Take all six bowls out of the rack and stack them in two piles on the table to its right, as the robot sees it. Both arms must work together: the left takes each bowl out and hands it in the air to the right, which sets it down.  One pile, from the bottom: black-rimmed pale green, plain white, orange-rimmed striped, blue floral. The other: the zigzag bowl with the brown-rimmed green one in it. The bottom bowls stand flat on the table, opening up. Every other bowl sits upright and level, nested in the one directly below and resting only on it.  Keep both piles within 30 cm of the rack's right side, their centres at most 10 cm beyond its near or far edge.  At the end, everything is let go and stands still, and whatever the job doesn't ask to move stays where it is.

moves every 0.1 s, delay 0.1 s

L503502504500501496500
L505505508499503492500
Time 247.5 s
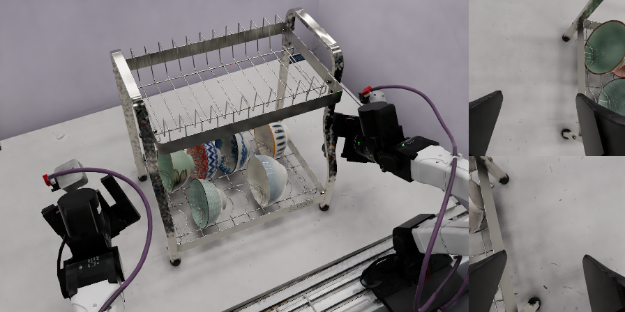C549 R568707439480555581597523509084 L439688380472541587588474540084

L509508514499505486494
L512507519499507481494
L515502523501508478482
L518495528503509476486
L519492530504510474473
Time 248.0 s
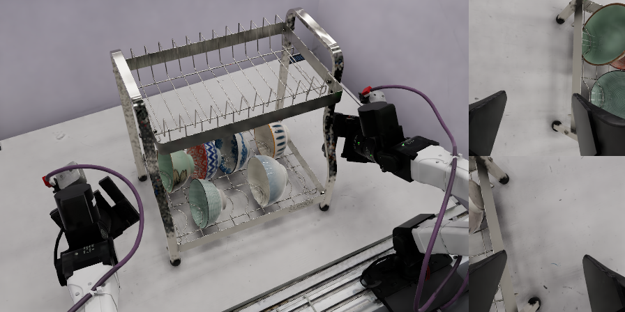C549 R568707439480555581597523509084 L442696384485552584583461539070

L519491531505510474482
L519490531505510473478
L520489530506511473490
L521487530506511473493
L521487529506511473500
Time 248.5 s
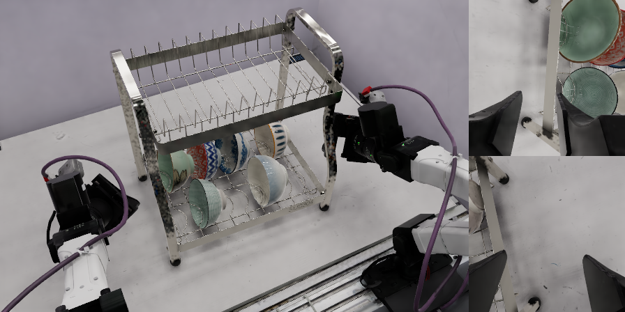C549 R568707439480555581597523509084 L448701392510557582570437535040

L522486528505511473500
L523485527505511473500
L524484525504511473500
L527484524504512473500
L531483522503513473500
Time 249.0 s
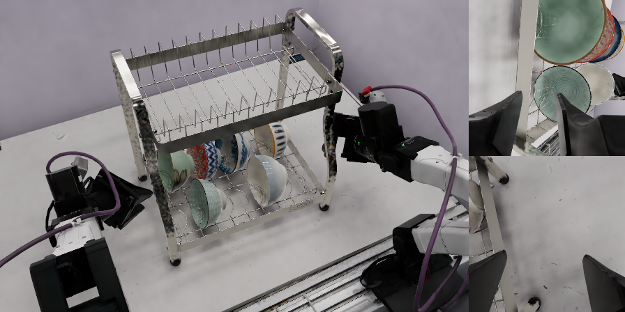C549 R568707439480555581597523509084 L455704400536551578549418531040

L535482520503513473500
L541480516502515474500
L541478512502514476500
L531478509503512482500
L526478506503510485500
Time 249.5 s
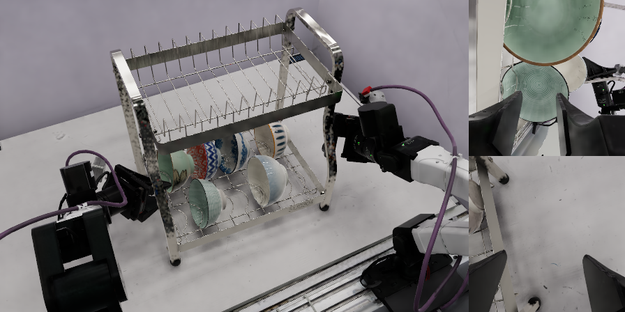C549 R568707439480555581597523509084 L467705405558540571526408531040

L522479504503509487500
L521481503503508488500
L520483502503508490500
L517486501502507492500
L515488499502507493500
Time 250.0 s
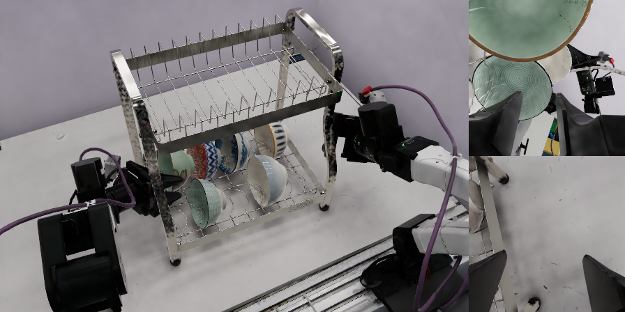C549 R568707439480555581597523509084 L474701406567532567515406530040

L514490498501507493500
L514491498501507493500
L515492497501506493500
L512492498501506495500
L509493497501505496500
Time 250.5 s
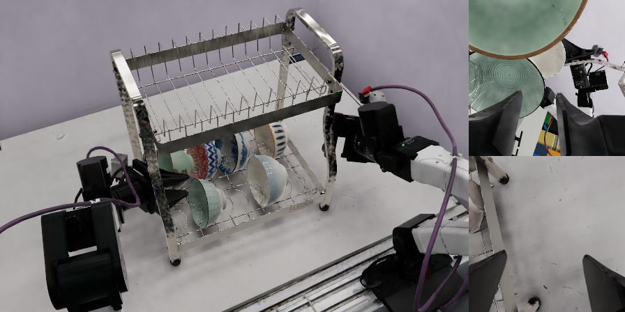C549 R568707439480555581597523509084 L477700406571528564511405530040

L506496497501504497500
L505496497501504498500
L505497497501504498500
L505497497501504498500
L505497498501503498500
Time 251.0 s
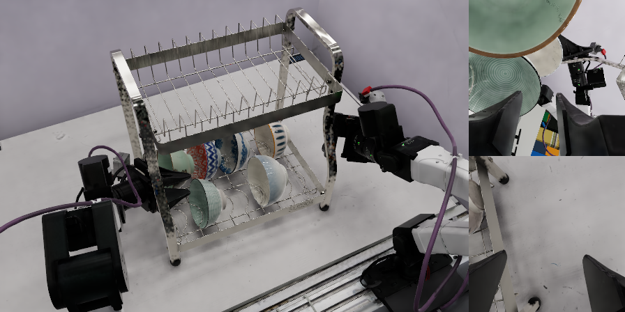C549 R568707439480555581597523509084 L478699405572527563510405530040

L504498499
L502498500
hold
hold
hold
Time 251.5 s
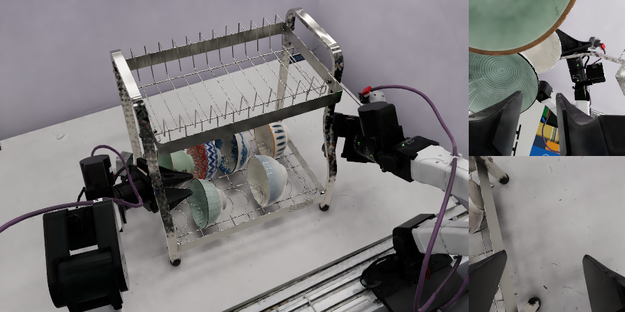C549 R568707439480555581597523509084 L479698405575525562509405529040

hold
L502504502500499501500
L504506503500498502500
L508508504500498503500
L512509506499497504500
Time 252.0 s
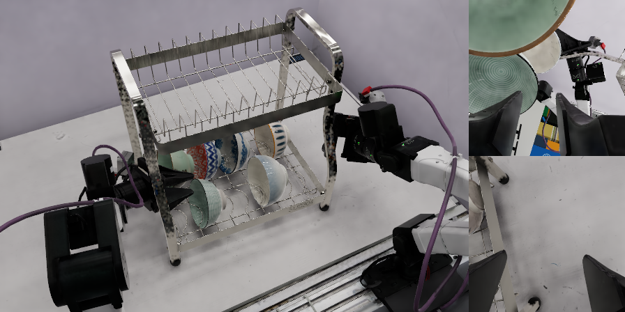C549 R568707439480555581597523509084 L480698405575525561509404528040

L513510506499497504500
L514511507498496504500
L512511507498496503500
L511510506498496503500
L508509505498497503500
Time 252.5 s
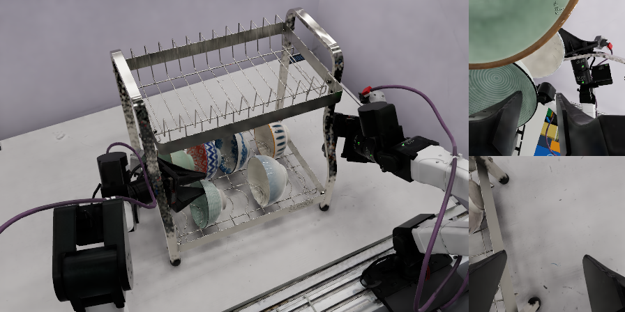C549 R568707439480555581597523509084 L487700407575527560512405528040

L506508504499497503500
L502507503499497502500
L499506503499497502500
L497505503499497502500
L497505502499497502500
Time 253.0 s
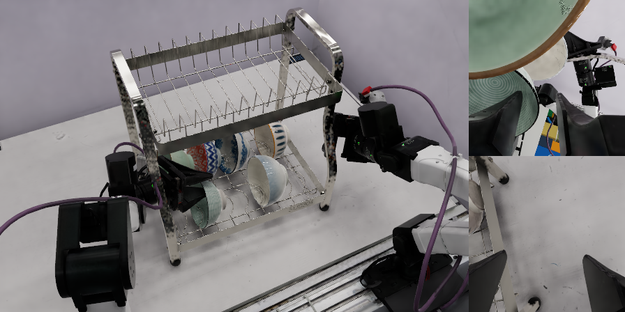C549 R568707439480555581597523509084 L490701407575528560513405528040

L497505502499497502500
L497505502499497502500
L498505502499497502500
L498504501
L499503499499499501462
L500502499499500500462
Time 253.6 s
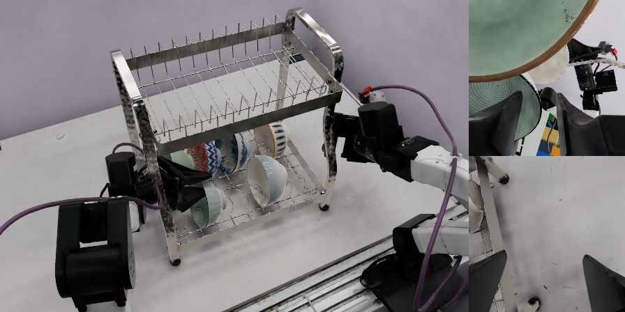C549 R568707439480555581597523509084 L489702408573529562514405529033

L501501498500500500475
L502502498499501500491
L502502498499501500491
L502502498499501500491
L498499496498502497491
L493497494498503493491
L489495493497505490491
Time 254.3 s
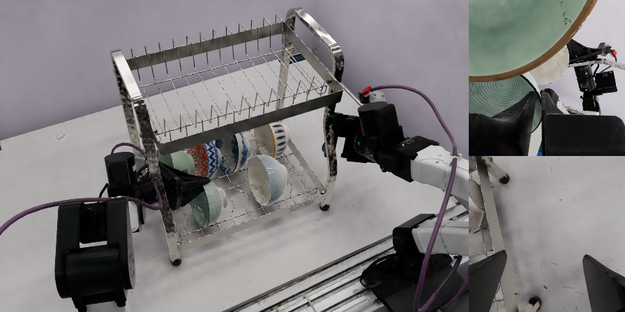C549 R568707439480555581597523509084 L488701408572529563514405528010

L488493492497507487492
L490492494497508486493
L493491496497508486494
L498490498497507489495
L502488499497507490495
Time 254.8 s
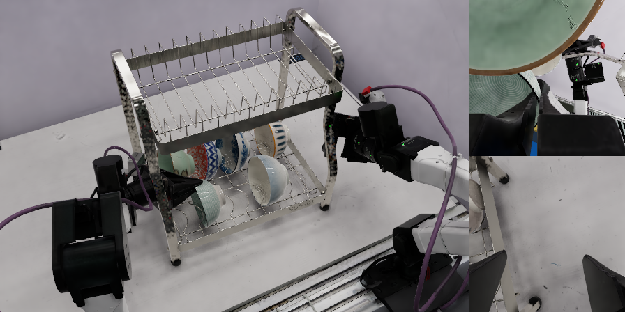C549 R568707439480555581597523509084 L484700407578522559505404529006

L506484501497506492495
L509479503498505493495
L509475503498504494495
L509470504499504495495
L507468503500504496495
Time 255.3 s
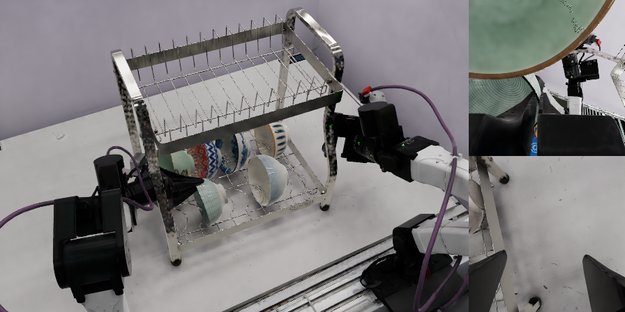C549 R568707439480555581597523509084 L486700407580520557501405532006

L505465503501503497495
L504466502503503497495
L502467502505503498496
L500468503506502498496
L499469503507502498496
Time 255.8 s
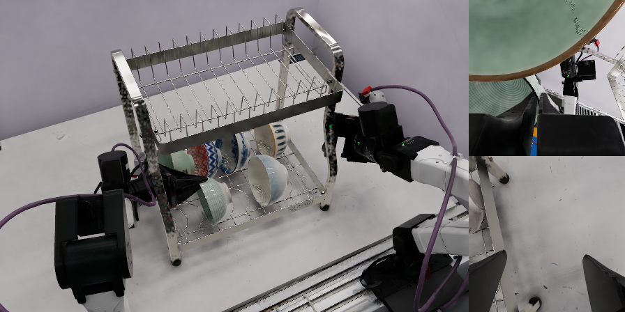C549 R568707439480555581597523508084 L487698407581522554500407537006

L499469503507502498496
L499469503507502499496
L500471503508502499496
L500477501506502499496
L500489499503502499496
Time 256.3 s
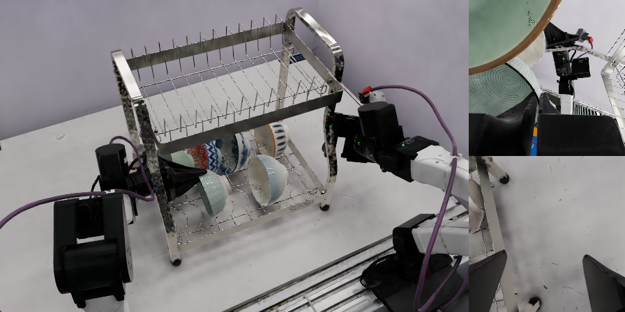C549 R568707439480555581597523508084 L487692408581519555500406533006

hold
L499502500
L499503501
L499503502
L499503502
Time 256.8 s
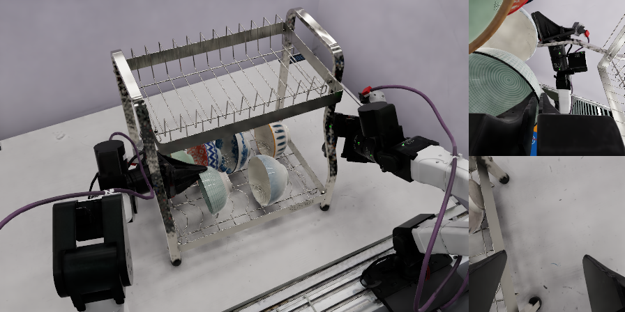C549 R568707439480555581597523508084 L488690408583517554499405532006

L499503502
L499503502
L499503502
L499503501
L500503501
L500503501
L500503501
L491494504501498502496
R501500501 L483484507503496504496
L475473508504495506496
L468467506505493508496
L468465501505493509496
R501500502 L466465498506493511496
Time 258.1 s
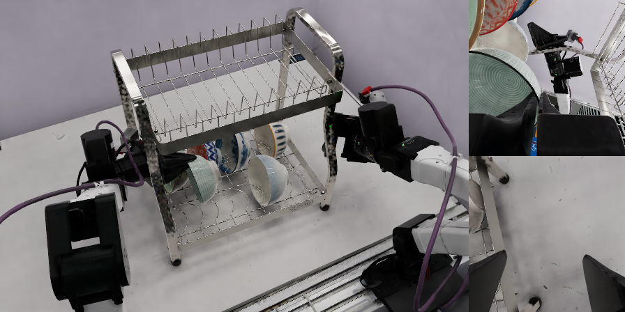C549 R568707439480555581597523508084 L481684412579518558502404527006

L464469496506492513496
L460475497505491515496
R500500502 L457482493505491518496
R500499502 L456486490506491521496
R501499502 L467491487504493518496
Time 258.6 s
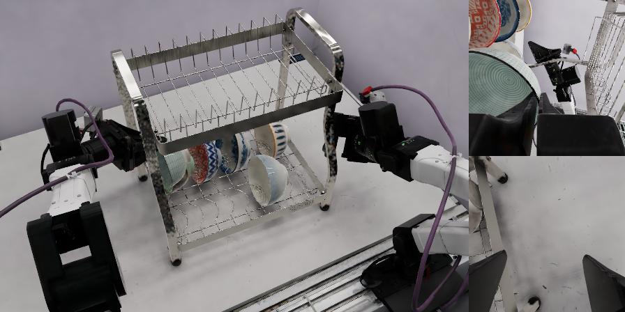C549 R568707439480556581597523508084 L465673414570524568516403518006

R510500512 L470493479504494520496
R519501522 L472493473505494523496
R527490525502494498494 L474490465505495526496
R525476522504487496494 L476487459506495528496
R512468515506484496500 L485488465504497523496
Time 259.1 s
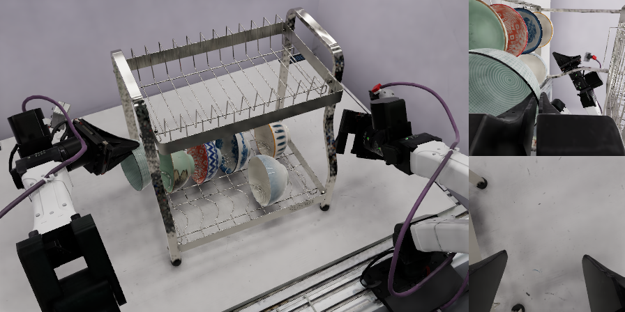C549 R577709444484559579598521504081 L452671408556535575537408514006

R498460500507480495489 L493491465503498521496
R488464483504479493490 L498495465501499519496
R486461472502479492493 L498497462500498519496
R489467477502484493500 L499498468500498515496
R489470474501485493485 L502500467499499515496
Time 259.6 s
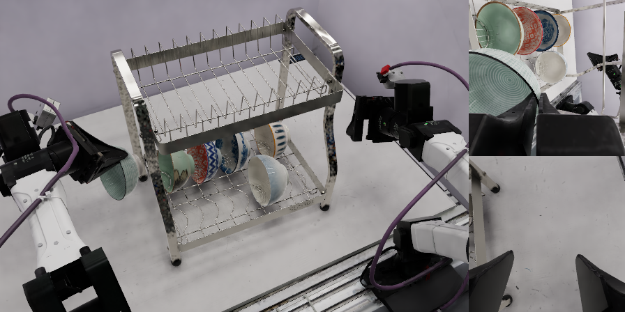C549 R579695445473553581596514523068 L449666398545542579558419510006

R488477469498485493485 L506505465498499515496
R486473463498484492489 L508507461497499517496
R488473469500487494500 L507507465497499514496
R489473467500486494486 L512505466498500515496
R490477465499486493486 L515508466497500515496
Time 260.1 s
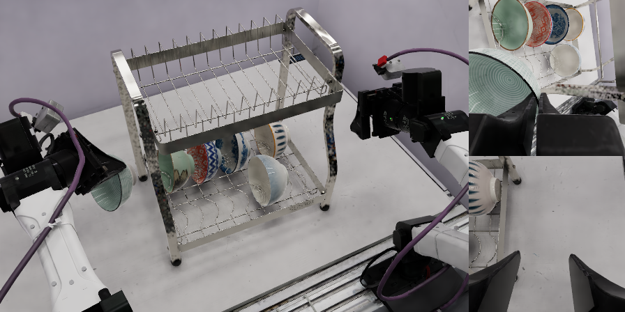C549 R576683437465552577592506538052 L451663388536547581572431508006

R488473461499485492489 L519510463497501517496
R489477467500487494500 L517509468497501514496
R491477466500487493494 L519509469498502515496
R493479466499486491494 L522512470497502516496
R492476464499485491500 L526514469496503517496
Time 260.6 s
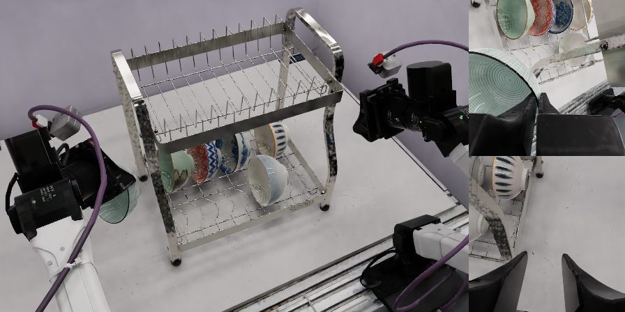C549 R571673426455553572584499554036 L458660378529550581583445505006

R489474463500483490500 L530513467498504519496
R490481465499484489500 L529513468500504521496
R492487470498486489500 L524516473499503519496
R490491473498485487500 L522518476500502520496
R489492474498484486500 L520520480501501520496
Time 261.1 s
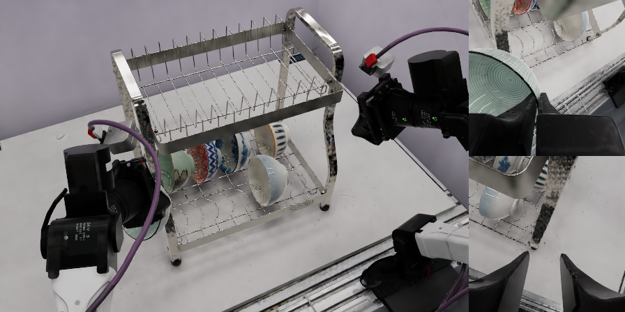C549 R564662414444556561569490572034 L475660366530553579592463490006

R491494479499487488500 L513520486500499517496
R488494479499486487500 L512519488502499517496
R487495480500486486500 L511518492504498518496
R490495484500489489500 L507517495504497515496
R487497485501489489500 L512517495505498515496
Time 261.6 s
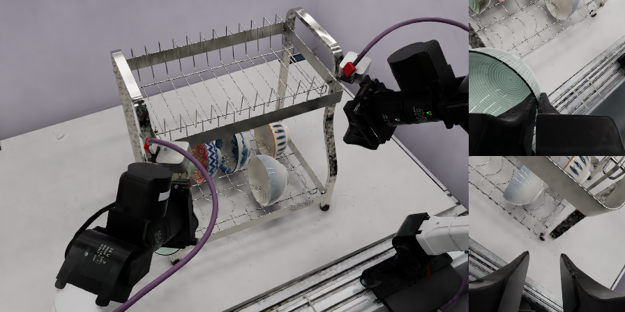C549 R556658405439564546548483586034 L488665358532557575595481475006

R487499486501490488500 L510517499507496516496
R486497485501489489500 L512516500508497516496
R483496484501488490500 L519521502508498516496
R484500487501490488500 L518522508509495517496
R483500485502489488500 L523525510509495518496
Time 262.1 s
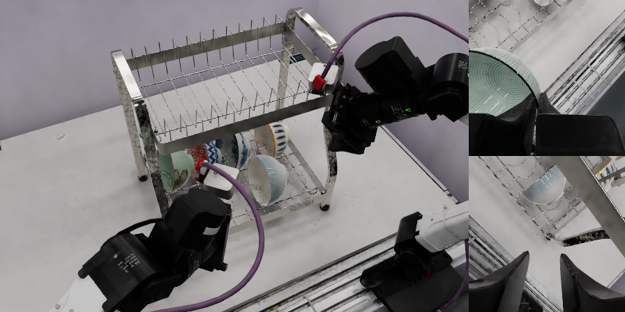C549 R547658400441572536530479593034 L499670353532559574593496464006

R489498488502491491500 L516518509509495514496
R490499489503492491500 L513518513509493512496
R489500488503491491500 L513519514510493512496
R482500485503489489500 L520523514511495514496
R486502487502491491500 L517523511509496514496
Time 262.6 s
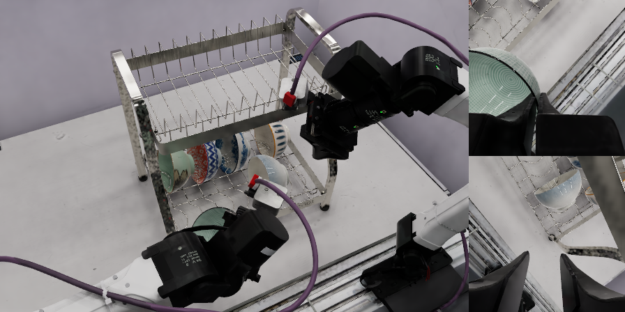C549 R539659395445579528514475596034 L511679354525561575591512460006

R487503488502491490500 L515523514509496514496
R487504488503491490500 L514521518510495513496
R482504484503488489500 L518523520511495515496
R486505487503491490500 L514519517510496513496
R489510489503491489500 L514515520511497513496
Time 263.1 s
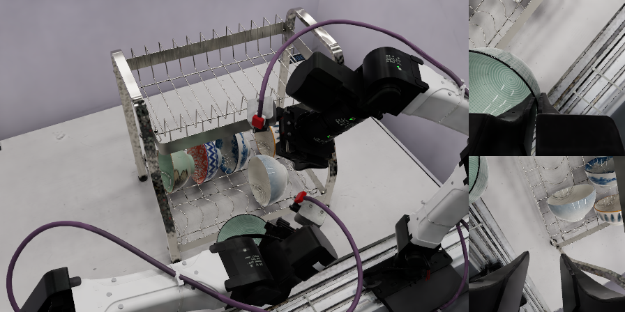C549 R529661389450584521498474597034 L523691356517563575587526458006

R491512490503491489500 L516508526512497512496
R488513488503489488500 L520509531513498514496
R491510491503491490500 L514504526511497512496
R496516495502493491500 L510500527511497512496
R501518499502495492500 L506493527512497511496
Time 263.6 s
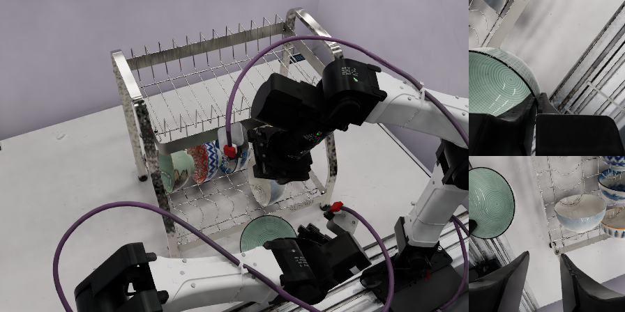C549 R522667386459589518484473595034 L533701362512564576582537456006

R502521500501496493500 L507492529512497511496
R500522499501496494500 L503495528511497511496
R498517498501497496500 L494494522510496511496
R498514499500497497500 L492492520510496510496
R499512500 L492489519510496509496
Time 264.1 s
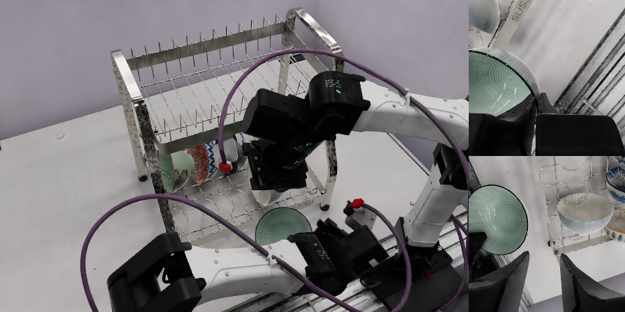C549 R522673386464592518478473594034 L540703367510562578578543455006

R500513500 L493489520510496509496
R501513501 L492491519510495509496
R502511502 L491491518509495509496
R502509502 L491491518509495509496
R502507502 L490491518509495509496
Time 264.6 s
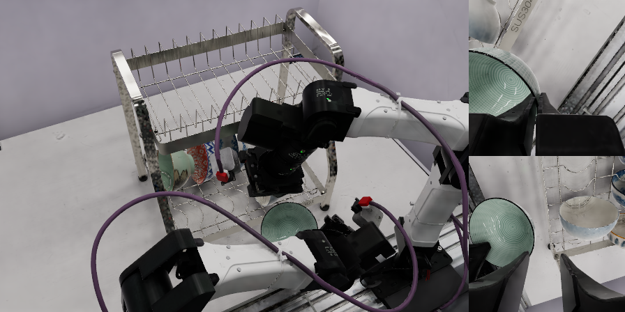C549 R521678387466593517475474593034 L543703370509561579576546455006

R503503501 L488490516509495508496
R503500500 L486490513509495508496
R504498500 L485490511508495507496
R504496500 L485489511508494506496
R505497500 L485489511508494506496
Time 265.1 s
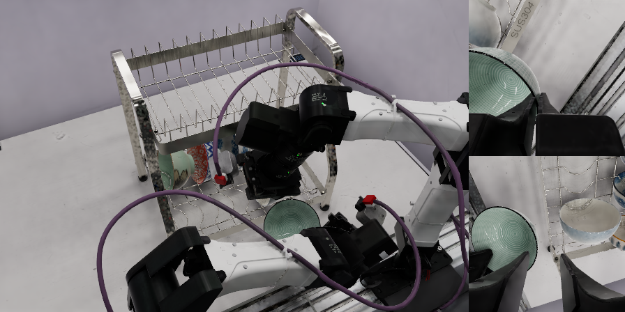C549 R520680387466593517475474593034 L544703372509560579575548455006

R506497499 L485490511508494506496
R505497499 L485491509508495506496
R504497499 L487493507506496505496
R502498500 L490495505505497504496
R502500500 L493497503503497503496
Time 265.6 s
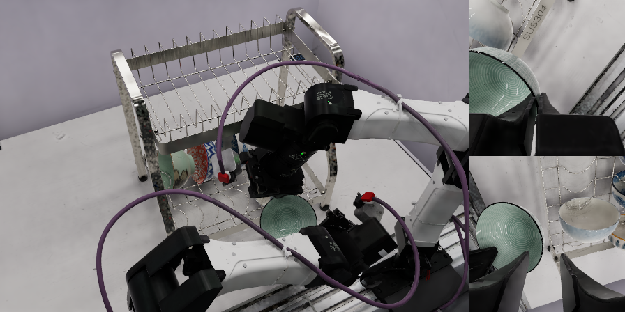C549 R521679387465592517476474593034 L542701374505556583575553460006

R502501500 L495498501502498502496
L497500500
L498501499
L499502498
L499502498
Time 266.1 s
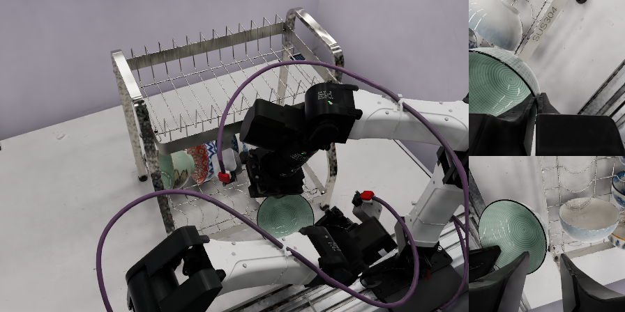C549 R521679387465592517476474593034 L541700375502554584575555463006

L500502498
L500502498
L500502498
L501502499
L501501499
hold
R499508502501501500500
R499515504
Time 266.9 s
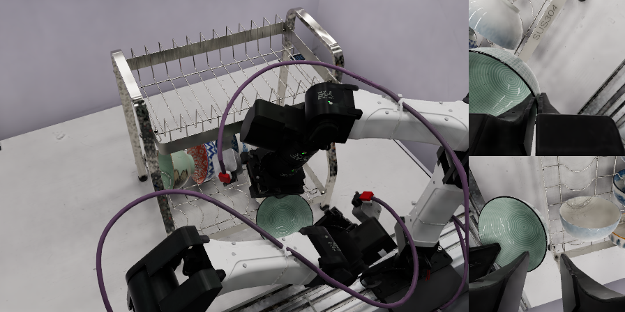C549 R522679387466592517475474593034 L540700375501554584574556463006

R498514504
R495511506503500503500
R491507506503500505500
R492508507503500505500
R492507508504500505500
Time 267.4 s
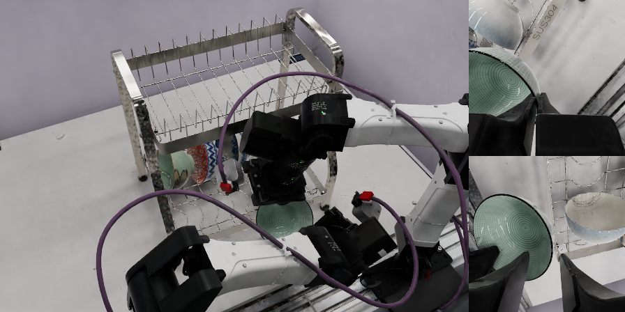C549 R524686388470594517475475594034 L540700375501554584574556463006

R491504507504500505500
R491502507504500505500
R491502507504500505500
R492503507504500504500
R493503507504500504500
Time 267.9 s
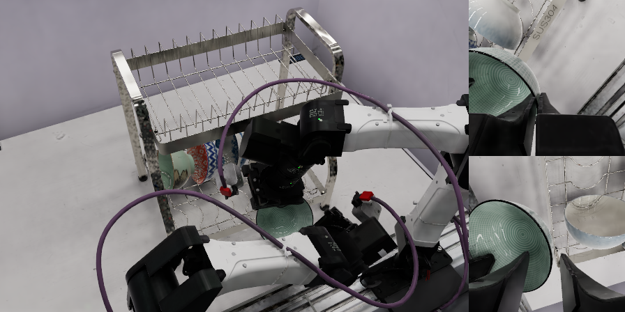C549 R524690389469594518475474593034 L540700375501554584574556463006

R493500506503500504500
R493498506503500504500
R493496505503500504500
R493496504503500504500
R494496504503500504466
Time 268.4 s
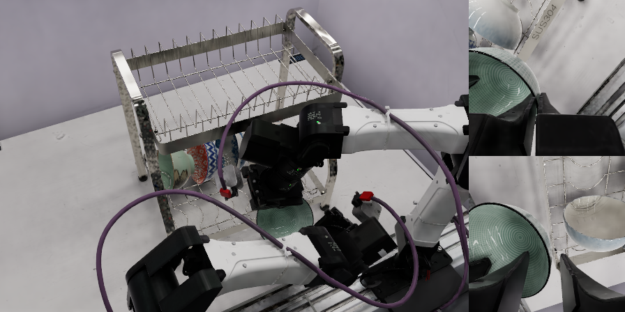C549 R524691390469593518475474593034 L540700375501554584574556463006

R494496504503500503465
R495496503502500503478
R496497500
R496497500
R497498500
R497498500
R497498500
R497498500
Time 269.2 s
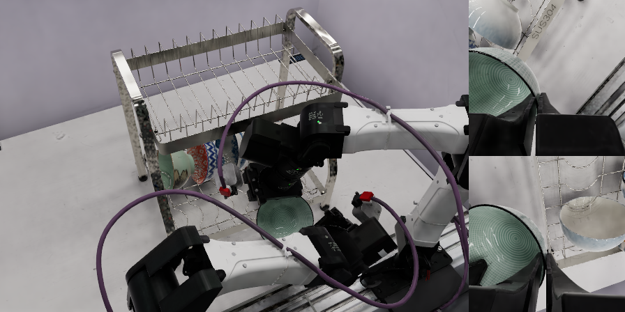C549 R523691391468593520476472593004 L540700375501554584574556463006

R497498500
R497499500
R498499500
R498499500
R498499500
R498499500
R498499500
R498499500
R498499500
R498499500
R498499500
R498499500 L501501500500500500526
R498499501 L501501500500500499526
L501501500500500500523
R505501499
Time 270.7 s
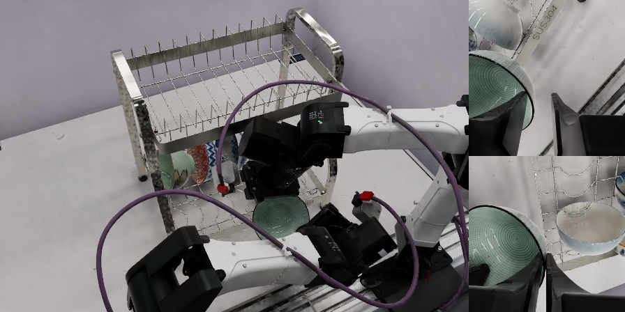C549 R520690391464591521477470593004 L540700375502554584575555463030

R508502499500500496496 L499502499
R509502499500500496496 L499502499
R509502499500500496496 L499501499
R508502500500500496496 L500492491
R506501500 L501482483
R504501500 L500469478499498496500
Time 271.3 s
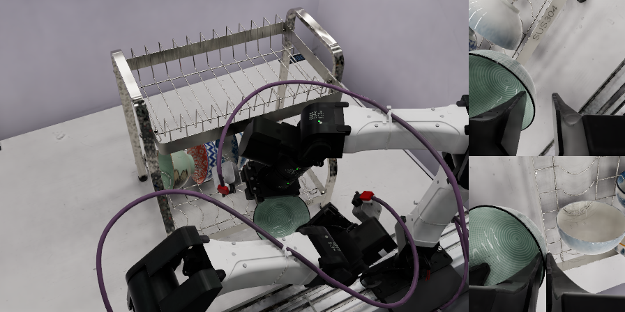C549 R521690391465592521477470593004 L540700375501554584574556463031

L500460475499497490500
R506500502499503501496 L494467482499496491508
R513501504498507502496 L490473489500495492508
R525502507497512504496 L491481495500496494506
R535505509496517505496 L494487497500497496500
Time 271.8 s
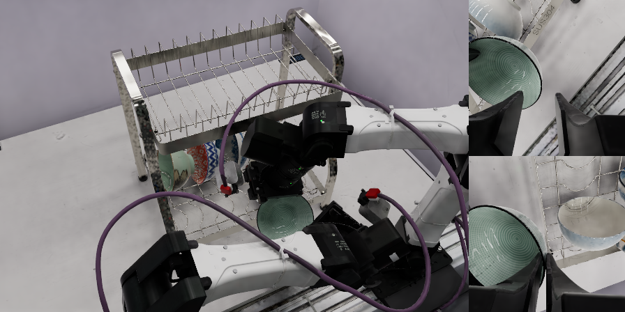C549 R524690391466592521478471593004 L542692369503556583578550463038

R542507512495522506496 L495488498501498496500
R542508512494525507496 L496487498501498495500
R531508509495521506496 L497487499501499495500
R531509509495521506496 L498490499501499496500
R533511508494522506496 L499495500
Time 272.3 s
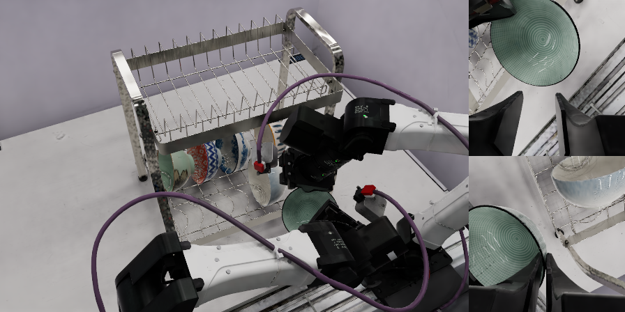C549 R540690395465590526502473596004 L540690368504556583580548465038

R528512507494519504496
R530511507494521505496 L500502501
R531512506494522506496 L500502501500500500500
R525514504494518504496 L500502501
R528512503494519505496 L498502505499497493500
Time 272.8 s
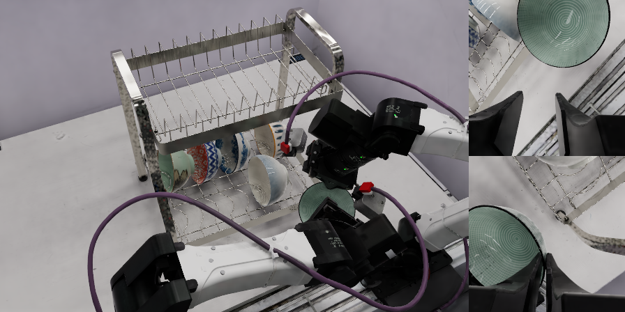C549 R553692399466588532527477593004 L540689368504555583581546465038

R528512503493520506496 L495501509498495485500
R535515505492525507496 L494503514497494478500
R538515505492527507496 L491504518497492474500
R534514503493526507496 L493505520497492472500
R530514503492525507496 L498508519497493472500
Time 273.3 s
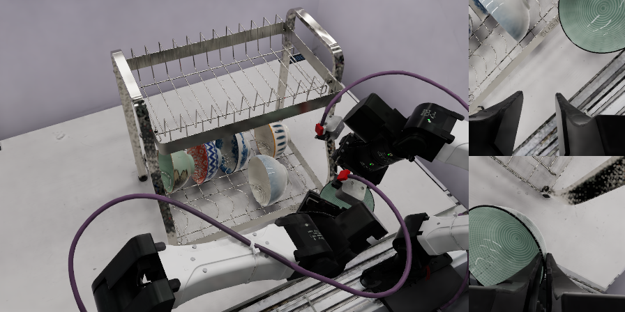C549 R568694403469587539556483581004 L537689372508556583590531471038

R527514504492525507496 L499510519497494472500
R526513505492525508496 L500510520497494471500
R523512505493525508496 L500508521498495470500
R521511505494524508496 L500506522498495469500
R519511506494523508496 L500505522499495469500
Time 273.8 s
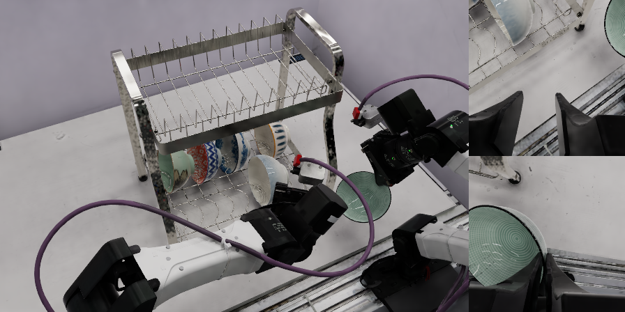C549 R582696406479586547582490556004 L532692379515555582598502481038

R519512507495523509496 L501504522499495469500
R518514509495523510496 L500503521500496469500
R517515511496522510496 L500503521500496469500
R514514515498521511496 L498501521500496469500
R512513520500521512496 L499498522501496468500
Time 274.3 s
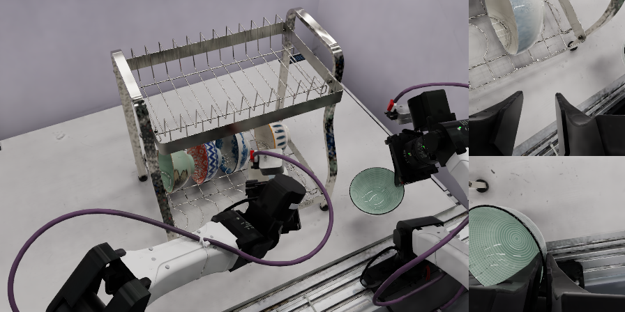C549 R594699407491587549597498523004 L527696387523552583595471492038

R511513526501521513496 L498496522501496468500
R510514530502522514496 L497494522502497468500
R511515533502522515496 L496492522502497468500
R511514535504523516496 L496492522503497468500
R512513536505523516496 L496492522502498469500
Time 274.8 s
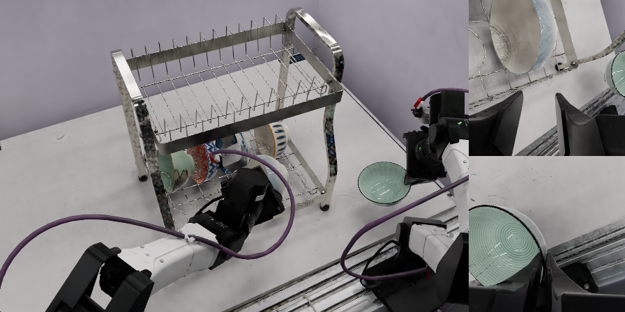C549 R601704412498587549599507492004 L522697396530544585581441502038

R512513536506523516496 L496494522502498469500
R511512534506521515496 L496498522501498470500
R511511532506520514496 L496502521501499471500
R509509529506517513496 L497502519501499472500
R506508525506514512496 L498499517501500474500
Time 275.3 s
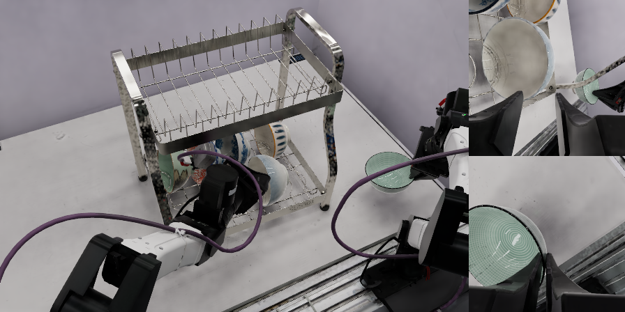C549 R608709419501588548592518464004 L517696405535532588556418508038

R503505521506510510496 L500497513502501479500
R499504517506506508496 L501497510502501482500
R496504513505503507496 L501499507502501485500
R495504511504501506496 L500502507501501487500
R495504510504501506496 L500504505501502489500
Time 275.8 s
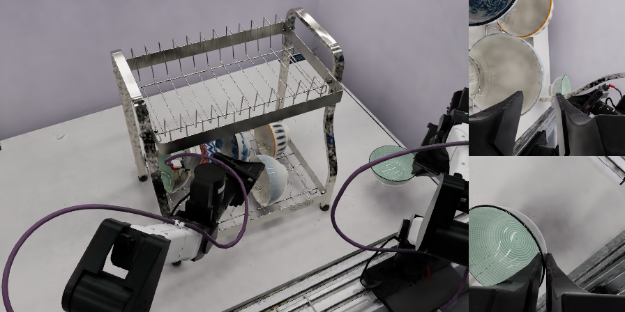C549 R610710423503586550586523455004 L515694411538524590535407510038

R496503510503501506496 L499506505501502490500
R495503509503500506496 L499505505501501490500
R496503508503500505496 L499505504501501491500
R497502506503500503496 L499505502501502494500
R498500504 L500504500502502496500
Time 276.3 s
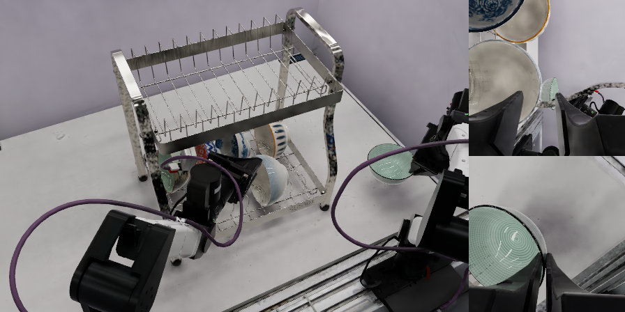C549 R609711424499585552585528455004 L514694414538520590524404511038

R500499502 L500505498502503498500
L501506498501503499500
L501508497
L500509497
L500509497
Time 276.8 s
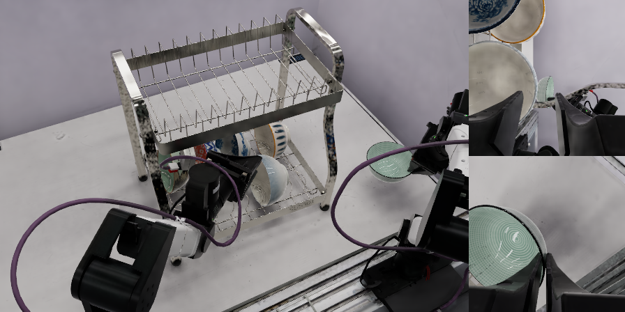C549 R609711425498584554585530456004 L515693414540518590522403509038

L500506498
hold
hold
hold
hold
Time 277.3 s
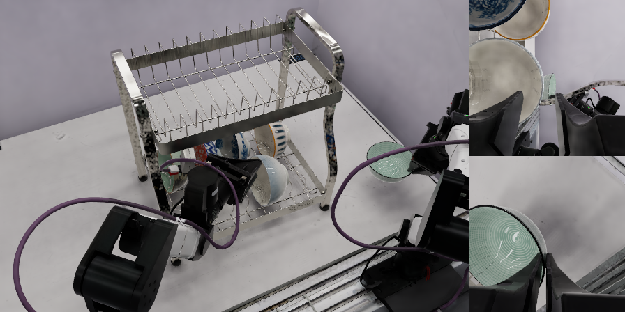C549 R609711425498584554585530456004 L515695414541518589522403509038

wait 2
R505501501 L502500503
R509502504499500501496 L505500505500499502500
R512511506499500502496 L509501509500499503500
R513518509500498503496 L513502513500499503500
R509524511502497502496 L516501517500499503500
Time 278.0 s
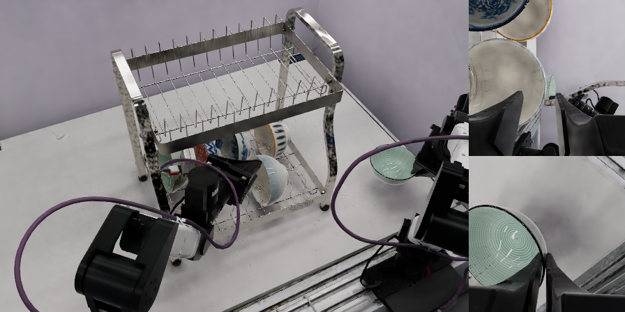C549 R612713425499586551583529452004 L515696415541518589522403510038

R504529509503496501496 L519500516500499503500
R500527507503496501496 L519500515500500503500
R499521508504497500496 L517500514500500503500
R501510509504498500496 L514500512
R501504509504498500496 L512499510
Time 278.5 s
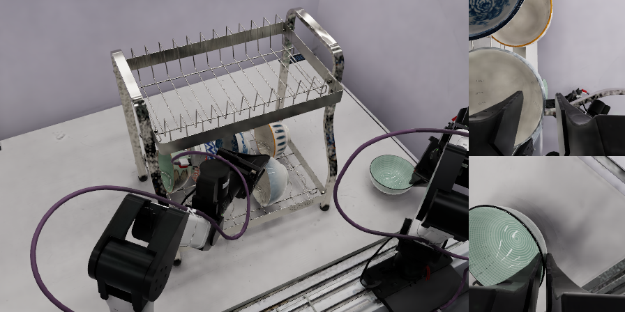C549 R614723425497586550583530453004 L520698420541519589525404509038

R500500507503498500496 L510498506
R499500505502498500496 L508497505
R498501503 L507496503
R498501503 L507496503
R497501502 L506496503
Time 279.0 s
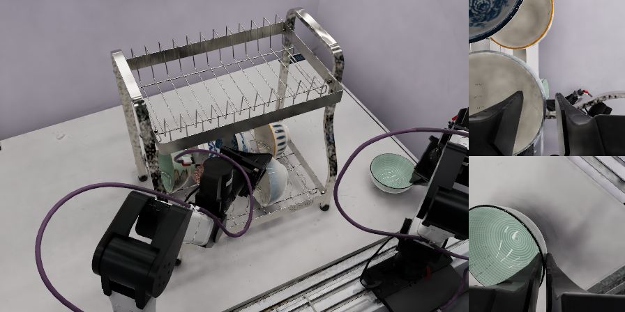C549 R614724427497585552583531454004 L521698421541520589525404510038

R497501501 L507496503
R497501500 L506497503
R498501500 L503499502
R499501500500500501522 L500502501499500501463
R499500500500500500522 L499502500499500501463
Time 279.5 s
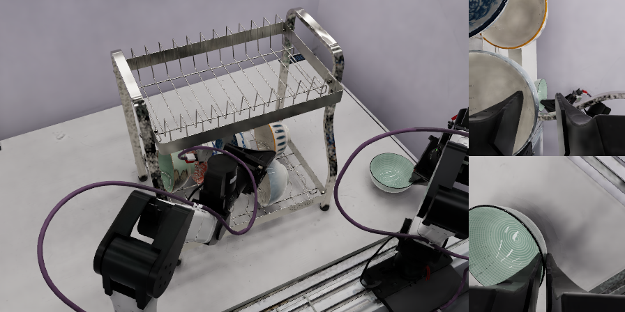C549 R614724427497585553583532455005 L523697422541520589526404509032

R500500500500500500520 L499501500500500500476
R501501498 L499499500501500500495
R501502497 L500499500501500500495
R501502497 L500499500501500500495
R501502497 L500499500
R501500497 L497498499502499497495
R501499497 L495497498503498494495
R501497497 L493496497504498490495
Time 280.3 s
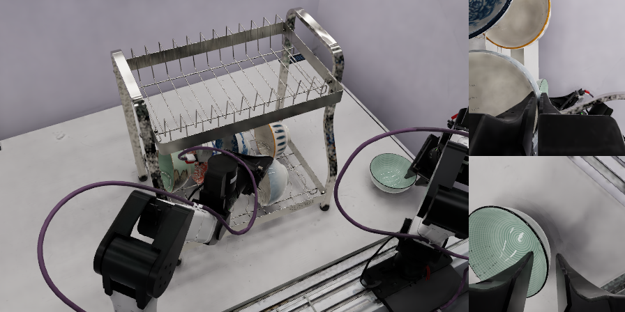C549 R614724428496584554584533456025 L523697421540520589526404510007

R501495496 L491495496505497488495
R502492496 L491494496505497485495
R502490497 L491494496505497484495
R503486499 L490493496505497483495
R504484500 L490492495506497483495
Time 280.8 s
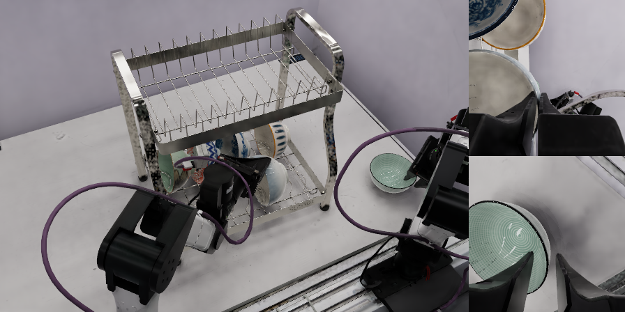C549 R613724427495585552583533455025 L521697421539512591517402505007

R505482500 L490490495507496480495
R505483499 L490489495508496478495
R505483499 L493486497508496479495
R505483499 L497484498507497482495
R504482499 L501480499505498487495
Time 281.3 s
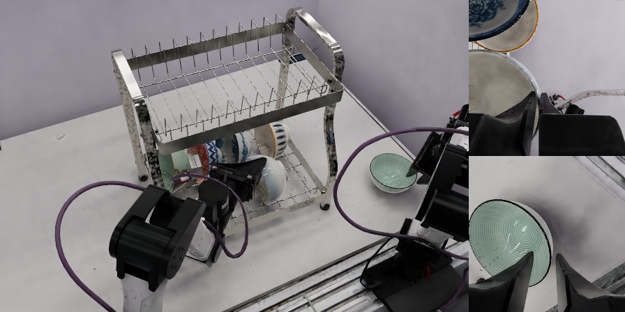C549 R614720427495585552583532455025 L519697420537499593501400498007

R504481498 L503476500504498490495
R504481498 L505471500504499492495
R504481498 L506467500504500492495
R503481498 L506463501504501493495
R503481498 L507458501504501493495
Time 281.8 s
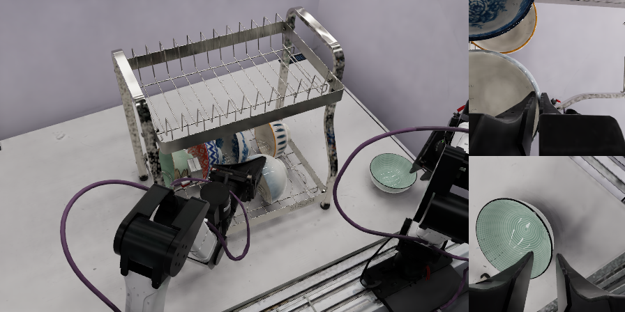C549 R615716427496585552584532455025 L519697421534498594497400499007

R502484498 L506459500505501493495
R502488498 L505460499506501492495
R501491498 L503461498507501492495
R501491499 L501462498507501492495
R501491500 L501462498507501492495
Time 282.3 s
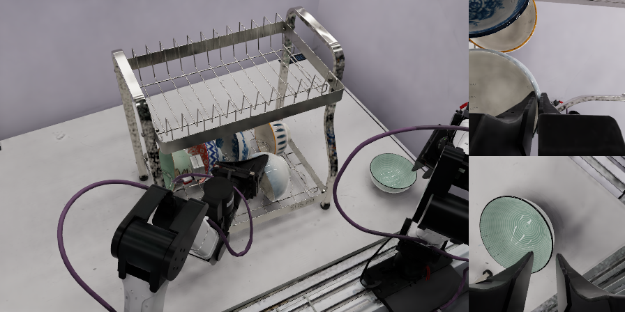C549 R615714426496586552584531455025 L520696422534500594498400501007

R501491501 L501462498508501492495
R502492501 L501462498508501492495
R501495501 L501467498508501493495
R500498500 L501477498506501495495
L501488498504500497495
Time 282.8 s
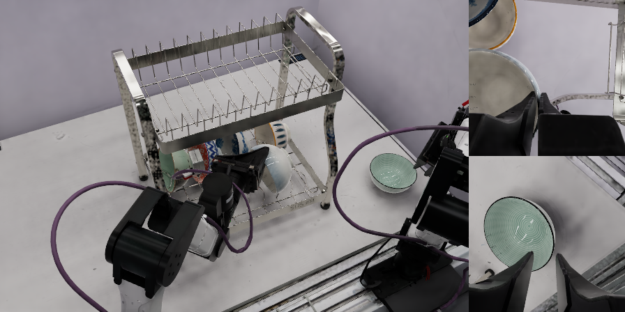C549 R615712426496585553584532455025 L520688421534495594492400497007

L501497499
hold
L499502500
L499504501
L499505501
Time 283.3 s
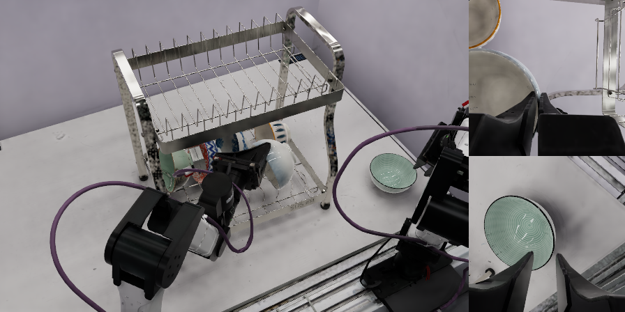C549 R615712426496585553584532455025 L521685421534491594490401494007

L499505501
L499506501
L499505501
L499505501
L499505501
R495496499501496498508 L502502496501501505495
R490492497501492497508 L504499492503501509495
R483487494502487494506 L508495484506502515495
R476484491502482493500 L512491477508502519495
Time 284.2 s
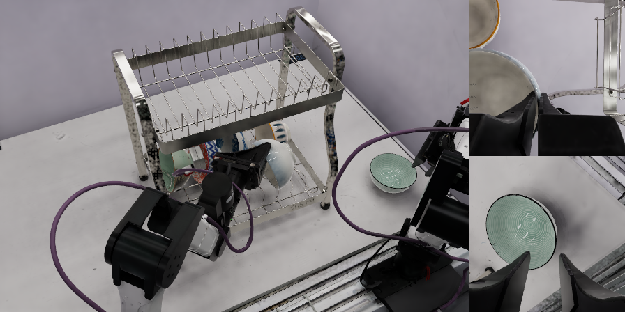C549 R614710426496584554586531459032 L521685421534491593493401493007

R472483487502479492500 L515487469511503523495
R471482484501478491500 L516486466512503526495
R472483482501477490500 L515492465512503528495
R473484481501477489500 L514499465511502530495
R475485479500477489500 L514507464510502531495
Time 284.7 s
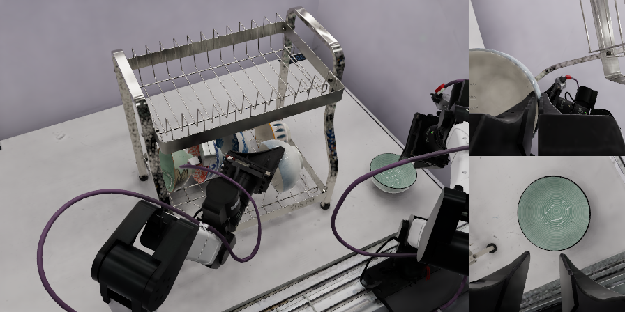C549 R603701424488581558596524487033 L527677411541485590515404477007

R476486479500477489500 L514512464509502532495
R479486478500477489500 L513516464509502532495
R480487478501478489500 L512519465509502533495
R482487478501478489500 L511522465509502533495
R483486478502478488500 L510525466509502533495
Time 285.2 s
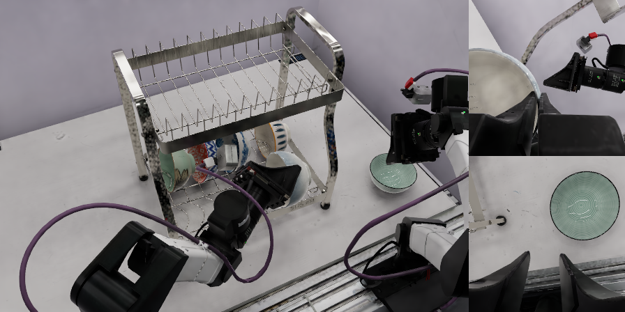C549 R592693418478579557597512520033 L534676397550486585542418462007

R485486479502478488500 L509529467509502533495
R486486479502478488500 L508531469509502534495
R488487480502479489500 L508533472509503534495
R489488481502479489500 L507534473509503534495
R490488482503479489500 L507534476509503534495
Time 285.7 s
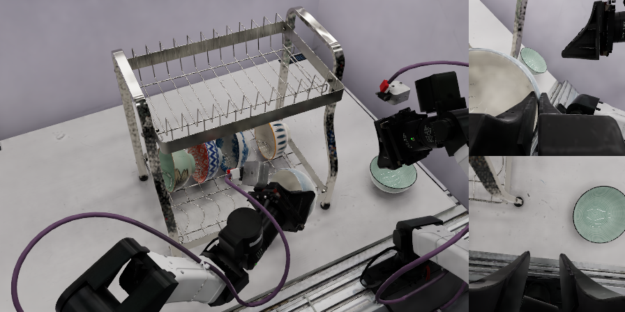C549 R583685410467577554586500552033 L541681386558493581563440450007

R490488483504479489500 L508535478508503535495
R491488484504479489500 L509535481508504535495
R491488486504479489500 L509533484508504535495
R491488489504480489500 L511528489509504534495
R489489491504480488500 L514523494509504534495
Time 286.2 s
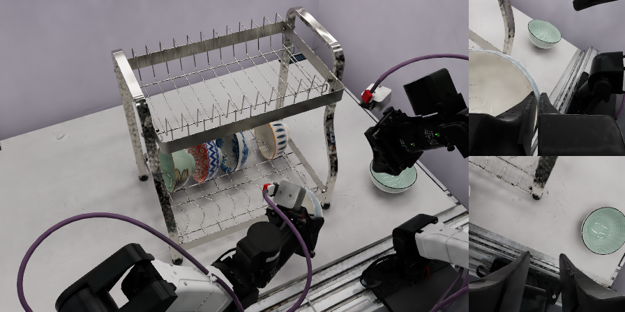C549 R576677403457577547564489576033 L546691377564506577575470441007

R486491494504480487500 L516521498509505534495
R484492496504480487500 L516526501508505535495
R481492498505480487500 L514532503507505537495
R480492499505481487500 L513535504506506538495
R476493499506480487500 L513533506506506539495
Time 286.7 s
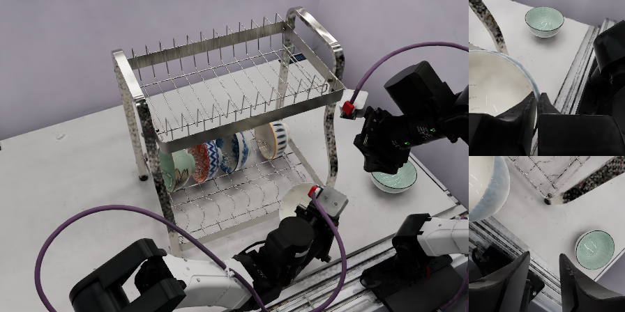C549 R567672399451579536534479592033 L554692377565517574575500434007

R474494500507480487500 L513530507506506538495
R473497501508480487500 L512527508506507538495
R472500501508480487500 L510527509505507538495
R475507504508484489500 L506526508504506535495
R480513507507487491500 L501524505504505531495
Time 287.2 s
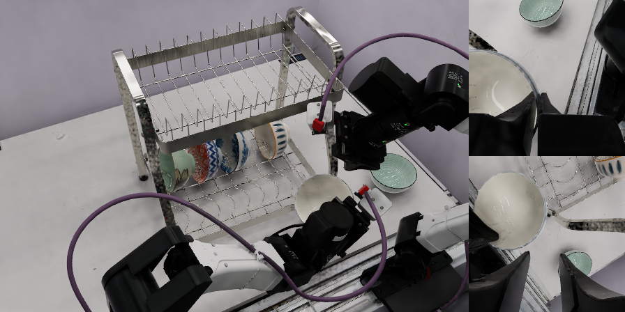C549 R555669397452584526502472596033 L563695381562532571566529430007

R484515509506491493500 L497524502503504527495
R488512509506494496500 L495522500502503522495
R491515509504497497500 L495519501501502519495
R493517509503499497500 L495517500501502516495
R495517509503500498500 L495515500501502514495
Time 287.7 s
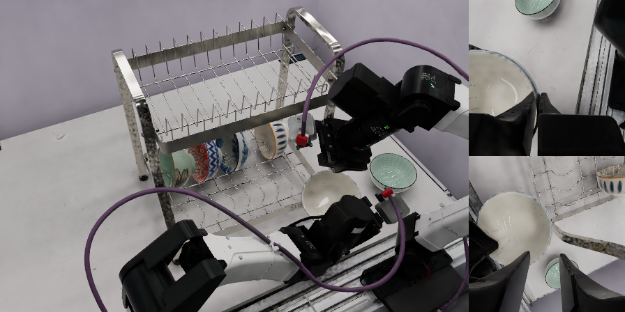C549 R550672398455586524490468594033 L565698383558541570556542429007

R495516509503500499500 L496514500501501513495
R496515509 L497514500501501513495
R497514510 L497513500501501513495
R498512509 L497513500501501513495
R498510508 L495513500500501512495
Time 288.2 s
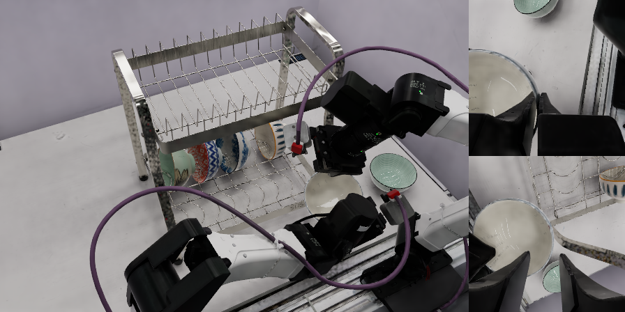C549 R549676399456587524487467594033 L566698383557543570553546429007

R498508506 L494513499500501511495
R499506505 L494514499500501510495
R500506505 L493513499500500509495
R500506505 L494513499500500509495
R500506505 L494512499500500508495
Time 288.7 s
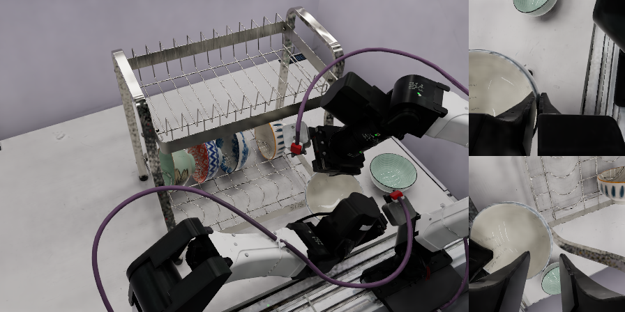C549 R549677400455586525488467593033 L565699383556545570551548428007

R500505504 L496509499500500506495
R500503503 L498504499
R500501502
R501500502 L501498500
L501497501
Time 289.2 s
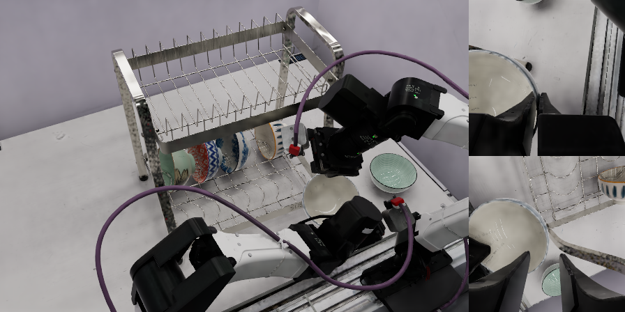C549 R548679400456586525488466593033 L564702383552549569547551428007

L501498501
hold
hold
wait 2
R505508504498503500500
R509515509497506501500
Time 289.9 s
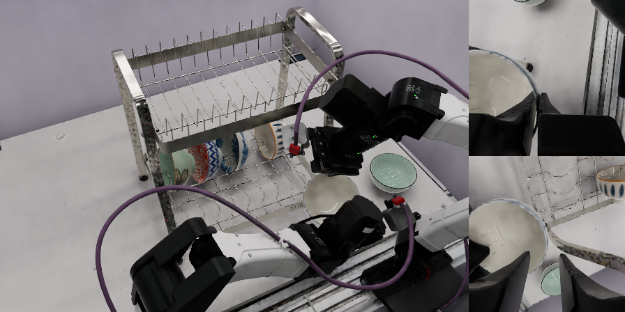C549 R549679401456586526489466593033 L564702383553549570547551428007

R509524512496509502500
R504527512496509504500
R496524508496507505500
R492520506496506506500
R490509503497504506500
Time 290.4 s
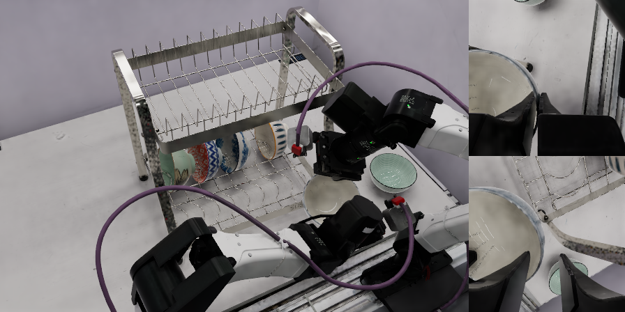C549 R554689406461587529500468595033 L564702383553549570547551428007

R490503501498503506500
R491498499498501505500
R493499498498501504500
R495499497497500503467
R496500497497500502467
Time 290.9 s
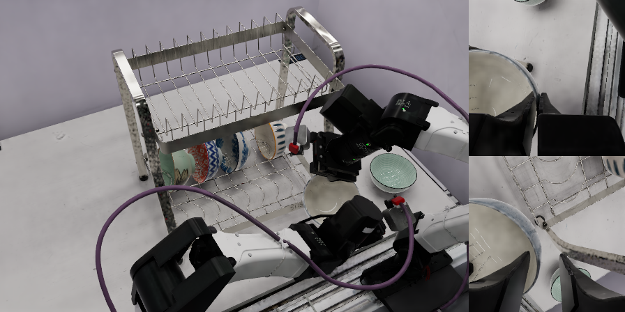C549 R553690407459586530504469595027 L564702383553549570547551428007

R497500497498500502479
R498499500 L499502498
R498499500 L499502499
R498499500 L499502499
L499502498499500500525
L499502498499500500525
R498499500 L499502498499500500523
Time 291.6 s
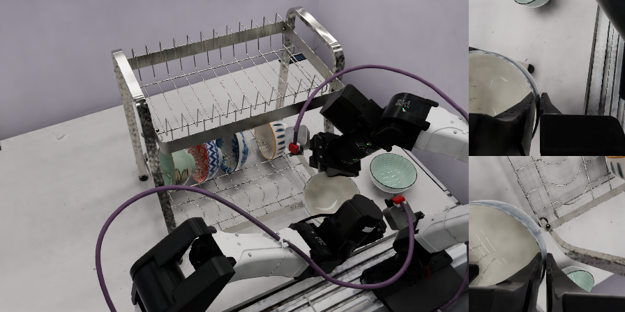C549 R552691406458586528504471596004 L565701384553548570548552429019

R499499501 L498504498
L497505497
L497505497
L497505498
L496494491
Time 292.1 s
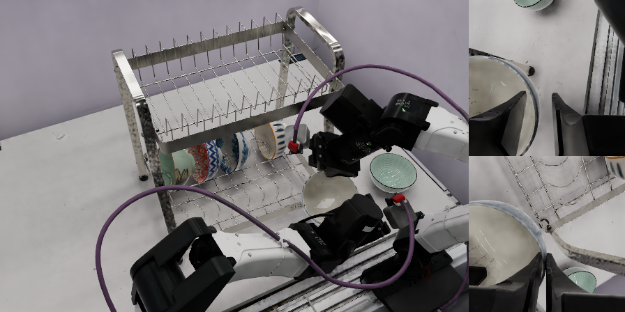C549 R552691406457586528506471596004 L565700384553547570549551429031

L494484484
L489470480498499500500
L486454480499498497500
L485453486500497496500
R507501499499503501496 L488465494500497496508
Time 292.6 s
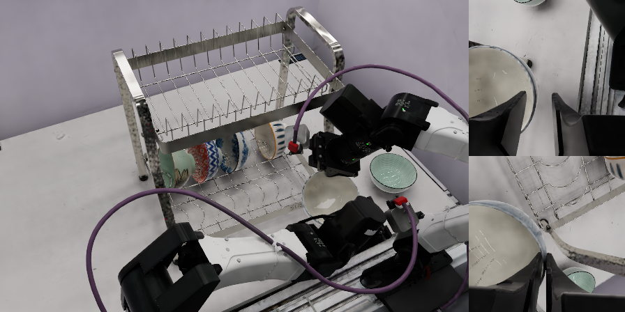C549 R552691406457586528505471596004 L563695378553549569548550428031

R515503499499507501496 L491484499499497499508
R526505499498513503496 L493498500498498501506
R534506499496518504496 L494501502
R540507500495523504496 L495498504
R543508501493525504496 L496497505500498499500
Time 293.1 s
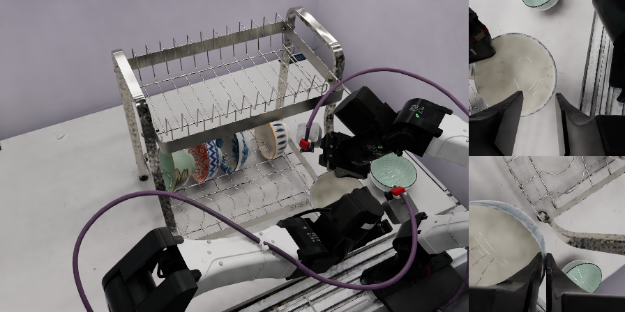C549 R559692407458584534516471594004 L561689377553548570551548429038

R542509500491526504496 L496497505
R541510500490527504496 L496497506
R536509499490525504496 L490501519499496496500
R531508499490523504496 L484505532498493493500
R521506497491517503496 L484506533498493492500
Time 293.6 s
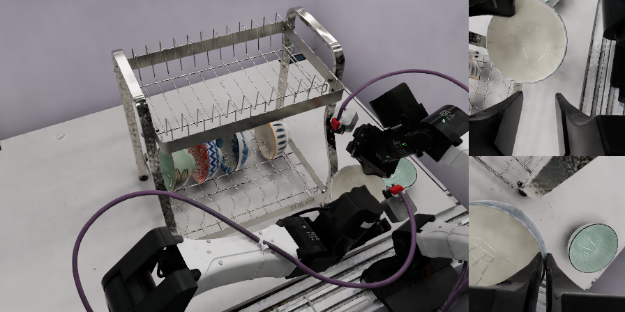C549 R575693411466583544550476583004 L560689379552547571553547430038

R519505497491516504496 L484512535497493491500
R519504498491517505496 L487520533496494491500
R518504498491516505496 L491521528496496493500
R519503500492517505496 L488527532496495493500
R516501501492517506496 L488529533496496492500
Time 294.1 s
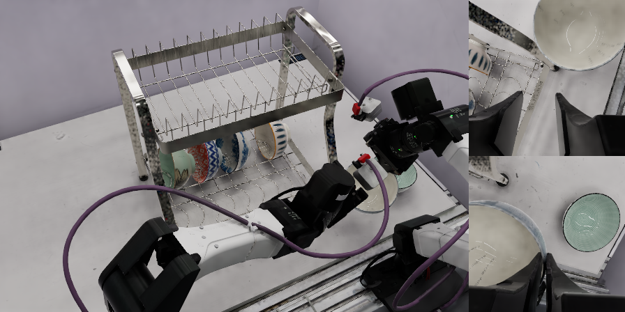C549 R585694413475584547570482569004 L552689393548543576566539436038

R513500501493514505496 L490526527496497493500
R514500504493516506496 L488526531496496492500
R513498506493517507496 L488525532497496491500
R511496506495516507496 L490523527497497492500
R511494510496517508496 L486525530497496492500
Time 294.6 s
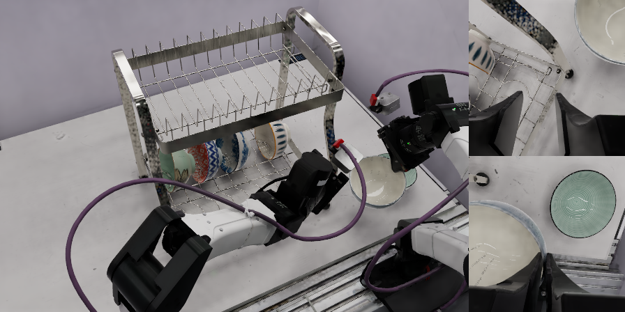C549 R593696415482587547584488553004 L547695405546541579574531441038

R510493514496517509496 L485526531497496491500
R509493514497516509496 L488522527497497492500
R510492519499518510496 L484523530497497491500
R509494521499519510496 L483522531497497491500
R506493518500517510496 L488516527498498491500
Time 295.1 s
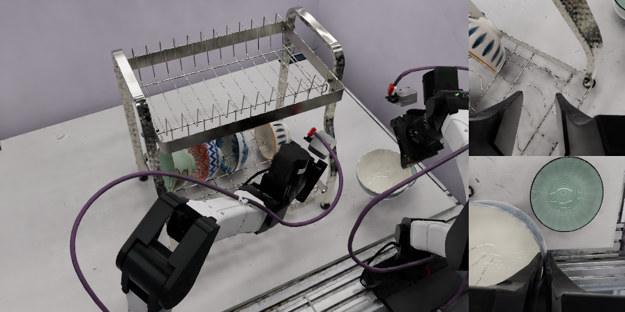C549 R599698419487589543594496535004 L540702416543539581581522446038

R508492522500518510496 L486513529498497491500
R508493522500518510496 L489507527499498491500
R507494520500516510496 L492502525500499491500
R506495519501515509496 L492498525500499492500
R504494516501513508496 L494497522500499493500
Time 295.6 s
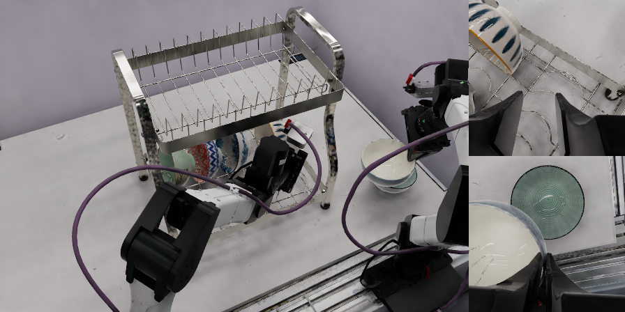C549 R604699425491590543599504514004 L533707426541539582586513451038

R503493515501512508496 L496497520500500494500
R503493515501511507496 L496499517500500495500
R501493513502509507496 L496501514499500496500
R500493511502508507496 L496501513499501497500
R500493510501507506496 L496500513499501497500
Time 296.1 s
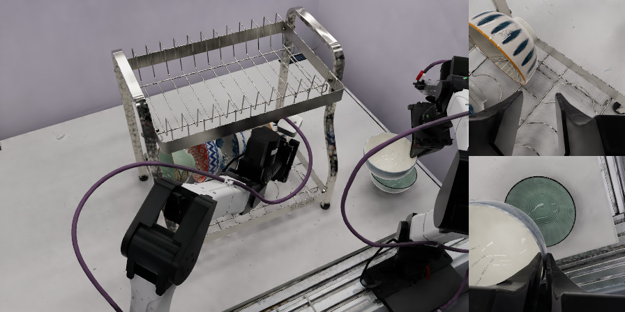C549 R607700428492590543600508502004 L531705431541536584588508453038

R500493510501507506496 L495501512
R500493511501506506496 L494504511498500498500
R500493509502505505496 L496507508
R498492508502504505496 L498509505
R497492507502503505496 L499509503
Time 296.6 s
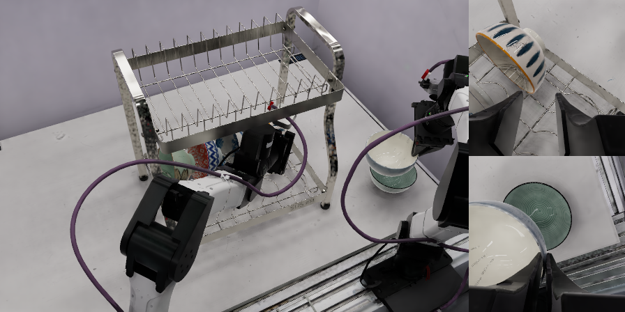C549 R609701430493590543599509496004 L529703435541534584589505454038

R496492506502502505496 L499509503
R496492505502502504496 L499508503
R496492505502502504496 L499508503
R496493504501501504496 L499508502
R497496502500501503496 L499506501
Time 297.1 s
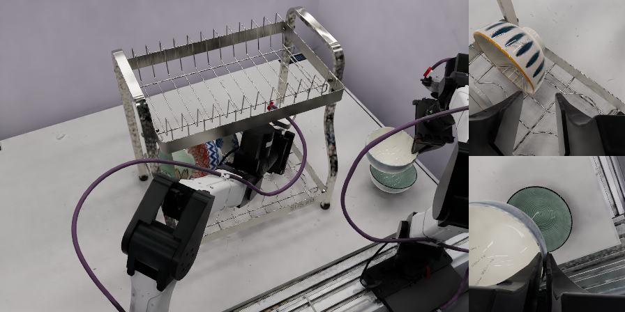C549 R608699431492589544599511495004 L529704435542535584589505454038

R498499500 L500502500
R498501497
R499501497 L500498501
R499501497
R499501497
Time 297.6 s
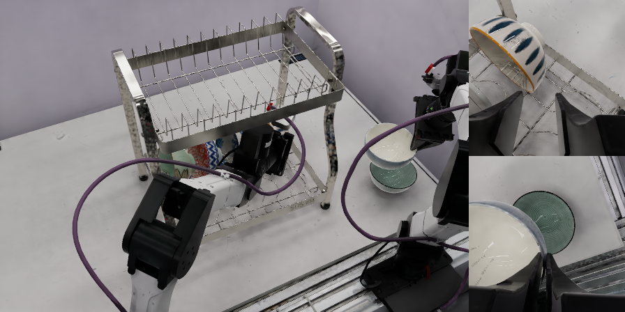C549 R608698432491589545599514494004 L529705435543536583588504453038

R499501498
R500500498
hold
hold
hold
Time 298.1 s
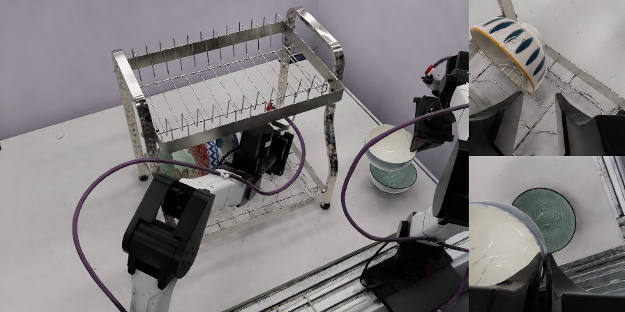C549 R608699431490589544599514493004 L529705435542536583588504453038

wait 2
R508500502500500498496 L500504502499500501500
R516501504499500497496 L499508504498500501500
R524511505498500496496 L500512507497500502500
R529521505497499494496 L501517507496500503500
R522532504498498495496 L503520507495500503500
R516539504500498495496 L505520507494501504500
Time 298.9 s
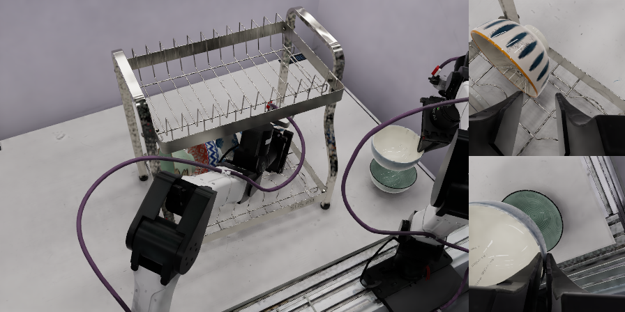C549 R613701432493590542599512491004 L529707438542537583589504454038

R510543502500498496496 L505519508495501504500
R508541502500498497496 L505518508495501504500
R508532504501499497496 L504517506495501503500
R508526505502500497496 L504516505496501503500
R506518504502500497496 L503513504497501503500
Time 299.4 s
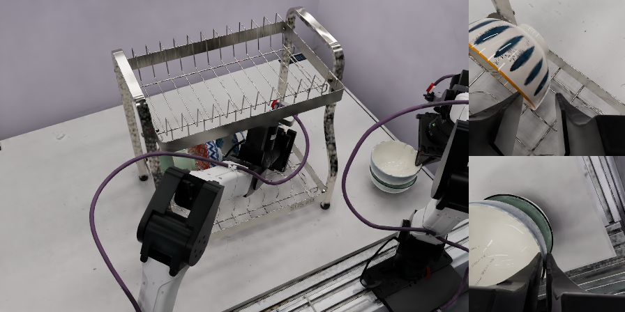C549 R615713432493591540599511493004 L532712442541542581588504453038

R506512502502500497496 L503510503497501502500
R505509500 L502508501
R504509498 L501506500
R504509497 L500505498
R503510496 L500505498
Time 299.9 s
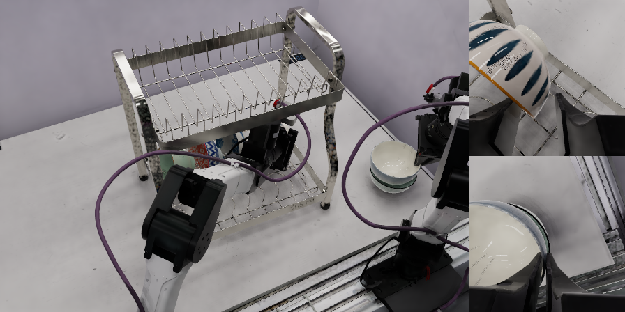C549 R616715434494590543599510493004 L532714444540544580588504453038

R503508497 L500505498
R503504499 L500505498
R502501501 L500504498
L500503499
R501500501500500500522 L500502499500500501463
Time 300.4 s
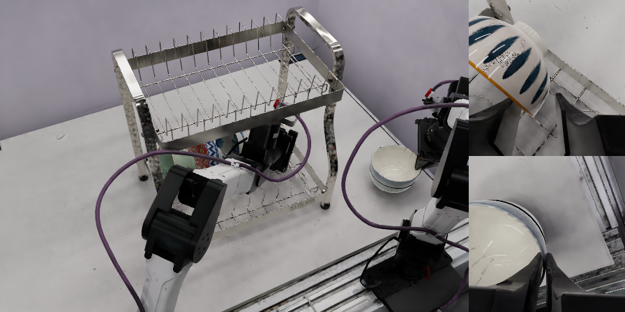C549 R616717433495591542599509493004 L532715443541545580588504453038

R501500501500500500522 L500501500500500500463
R501500500500500500520 L500500500501500500475
R499501498 L499501500500498500487
R498501497 L499501500500498500487
R498501497 L499501500500498500487
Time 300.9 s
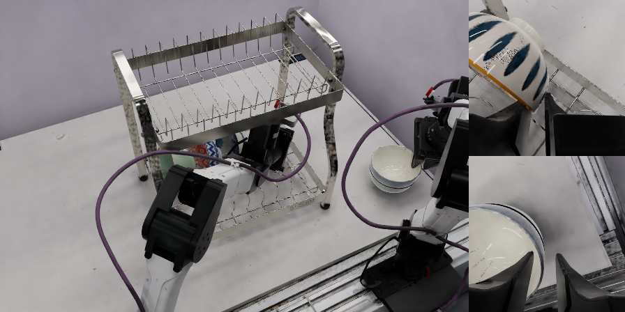C549 R617717434495590543599508493025 L533715443542545579587505451015

R498501497
R498500497 L501500501502500496490
R499499497 L502499502503501492490
R499498497 L504497503505503488490
R499497498 L506495503506504484490
R499495499 L507493504508505483490
R500493500 L507491505510506482490
R500491500 L508490506512506482490
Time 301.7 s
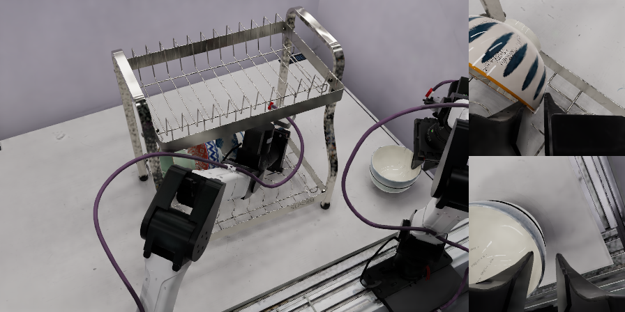C549 R616717433495591542599509493025 L533715444548536580586498450014

R501489501 L509489506513507481490
R501489502 L509487506514506482490
R501488502 L509485505515506484490
R501488501 L509483504515506485491
R501487501 L508483503515507486491
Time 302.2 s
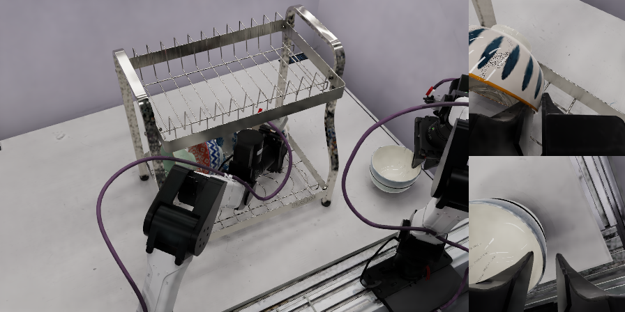C549 R616715433495591541599509493025 L535714447556517581583490445010

R501487501 L509482503515507488492
R501486501 L509482502514507489492
R501486501 L508481501510505492493
R501486501 L507481501507504494493
R501486500 L508479501505504496493
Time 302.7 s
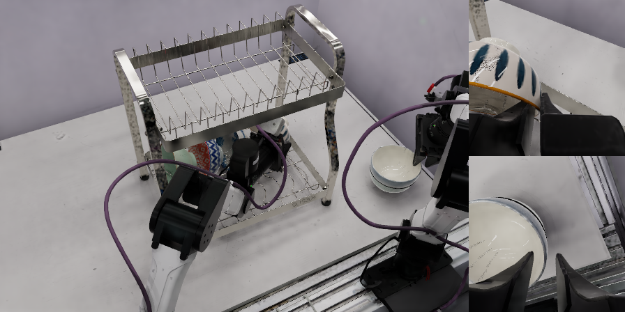C549 R616713433494591541599509493025 L537711448560501580580489441008

R501485501 L508477501505504497494
R501485500 L509475501505504497494
R501484501 L508473501505504497494
R501484500 L508470501505504497494
R501484500 L508468500505504497494
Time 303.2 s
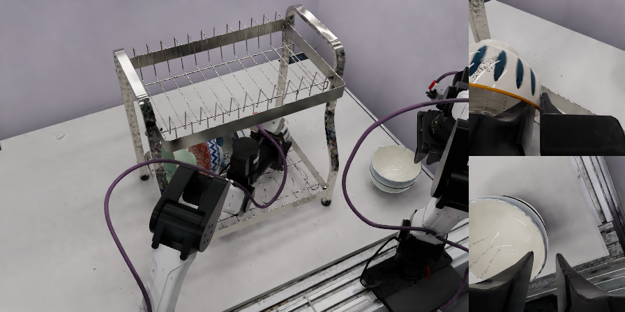C549 R617711433494591540599509493025 L538711449560501580580489441008

R501483500 L508466500505504497494
R501483500 L508463500505504497494
R501483500 L509460500505504497494
R500483500 L509458500505504497494
R500485500 L508458499506504497494
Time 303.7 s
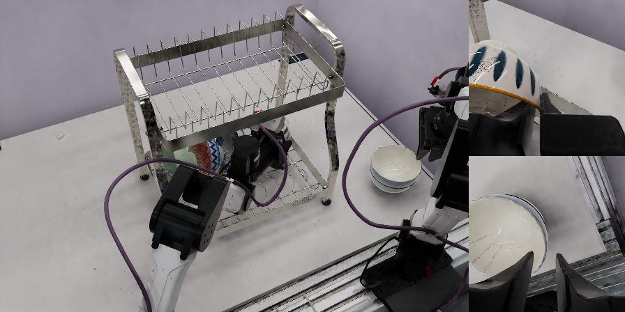C549 R617708433495591540599509493025 L538710449560502580580488441008

R500487500 L507459499506503497494
R500490500 L507459498507503497494
R500491500 L507459498507503497494
R500491501 L506459499507503497494
R500491501 L505459499507503497494
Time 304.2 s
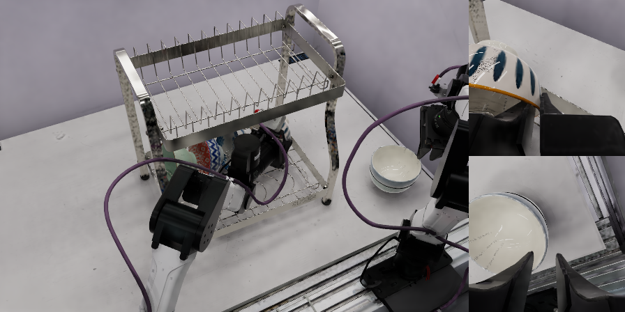C549 R617706432495591540599509493025 L538710449560503580580488441008

R500494502 L505459499507503496494
R499498501 L504460500508503496494
L504463501509502496494
L503468501509501497494
L502470502509500497494
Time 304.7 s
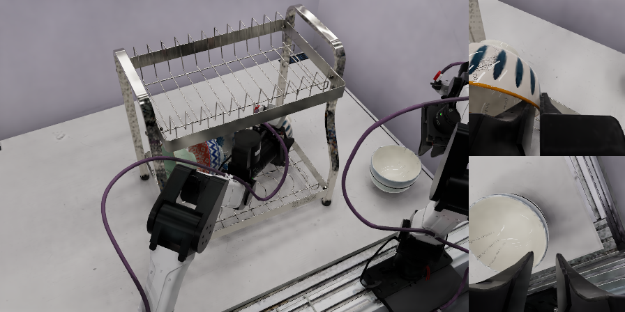C549 R617704433495591542599509493025 L539707449562504579578486439008

L501477502508500498494
L500495501504500499494
L500515500
L500526499495500503494
L500528499494500503494
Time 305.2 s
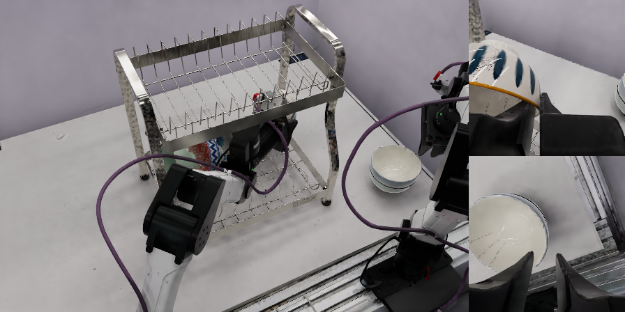C549 R617704433495591542599509493025 L540693450562490578577490437008

L499527500494500503494
L499527499494500503494
L500526499494500503494
L500525499494500503494
L499521499495500502494
L499513499497500501494
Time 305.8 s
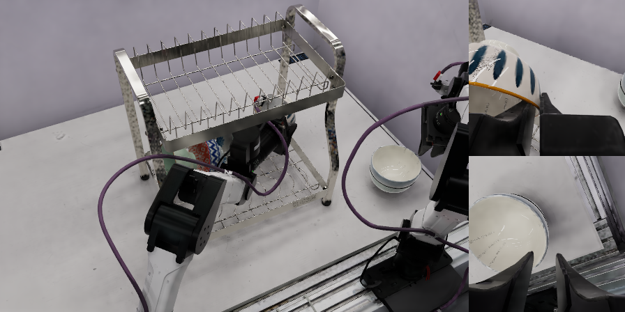C549 R617704433495591542599509493025 L540697450562494578578490438008

L499505499
hold
L500495500
L500495500
L500496500
L500496500
L500496500
L500496500
L500496500
L500496500
R495497497500497499508 L500496499503499503494
R489493494501494498508 L500497498505499507494
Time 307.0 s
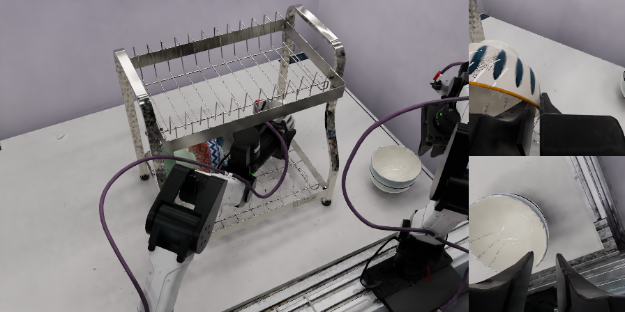C549 R617704433495591542599509493026 L539701449562497578578489438008

R481487489502490497506 L499499497509498513494
R475482484503486496500 L500497497512498517494
R470478478503483494500 L500496496514497521494
R468478474502481494500 L501492495516497524494
R468479471502480494500 L499491495517496525494
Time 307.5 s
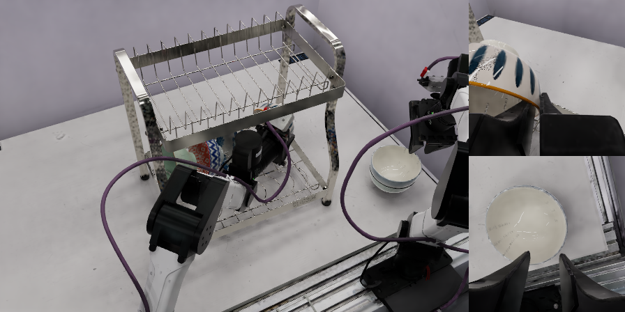C549 R609699431492589546600505508033 L539705448562500578578506438008

R471479469502480493500 L497489496518496526494
R474477469503480493500 L495486496518496526494
R475476469503480493500 L494482496519496527494
R478475470504480493500 L494480496519496527494
R479475471505481493500 L495479495519496527494
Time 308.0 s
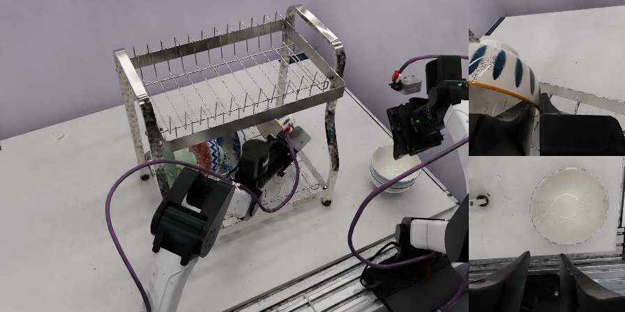C549 R596692421483587546594499535033 L539710446561506579571539442008

R481476470505481493500 L496479493519497527494
R483476471505481494500 L495481491518497527494
R486477472505481494500 L494481489518497527494
R487478473505482494500 L493480488518497527494
R488479474505481494500 L492477484518498527494
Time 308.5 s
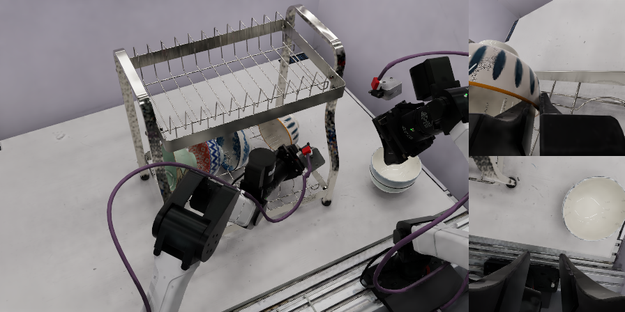C549 R586683412474585546580492559033 L538712442558511581554569452008

R488479476506482495500 L492474480518498526494
R490479479506483496500 L490470473518499526494
R489479482506483496500 L489467469519499526494
R489481486505485496500 L489464463518500524494
R489483490504487496500 L490463461518500521494
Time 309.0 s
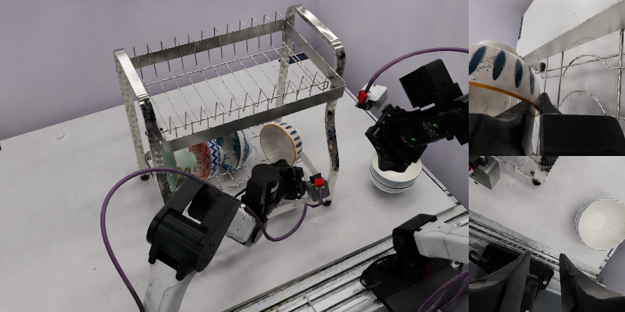C549 R578676403463582543558485580033 L535713431555519581526589462008

R492486494503491496500 L491464465516500518494
R491487497503492496500 L499470465513499515494
R489487498503492496500 L506476465510499514494
R487486498504491497500 L511483461508498514494
R492488500504495498500 L508485472506498511494
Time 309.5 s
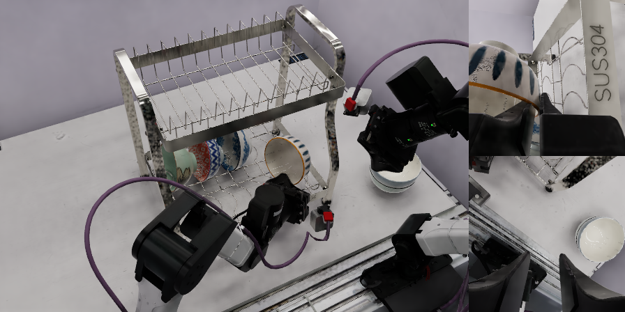C549 R571672399458583537541481589033 L535708415554521582504596473008

R491489501504496498500 L511490475502496510494
R488488501504495498500 L513495477498494510494
R482486500504492497500 L517499473495492512494
R486488501504494498500 L516496478496494510494
R480488500505492497500 L515494477491492509494
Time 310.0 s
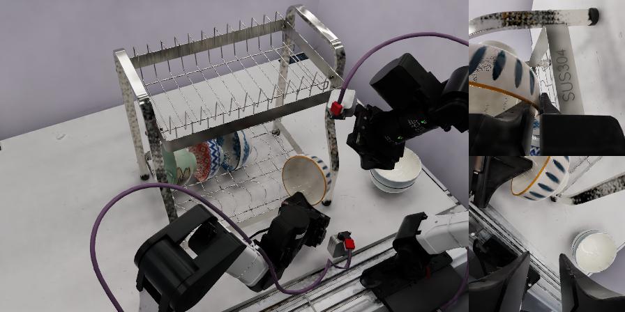C549 R565669398456584532528479594033 L543710402552529581490596472008

R474486499506490496500 L510493477487488509494
R463484497507486495500 L502491477483485509494
R459485497507486494500 L498490475480484509494
R472490500506491495500 L491493481484487508494
R472492499506491495500 L482495483482485509494
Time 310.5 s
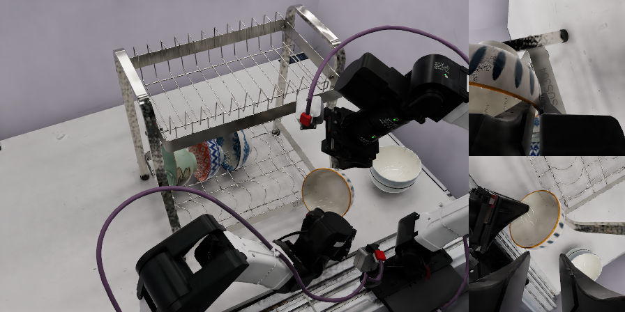C549 R551667395457587525507475597033 L552709392544546577483588457008

R472493497507490495500 L477496481480485511494
R477490499507491497500 L480494484484487509494
R480501498506491494500 L481487480483487509494
R485508500506492492500 L479487476482487510494
R490504501506494494500 L480487480485489509494
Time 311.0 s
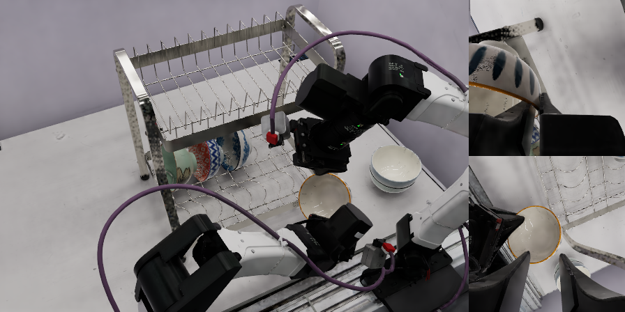C549 R540668393462590522492473596033 L549710387531565570482576437008

R493509504505495496500 L481488480487490508494
R498509508505497499500 L480495480487491508494
R500511511505498500500 L480495481488492509494
R500511510504499500500 L484492484490493507494
R499506511504500502500 L486494486491494507494
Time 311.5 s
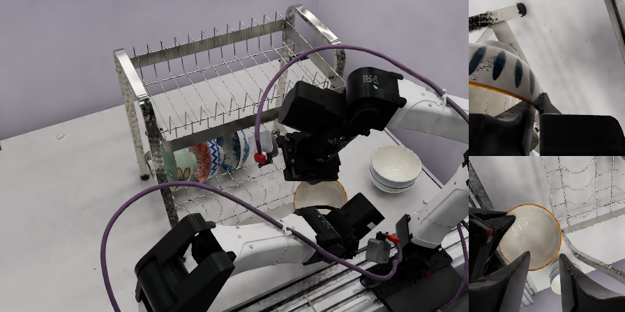C549 R538675392468592521483473595033 L547707383523575562484565426008

R499503511504500504500 L485497486492495508494
R500502510504500504500 L486498487493495508494
R501502510504500504500 L487498488493495508494
R501501509503501504500 L487499489494495508494
R501501509503501504500 L488500490494496508494
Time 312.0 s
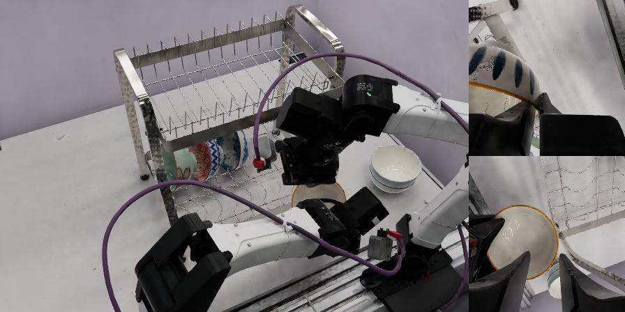C549 R538679394468592521483472594033 L546705380520580557486560421008

R500498507503501503500 L488502491495496508494
R500496506503500503500 L489503492496497508494
R500495505503500503500 L489502494497497507494
R500495505503500503500 L490501495498498507494
R501495505502501503500 L490500495498498506494
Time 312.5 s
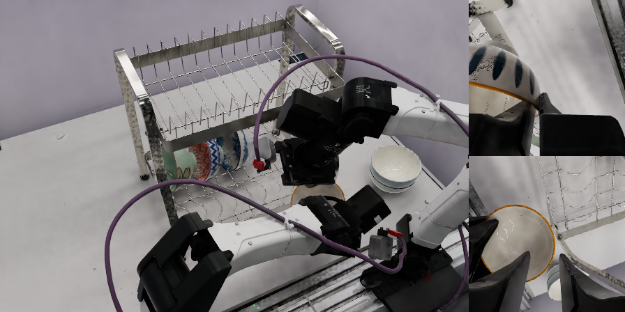C549 R538680394468592522483471594033 L545705379518582555487557419008

R502495505502501503500 L491501496499498506494
R502496505502501502500 L491501496499498506494
R502497504 L491502498500498505494
R500499503 L492501500500499504494
R500500502 L494500501
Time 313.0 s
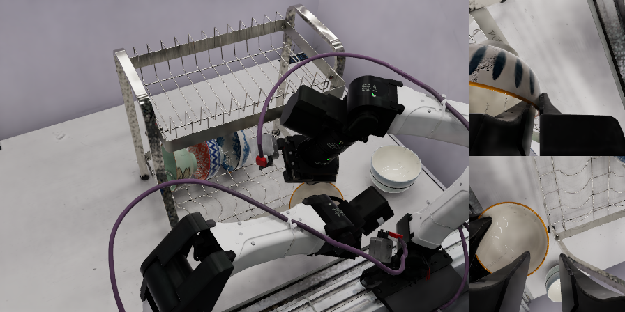C549 R538679395465591523484470594033 L544705377514583553485555418008

L497499501
L498499501
hold
hold
hold
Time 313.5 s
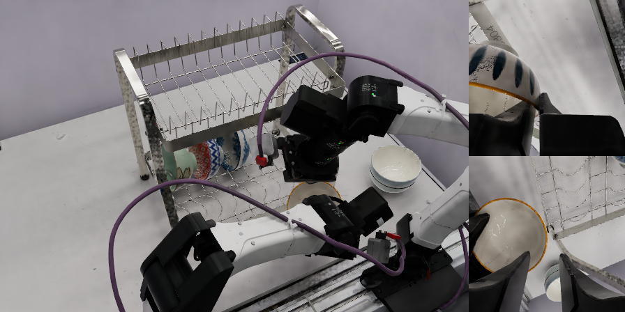C549 R538679396465591524484469594033 L543705377512584553485555418008

R501509504500501500500
R502516507499502501500
R502515507
R500512506499502503500
R496508503499500504500
R496510502498500504500
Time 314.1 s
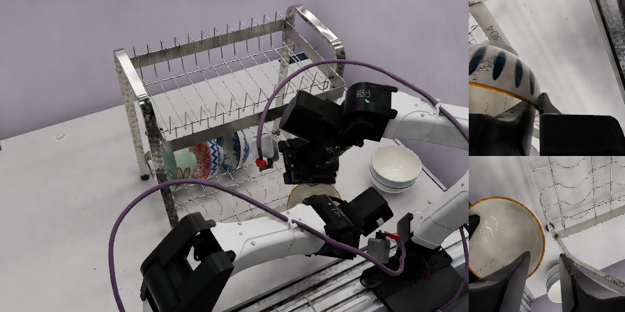C549 R540684399468591525487469594033 L543705377512584553485555418008

R496510502498500503500
R496507500498500504500
R496505499498500504500
R496505499498500504500
R496506500498500503500
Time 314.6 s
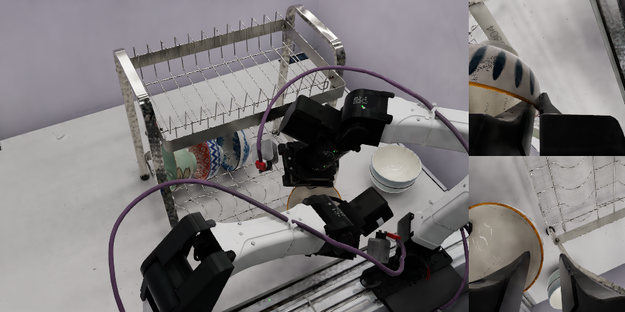C549 R540689400468591526490469595033 L543705378513584554485555418008

R497507500498500503500
R497504498498499503500
R497501497498499503500
R496498497498498503500
R497498497498499503500
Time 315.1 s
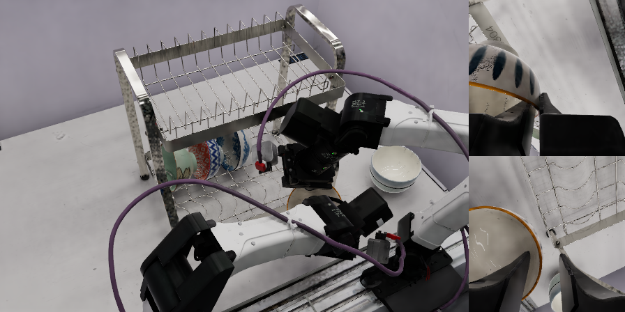C549 R540691401467591526491470595033 L543705377513584554485555418008

R497498496498499502467
R498498496498499502467
R498498496499499502479
R498498499
R498498499
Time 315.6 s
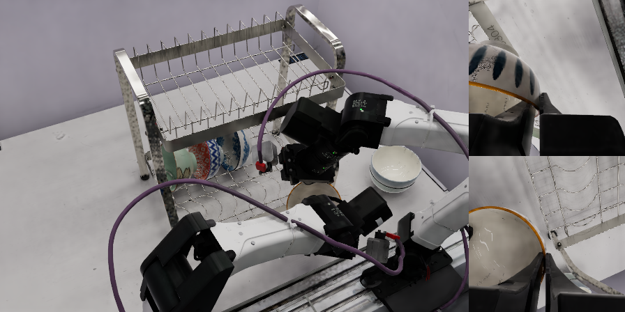C549 R540691400466591524490471595003 L543705378512583554484555418008

R498498499
R498498499
R498499499
R498499500
R498499500
R498499500
R498499500
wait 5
L501501500500499499524
L501501500500499499524
L501501500500500500522
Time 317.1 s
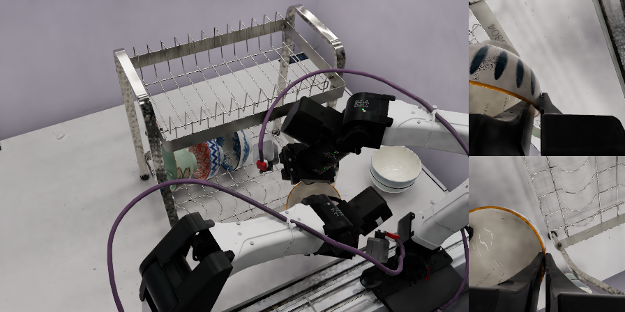C549 R539691400465590524492471595003 L543704378513583554486556418019

R503501500 L500503500
R505501500500497496498 L499504499499502503500
R505502500500497496498 L499504499499502503500
R505501500500497496498 L499504499499502503500
R505501500500498497498 L498493493499502503500
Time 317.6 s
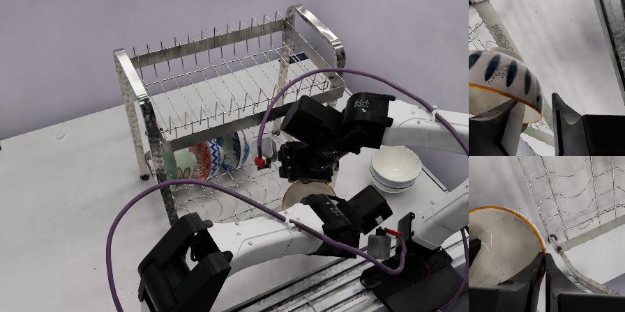C549 R538690401463590525493471595003 L543704378514582555488556418031

R505501499500498497498 L498482486499502503500
R503501499 L495469480499501501500
L493456477500499499500
L489451479500497496500
R502500500500502501498 L479452482499494493508
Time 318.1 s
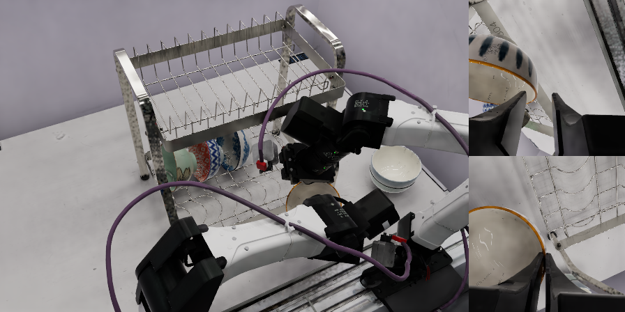C549 R540691400465591524490471595003 L543698372514584553484555418031

R505500501499503501498 L470458485498491490508
R507500501499503502498 L466465486497490489506
R512500500499505503498 L460472490495488486500
R518501501499507504498 L454482494493486485500
R516503501499507503498 L462494498493488489500
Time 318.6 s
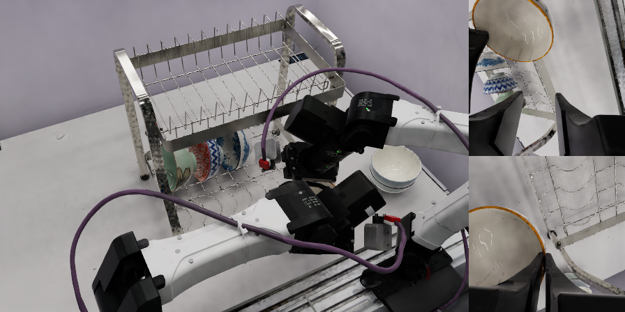C549 R541690400464590525492470595003 L534680367524581554500556417038

R519505502498509503498 L463497499493487486500
R521506503498510504498 L465499499493487484500
R527508505497513505498 L459501500492485480500
R530507506497514506498 L458495504494484476500
R529506507497515507498 L463494504496485474500
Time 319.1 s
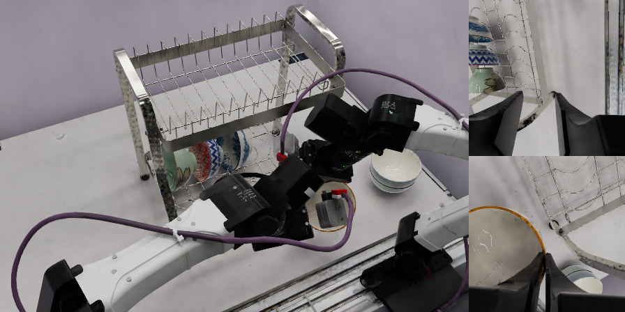C549 R549690402462588528502470595003 L516678367528580554524548416038

R529508507496515506498 L467497504496486474500
R528510507496515506498 L470500504496486475500
R528510507496515506498 L472502505496487475500
R526510506496515506498 L473502505496487474500
R524509505496514507498 L474502504497487474500
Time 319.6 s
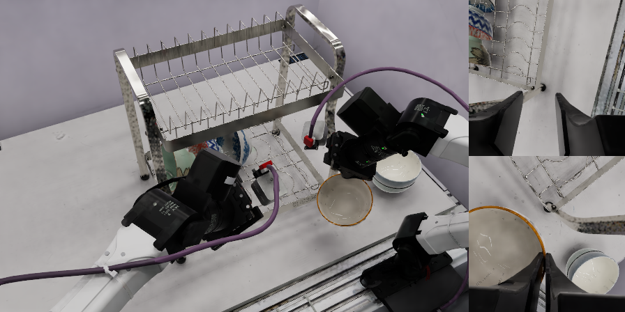C549 R562691406462586535524472593003 L497676367537572559554535423038

R522508505496513507498 L476501504498487474500
R522508505497513507498 L478502505498488474500
R520507505497512506498 L479502506498488474500
R518507505497511506498 L479503508498489473500
R517505505497511506498 L479503509499489473500
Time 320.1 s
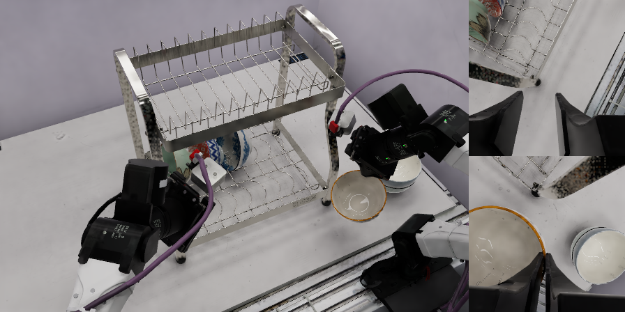C549 R573692409463583542545476586003 L482678368541562567577515439038

R516504506498511507498 L480503510500490473500
R514503506498511507498 L480502512500490473500
R513502506498510507498 L480502515500491474500
R511501508498510507498 L479502519500491473500
R511499509498510508498 L478504522499491473500
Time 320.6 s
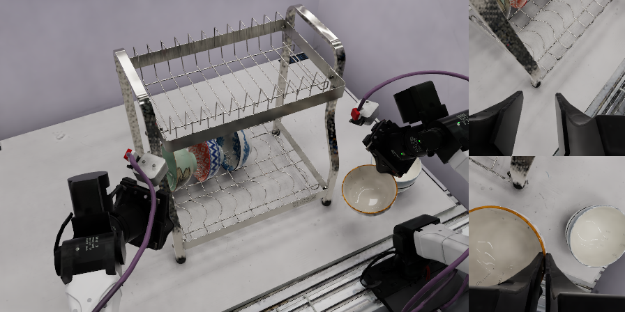C549 R582692411467581549562480576003 L469680371541551576590491457038

R510497512498510508498 L478506524498491473500
R510495514499510509498 L477506526498491473500
R509492516499510509498 L478506529498491472500
R509489518501510509498 L479505531498491472500
R509486520502510510498 L483505536498491472500
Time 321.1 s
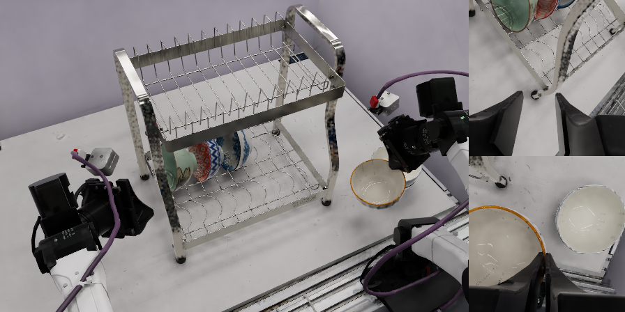C549 R589692414472581552576486563003 L458684379541542581589462474038

R509487521502510510498 L486506539497491472500
R511487523502511510498 L491506542497491472500
R512487524502510510498 L494506544496491472500
R513488525503511510498 L500505547496491472500
R514488526504511510498 L505505548496491472500
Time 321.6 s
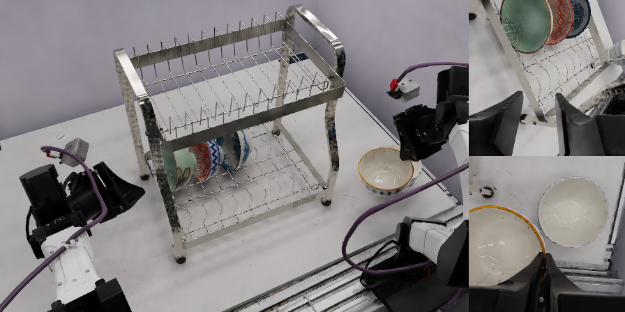C549 R596690419475580554587494549003 L453688393542535584575435490038

R514489526505510510498 L510504550497491472500
R514490526506509509498 L509502552497489473500
R509490522506506508498 L504498540499491481500
R507491521506505507498 L503497539500490482500
R506491520506505507498 L502493538502490484500
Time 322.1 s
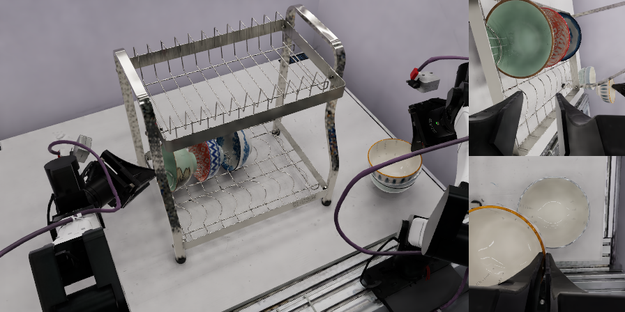C549 R603690424478580555593501536003 L458694407545530585551414503038

R507492520506505507498 L503494538502492485500
R507493519506505507498 L503497535501493486500
R506493518506505506498 L501494531502493488500
R505493517506504506498 L500493528503493490500
R504493516506504506498 L501494525503495491500
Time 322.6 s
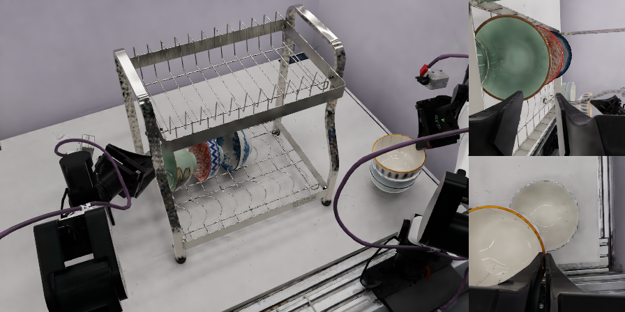C549 R607691427479580557595504530003 L460696417542525587535407510038

R502493515505502506498 L499494520503496494500
R501493514505502505498 L498495518503496495500
R501494514505502505498 L499495517503497496500
R502493514506503505498 L500496517503497496500
R504494515505503505498 L501499518502497495500
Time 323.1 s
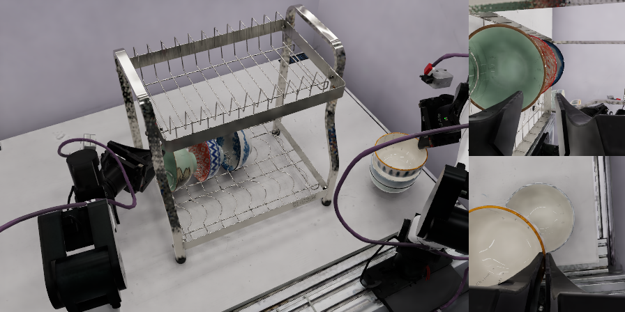C549 R609691428479579557596505528003 L461695421541522589527404511038

R503495514505503506498 L500499517502497495500
R501495513505502505498 L499498515503498497500
R499493512505501505498 L498496512503498499500
R498492512505501505498 L497495510503499500500
R497493511505501505498 L497495509503499500500
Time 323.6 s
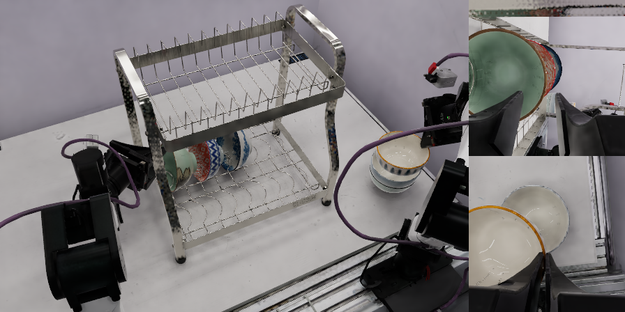C549 R610691429480579558597506525003 L462696424540521589522403513038

R498493511505501504498 L498495508503499500500
R498493510505500503498 L498497508503499500500
R499494507504500502498 L498498507
R500496505 L499499505
R500498502 L500500502
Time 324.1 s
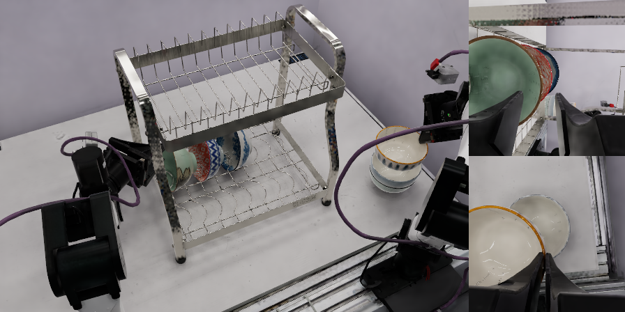C549 R610690431478576561596508525003 L462696426539519590522403511038

hold
hold
hold
hold
hold
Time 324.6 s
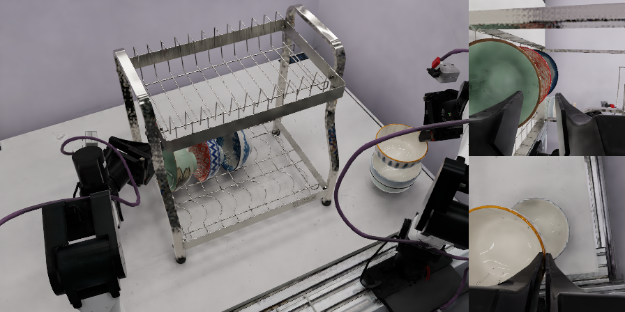C549 R610690432477575562596508525003 L462695426539518590522403510038

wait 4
R506504506499500499498 L502502503
R512506514498500498498 L505504507500499500500
R516519518497500497498 L510505511
R517529520498500496498 L513505515
R514537514500500495498 L514502516
R510544507500500496498 L512500516502500501500
R507545502500500497498 L509499513
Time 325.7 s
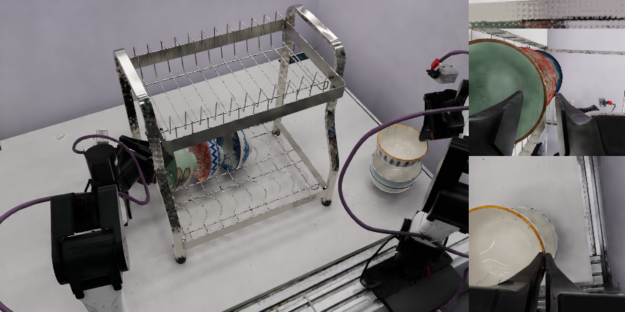C549 R613697437477577560596509525003 L467698430540519590522403511038

R506541502500500497498 L507499510
R506533503501500496498 L504498506
R506527503501500496498 L501498504
R506518502501500496498 L499496503
R504513500 L498496503
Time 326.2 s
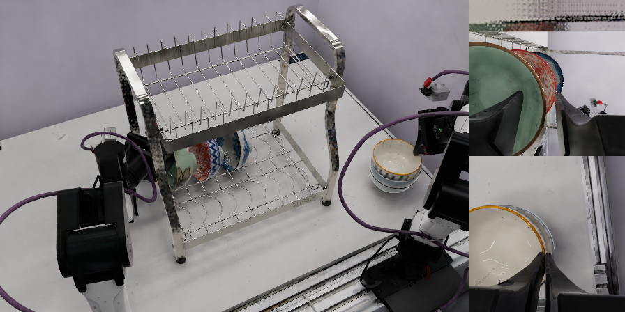C549 R614709438478577560596509525003 L470699432540519590523403510038

R503510498 L499496503
R503510497 L499497502
R502510497 L499497502
R502510497
R502509497
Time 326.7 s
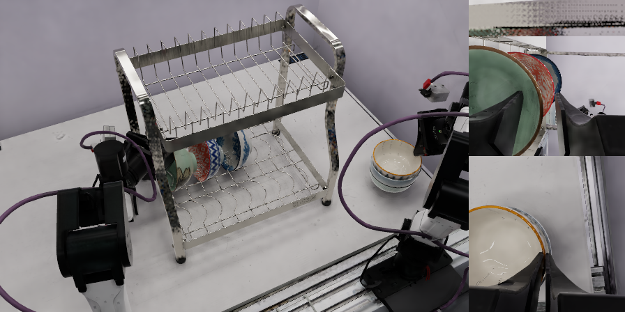C549 R614710439478577561597507525003 L469698433539518590523403510038

R501505498
R500505497498500500524 L500500500500500499470
R499504496498500500524 L500501500500501499470
R499504496498500501520 L500501500500501500479
R499504496
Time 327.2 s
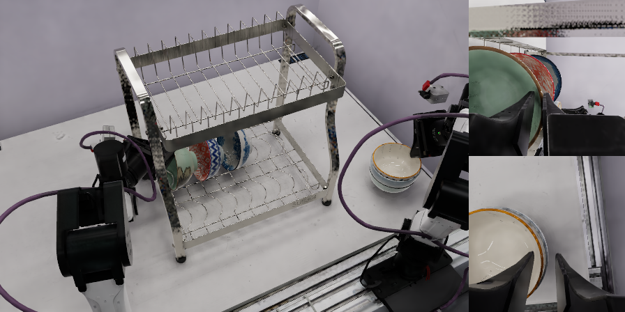C549 R615711439480576561597506525025 L469698433539518590523403509012

R500502497
R500501497
R500501498
R500499497 L494497496502501495500
R499497497 L488494493504501491500
R500494497 L484493490506500486500
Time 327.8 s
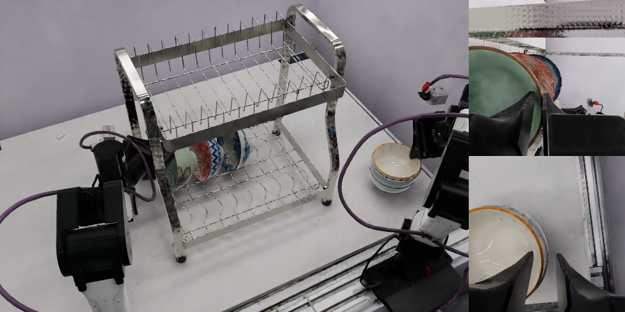C549 R615712438479577560597506525025 L469698433540517590522403509012

R500490498 L482491488508500484500
R501486499 L483490487508499483490
R501482501 L485489488508499483490
R502479502 L491489491506499486492
R502477502 L498489494505499488495
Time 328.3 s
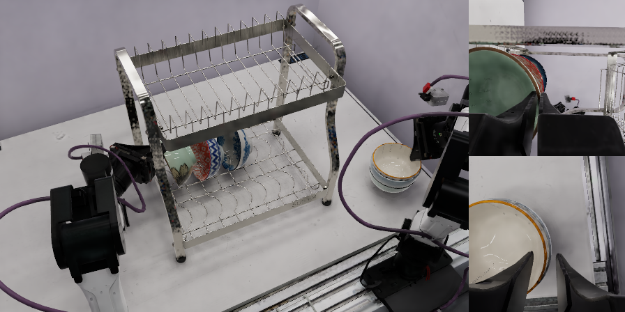C549 R615711437479578558597508525025 L463697431542503591505400501007

R502477501 L503484497504499492495
R501476501 L507480498503499495495
R500475500 L506476498503499497495
R500474500 L507472499503499498495
R500473500503500499500 L506468499504498499495
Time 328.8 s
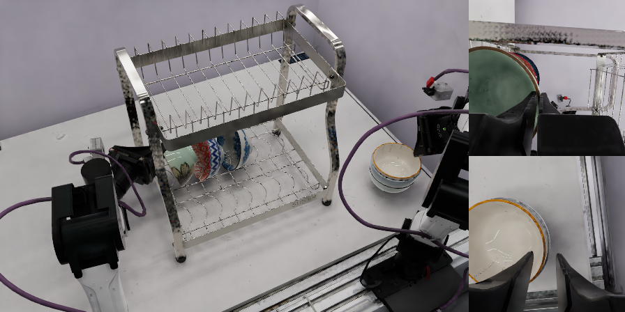C549 R615707436479579558597508524025 L464696431543500590497400501006

R500473500503500499500 L506464499504498499495
R499478500 L505465499504498499495
R499483500 L503466498505498500495
R499487500 L500468499506498500496
R500488501 L499469499506498500496
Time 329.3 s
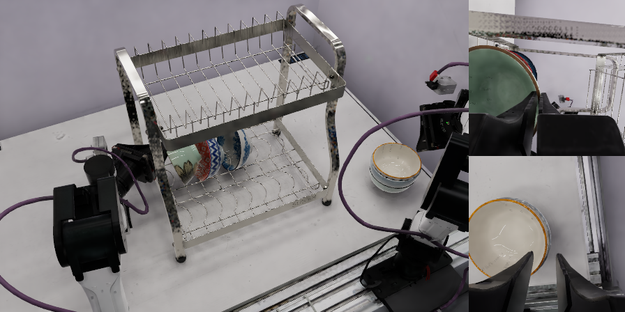C549 R616702436479579558597508524025 L466695431543502590496400504006

R500489502503499499500 L499469499507498500496
R500492502 L499469499507498500496
R499496502 L500470498507499500496
L500475498506499500496
L501485499504499500496
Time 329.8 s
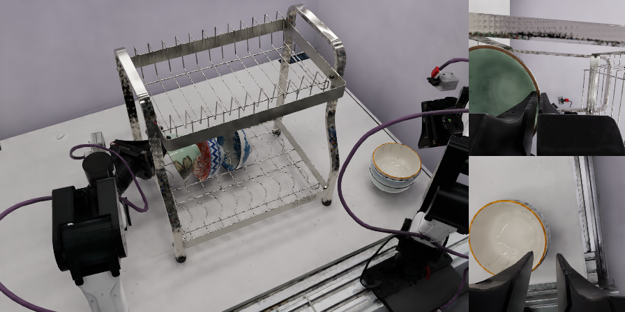C549 R616699436480578560597506525025 L465690431542499591496400500006

L500495500
hold
L499503500
L499503500
L499503500
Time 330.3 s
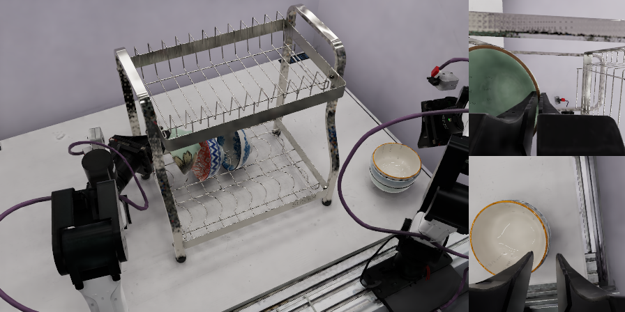C549 R615699436480577560597506525025 L466686431541496591496400498006

L499504500
L500505500
L500505500
L500505500
L500506500
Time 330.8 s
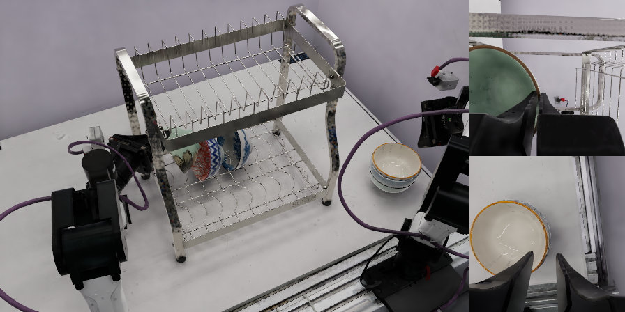C549 R616699436480577560597506525025 L466686431541495591497400496006

R500501500500500500508 L495498491499500504496
R499501500500500500508 L491491482499500509496
R499500500500500500506 L486483471500500514496
L482475462501499517496
L481473461502500518496
R499500499 L483482459501500519496
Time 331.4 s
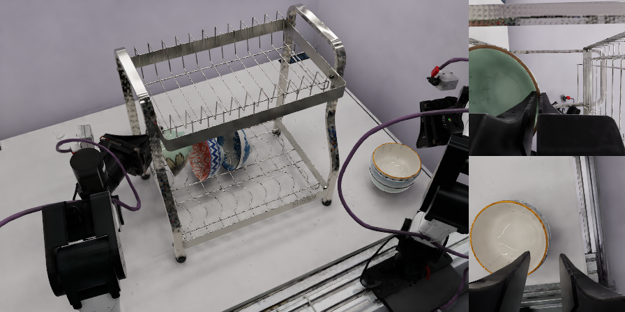C549 R616699436479578560597506525032 L461679424539498592507400494006

L484493458498501519496
R499500499 L484502457495501519496
R498499499 L484502455495501519496
R498499499 L486501453496501520496
R499499498 L489503453496502519496
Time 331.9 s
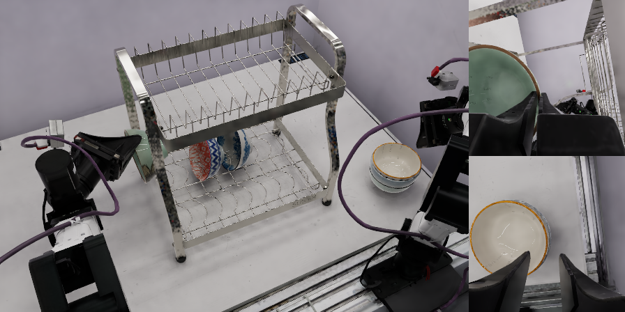C549 R616699436479578560597506525032 L453669411535502594531405490006

R498499498 L494505451496502519496
R498499498500499500500 L498506451496503519496
R498499498 L502508451496503518496
R492496495500497498500 L509507451496504517496
R486493492500495497500 L515508451496504517496
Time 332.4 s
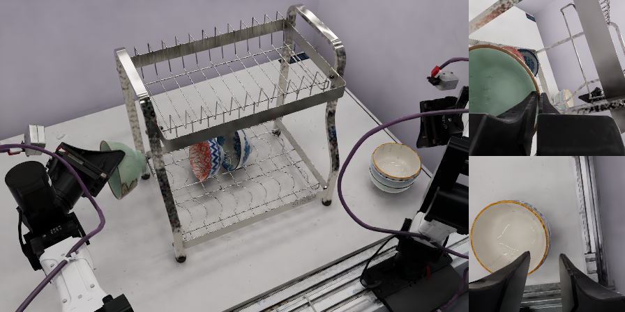C549 R615699436479577560597506525032 L449662394530506595554417488006

R482490489500493496500 L519509452496504516496
R481489486500493496500 L527510455496505516496
R481490483499492495500 L531511459496506515496
R481489483499491494500 L535513462495506514496
R486491486499493494500 L528516472494505509496
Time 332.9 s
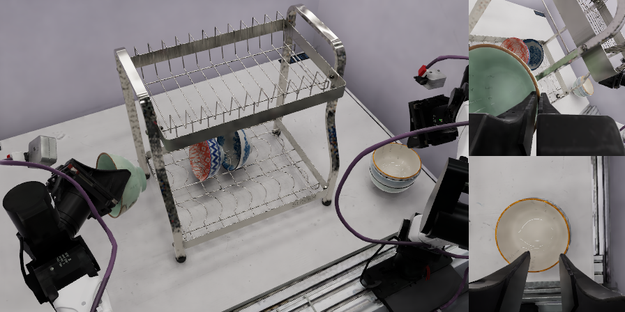C549 R607694432475576560594503535032 L456657378529508595573433484006

R486490485499493494500 L531516477494506509496
R485489483499492493500 L533516481495506511496
R481487480500490492500 L538514480496507513496
R487489484500492493500 L529511483497505511496
R486488482500491493500 L527511487499505512496
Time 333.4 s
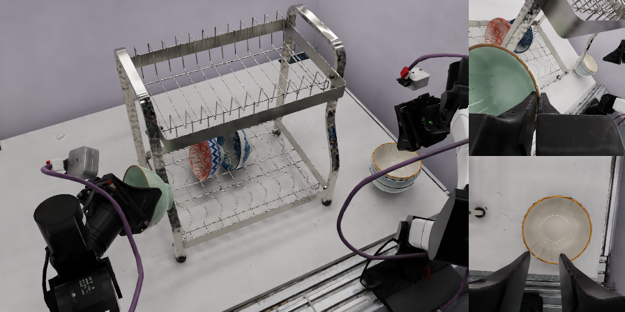C549 R598689427472576558588496547032 L471657369537512592579444475006

R485488479499490493500 L528512493500505514496
R484488480499490493500 L528512496500506514496
R482486477501488493500 L532515499501507515496
R484486476501489492500 L528517504502504517496
R487489478500491493500 L523517508503502516496
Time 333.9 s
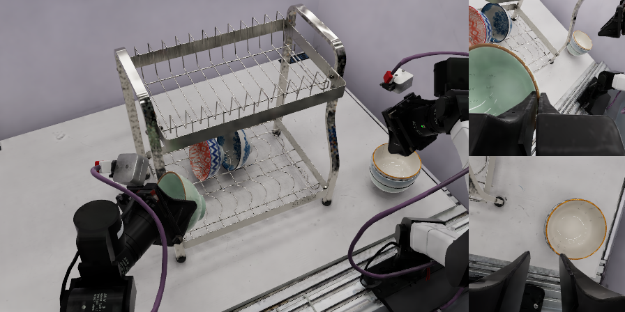C549 R589683420467576555578490561032 L486659364548515587581455463006

R489489480500491493500 L527519510504503516496
R493490482499493494500 L525523518505501517496
R492489482499493494500 L529524522507501518496
R495493487499495495500 L523518518506501514496
R496493488499496495500 L522514518508500513496
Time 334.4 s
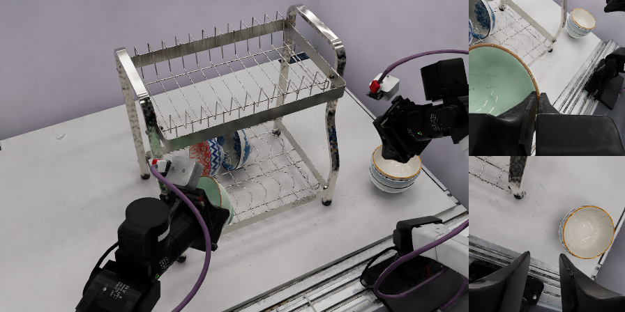C549 R582677411461576552565483574032 L501666365554522581583470453006

R496493489500496495500 L523513519509500513496
R493490488501494495500 L531513519511501513496
R495492491501495495500 L528512515509503511496
R496492493501496495500 L527515515509501512496
R495492495500496495500 L526513516510501512496
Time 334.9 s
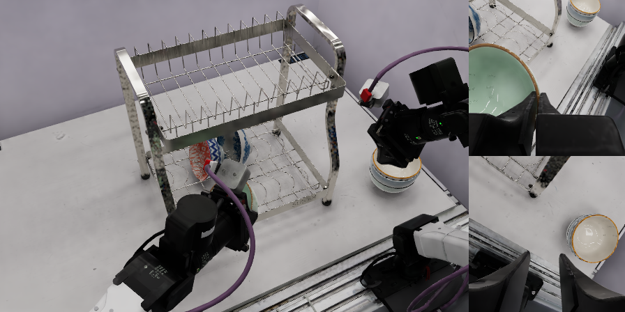C549 R577674406456577547553481582032 L513673369555526579584483448006

R491490494501494495500 L533514517512501513496
R492492497500495495500 L529513513510502511496
R491494499500496494500 L528512513510501510496
R490494501500496494500 L528510514511501510496
R486493500501494493500 L535514515511502511496
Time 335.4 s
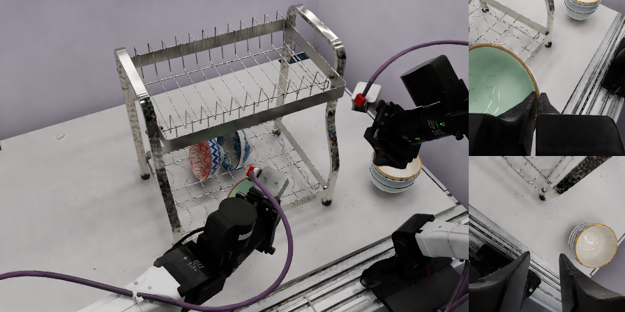C549 R573670401453578541541478588032 L525680373555528579583496444006

R489494501501496495500 L529511512510502510496
R488495501501497494500 L529506513511501509496
R486495501502497494500 L532498514513501508496
R480494500502494493500 L540498516514501508496
R483496502502496494500 L534497514512502507496
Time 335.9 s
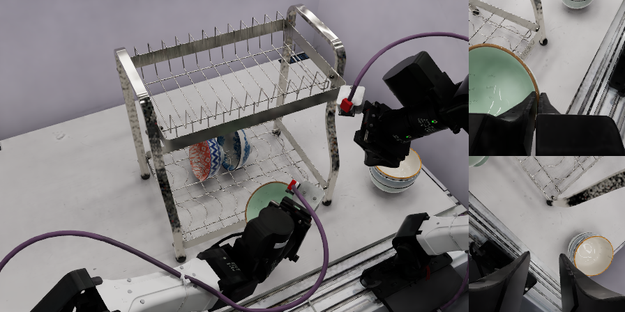C549 R566667398451580534527477593032 L537690375554531578580510441006

R484500504503498494500 L533498514512501507496
R483502504503498494500 L533497515513501508496
R478502502504495495500 L540499517514501509496
R482500504504497496500 L532498513512501507496
R484506509504499497500 L528498512511501507496
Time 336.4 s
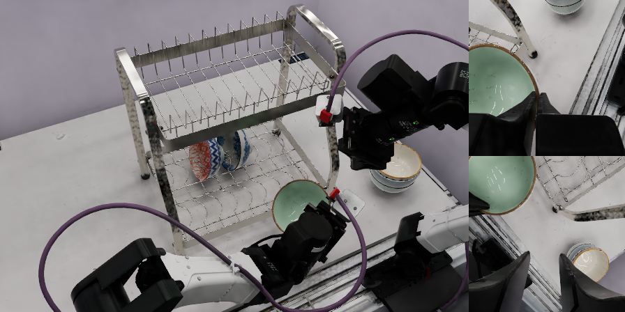C549 R559668396453584528514475596032 L551696378554530579576523439006

R486508512505501499500 L523495512511500506496
R485510512505501500500 L526493514511500506496
R486514511504500499500 L525495511510501506496
R488511510504500499500 L516496508508501505496
R490510511504501499500 L512495507507500505496
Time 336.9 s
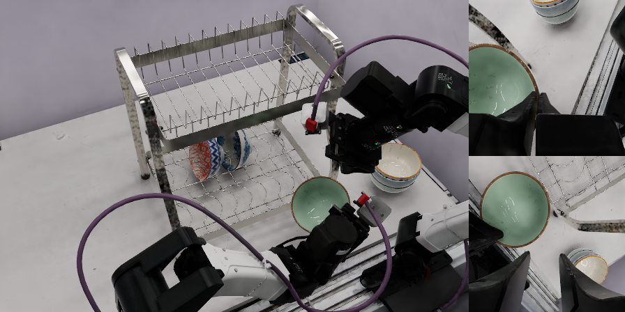C549 R555671396455585528511475596032 L561698381554527580574531440006

R492510512504501499500 L511494507507500504496
R493511512504501499500 L513494507507500504496
R494511512504501499500 L513496506507501504496
R495509511504501500500 L512497506506500505496
R496509511504501500500 L511497506506500505496
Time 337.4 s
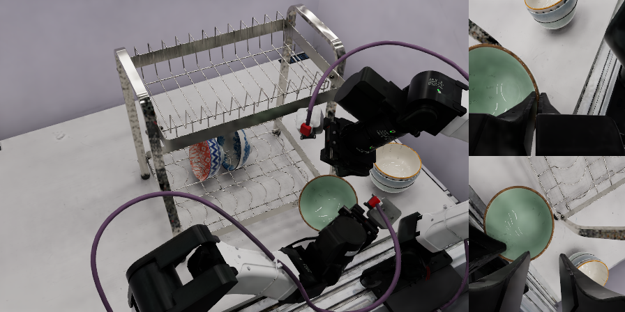C549 R553674397455585527510474596032 L564699382554525580572535441006

R496508511503501500500 L511495506506500505496
R497506511503502500500 L508495505505500504496
R496504510503502500500 L505495504505500503496
R497504509503501500500 L503495504504500503496
R497504508 L502495504504500503496
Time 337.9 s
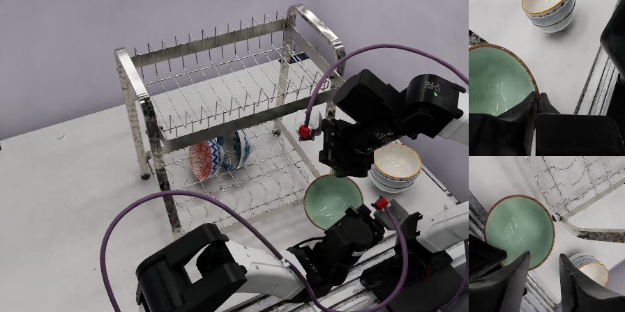C549 R553676398455585528510474596032 L567699383554524581572538441006

R497504508 L502496503504500503496
R497503508 L502496503504500503496
R498502507 L502497503503500503496
R498501505 L502497502
R499501504 L502498501
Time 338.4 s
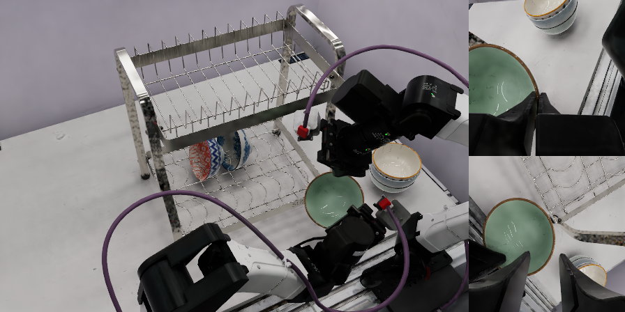C549 R552676399454584529510473596032 L567698384553523581571541442006

R500501503
R501501502 L500502499
L499502499
L499502499
L499502500
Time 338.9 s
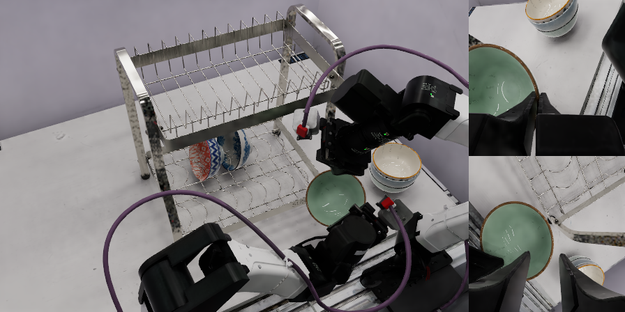C549 R552676400454584530511471595032 L568697384553523582571542443006

L499502500
L499502500
L499502500
hold
R502508506499501499500 L499502499
R504514512498502499500 L499502499
R503513511 L499502499
R499512507498499501500
R494510503498497502500
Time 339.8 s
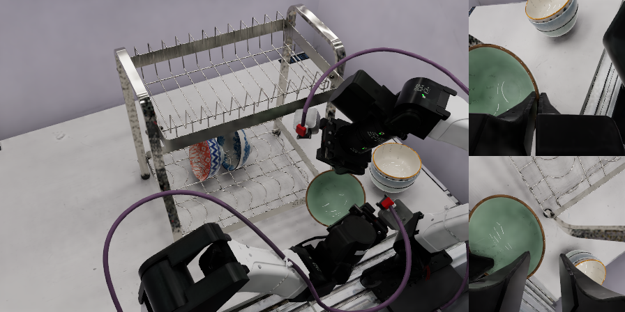C549 R555681404460586532515471595032 L568697384553523582570542443006

R494512503497497502500
R494511503498498502500
R493507502498498503500
R493506501498498502500
R493506501498498502500
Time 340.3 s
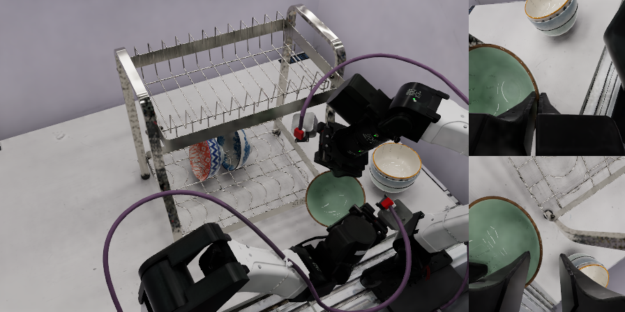C549 R555685406460587531515473595032 L568698384553523582570542443006

R494507500498498502500
R494509500498498502500
R495505499498499502500
R494502499499499503500
R494499498499498503500
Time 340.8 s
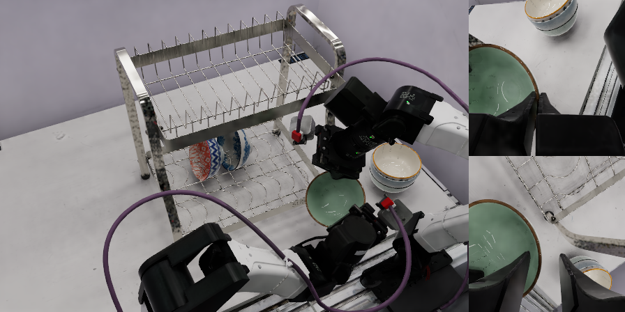C549 R555688407461587530515474595032 L568698384553523582570542443006

R495499498499498503500
R496499497499498502500
R496499497499498502467
R497499497499499502467
R497499498499499502479
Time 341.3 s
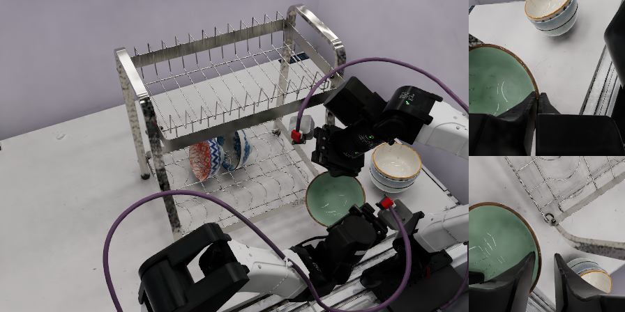C549 R554689406460587528514476596012 L567698384553523582571542443006

R499498502
R499498502
R499498502
R499498502
R499498502
R499498501
R499498501
R499498501
R499498501
R499498501
R499498501
R499498501
R499498501
R499498501
R499498501
R499498501
R499498501 L500500500500500500526
R499498501 L500500500500500500526
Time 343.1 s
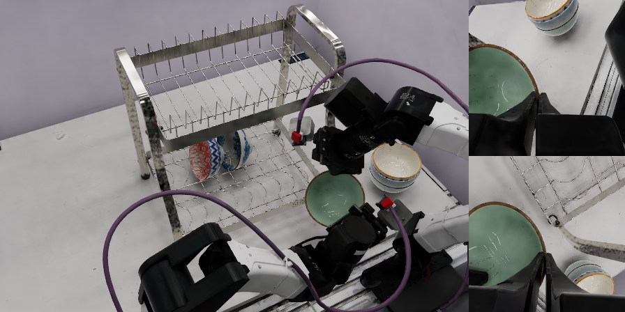C549 R554689406459587527513476596004 L567698384553523582570542443006

R499499501 L500500500500500500523
L499502501
R503501497 L498502502
R503501497 L498502502
R503501497 L498502502
R503501498 L494493494
R503501498 L490484486
R503501498 L483474477
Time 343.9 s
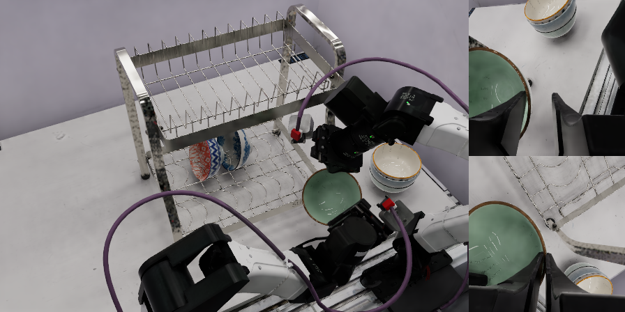C549 R553688407457586528514475596003 L568697383553522582570542443031

R502501498 L480468472499500499500
L479471472
R503501499 L473479478496500500508
R506503500500501500497 L468486482494501501508
R509505500500502501497 L463490484493502501507
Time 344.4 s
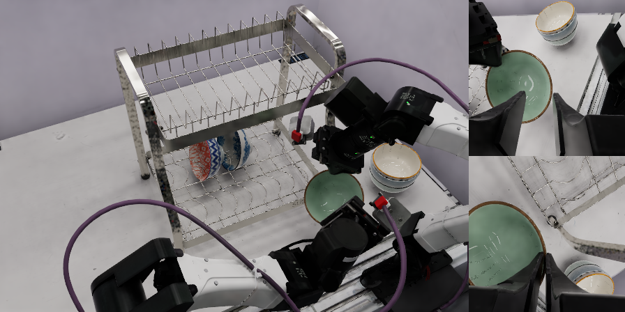C549 R554688406458587528514476596003 L560681374555518581572538442035

R508506500 L472497489494502502500
R511511499500502500497 L471500493493503500500
R513514499500503500497 L468505499492503500500
R516516499500504500497 L459507500490504500500
R511512500 L470504499492504499500
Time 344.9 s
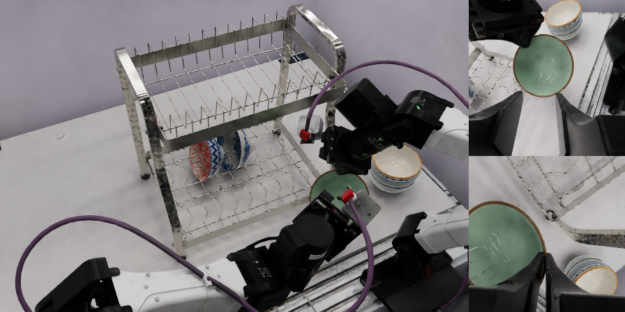C549 R558689406458586531519475595003 L547674370557519580573532440039

R511511502500504501497 L471502499492505497500
R513512504500505501497 L471509500490506497500
R518515505500507502497 L463514502488506497500
R513511503500504502497 L472512500490506498500
R511509504500504503497 L475509498490507496500
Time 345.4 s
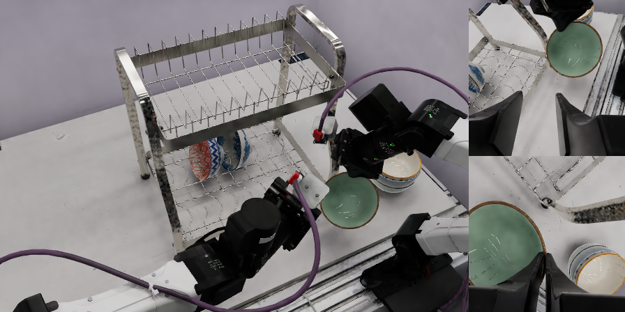C549 R565692407461585536529475592003 L531670373559518579576522438039

R511507506500504503497 L475513497489508495500
R515510507499506503497 L466517500488507495500
R511508505500504502497 L474515499490506496500
R509506505500503503497 L477512495490507494500
R509505505499503503497 L477513494488508493500
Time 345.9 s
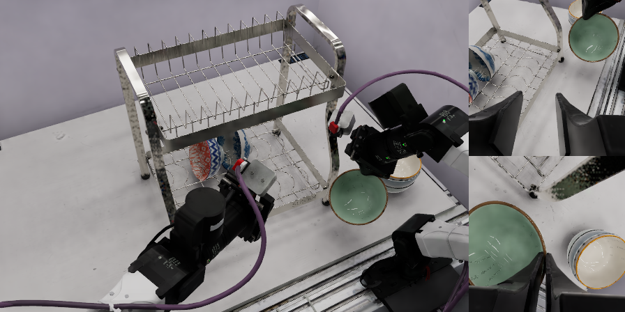C549 R572693410462583542541474588003 L516669375561517577577511437039

R513505507499505504497 L467515496486507492500
R509505505499503502497 L476513496488506494500
R508503503499502502497 L480513492488507493500
R509501503498503503497 L480516490487508492500
R513499504498505504497 L470517493486506491500
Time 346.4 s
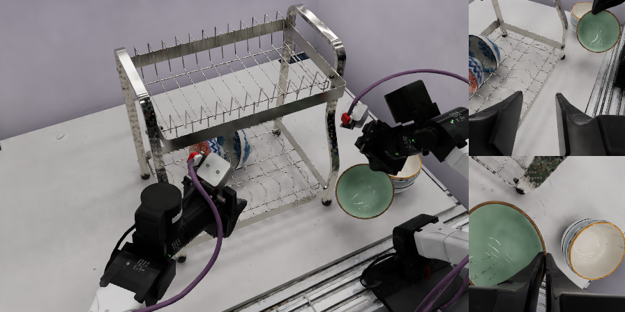C549 R578692413464581546551475582003 L503668375563515576577499436039

R515494507499507504497 L464514493486505489500
R512489508500505505497 L468513490486507488500
R509485509501504505497 L472514488486508487500
R508482513501504505497 L472516489486509486500
R507483515500504505497 L472517489487510485500
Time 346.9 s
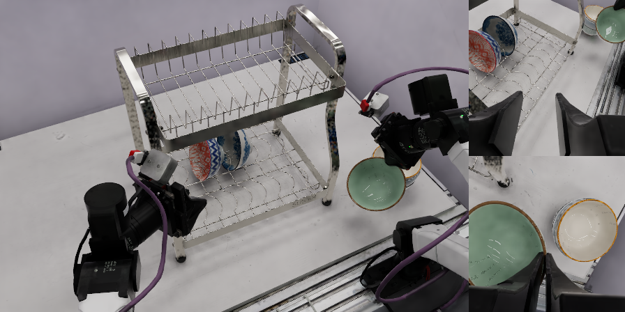C549 R587689415470580552565477573003 L484669376561514578579484441039

R507485517499504506497 L469519492486509484500
R502491513499502505497 L482517492488510487500
R501491514500502505497 L484519496489510486500
R500490517500502506497 L482519500491510486500
R503486522500504507497 L473520505492508485500
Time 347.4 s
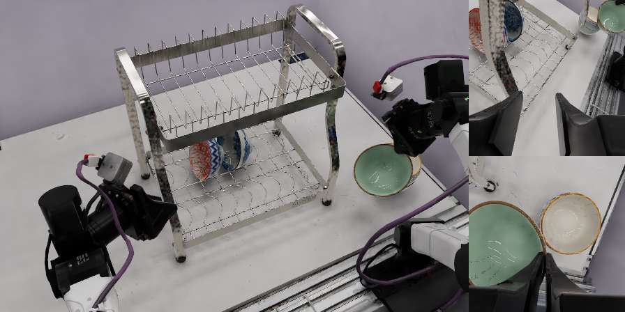C549 R591685420473580554573480566003 L472674375564514576575467443039

R502488520501503506497 L478516505494507488500
R499491522501503507497 L483517510496508489500
R498493524501503508497 L485514514498509491500
R499489530502506509497 L479518520498509490500
R498488528503505508497 L481514517498507492500
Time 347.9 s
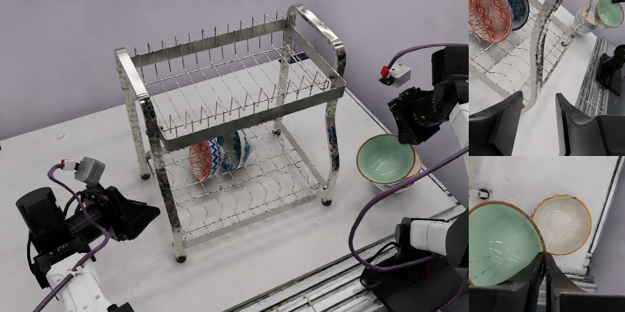C549 R595683425474581553579486560003 L462684380568512572567450445039

R496490531504505508497 L488514521499509493500
R495492532504505509497 L496513525499511493500
R495493536503507511497 L498519532497513492500
R495493531504505509497 L501516524497511492500
R493494532504505510497 L513513521496513492500
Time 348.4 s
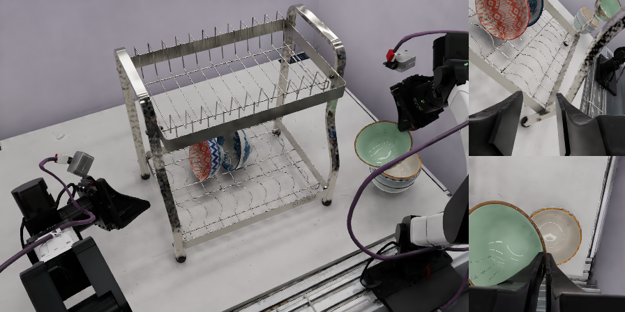C549 R596682434475580554585492552003 L457693390573511567559441445039

R491495533504506510497 L523509522496514492500
R491497538503507512497 L531510528493517491500
R491497532504505510497 L523509521493513492500
R490498531504505510497 L525506517492512493500
R489499531505505511497 L529502516492512493500
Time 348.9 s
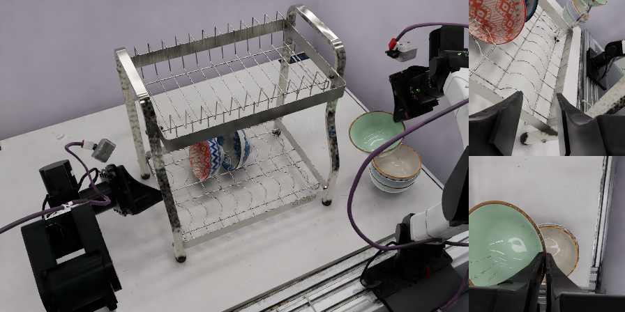C549 R596684442474580555590499544003 L465698399583510555548434441039

R489502536504506512497 L537503520490514492500
R489502531504504510497 L531506516490511493500
R489505531503504510497 L530504515488509493500
R489507531504504510497 L530499516487508494500
R490512534503505511497 L536495521487508494500
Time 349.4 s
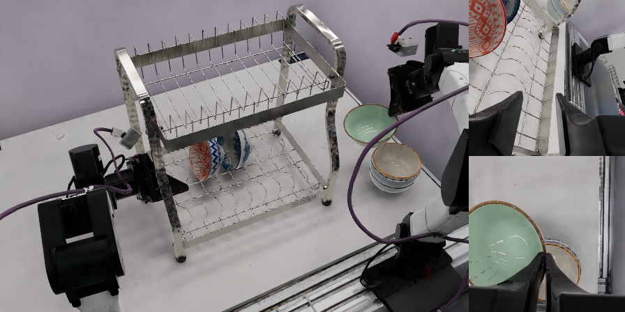C549 R595687450474578557593506535003 L477697404590510544536427442039

R490510528503504510497 L530498517488507495500
R490515527502504511497 L525498522485504494500
R490519525502504511497 L518496530481501493500
R491523525501504511497 L516494535481500493500
R493527525500505511497 L509498539480497491500
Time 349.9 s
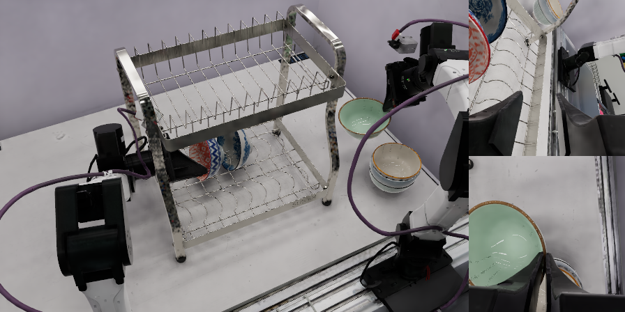C549 R595692458473577559595512527003 L487693413593509537528419449039

R494525524501505511497 L502503539479494491500
R494520522502504510497 L494507536481492492500
R495518520502504509497 L491510533483492493500
R494515517503503509497 L490510528487492494500
R494513515503502508497 L490511526489493495500
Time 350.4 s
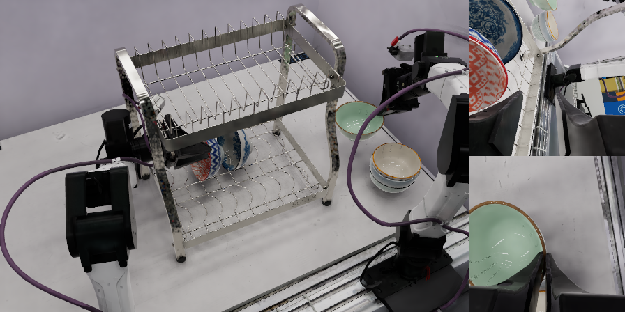C549 R595701464473577558596519519003 L489692425591509541524409467039

R494513513502501508497 L489512523491493496500
R494509511502500507497 L490511518493495497500
R493508510502500507497 L490510516494495497500
R493508508502500506497 L490510515495496497500
R493508508502500506497 L490512515495496497500
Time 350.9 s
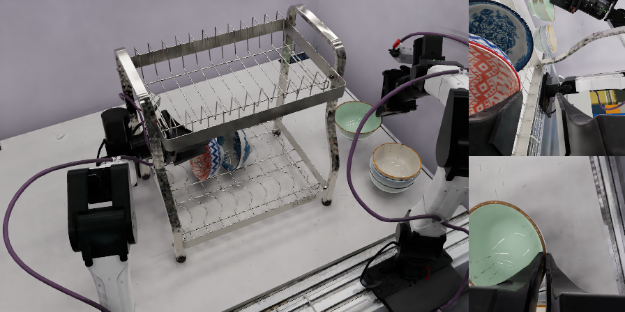C549 R596704467473576559596522515003 L487693430588508546522406475039

R493511507502500506497 L489513515495496498500
R494512507501500506497 L488513515495496498500
R494511506501499506497 L489511514496496498500
R494507506502499506497 L491510511497497499500
R493505505502498505497 L493511509497498499500
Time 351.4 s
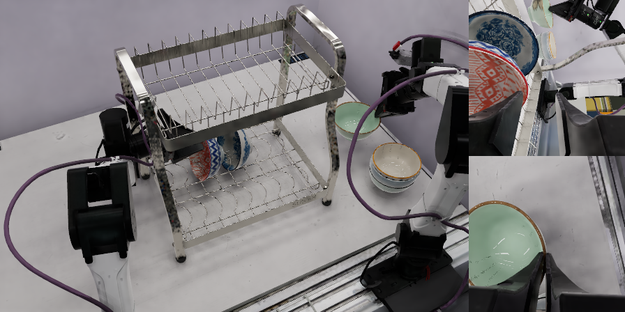C549 R596707468473576559596524513003 L485694433587508549521404479039

R492503504502498505497 L494511507
R492503503502498505497 L494510507
R492503503502498505497 L494510507
R493503503502498505497 L494511506
R495502502501498503497 L495510505
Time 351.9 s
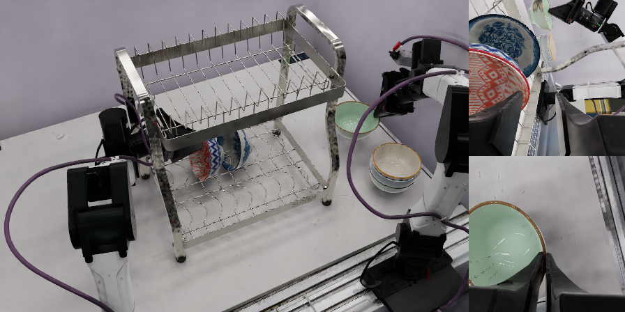C549 R595707469472575560596526513003 L485694434586508550521404480039

R497500501 L497507502
L499502501
hold
L501499499
hold
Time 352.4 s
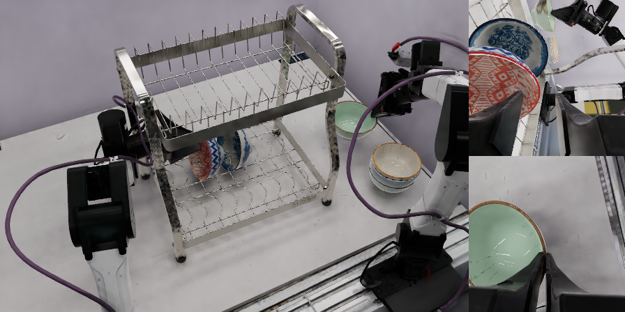C549 R594708470469573561595528515003 L483697435586508551520404481039

L501500498
L501500498
hold
hold
hold
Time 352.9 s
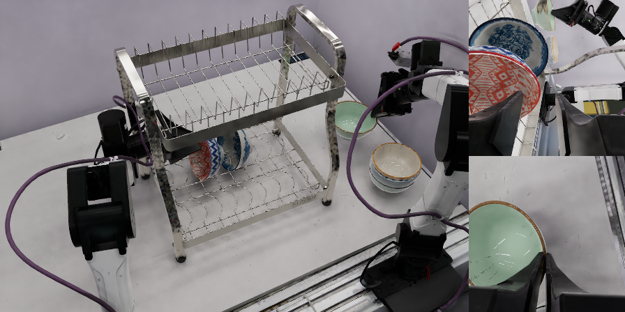C549 R594708470469573561595528515003 L483697435586509551520404482039

hold
R503501505 L502503502499498501500
R506502511500500498497 L502507506498495502500
R508512514500501497497 L506508508497493502500
R509519517501500496497 L509509509497491503500
R508522516502500496497 L513508508497491503500
R507524514504500496497 L518508505496492503500
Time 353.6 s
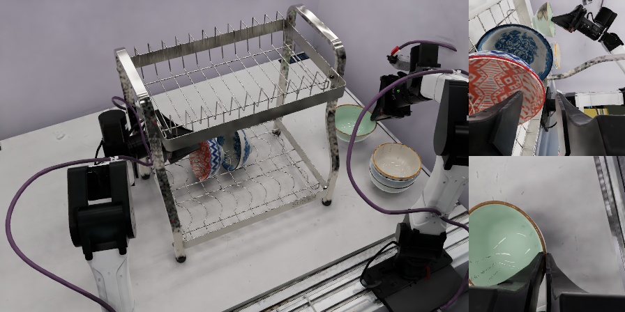C549 R595712471469575558595529514003 L483698437583511555522404485039

R506522510503500497497 L519506503496493503500
R504521507502500497497 L517502502497493503500
R504512507502500497497 L514498501498494502500
R504506507503500497497 L511494499500495502500
R504502506503500497497 L508492499500497502500
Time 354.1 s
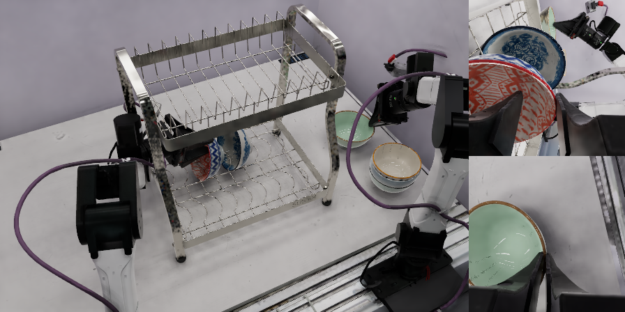C549 R596719473469575559595528514003 L489703439579516559525404492039

R504503505502500497497 L506491498
R503503503 L505490498
R503503503 L505490498
R503504502 L505490498
R502503501 L504490498503499501500
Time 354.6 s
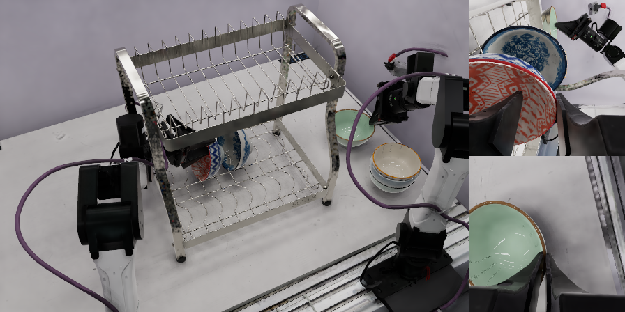C549 R596719474471574561595526515003 L490703439578517560526404494039

R501502501 L504490498503499501500
L503492499503499501500
R500501500500500500523 L501495500503499500470
R500501500500500500523 L500498501502500500470
R500501499499500500520 L499501500501500500478
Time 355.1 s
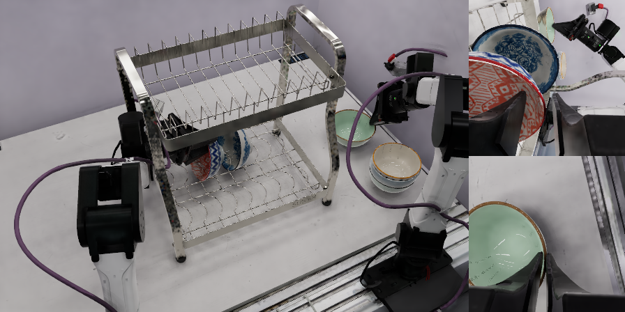C549 R597719475471573561596525515014 L491700438577517561527404493023

R499503497 L500502500500500500495
R499503496 L500502500500500500495
R499503496 L500502500500500500495
R499503496 L500502500500500500504
R499501496 L495499497500502497490
R500499496 L490495494501504494490
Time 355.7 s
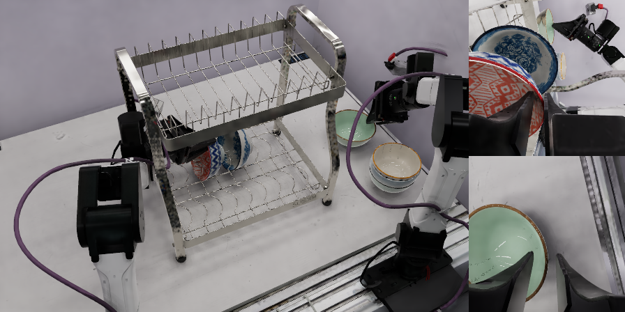C549 R597719475471573562596525515025 L491700438577517561527404492014

R500496497 L485493492500507490490
R501492499 L485492490499509488500
R501488500 L489493490499511487492
R502485501 L490496492499511488500
R503482502 L493495495498510489500
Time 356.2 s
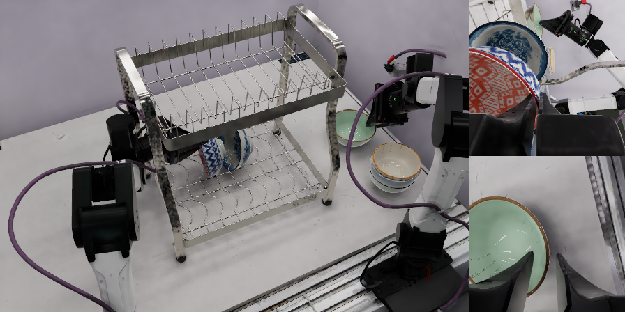C549 R597720473471575559596526514025 L487697436581508558518402489006

R503480502 L495492498498509491500
R503478502503500500500 L502488500498508494496
R504476501504500500500 L505484502499506496496
R504474501504500500500 L504483503500504497496
R504471501505500500500 L502482505500503498496
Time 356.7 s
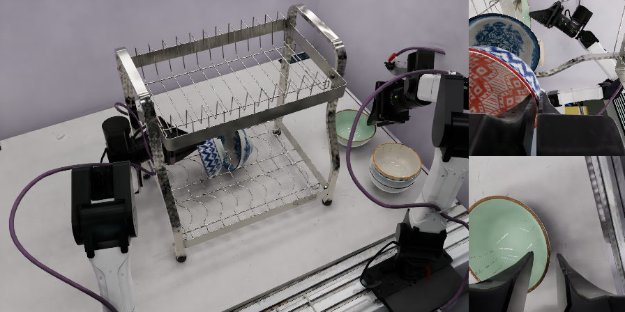C549 R597718473471576558596526513025 L486695435585503553510401490006

R503469502505500500500 L503481504
R503470501505499500500 L504479505
R503471500504499500500 L504478504
R503471499504499500500 L504476504
R502475499504499500500 L502477503
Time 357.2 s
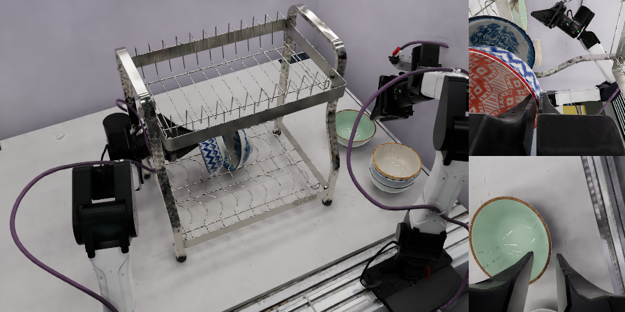C549 R598713473471576558596526513025 L486694436585503552509401491006

R501479500504499500500 L501478503
R501482500504499500500 L500478502
R501484501504499500500 L500478502
R501483502504499499500 L500478502
R501483503505499499500 L500478502503501499496
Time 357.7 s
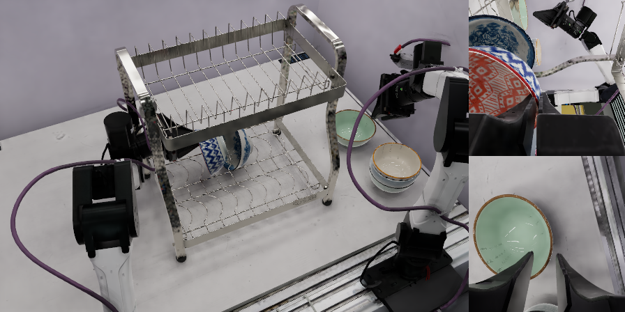C549 R598712472471576558596526513025 L487694436586503552509401493006

R501484503504499499500 L500479502503501499496
R501489502503499500500 L501483500
R501496501 L501489499
L501495499
R500503499
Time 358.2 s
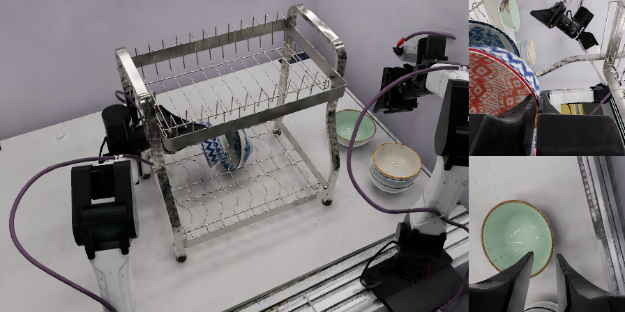C549 R599707473471574561596525515025 L487688437586501551507401490006

R499503499 L500503501
R500503499 L500503501
R500503500 L500503501
R500503500 L500503501
R500502500 L500503501
R500503500 L500503501
R500502500 L500502501
R500502500 L500502501
R500502500 L500503501
R500502500 L500502501
R497497495500499499508 L504502492503501502496
R494492491500497498508 L508501483507503504496
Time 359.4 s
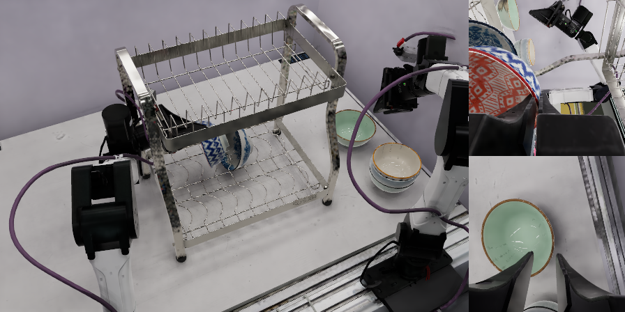C549 R598707473471574561596525515026 L487687436586501550507401490006

R490486484501495497506 L513501469511505506496
R487478479502493496500 L517500457515507508496
R489478482503494496500 L514495462515507507496
R486477478503493495500 L509494460519506509496
R484479473502492495500 L505498458521505511496
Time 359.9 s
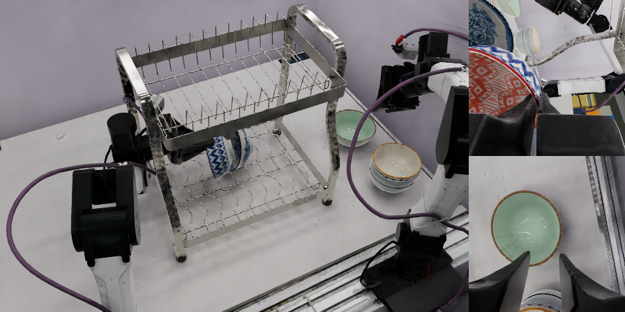C549 R597701469470573561595522520032 L492688427589501546512403479006

R486484476501493495500 L502504463517503509496
R485480471501492494500 L487505468518501511496
R485480468501491494500 L472506475519498512496
R488486472500493494500 L473508480515497510496
R489484473501493494500 L463505484511494510496
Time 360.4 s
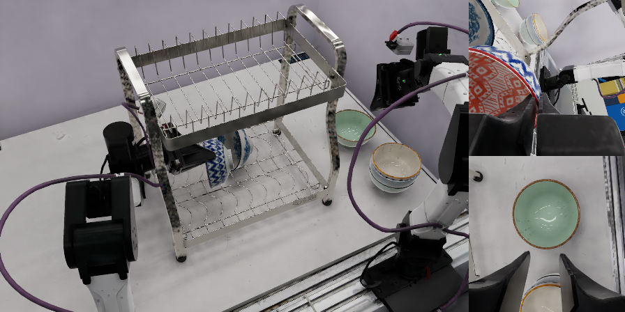C549 R591693461467573560594517530032 L491687416590502544523413457006

R491485474501494494500 L460503487509493509496
R490484473500493494500 L456503485507492510496
R492486479501495495500 L465505486504494507496
R493484478502495495500 L467504483503494508496
R493481477503494494500 L469503478502493508496
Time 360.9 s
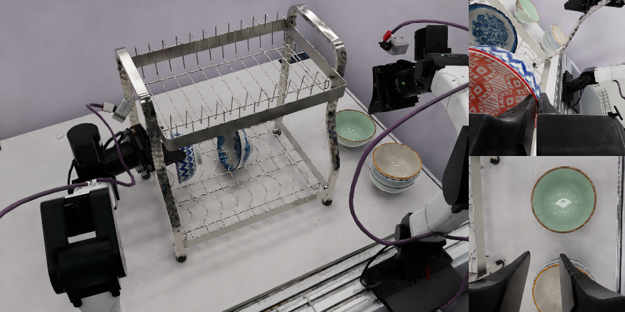C549 R587687453465573558592513538032 L475683414583504555539424447006

R491479475503493494500 L466501475502492509496
R489474472504492494500 L463497469503489511496
R489474469504491493500 L464497466503488512496
R492479472503493494500 L473504467500489510496
R492479470503492493500 L479507463498489511496
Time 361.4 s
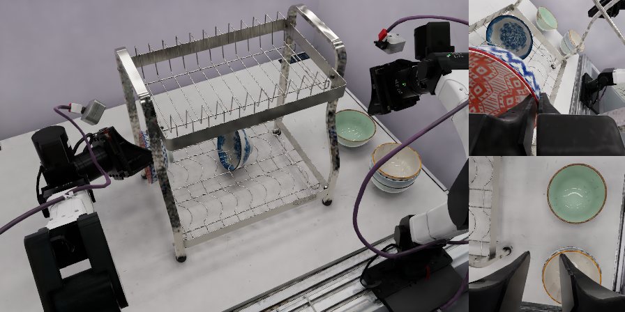C549 R583679444463572558588507547032 L462676406574509566555436446006

R492479468503492493500 L482509460497488512496
R493482472503492494500 L486512464496489510496
R493481470503492494500 L491510460496489512496
R494481469503492494500 L497510458496490513496
R494484472502492494500 L499514461494491512496
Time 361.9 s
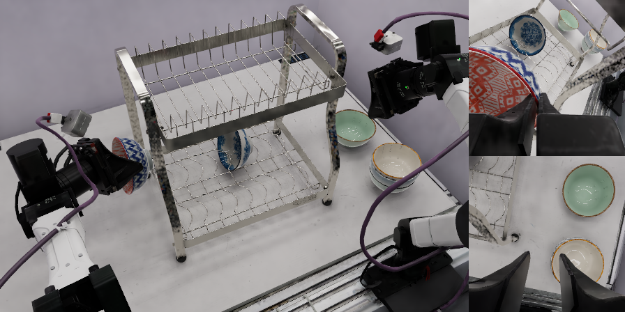C549 R579671434460571557582501557032 L457670394562516577573451452006

R493483471503491494500 L505513459494491513496
R494484471503491493500 L509513459493492513496
R493485472503491493500 L511516460492492512496
R493486474503491494500 L518517461492494513496
R494488476502492494500 L524519463492496513496
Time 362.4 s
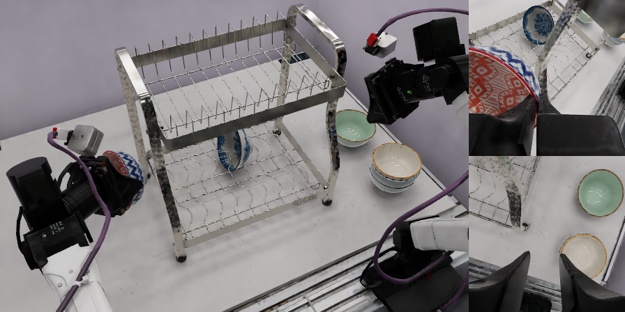C549 R575664424455571555573494568032 L460664379548524585586468461006

R494490477502492494500 L528522464491497514496
R497493484501495494500 L517524475491497510496
R496494484502494494500 L517526480491498511496
R495493484502493494500 L519529485491499512496
R493493484502493494500 L520528487492500513496
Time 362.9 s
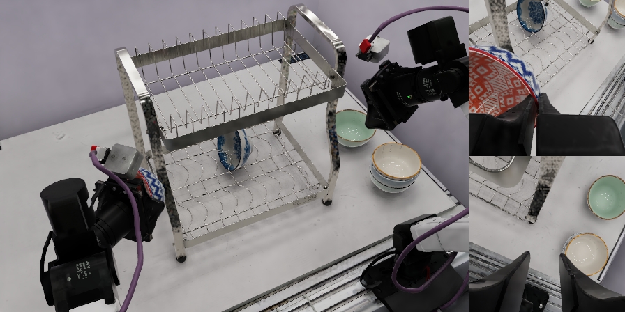C549 R571660417452572550564489576032 L472663367543531585590483460006

R490493482503491494500 L525529489493502514496
R489494482502491493500 L523528493495500516496
R486496483502490493500 L526533501495500517496
R487497485502491493500 L529537506496500517496
R491499490502495494500 L517534513497496515496
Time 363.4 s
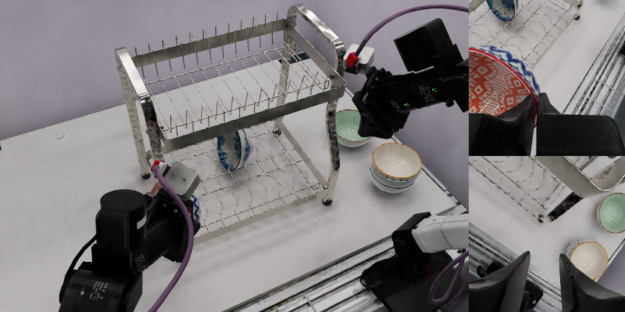C549 R564657408446573543546483587032 L489667359550539577584497447006

R491501493501497493500 L517532519499494515496
R490501495501497494500 L521528522502495514496
R488500494502496494500 L528527522504496514496
R493500497502498495500 L522522519504497510496
R492500496502498495500 L521521520505496510496
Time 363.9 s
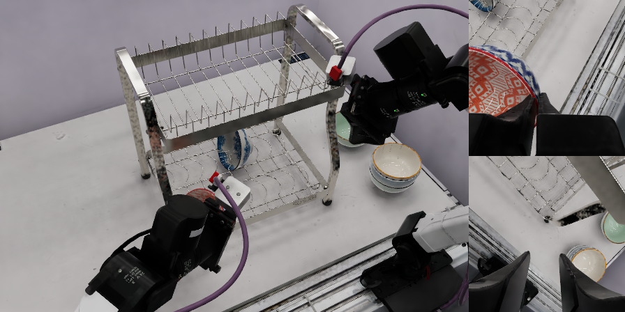C549 R558657404447577536533480592032 L501678360548550572580509441006

R491501496502498495500 L522522520506496510496
R487501494502496495500 L530524519507497511496
R490500495502497496500 L526523516505498510496
R490501496502498496500 L524524517505497510496
R489502495503498495500 L524522518506496510496
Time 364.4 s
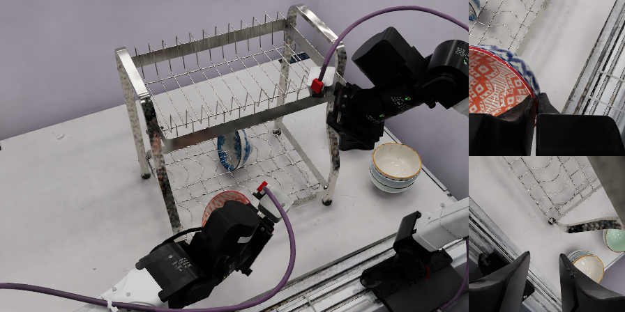C549 R553658401448580531523478595032 L513685363544553572576520438006

R486503493503496494500 L531525518507497512496
R489502496503498496500 L526521515505498510496
R490503497503498495500 L526516517507498509496
R490504496503497495500 L527509521509497508496
R486505492503495494500 L536508524510498509496
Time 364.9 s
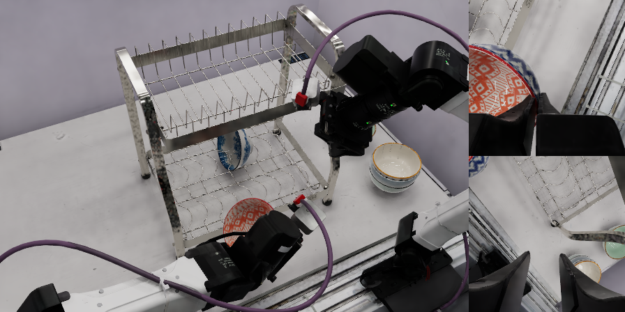C549 R547660397451583527513476596032 L524695365539558572572529437006

R490505495503497495500 L529507520509499508496
R491508497503498495500 L528507521509498509496
R492510498503498494500 L527506523509498509496
R490514496503497493500 L534506526510498510496
R489522499503497493500 L537509526509499511496
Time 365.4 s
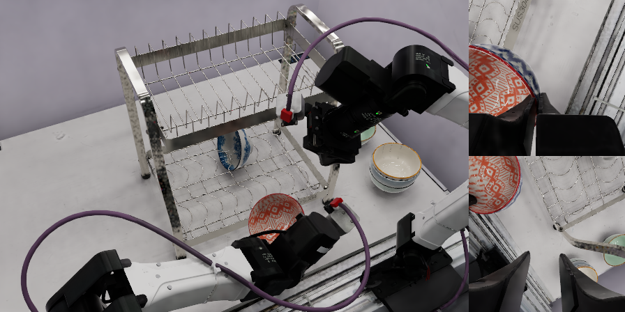C549 R543663394454586524503475597032 L537699370537557574567538437006

R492526502503498494500 L532508524509499511496
R494526506504499495500 L526505523508498511496
R493522507504499498500 L520502521508498510496
R493517508504499500500 L514502518508497509496
R494515509504500501500 L508504515507497509496
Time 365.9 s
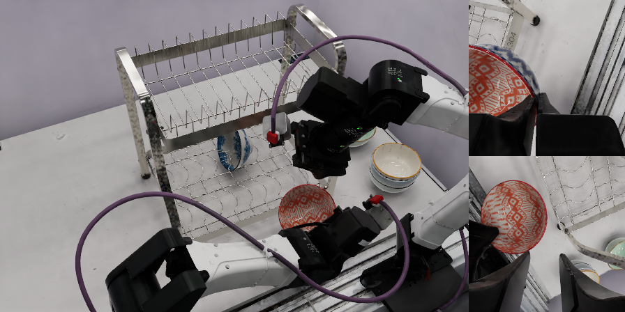C549 R541672393461589521497476597032 L552701376535555576563546437006

R495511508504500502500 L505506513506497509496
R496507507504501502500 L501506512505497508496
R497506507504501503500 L498505510504497507496
R498506507503501502500 L495505508504497507496
R499508508503501502500 L494506507504497507496
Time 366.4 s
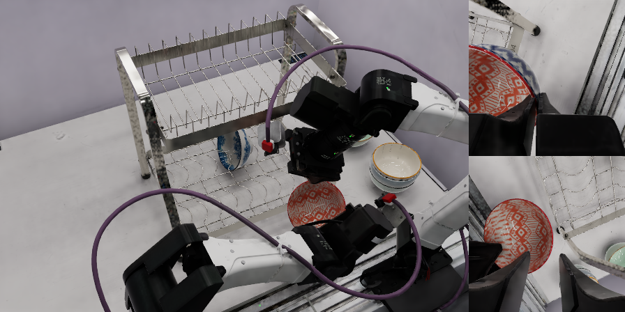C549 R540676394461590521496475597032 L555700378534554577561549438006

R500508508503501502500 L493506507503497507496
R499508507503501502500 L493507507503497507496
R499504505503501502500 L494507506503497506496
R498501504502501502500 L494505504502498504496
R499500504502501502500 L496501502
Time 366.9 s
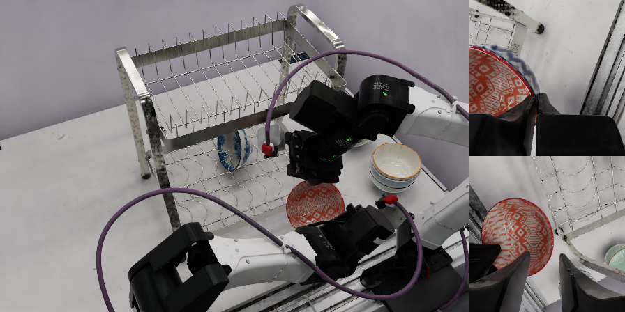C549 R540679395461589522496474597032 L555702380530554579560554440006

R500501504502501502500 L498499501
R500501504502501502500
R500501503
R500500502
R500500502
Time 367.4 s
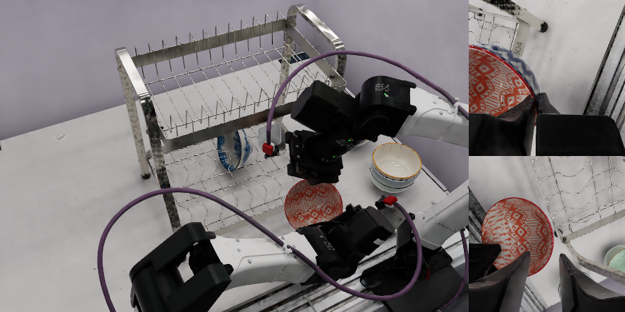C549 R539679395459588523496474596032 L554702380528554579559555442006

R501500502
R501500502
hold
hold
hold
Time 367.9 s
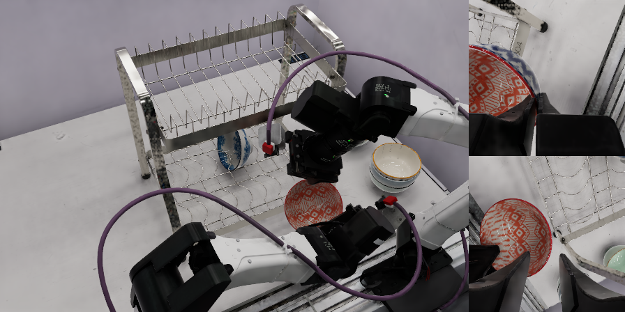C549 R539679396459588524497473596032 L554702380528554579559555442006

hold
hold
R502508505500502501500
R504516510499504502500
R504526513498506504500
R501529513498506506500
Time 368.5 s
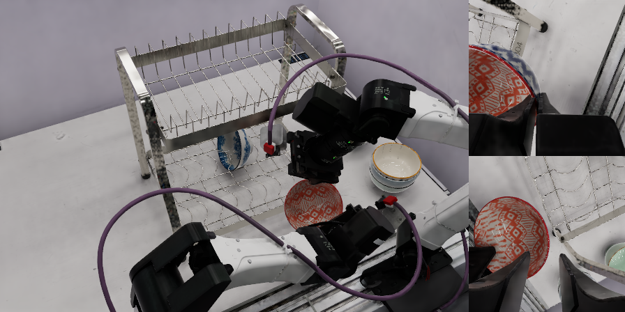C549 R541682398460588525500472596032 L554702380528554579559555442006

R494526509498504507500
R490521506498502508500
R487510502498500507500
R488503500498499506500
R490498498499499505500
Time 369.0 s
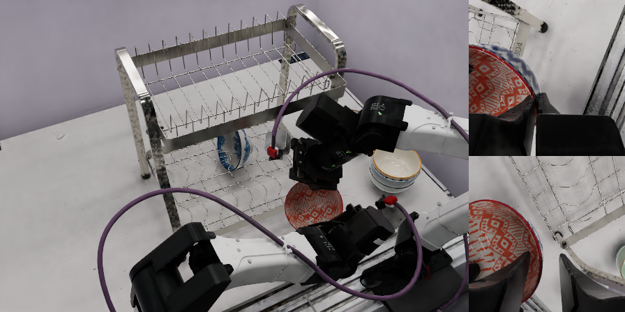C549 R543692402459587528508473596032 L554702380529553580560555442006

R493499497499499503500
R495499497498499502467
R496500496498499502467
R497500496498499501479
R497499500500500501495
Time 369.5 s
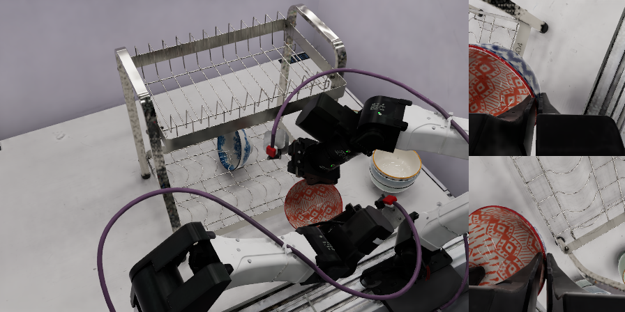C549 R541692402457586526507475597005 L554702380529553580560555442006

R497499500500500501495
R497499500500500501495
R497499500 L500500499499500500526
R497499500 L500500499500500500526
R498499500 L500500499500500500523
L500502499
L499504499
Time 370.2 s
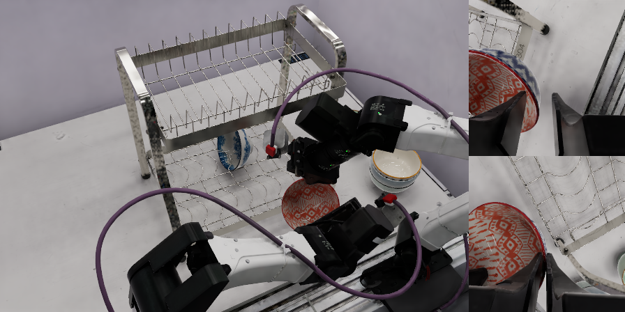C549 R541691402456586526508475596005 L554701380529552580560555442031

L499505499
L499505499
L497495491
L496485483
L489472479499497498500
L483461480499494493500
R510502502500501500496 L483467490500493493508
R519504504500503501496 L487479498500493495508
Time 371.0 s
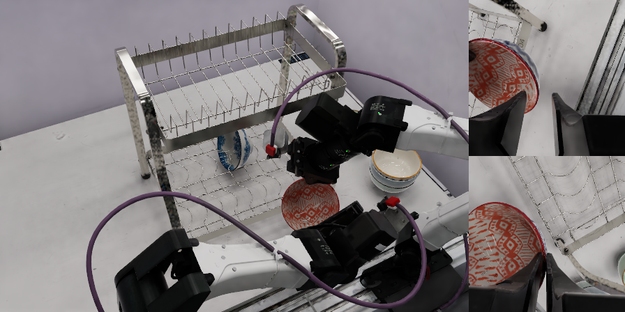C549 R541691402456586526508475596005 L553694374531552580562552442032

R533506507500505502496 L492494501499495499507
R543506509501506503496 L495504502498496502500
R537503508501504503496 L496503502499497502500
R537504508501504502496 L493501508499495497500
R538506508499504500496 L490500514500492493500
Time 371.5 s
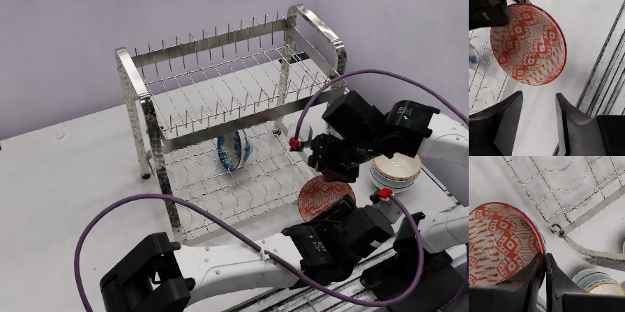C549 R552693405455584531519475595005 L550690373530551581567549444039

R545509510498505500496 L487500518500490489500
R534507505 L488500516500491490500
R533505505498502500496 L486500519500490487500
R532504505498501500496 L486499522501490484500
R533505506497503500496 L486499523501490483500
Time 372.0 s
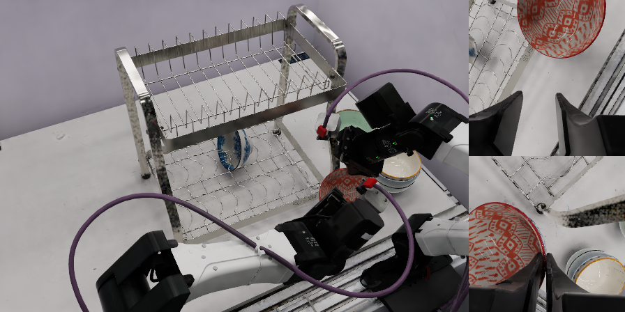C549 R566693411457582537531475592005 L547691378527549583576542450039

R536501509497504500496 L485501525501489481500
R532498509496503502496 L488501526501490479500
R527497507496502503496 L491501522501491481500
R523487515497502504496 L491501523501492481500
R515481520497500505496 L492499522501492481500
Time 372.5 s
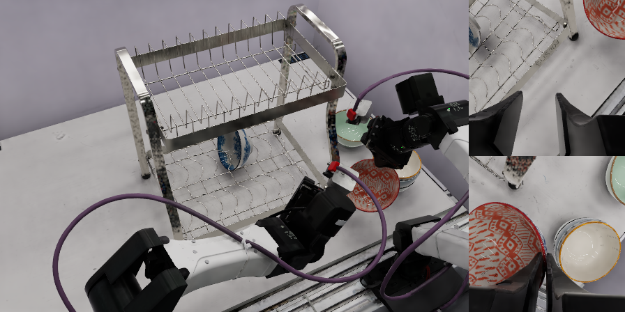C549 R582694417463583542548478585005 L540693386523544587589527463039

R514476527496501507496 L490501523501492480500
R509482520498500505496 L493500517501494485500
R504485521498500506496 L493500517501495485500
R500486523497500507496 L493500518502495484500
R500482534497503509496 L488503522502493482500
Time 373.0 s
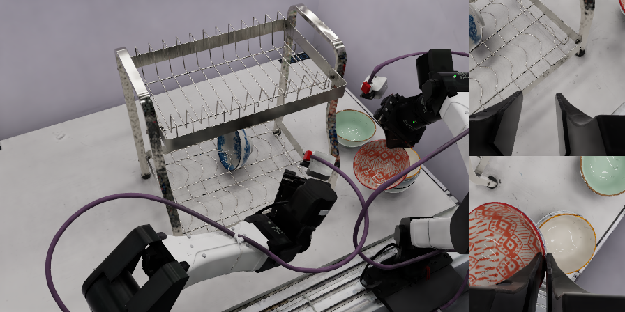C549 R589689427463584540554484582005 L536694393521540589595512473039

R501485528498502507496 L490503518501494486500
R496490528497503508496 L492502518501495485500
R492491531498504509496 L493503518502495484500
R490491541497505510496 L488507521501493483500
R491493533498504509496 L490508517500495487500
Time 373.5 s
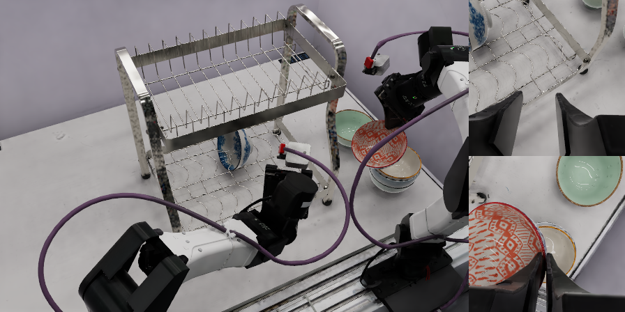C549 R590687440461584538560492580005 L531695399518534592598496482039

R487494533499504509496 L491508518500495487500
R483494533499505510496 L491510519501495486500
R480495541498506511496 L487515522500494485500
R482496533499504510496 L489516517499495489500
R480498533499504510496 L490514518499496488500
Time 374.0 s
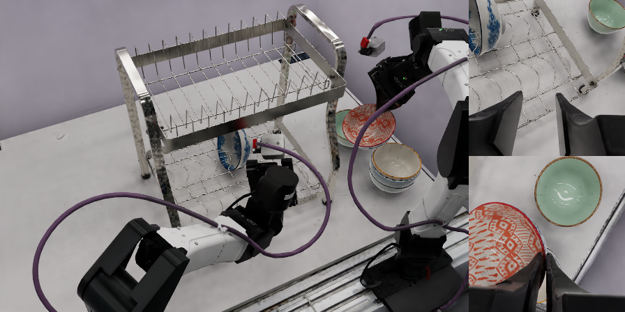C549 R588688455459583538566499575005 L526695406514530594598479492039

R479497533499504510496 L490511518500496487500
R475497540499505511496 L485512522501494485500
R478497533499503510496 L487514517500495489500
R478499531499504510496 L488513517500496488500
R478499532499505510496 L488511518500496487500
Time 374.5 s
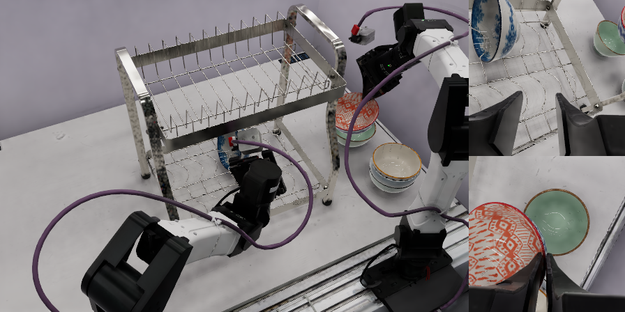C549 R583692468456582537571506570005 L520696413510526596594465500039

R474500539499505511496 L484510522501495485500
R477499531500503510496 L487512518500496489500
R477501531499504510496 L488511517500496488500
R478502531499504510496 L488510518500496487500
R475503539499505511496 L484509522501495485500
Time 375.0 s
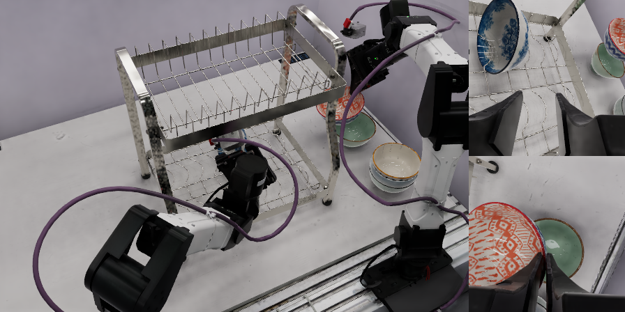C549 R578696479454581538576513564005 L515696419506523597587451506039

R478501530500503510496 L486509519500496488500
R478505528499503510496 L488505521501497487500
R478506528499504510496 L490501523502497486500
R476507535500504511496 L488498527503496484500
R476510534500504511496 L487496529503495484500
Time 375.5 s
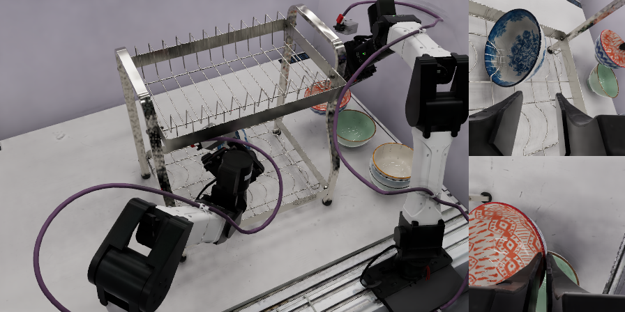C549 R574703492452579539579519558005 L508698425501523597578439513039

R479510528500503510496 L490493527503496485500
R482505523501502509496 L493492524503498487500
R483499520502501508496 L495494521503499489500
R485493515503500507496 L498497516502500493500
R485492512502499507496 L499499514501500494500
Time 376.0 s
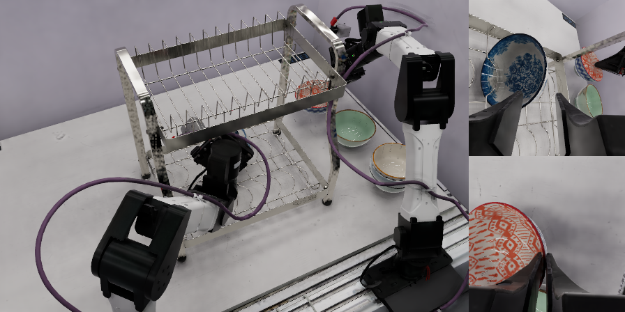C549 R570711501451578540582525552005 L503695432497520598567427517039

R486492510502499507496 L499499513501500495500
R486494510502499507496 L498499514501500496500
R486496509501499506496 L496501513500500496500
R486496509501499506496 L496503513500500497500
R486495509502498506496 L497503513500500497500
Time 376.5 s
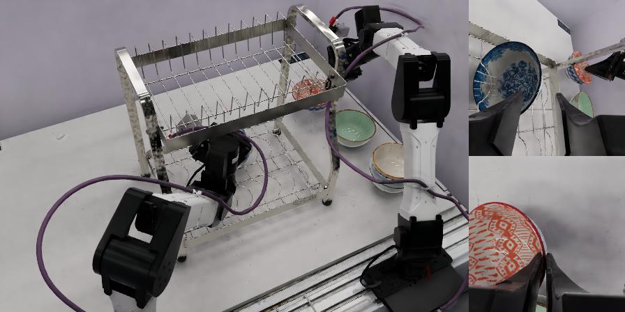C549 R569713504451577541583527550005 L502693435496519598562423517039

R487494508502498506496 L498504512499501497500
R488491506502498506496 L499505510
R489489505502498505496 L499506508
R489488504502497505496 L499507506
R489487503503497505496 L500508506
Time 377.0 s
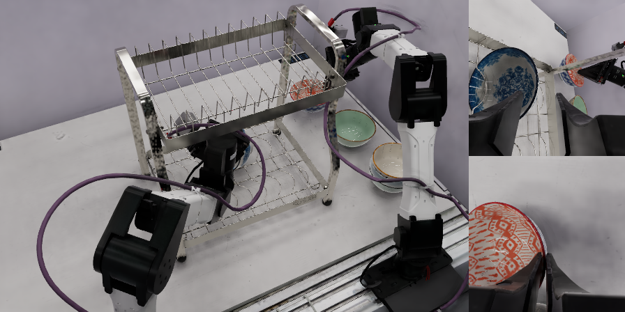C549 R568715505450576541583528549005 L502692437496518598559421517039

R489488502502497505496 L499508505
R490490501502497505496 L500505503
R491490501502497504496 L501502501
R493492501502498503496
R496493501 L500498500
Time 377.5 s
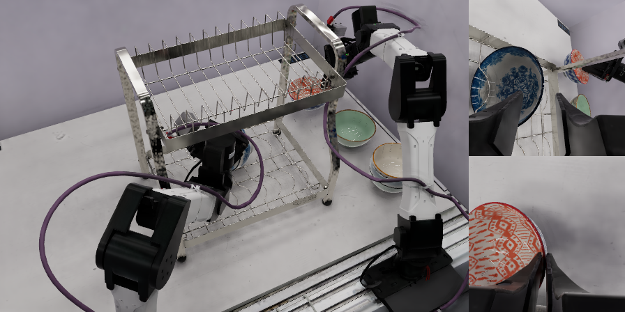C549 R566713506447574541581530550005 L502695438498520598559421518039

R499496501
R501497501
R501497501
R502497501
R502498501
R502498500
R501498500
R501498500
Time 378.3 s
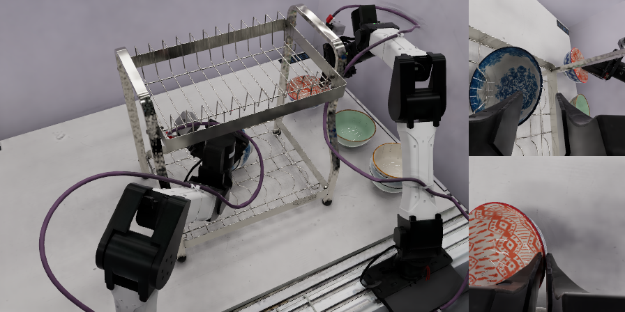C549 R565713506446573541580530552005 L502694438498520598559421517039

R501498500
R501498500
R501498499
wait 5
R504500504
R506501508500500501496
R508511512501500502496
R510523514501500503496
R510541509498500503496
R509552506497500502496
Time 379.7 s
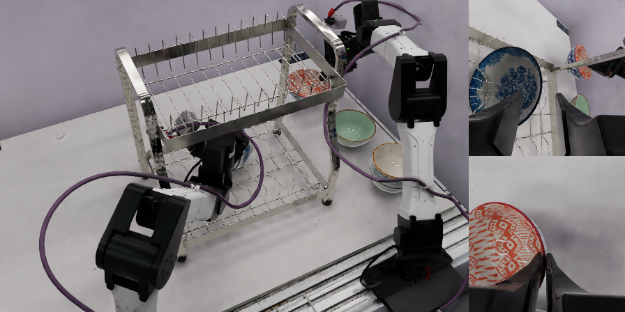C549 R565709510445570545580529553005 L502694438498520598559421517039

R506555501495499501496
R502550499495499501496
R501538500496498501496
R501529500498498501496
R501524500497498501496
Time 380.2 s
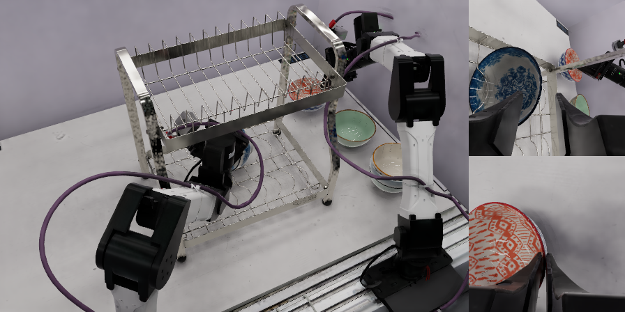C549 R567719511445570545580530552005 L502694438498520598559421517039

R501525499497498501496
R502525497496498501522
R502525497496499501522
R502524497496499501519
R504522496495500499500
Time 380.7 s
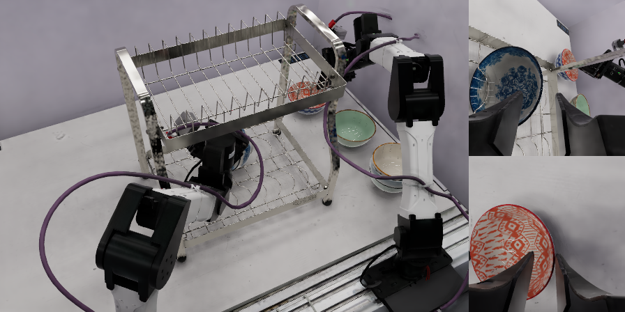C549 R566720512443569545579531553025 L502694438498520598559421517039

R505518495496500498500
R505511496497501498500
R503503496
R505487497
R507474497
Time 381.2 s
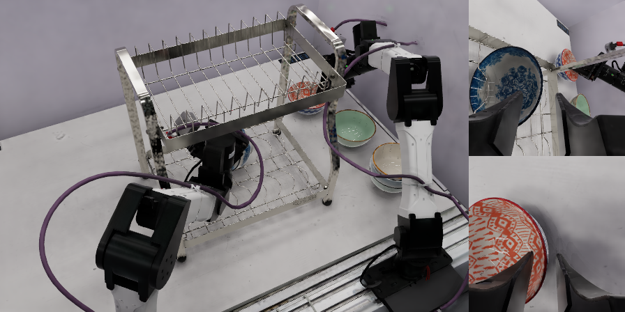C549 R567725511442570542579533552025 L502694438498520598559421517039

R512457492499504498500
R516439489499507498500
R520436480499515497508
R522436472499521496508
R523449465498527496506
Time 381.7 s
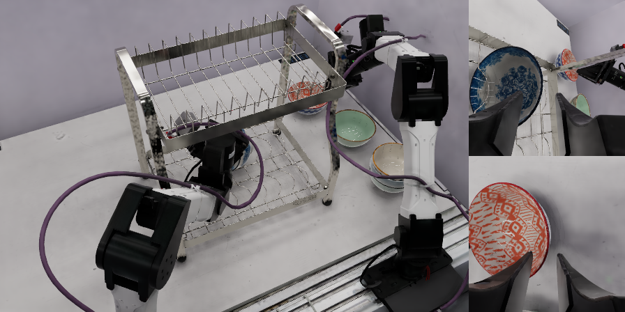C549 R571718506446574541582534546030 L502694438498520598559421517039

R523465463496529497500
R525480466496531497500
R526486469497533498500
R527487470499533497500
R527483471502534497500
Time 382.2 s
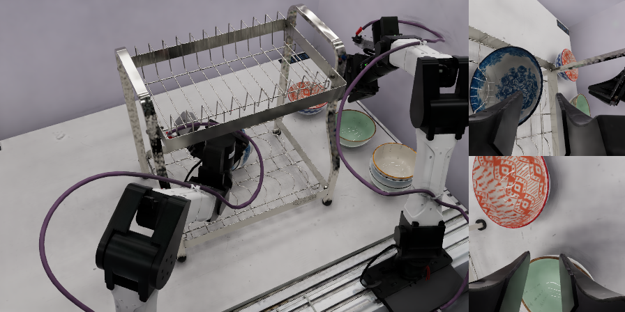C549 R579712487463581546593534515032 L502694438498520598559421517039

R528481472504533497500
R528483472504534498500
R522484485505526498500
R523487486504525498500
R523490487504524498500
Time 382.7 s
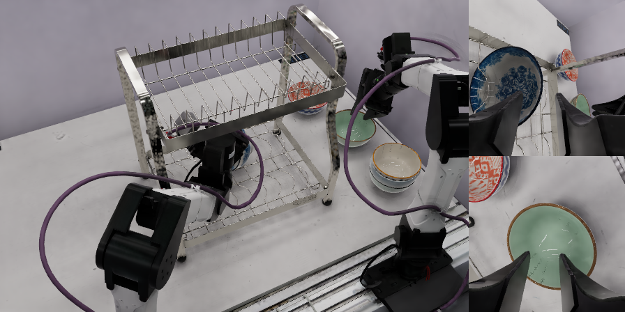C549 R586711473482583553594531484032 L502694438498520598559421517039

R522493484503522498500
R522490486504521498500
R520488492505518498500
R519490493505516498500
R518491494504515498500
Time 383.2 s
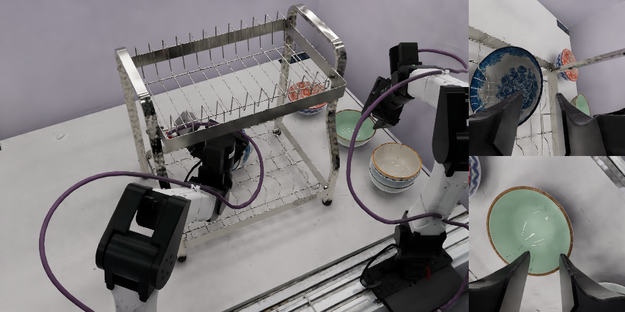C549 R592712465493584554589530465032 L502694438498520598559421517039

R513490498504511498500
R512490500505510498500
R511490500504509498500
R513491498504510498500
R513490498504510498500
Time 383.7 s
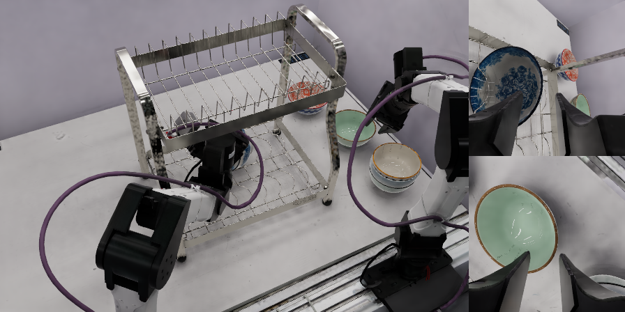C549 R595713463498584554586529458032 L502694438498520598559421517039

R513491497504510498500
R511490498504508498500
R509490501504507498500
R508490503504506498500
R507490503504505498500
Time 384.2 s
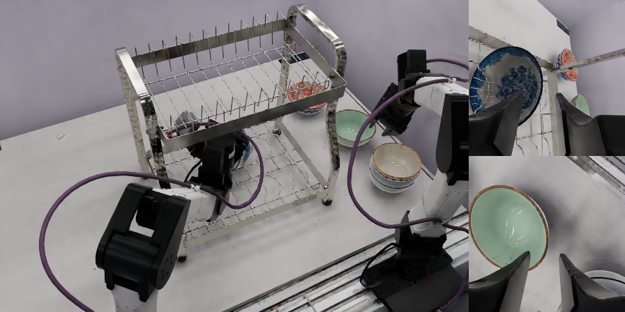C549 R597713461500584554583529453032 L502694438498520598559421517039

R506490503504505498500
R506490503504504498500
R505491503504504498500
R504494502503503498500
R503498502
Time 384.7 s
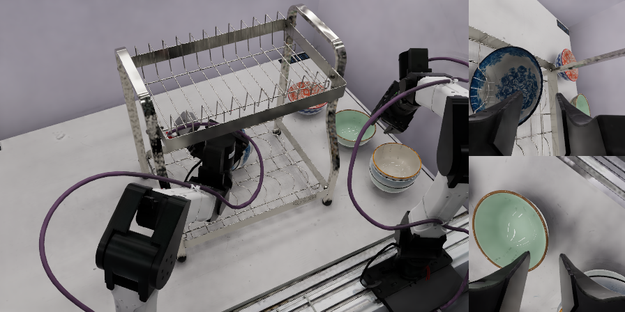C549 R598711461503583556582530451032 L502694438498520598559421517039

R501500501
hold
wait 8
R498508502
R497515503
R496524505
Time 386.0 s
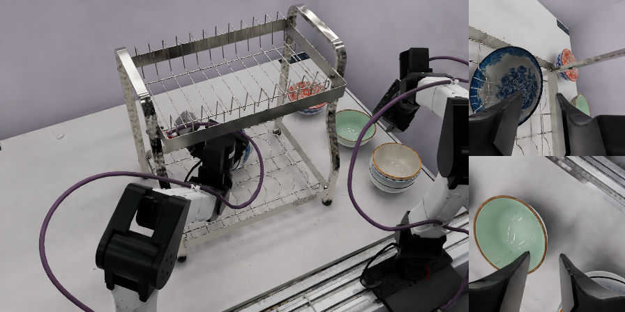C549 R599710462505582557581530450032 L502694438498520598559421517039

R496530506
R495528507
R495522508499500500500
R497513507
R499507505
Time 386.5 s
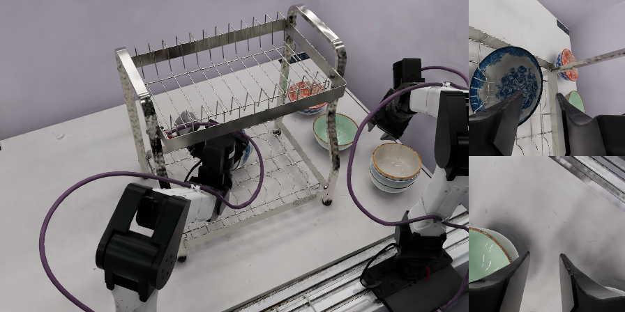C549 R598719463505583556582529450032 L502694438498520598559421517039

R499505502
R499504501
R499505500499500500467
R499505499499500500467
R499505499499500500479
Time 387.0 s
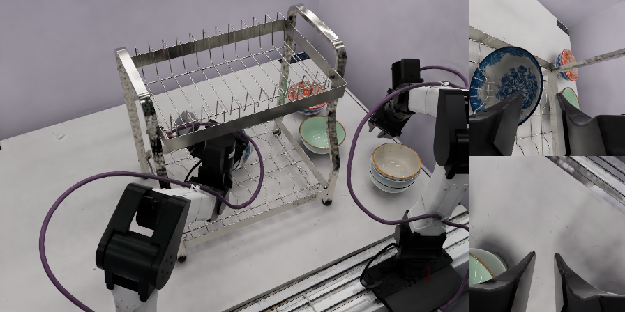C549 R598719465505582557582530450011 L502694438498520598559421517039

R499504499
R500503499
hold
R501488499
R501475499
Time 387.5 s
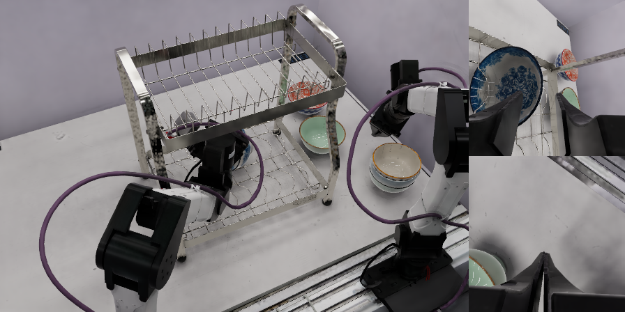C549 R597721464505583556582529450000 L502694438498520598559421517039

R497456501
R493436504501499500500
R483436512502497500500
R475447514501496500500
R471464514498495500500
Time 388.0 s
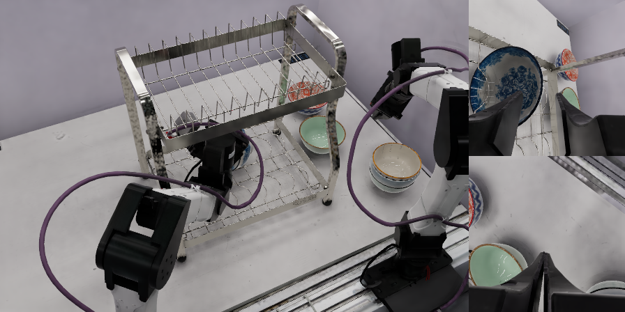C549 R594706469504581559583531453000 L502694438498520598559421517039

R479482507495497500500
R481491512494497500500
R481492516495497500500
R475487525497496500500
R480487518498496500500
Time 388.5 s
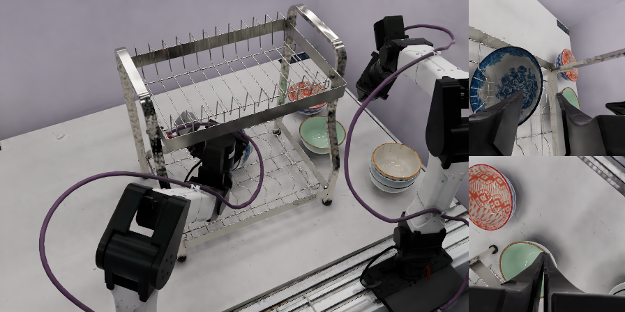C549 R585699477500582557585530457000 L502694438498520598559421517039

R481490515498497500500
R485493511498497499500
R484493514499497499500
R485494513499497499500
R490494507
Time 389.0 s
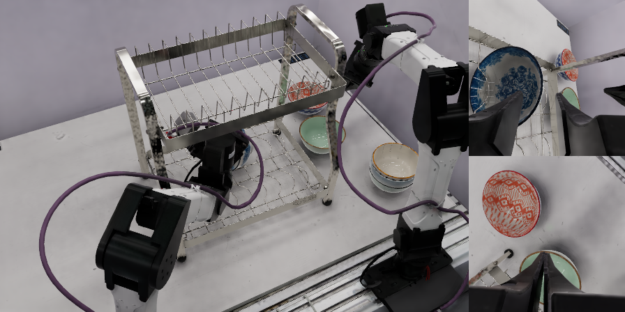C549 R576698485497582557588530462000 L502694438498520598559421517039

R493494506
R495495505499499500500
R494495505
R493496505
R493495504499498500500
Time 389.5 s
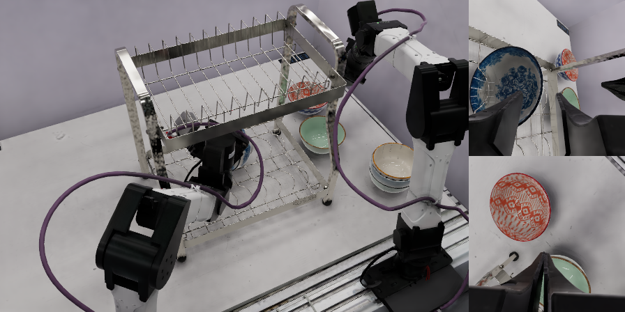C549 R573699488496582556588529463000 L502694438498520598559421517039

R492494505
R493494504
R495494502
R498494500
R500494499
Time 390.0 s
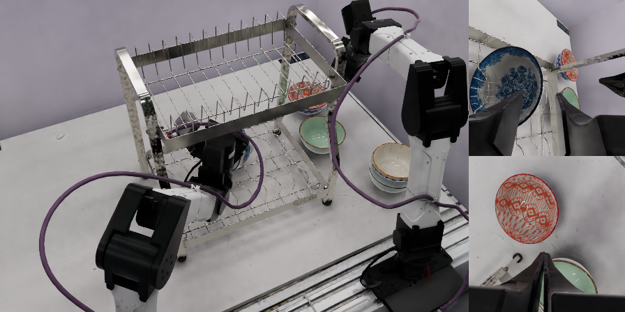C549 R570699490495583556589529465000 L502694438498520598559421517039

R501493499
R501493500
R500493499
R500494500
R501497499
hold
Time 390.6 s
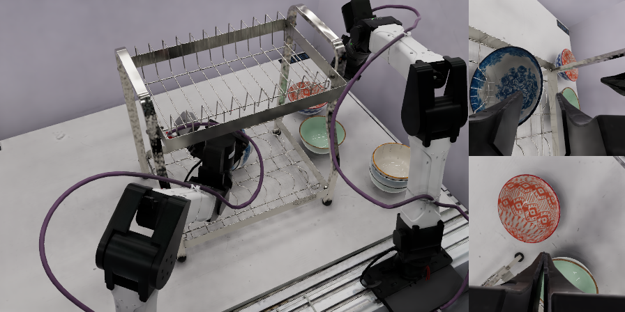C549 R570698490495583556589529465000 L502694438498520598559421517039

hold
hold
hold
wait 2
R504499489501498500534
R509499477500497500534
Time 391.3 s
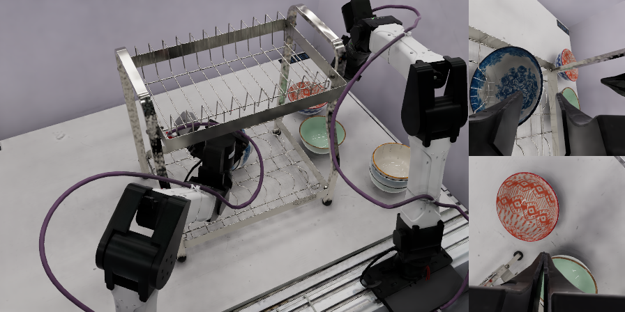C549 R570698490495583555589529464002 L502694438498520598559421517039

R513499464500496500528
R516491457502495500500
R517483460505494501500
R517484462507494502500
R516491462506493502500
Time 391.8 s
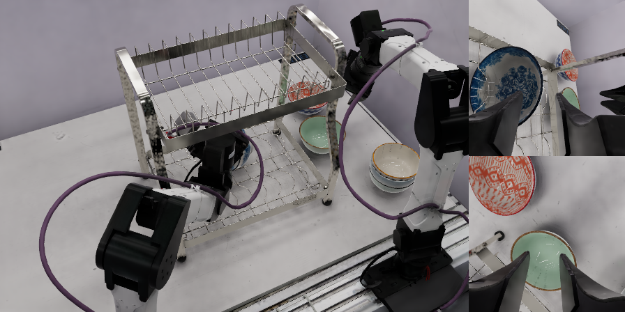C549 R575700475495586552590526466033 L502694438498520598559421517039

R515498460505493501500
R510498472504494501500
R506505480504494501500
R502511487504495501500
R502519486503495501500
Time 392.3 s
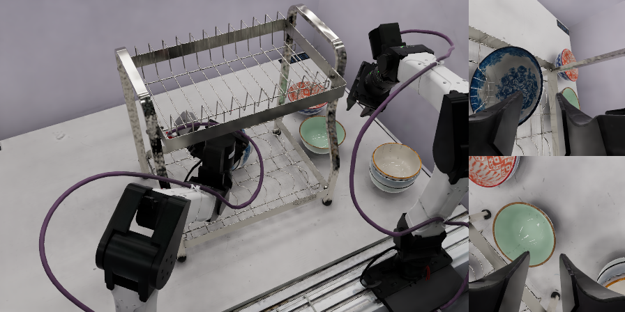C549 R580700463493584553592527470033 L502694438498520598559421517039

R502516488504496501500
R500509497506497502500
R499505503506497502500
R498504506506498502500
R498505505505498502500
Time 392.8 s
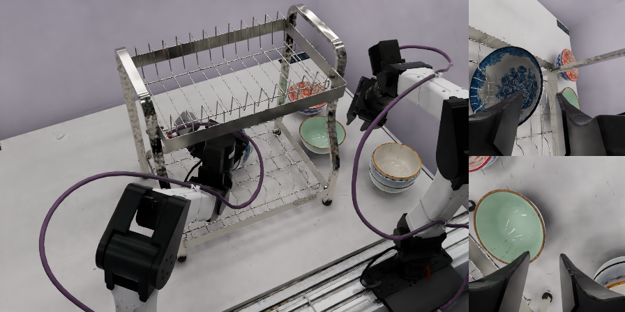C549 R580707459492585553592526472033 L502694438498520598559421517039

R497509503503498501500
R497510502503498501500
R497511502502498501500
R497510500
R497508500
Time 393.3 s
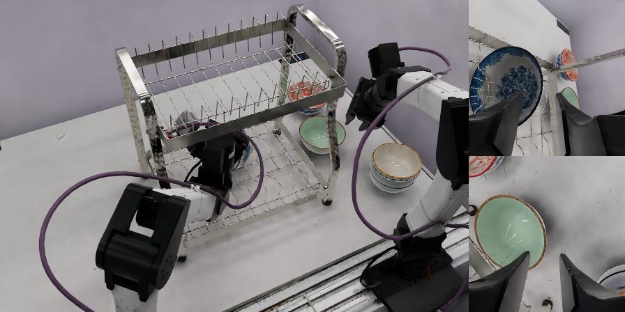C549 R580708460491583555592528473033 L502694438498520598559421517039

R498507499
R498507499
R498507499
R498507498
R498506498
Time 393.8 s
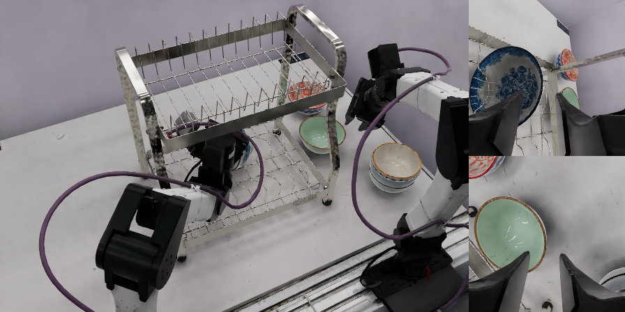C549 R580709461491583555592528473033 L502694438498520598559421517039

R499503499
hold
hold
hold
hold
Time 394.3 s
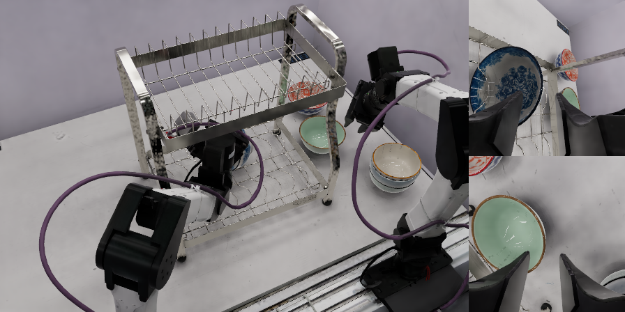C549 R580710460490583555592528474033 L502694438498520598559421517039

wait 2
R498507501
R495515502
R494523504
R492527506500500501500
R492523508
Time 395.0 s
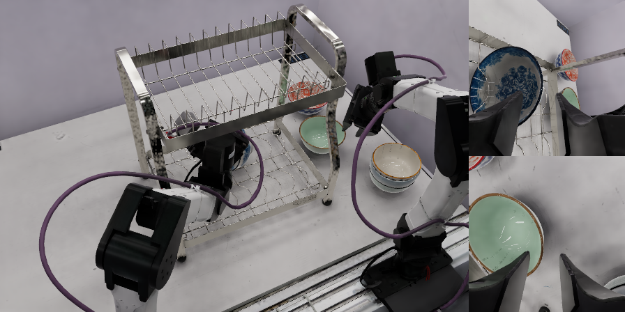C549 R579715460490583554593528475033 L502694438498520598559421517039

R493517509502501502500
R494507509503502502500
R496501507503502502500
R497499505502502502500
R498499503
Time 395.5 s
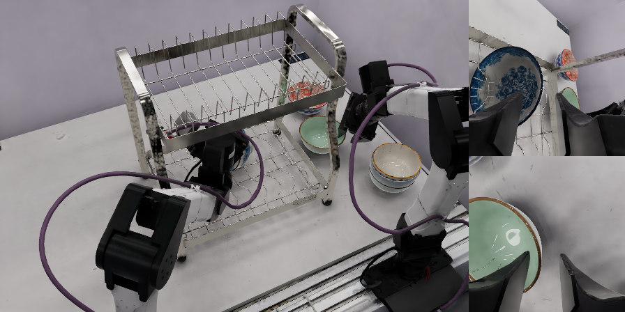C549 R577721462489583555593528476033 L502694438498520598559421517039

R498500502500502501466
R499500501500502501466
R499500501500502501479
hold
hold
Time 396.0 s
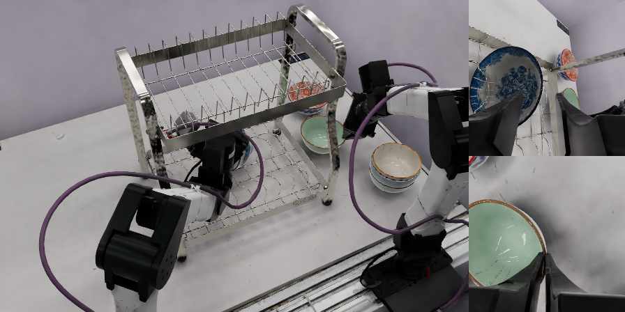C549 R577720462489583555592529475003 L502694438498520598559421517039

hold
R500489500
R500478500
R500460502
R500443504
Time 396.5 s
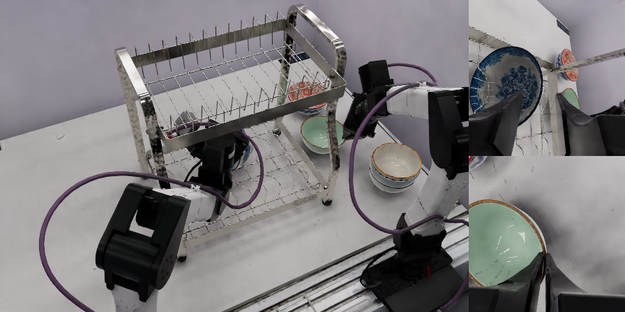C549 R577720461489584554592529473003 L502694438498520598559421517039

R499432524504500500498
R498429539505500500498
R498443546505500500497
R498464546
R500482535
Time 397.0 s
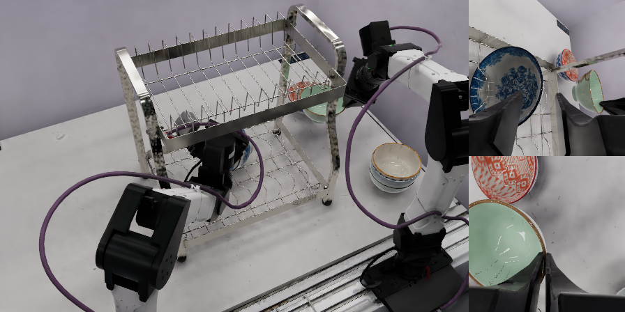C549 R575701474489582557592530474003 L502694438498520598559421517039

R500487529
R499484527
R499479526503499500498
R498478524504499500497
R500479517504499500498
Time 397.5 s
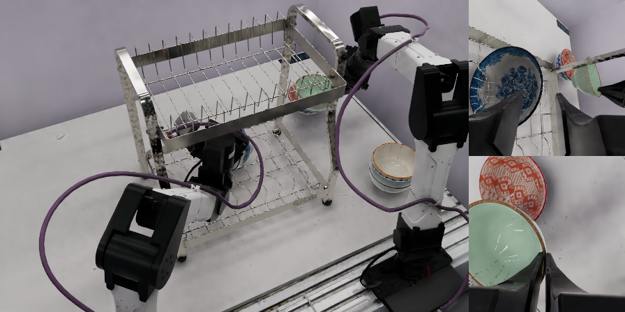C549 R573701484490585552592527472003 L502694438498520598559421517039

R499482514504499500497
R498484511504499500497
R497484513504499500497
R497483515505499501497
R497482515505499501497
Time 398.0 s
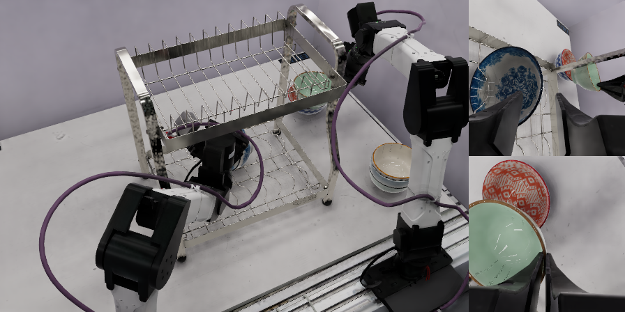C549 R573702488491585551592527472003 L502694438498520598559421517039

R496481515505498501497
R496481513505498501497
R496481510505498501497
R497481507505498501497
R497480506505499501497
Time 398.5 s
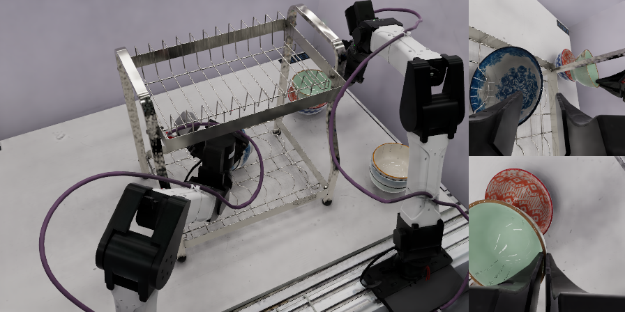C549 R572703491491585551592526472003 L502694438498520598559421517039

R498479507506499501497
R498479507506499501497
R498481506505499501498
R499484504504499501498
R500489502503499500497
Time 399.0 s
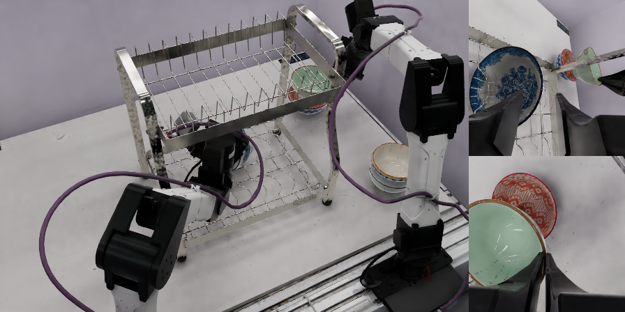C549 R572700492491584554592528473003 L502694438498520598559421517039

R500494499
R501496499
R500496499
R500496499
R500496499
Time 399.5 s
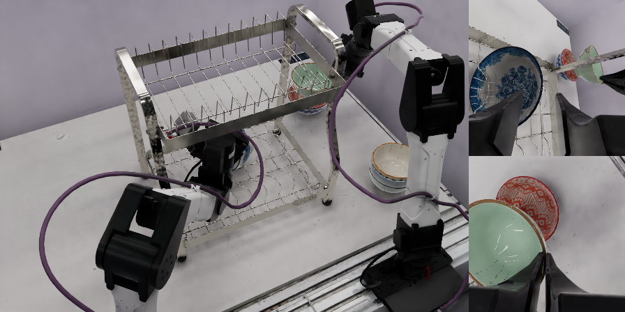C549 R572699493490583554592528474003 L502694438498520598559421517039

R500496499
R500496499
R500497499
hold
hold
R500503499
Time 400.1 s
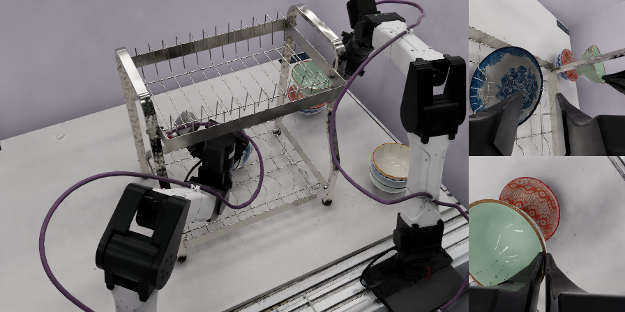C549 R572697493490583556592528474003 L502694438498520598559421517039

R500503499
R500503499
R500503499
R500503499
R500503499
R500502499
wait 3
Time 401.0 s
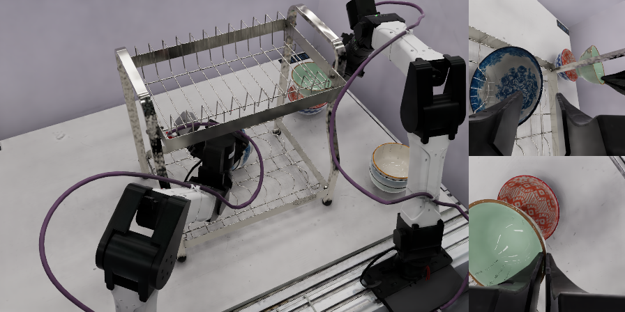C549 R572698492490583555592528474003 L502694438498520598559421517039

R500500506 L503501503
R500501512 L505503506499501501500
R501509521500500498497 L506505511498502501500
R501517530501500497497 L508507515497503501500
R501536528499500497498 L509511518497503501500
R502553521498500497497 L509520519495503502500
R502554515498501498498 L507527519493503502500
R502553512 L506527519493502502500
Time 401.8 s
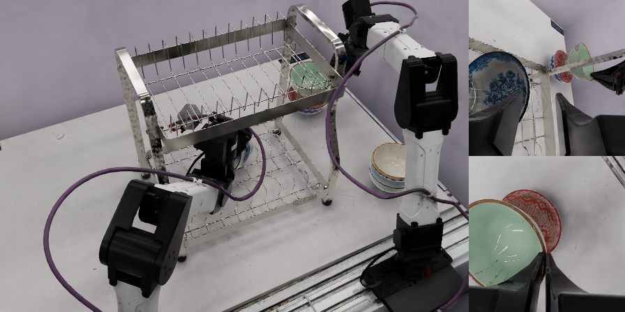C549 R571703498491583555593527475003 L504693442500519598559421516039

R502544512 L505522518495502502500
R501538513 L505519516496502502500
R501527512 L504518514496502502500
R501520511 L503517513496501502500
R501517509 L502515510497501502500
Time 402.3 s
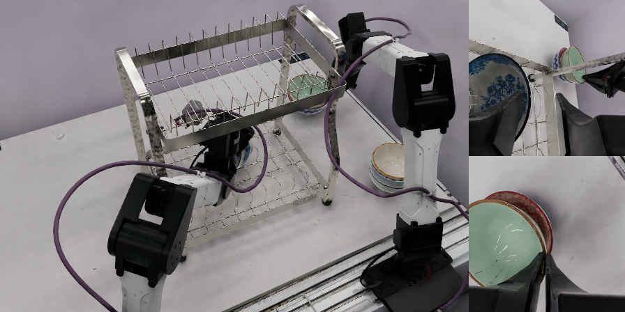C549 R571713499492583555593526475003 L506695447501522598560422517039

R502517508 L501515508497501502500
R502518506 L500516506497501502500
R502519505 L500516506497501502500
R502517504 L500515506497501502500
R502512502 L500515506497500502500
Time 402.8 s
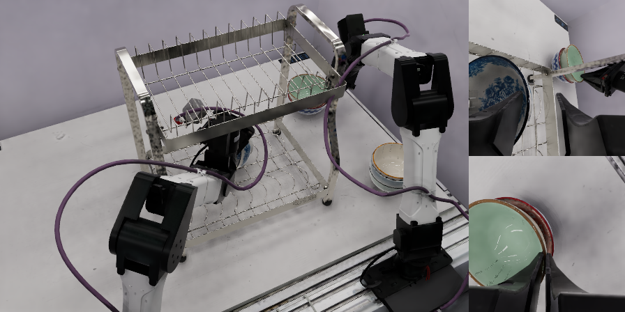C549 R571716500492583556593526475003 L506696447502522597560422517039

R501504501 L501514505
R501503499 L500509502
R500503499499500499523 L500503501500500500462
R501503499499500499524 L500497501501500500462
R500503499499500499521 L500496501501500499475
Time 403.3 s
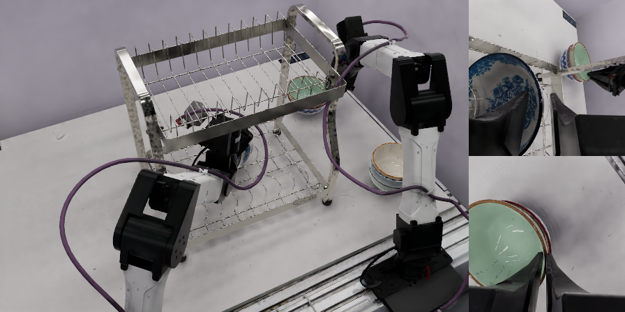C549 R571717501492582556593526475014 L506700449502525597561423519017

R502504497 L500501499500500500494
R502505496 L500500499500500500494
R502504496 L500500499500500500494
R502502496
R502500496 L498499498501498497494
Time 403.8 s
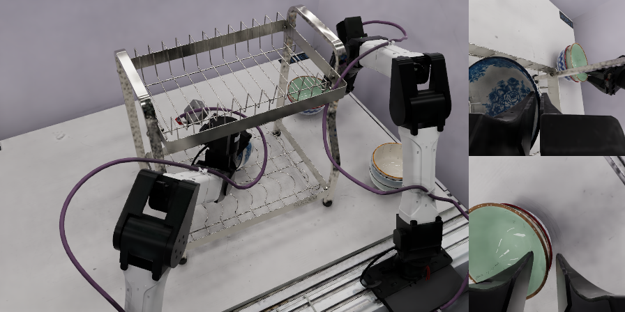C549 R571717502492582557593526475025 L506699449503525597561423518008

R502499496 L495497497503496493494
R501497497 L492496496504494490494
R501495498 L490494495506492487494
R501493498 L489493495507491485494
R501490499 L488491495508491485494
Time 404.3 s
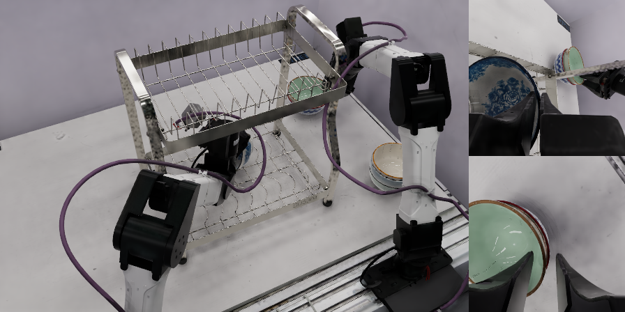C549 R571718501493583555593525474025 L505699449501522598556419518008

R501488500 L488491495508490484494
R501486500 L489491495508490484494
R500485500 L490491495508490484494
R500485499 L491490495509491485494
R501483500 L492490495509491485494
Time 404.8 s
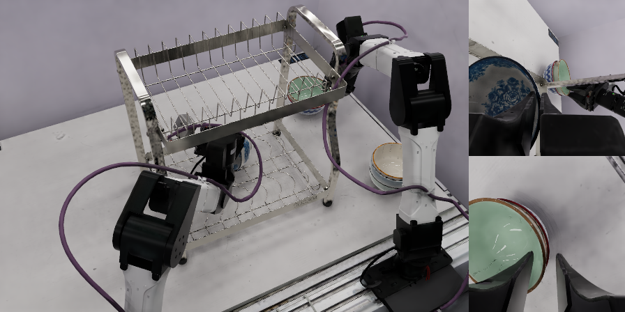C549 R571717500493584554593525474025 L502698448495516599542411517008

R501482500 L492490496510491485494
R501481500 L494487498510491486494
R501481499 L497485499510491487494
R501480499 L501482500509493490494
R501479499 L503480500509495492494
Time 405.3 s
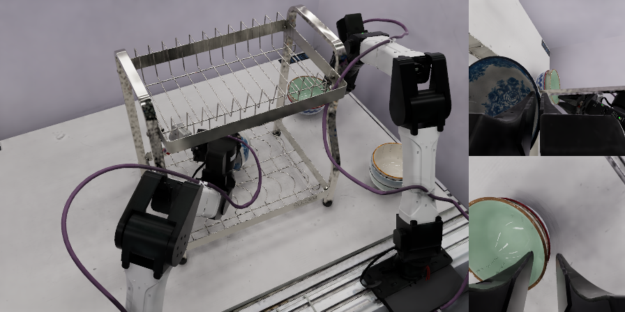C549 R572716500493584554593525474025 L500698447488512598531406516008

R501476499503499501500 L505477501508497493494
R501475500503499501500 L506475502508498493494
R502474499503499501500 L507472502508498493494
R502472500503499501500 L508470503508499494494
R502471499504499501500 L508467503508499494494
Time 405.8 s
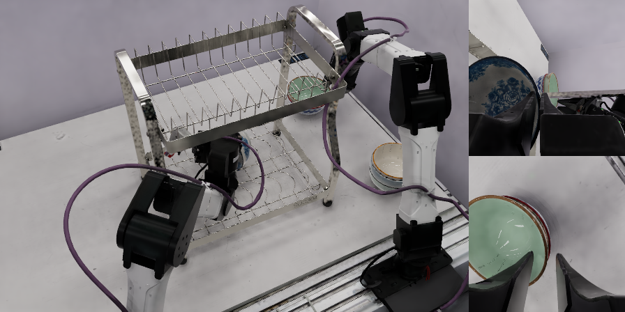C549 R572714500493585553593524473025 L500698447485512598529406516008

R502471499504499501500 L509464503508500494494
R502470498504499501500 L508461503508500494494
R502468499504499501500 L508458503509500493494
R502468500504499501500 L508457502509500493494
R502470500505499501500 L507457501510500493494
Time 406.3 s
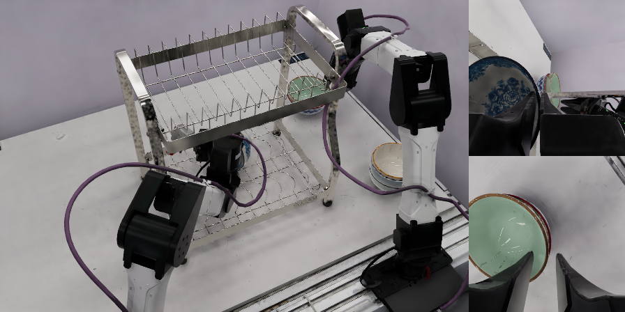C549 R572713499493585552593524473025 L501698448484514598530406518008

R502473499504499501500 L507458501510500493494
R503476498504499501500 L507458500511500493494
R502476498504499501500 L507458500511500493494
R502476499504500501500 L507458500511500493494
R502477500504500501500 L506459501511500493494
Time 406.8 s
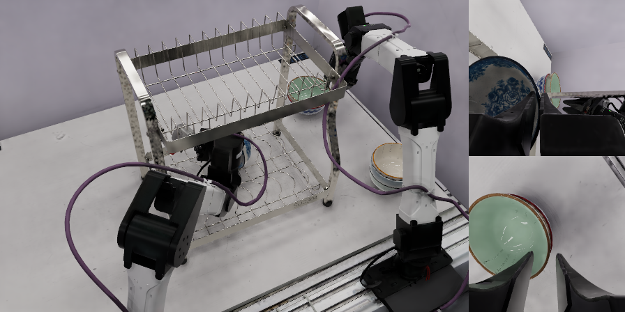C549 R572710499493585553594524474025 L501698448484514598530406518008

R502483500503500501500 L503462501510500494494
R501492501 L500470501508499495494
L498484501505499497494
R500505500 L498498501
R499505500 L499507500
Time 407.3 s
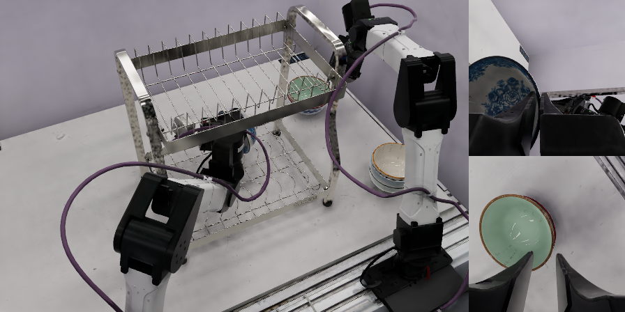C549 R572704499493583556593525475025 L503685448485505599524403508008

R499505501 L500510500
R499505501 L500510500
R500505501 L500510500
R500505501 L500510500
R500504501 L500509500
R500504501 L500509500
R500504501 L500509500
R500505501 L500509500
R500505501 L500509500
R500504501 L500509500
R500502500 L500509500
L500508500
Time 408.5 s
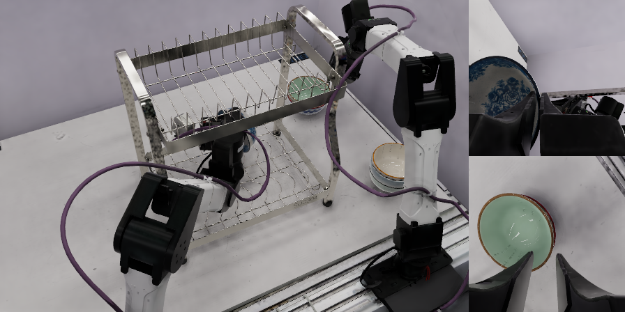C549 R572705499492583555593525475025 L503685448485504599523403508008

L499507500
L499505500
L499503499
L500503499
L500502499
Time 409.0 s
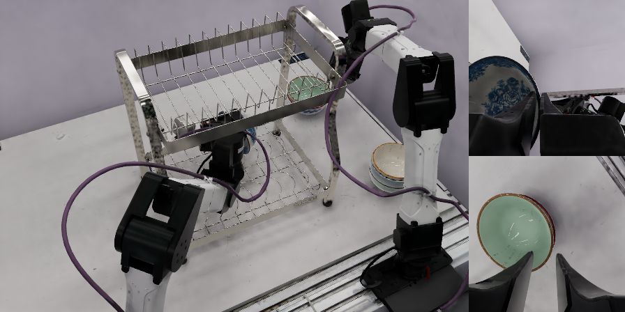C549 R572705499492583555593525475025 L503687448485505599524403509008

hold
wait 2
R500496495500498500508 L506498495501502503494
R501492489500497500508 L512496491503504506494
R501488480500495499506 L520492484506507511494
R502482472500493499500 L530484479510511514494
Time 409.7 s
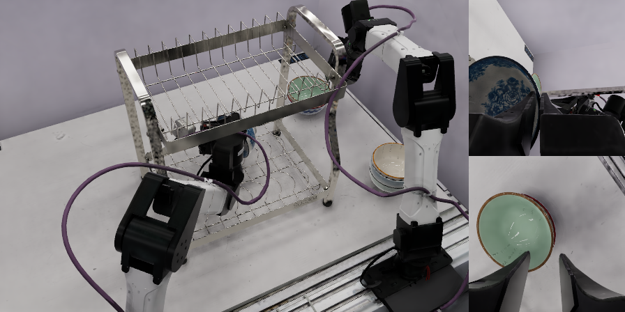C549 R572706498492584554594525476033 L503689447485506599527404510008

R503473465501491499500 L538477474513514517494
R503467462501490499500 L541471471515516518494
R504469456500489498500 L541469470516516520494
R504474451498488498500 L540467469517517520494
R504479447497487498500 L538466468517517520494
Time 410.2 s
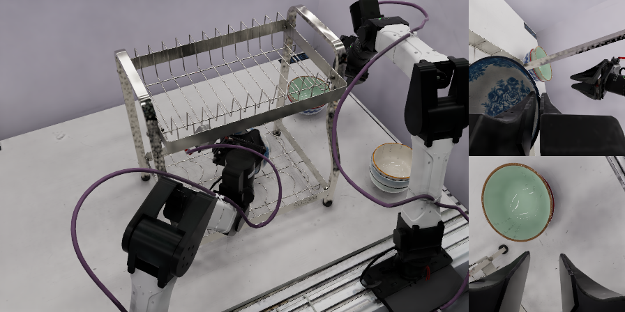C549 R573697488488582556596524486033 L516693438501500600548412499008

R504480446496487498500 L538466466517517520494
R505480446497487498500 L537466465517517520494
R505481446497487497500 L537465465518517520494
R505483445497487497500 L537466465517518520494
R504485444496487498500 L535468465517517520494
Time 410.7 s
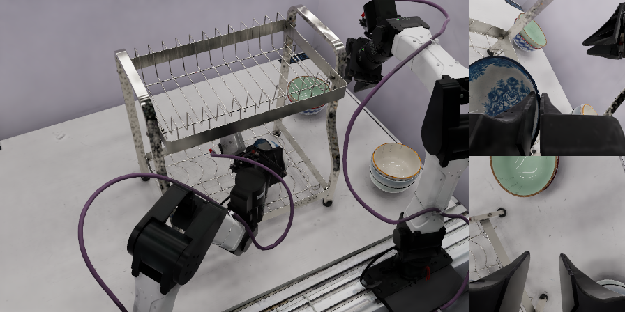C549 R575688472482582554598522500033 L529695426522495597568429481008

R504487444496487498500 L534469464516517520494
R504488443496487498500 L534469464516517520494
R504489443496487498500 L533469464516518520494
R504489443496487498500 L532469465515518520494
R504491443496487498500 L530473465513518522494
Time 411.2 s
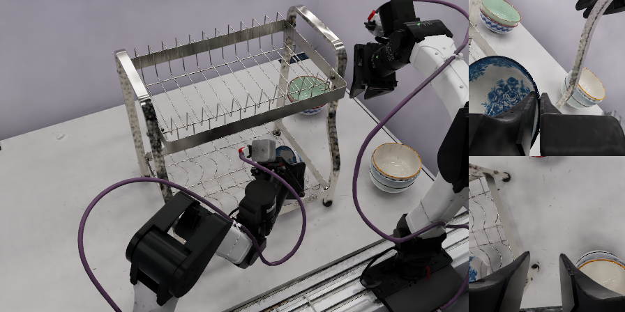C549 R576679455476582553597519514033 L541693414543493590577450459008

R504493442496487498500 L529477465512518523494
R504495441496487498500 L529482464511518523494
R504495441496486498500 L528487464510518523494
R504496442496486499500 L528491464510518524494
R503498442496486499500 L527492465510518524494
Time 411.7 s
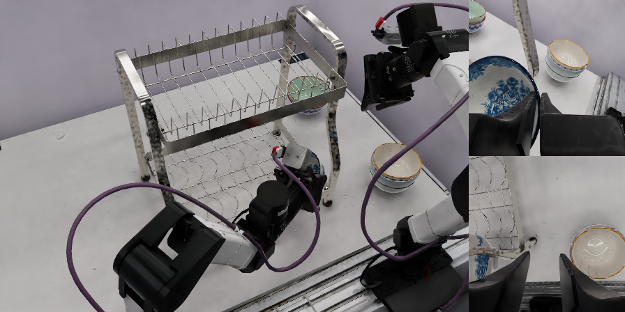C549 R578672438471581551595516528033 L551690403562498579576474440008

R502501441495487499500 L527490467510519523494
R501502441495486499500 L528487469510519522494
R501505442495487499500 L530483473511520520494
R500508444495487499500 L532481476512520519494
R499511458494490499500 L523479483511515513494
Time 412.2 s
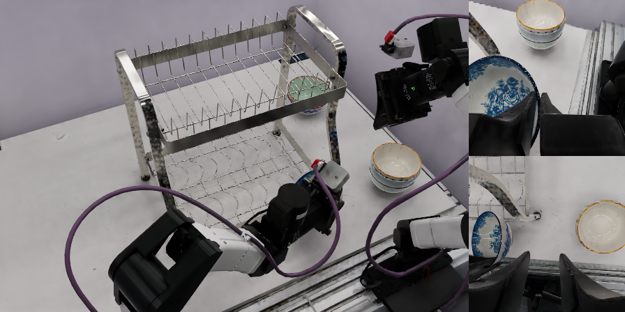C549 R580668420465579550590514541033 L560696391575516564565498424008

R497516464494491499500 L523481485510515513494
R495521470494491499500 L521485487510514512494
R495521473494492500500 L520484490509513510494
R494521480495494500500 L521485491509513509494
R494519486496496501500 L519490492507511509494
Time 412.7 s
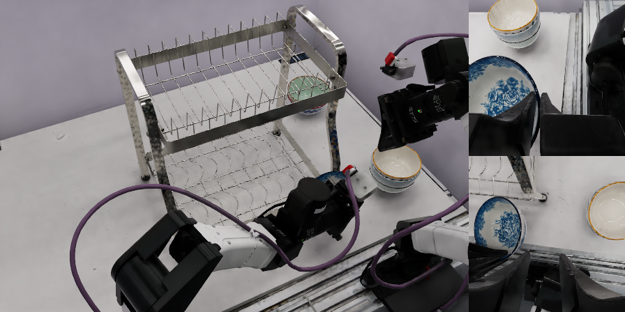C549 R580672409462580547587513548033 L567695386581524553552512415008

R494520490496496501500 L518494494506510508494
R495517495497498501500 L516496494505509507494
R494513499 L514496495505509506494
R493512501 L513494496505508505494
R494512501 L514491497505508504494
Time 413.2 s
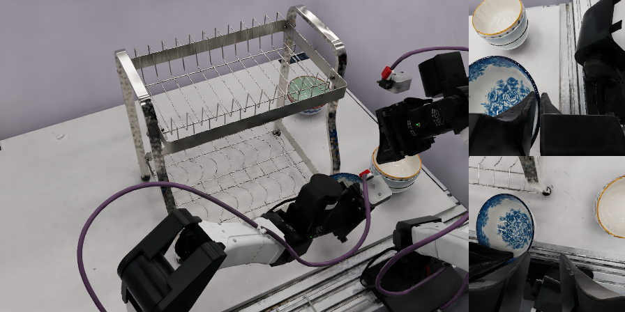C549 R579677406461581544585513551033 L571697385583531547543519412008

R495513501 L515489497505508504494
R496511501 L514489497505507503494
R497508500 L512489497504506502494
R498505501 L509489497504505500494
R498505500 L508488498504504500494
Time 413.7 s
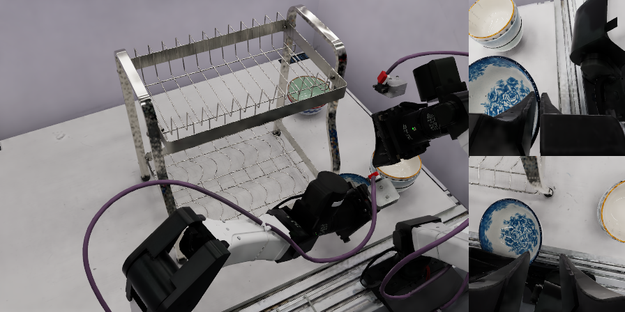C549 R578679406460580544584514552033 L572697384583534544538522410008

R498505500 L509487499504503499494
R499505499 L509487499504503499494
R499504499 L508487499503503499494
R499503499 L505491500502502499494
R499502500 L502496500
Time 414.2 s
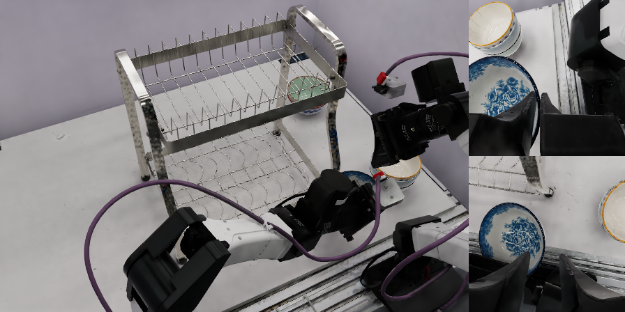C549 R578680406460581544585514551033 L574695384584533543536524410008

R500501500
hold
hold
hold
hold
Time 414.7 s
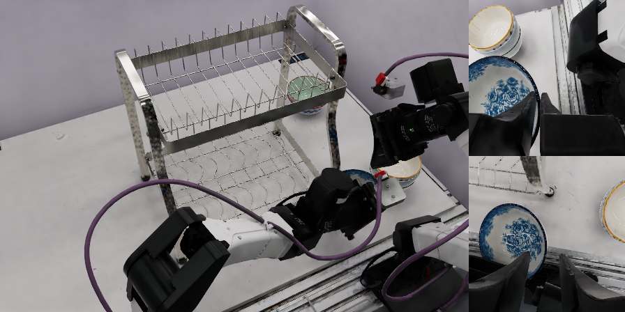C549 R577681406460581543585515551033 L575694384585533542535525410008

R500507498
R500516497499499499500
R498524498
R496528500498500499500
R494523503
R495518505
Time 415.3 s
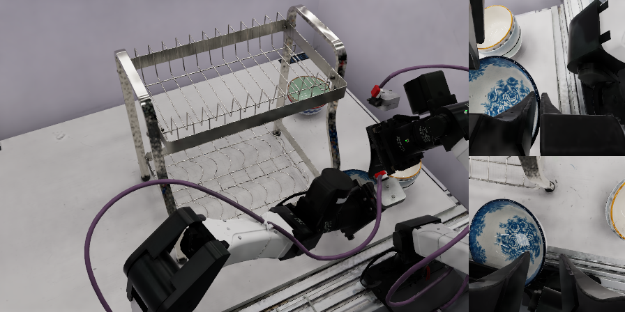C549 R577688405460582540584515552033 L575694384585533542535525410008

R497509506
R498503506
R499499504
R499500502
R499500501500501499467
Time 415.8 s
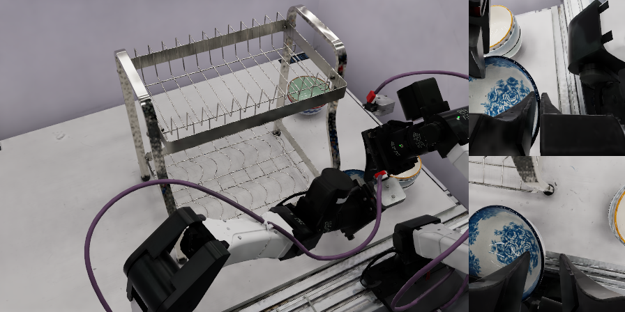C549 R576692406460582541584515551033 L575694384585533542535525410008

R500501500500501499467
R500501500500501499478
hold
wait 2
L500500501500500500524
L500500501500500500524
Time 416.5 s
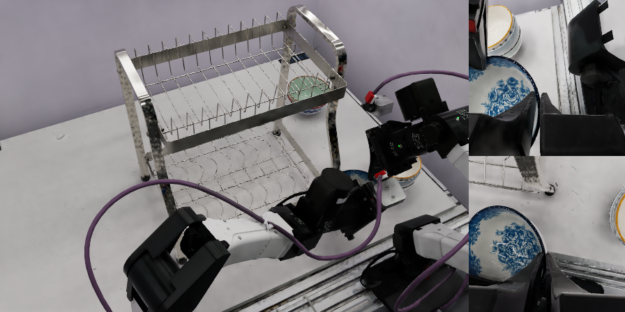C549 R576692406461582541584515552003 L575694384585533542535525410009

L500500500500500500522
R497497500 L498504499
R497496500501498502497 L497508498
R497496500501497502497 L497508498
R497496500501497502497 L497508498
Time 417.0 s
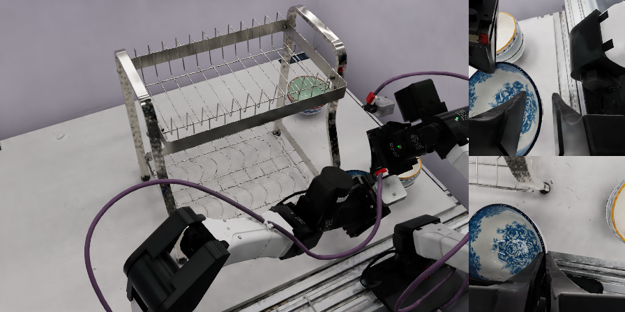C549 R577693406463583542586513549003 L576692384585530543536525410031

R496496500501497502497 L491497495
R497497500 L485486492
R498497501 L478473489
R499497501 L474458486
R500497501 L473454485
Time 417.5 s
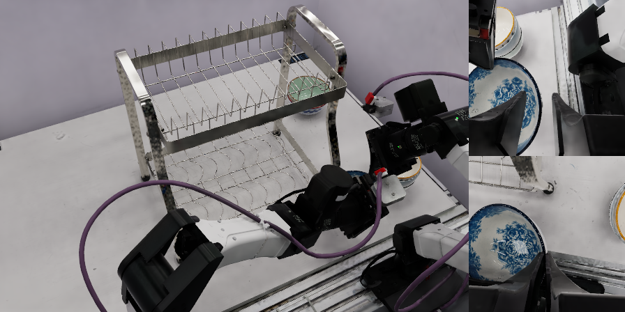C549 R576693405461583541585515551003 L573690382585533542535525410031

R507497502501504500497 L473464488500500500508
R513498503502507500497 L474478491499500502508
R523497504502513500497 L475488491498500503506
R528498502502516499497 L475492491498500503500
R533496501501519500497 L474494489498500502500
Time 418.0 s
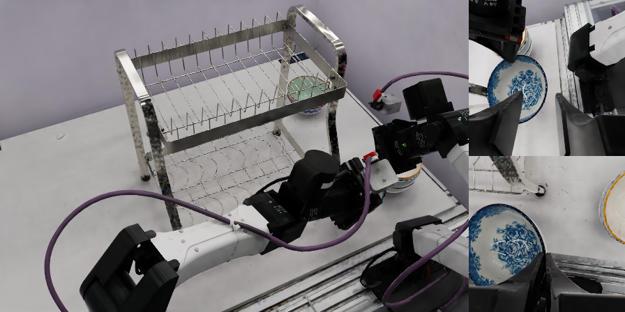C549 R580692408465581546589514543003 L566675379585530543536525410038

R534495500500520500497 L473498487
R533493504500522502497 L473504487498501503500
R529491508500521504497 L474507487498501503500
R525493515500520507497 L476508488498501503500
R524494521500520509497 L477508488498501503500
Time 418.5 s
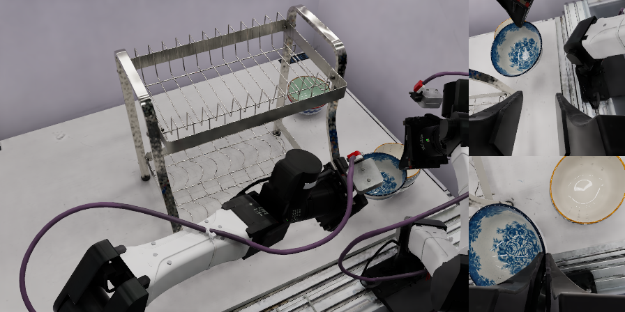C549 R594688411481578560598514513003 L558672375586529543536525410038

R522497527501520510497 L479508489499501503500
R520497530504518510497 L480507490
R514495526505515508497 L484509492
R512497523505513508497 L485509493
R509500519504511507497 L487509494
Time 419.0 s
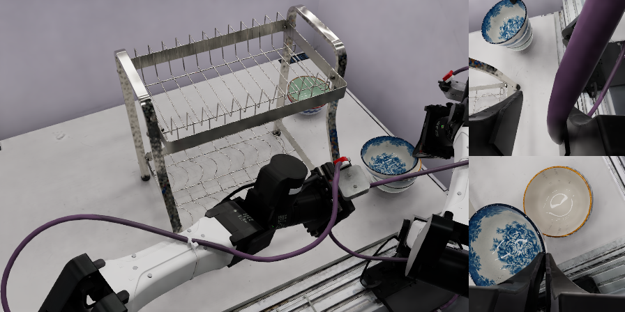C549 R603688419489576564597522491003 L553671372586530542536525410038

R509502517503511507497 L487510494
R508504515502510507497 L488508495
R507507512501508507497 L489508495
R506509510500508506497 L489508495
R505510509499507506497 L489509495
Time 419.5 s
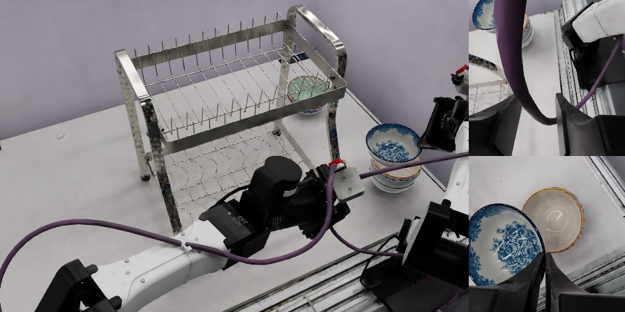C549 R607686424493572569595527482003 L551671371586530542535525410038

R504510508499507506497 L489510495
R505510508499507505497 L489509495
R504509505500505504497 L490509496
R502508503499504504497 L492509496
R501508502499503503497 L493509497
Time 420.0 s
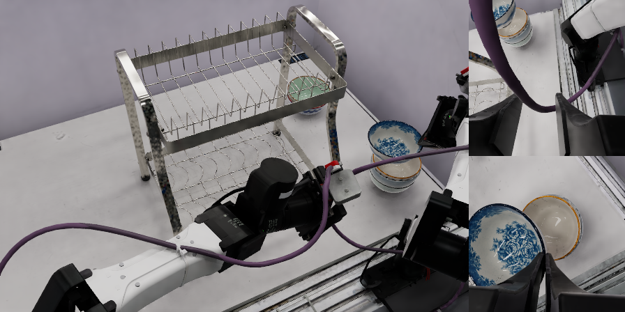C549 R608688427494572569592530477003 L549671370586530542535525410038

R500508501499503503497 L493510497
R499508501499502503497 L493510497
R499508500498502503497 L493510497
R499506500499502503497 L494508498
R499503500 L497503499
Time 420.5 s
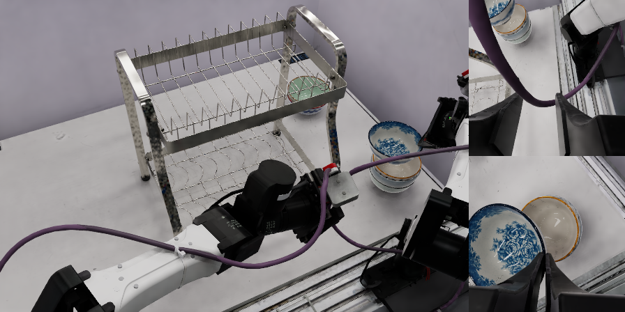C549 R609689427494572569592531475003 L548673370585531542535525410038

R499502500
hold
hold
hold
hold
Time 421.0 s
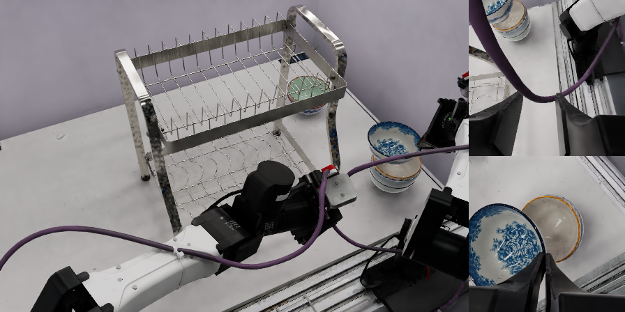C549 R608690427493573568591533474003 L548674370585532541535525410038

hold
R506500502
R513501505501499499497
R519507508503499498497
R522512510504498497497
R517524509504497497497
R512532508503496497497
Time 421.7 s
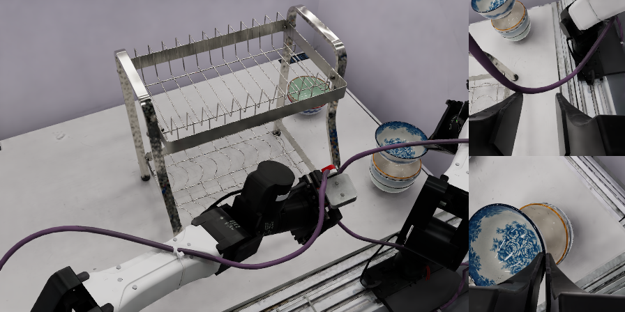C549 R614693429495572570589534471003 L548674370585532541535525410038

R506535507502495497497
R504533507502496497497
R504524507503497497497
R504517507503497497497
R503509505503497498497
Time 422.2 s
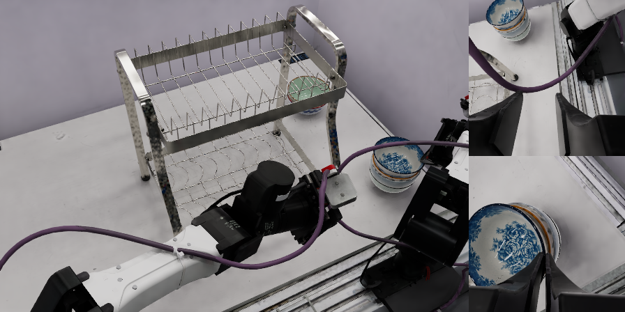C549 R616706429494571570590534473003 L548674370585532541535525410038

R501505503501498498497
R501503501
R501503500
R501503500
R501503500
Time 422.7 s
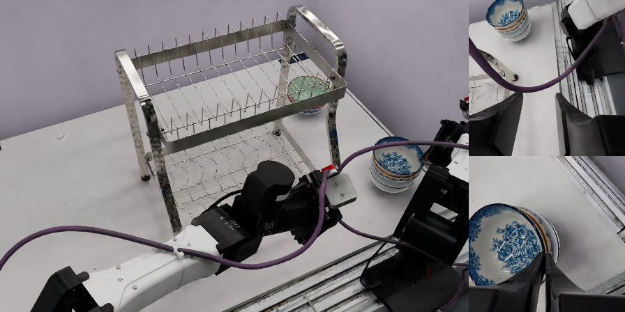C549 R616707430494569572590534475003 L548674370585532541535525410038

R501503500
R501503499
R502503499499499498523
R502503499499499499523
R501503499499500499520
R499504497
R498503496
R499502497
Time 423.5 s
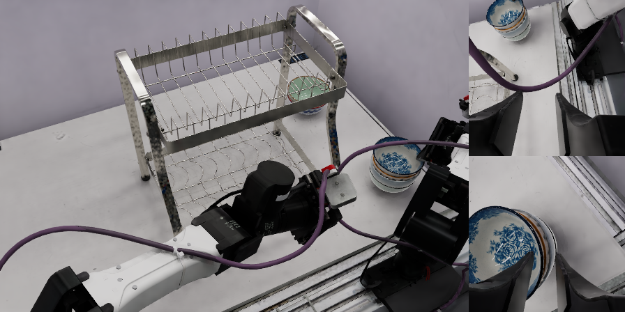C549 R617708431495569572591533476025 L548674370585532541535525410038

R498501497
R499492495
R500483493
R501469491
R504455491
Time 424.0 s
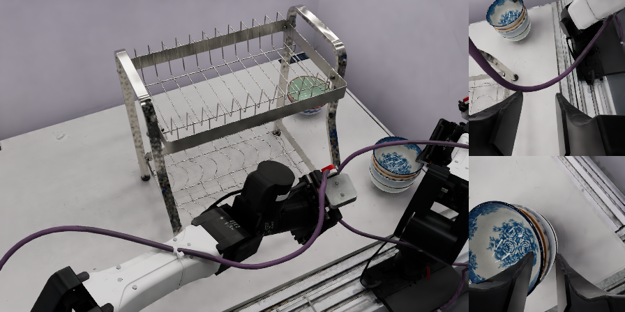C549 R616707430494571571591533475025 L548674370585532541535525410038

R501451490502499499509
R494455486501498500509
R491468492500498502506
R494477500
R496486503
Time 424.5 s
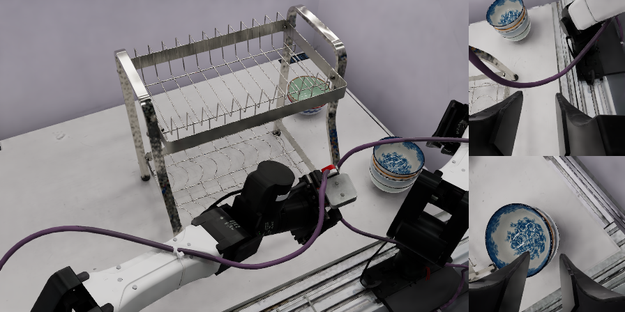C549 R618692428497569572592530475033 L548674370585532541535525410038

R497491503
R496493501
R496493500
R497492501
R497492501
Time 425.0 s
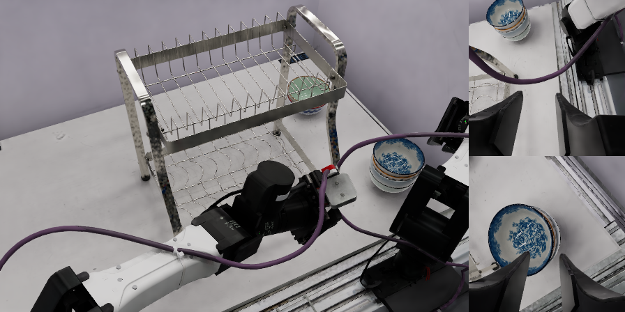C549 R618691428496570571592531475033 L548674370585532541535525410038

R497492501
R497494501
R498497501
R498499500
hold
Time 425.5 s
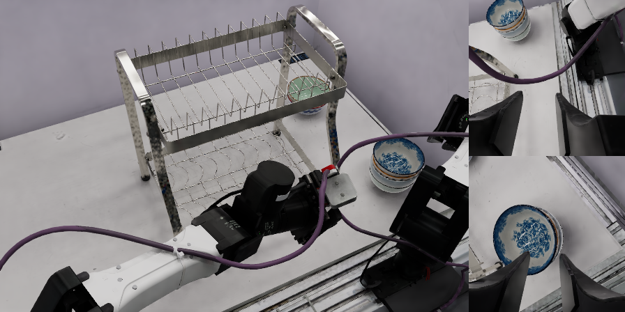C549 R618689428495570572591532475033 L548674370585532541535525410038

hold
hold
hold
hold
hold
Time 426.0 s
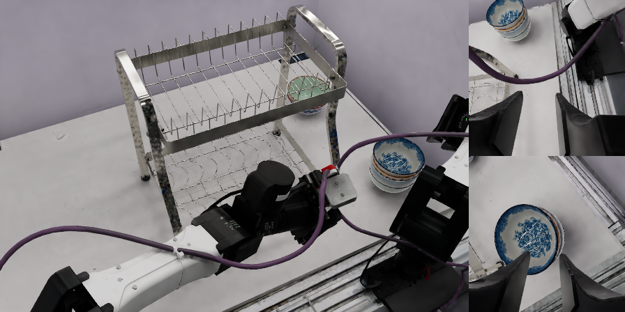C549 R617689428495569572591532475033 L548674370585532541535525410038

hold
hold
hold
hold
hold
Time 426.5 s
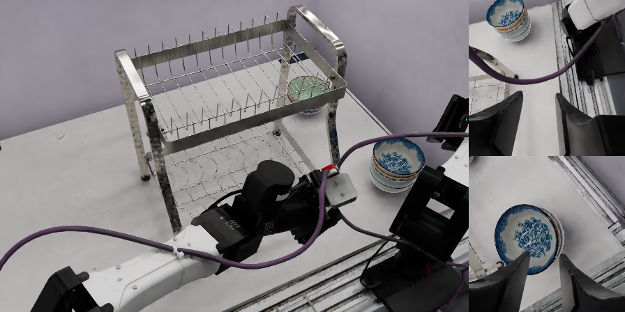C549 R617689428495569572591532475033 L548673370585532541535525410038

hold
hold
hold
hold
hold
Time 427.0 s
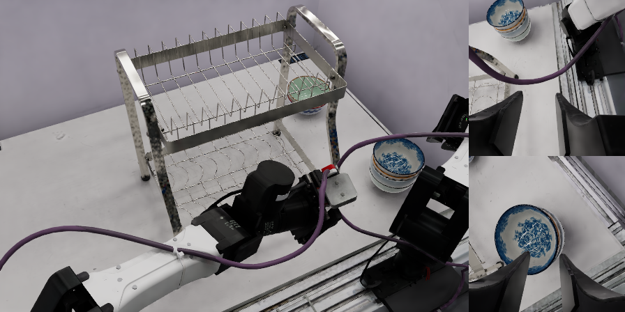C549 R617689428495569572591532475033 L548673370585532541535525410038

done
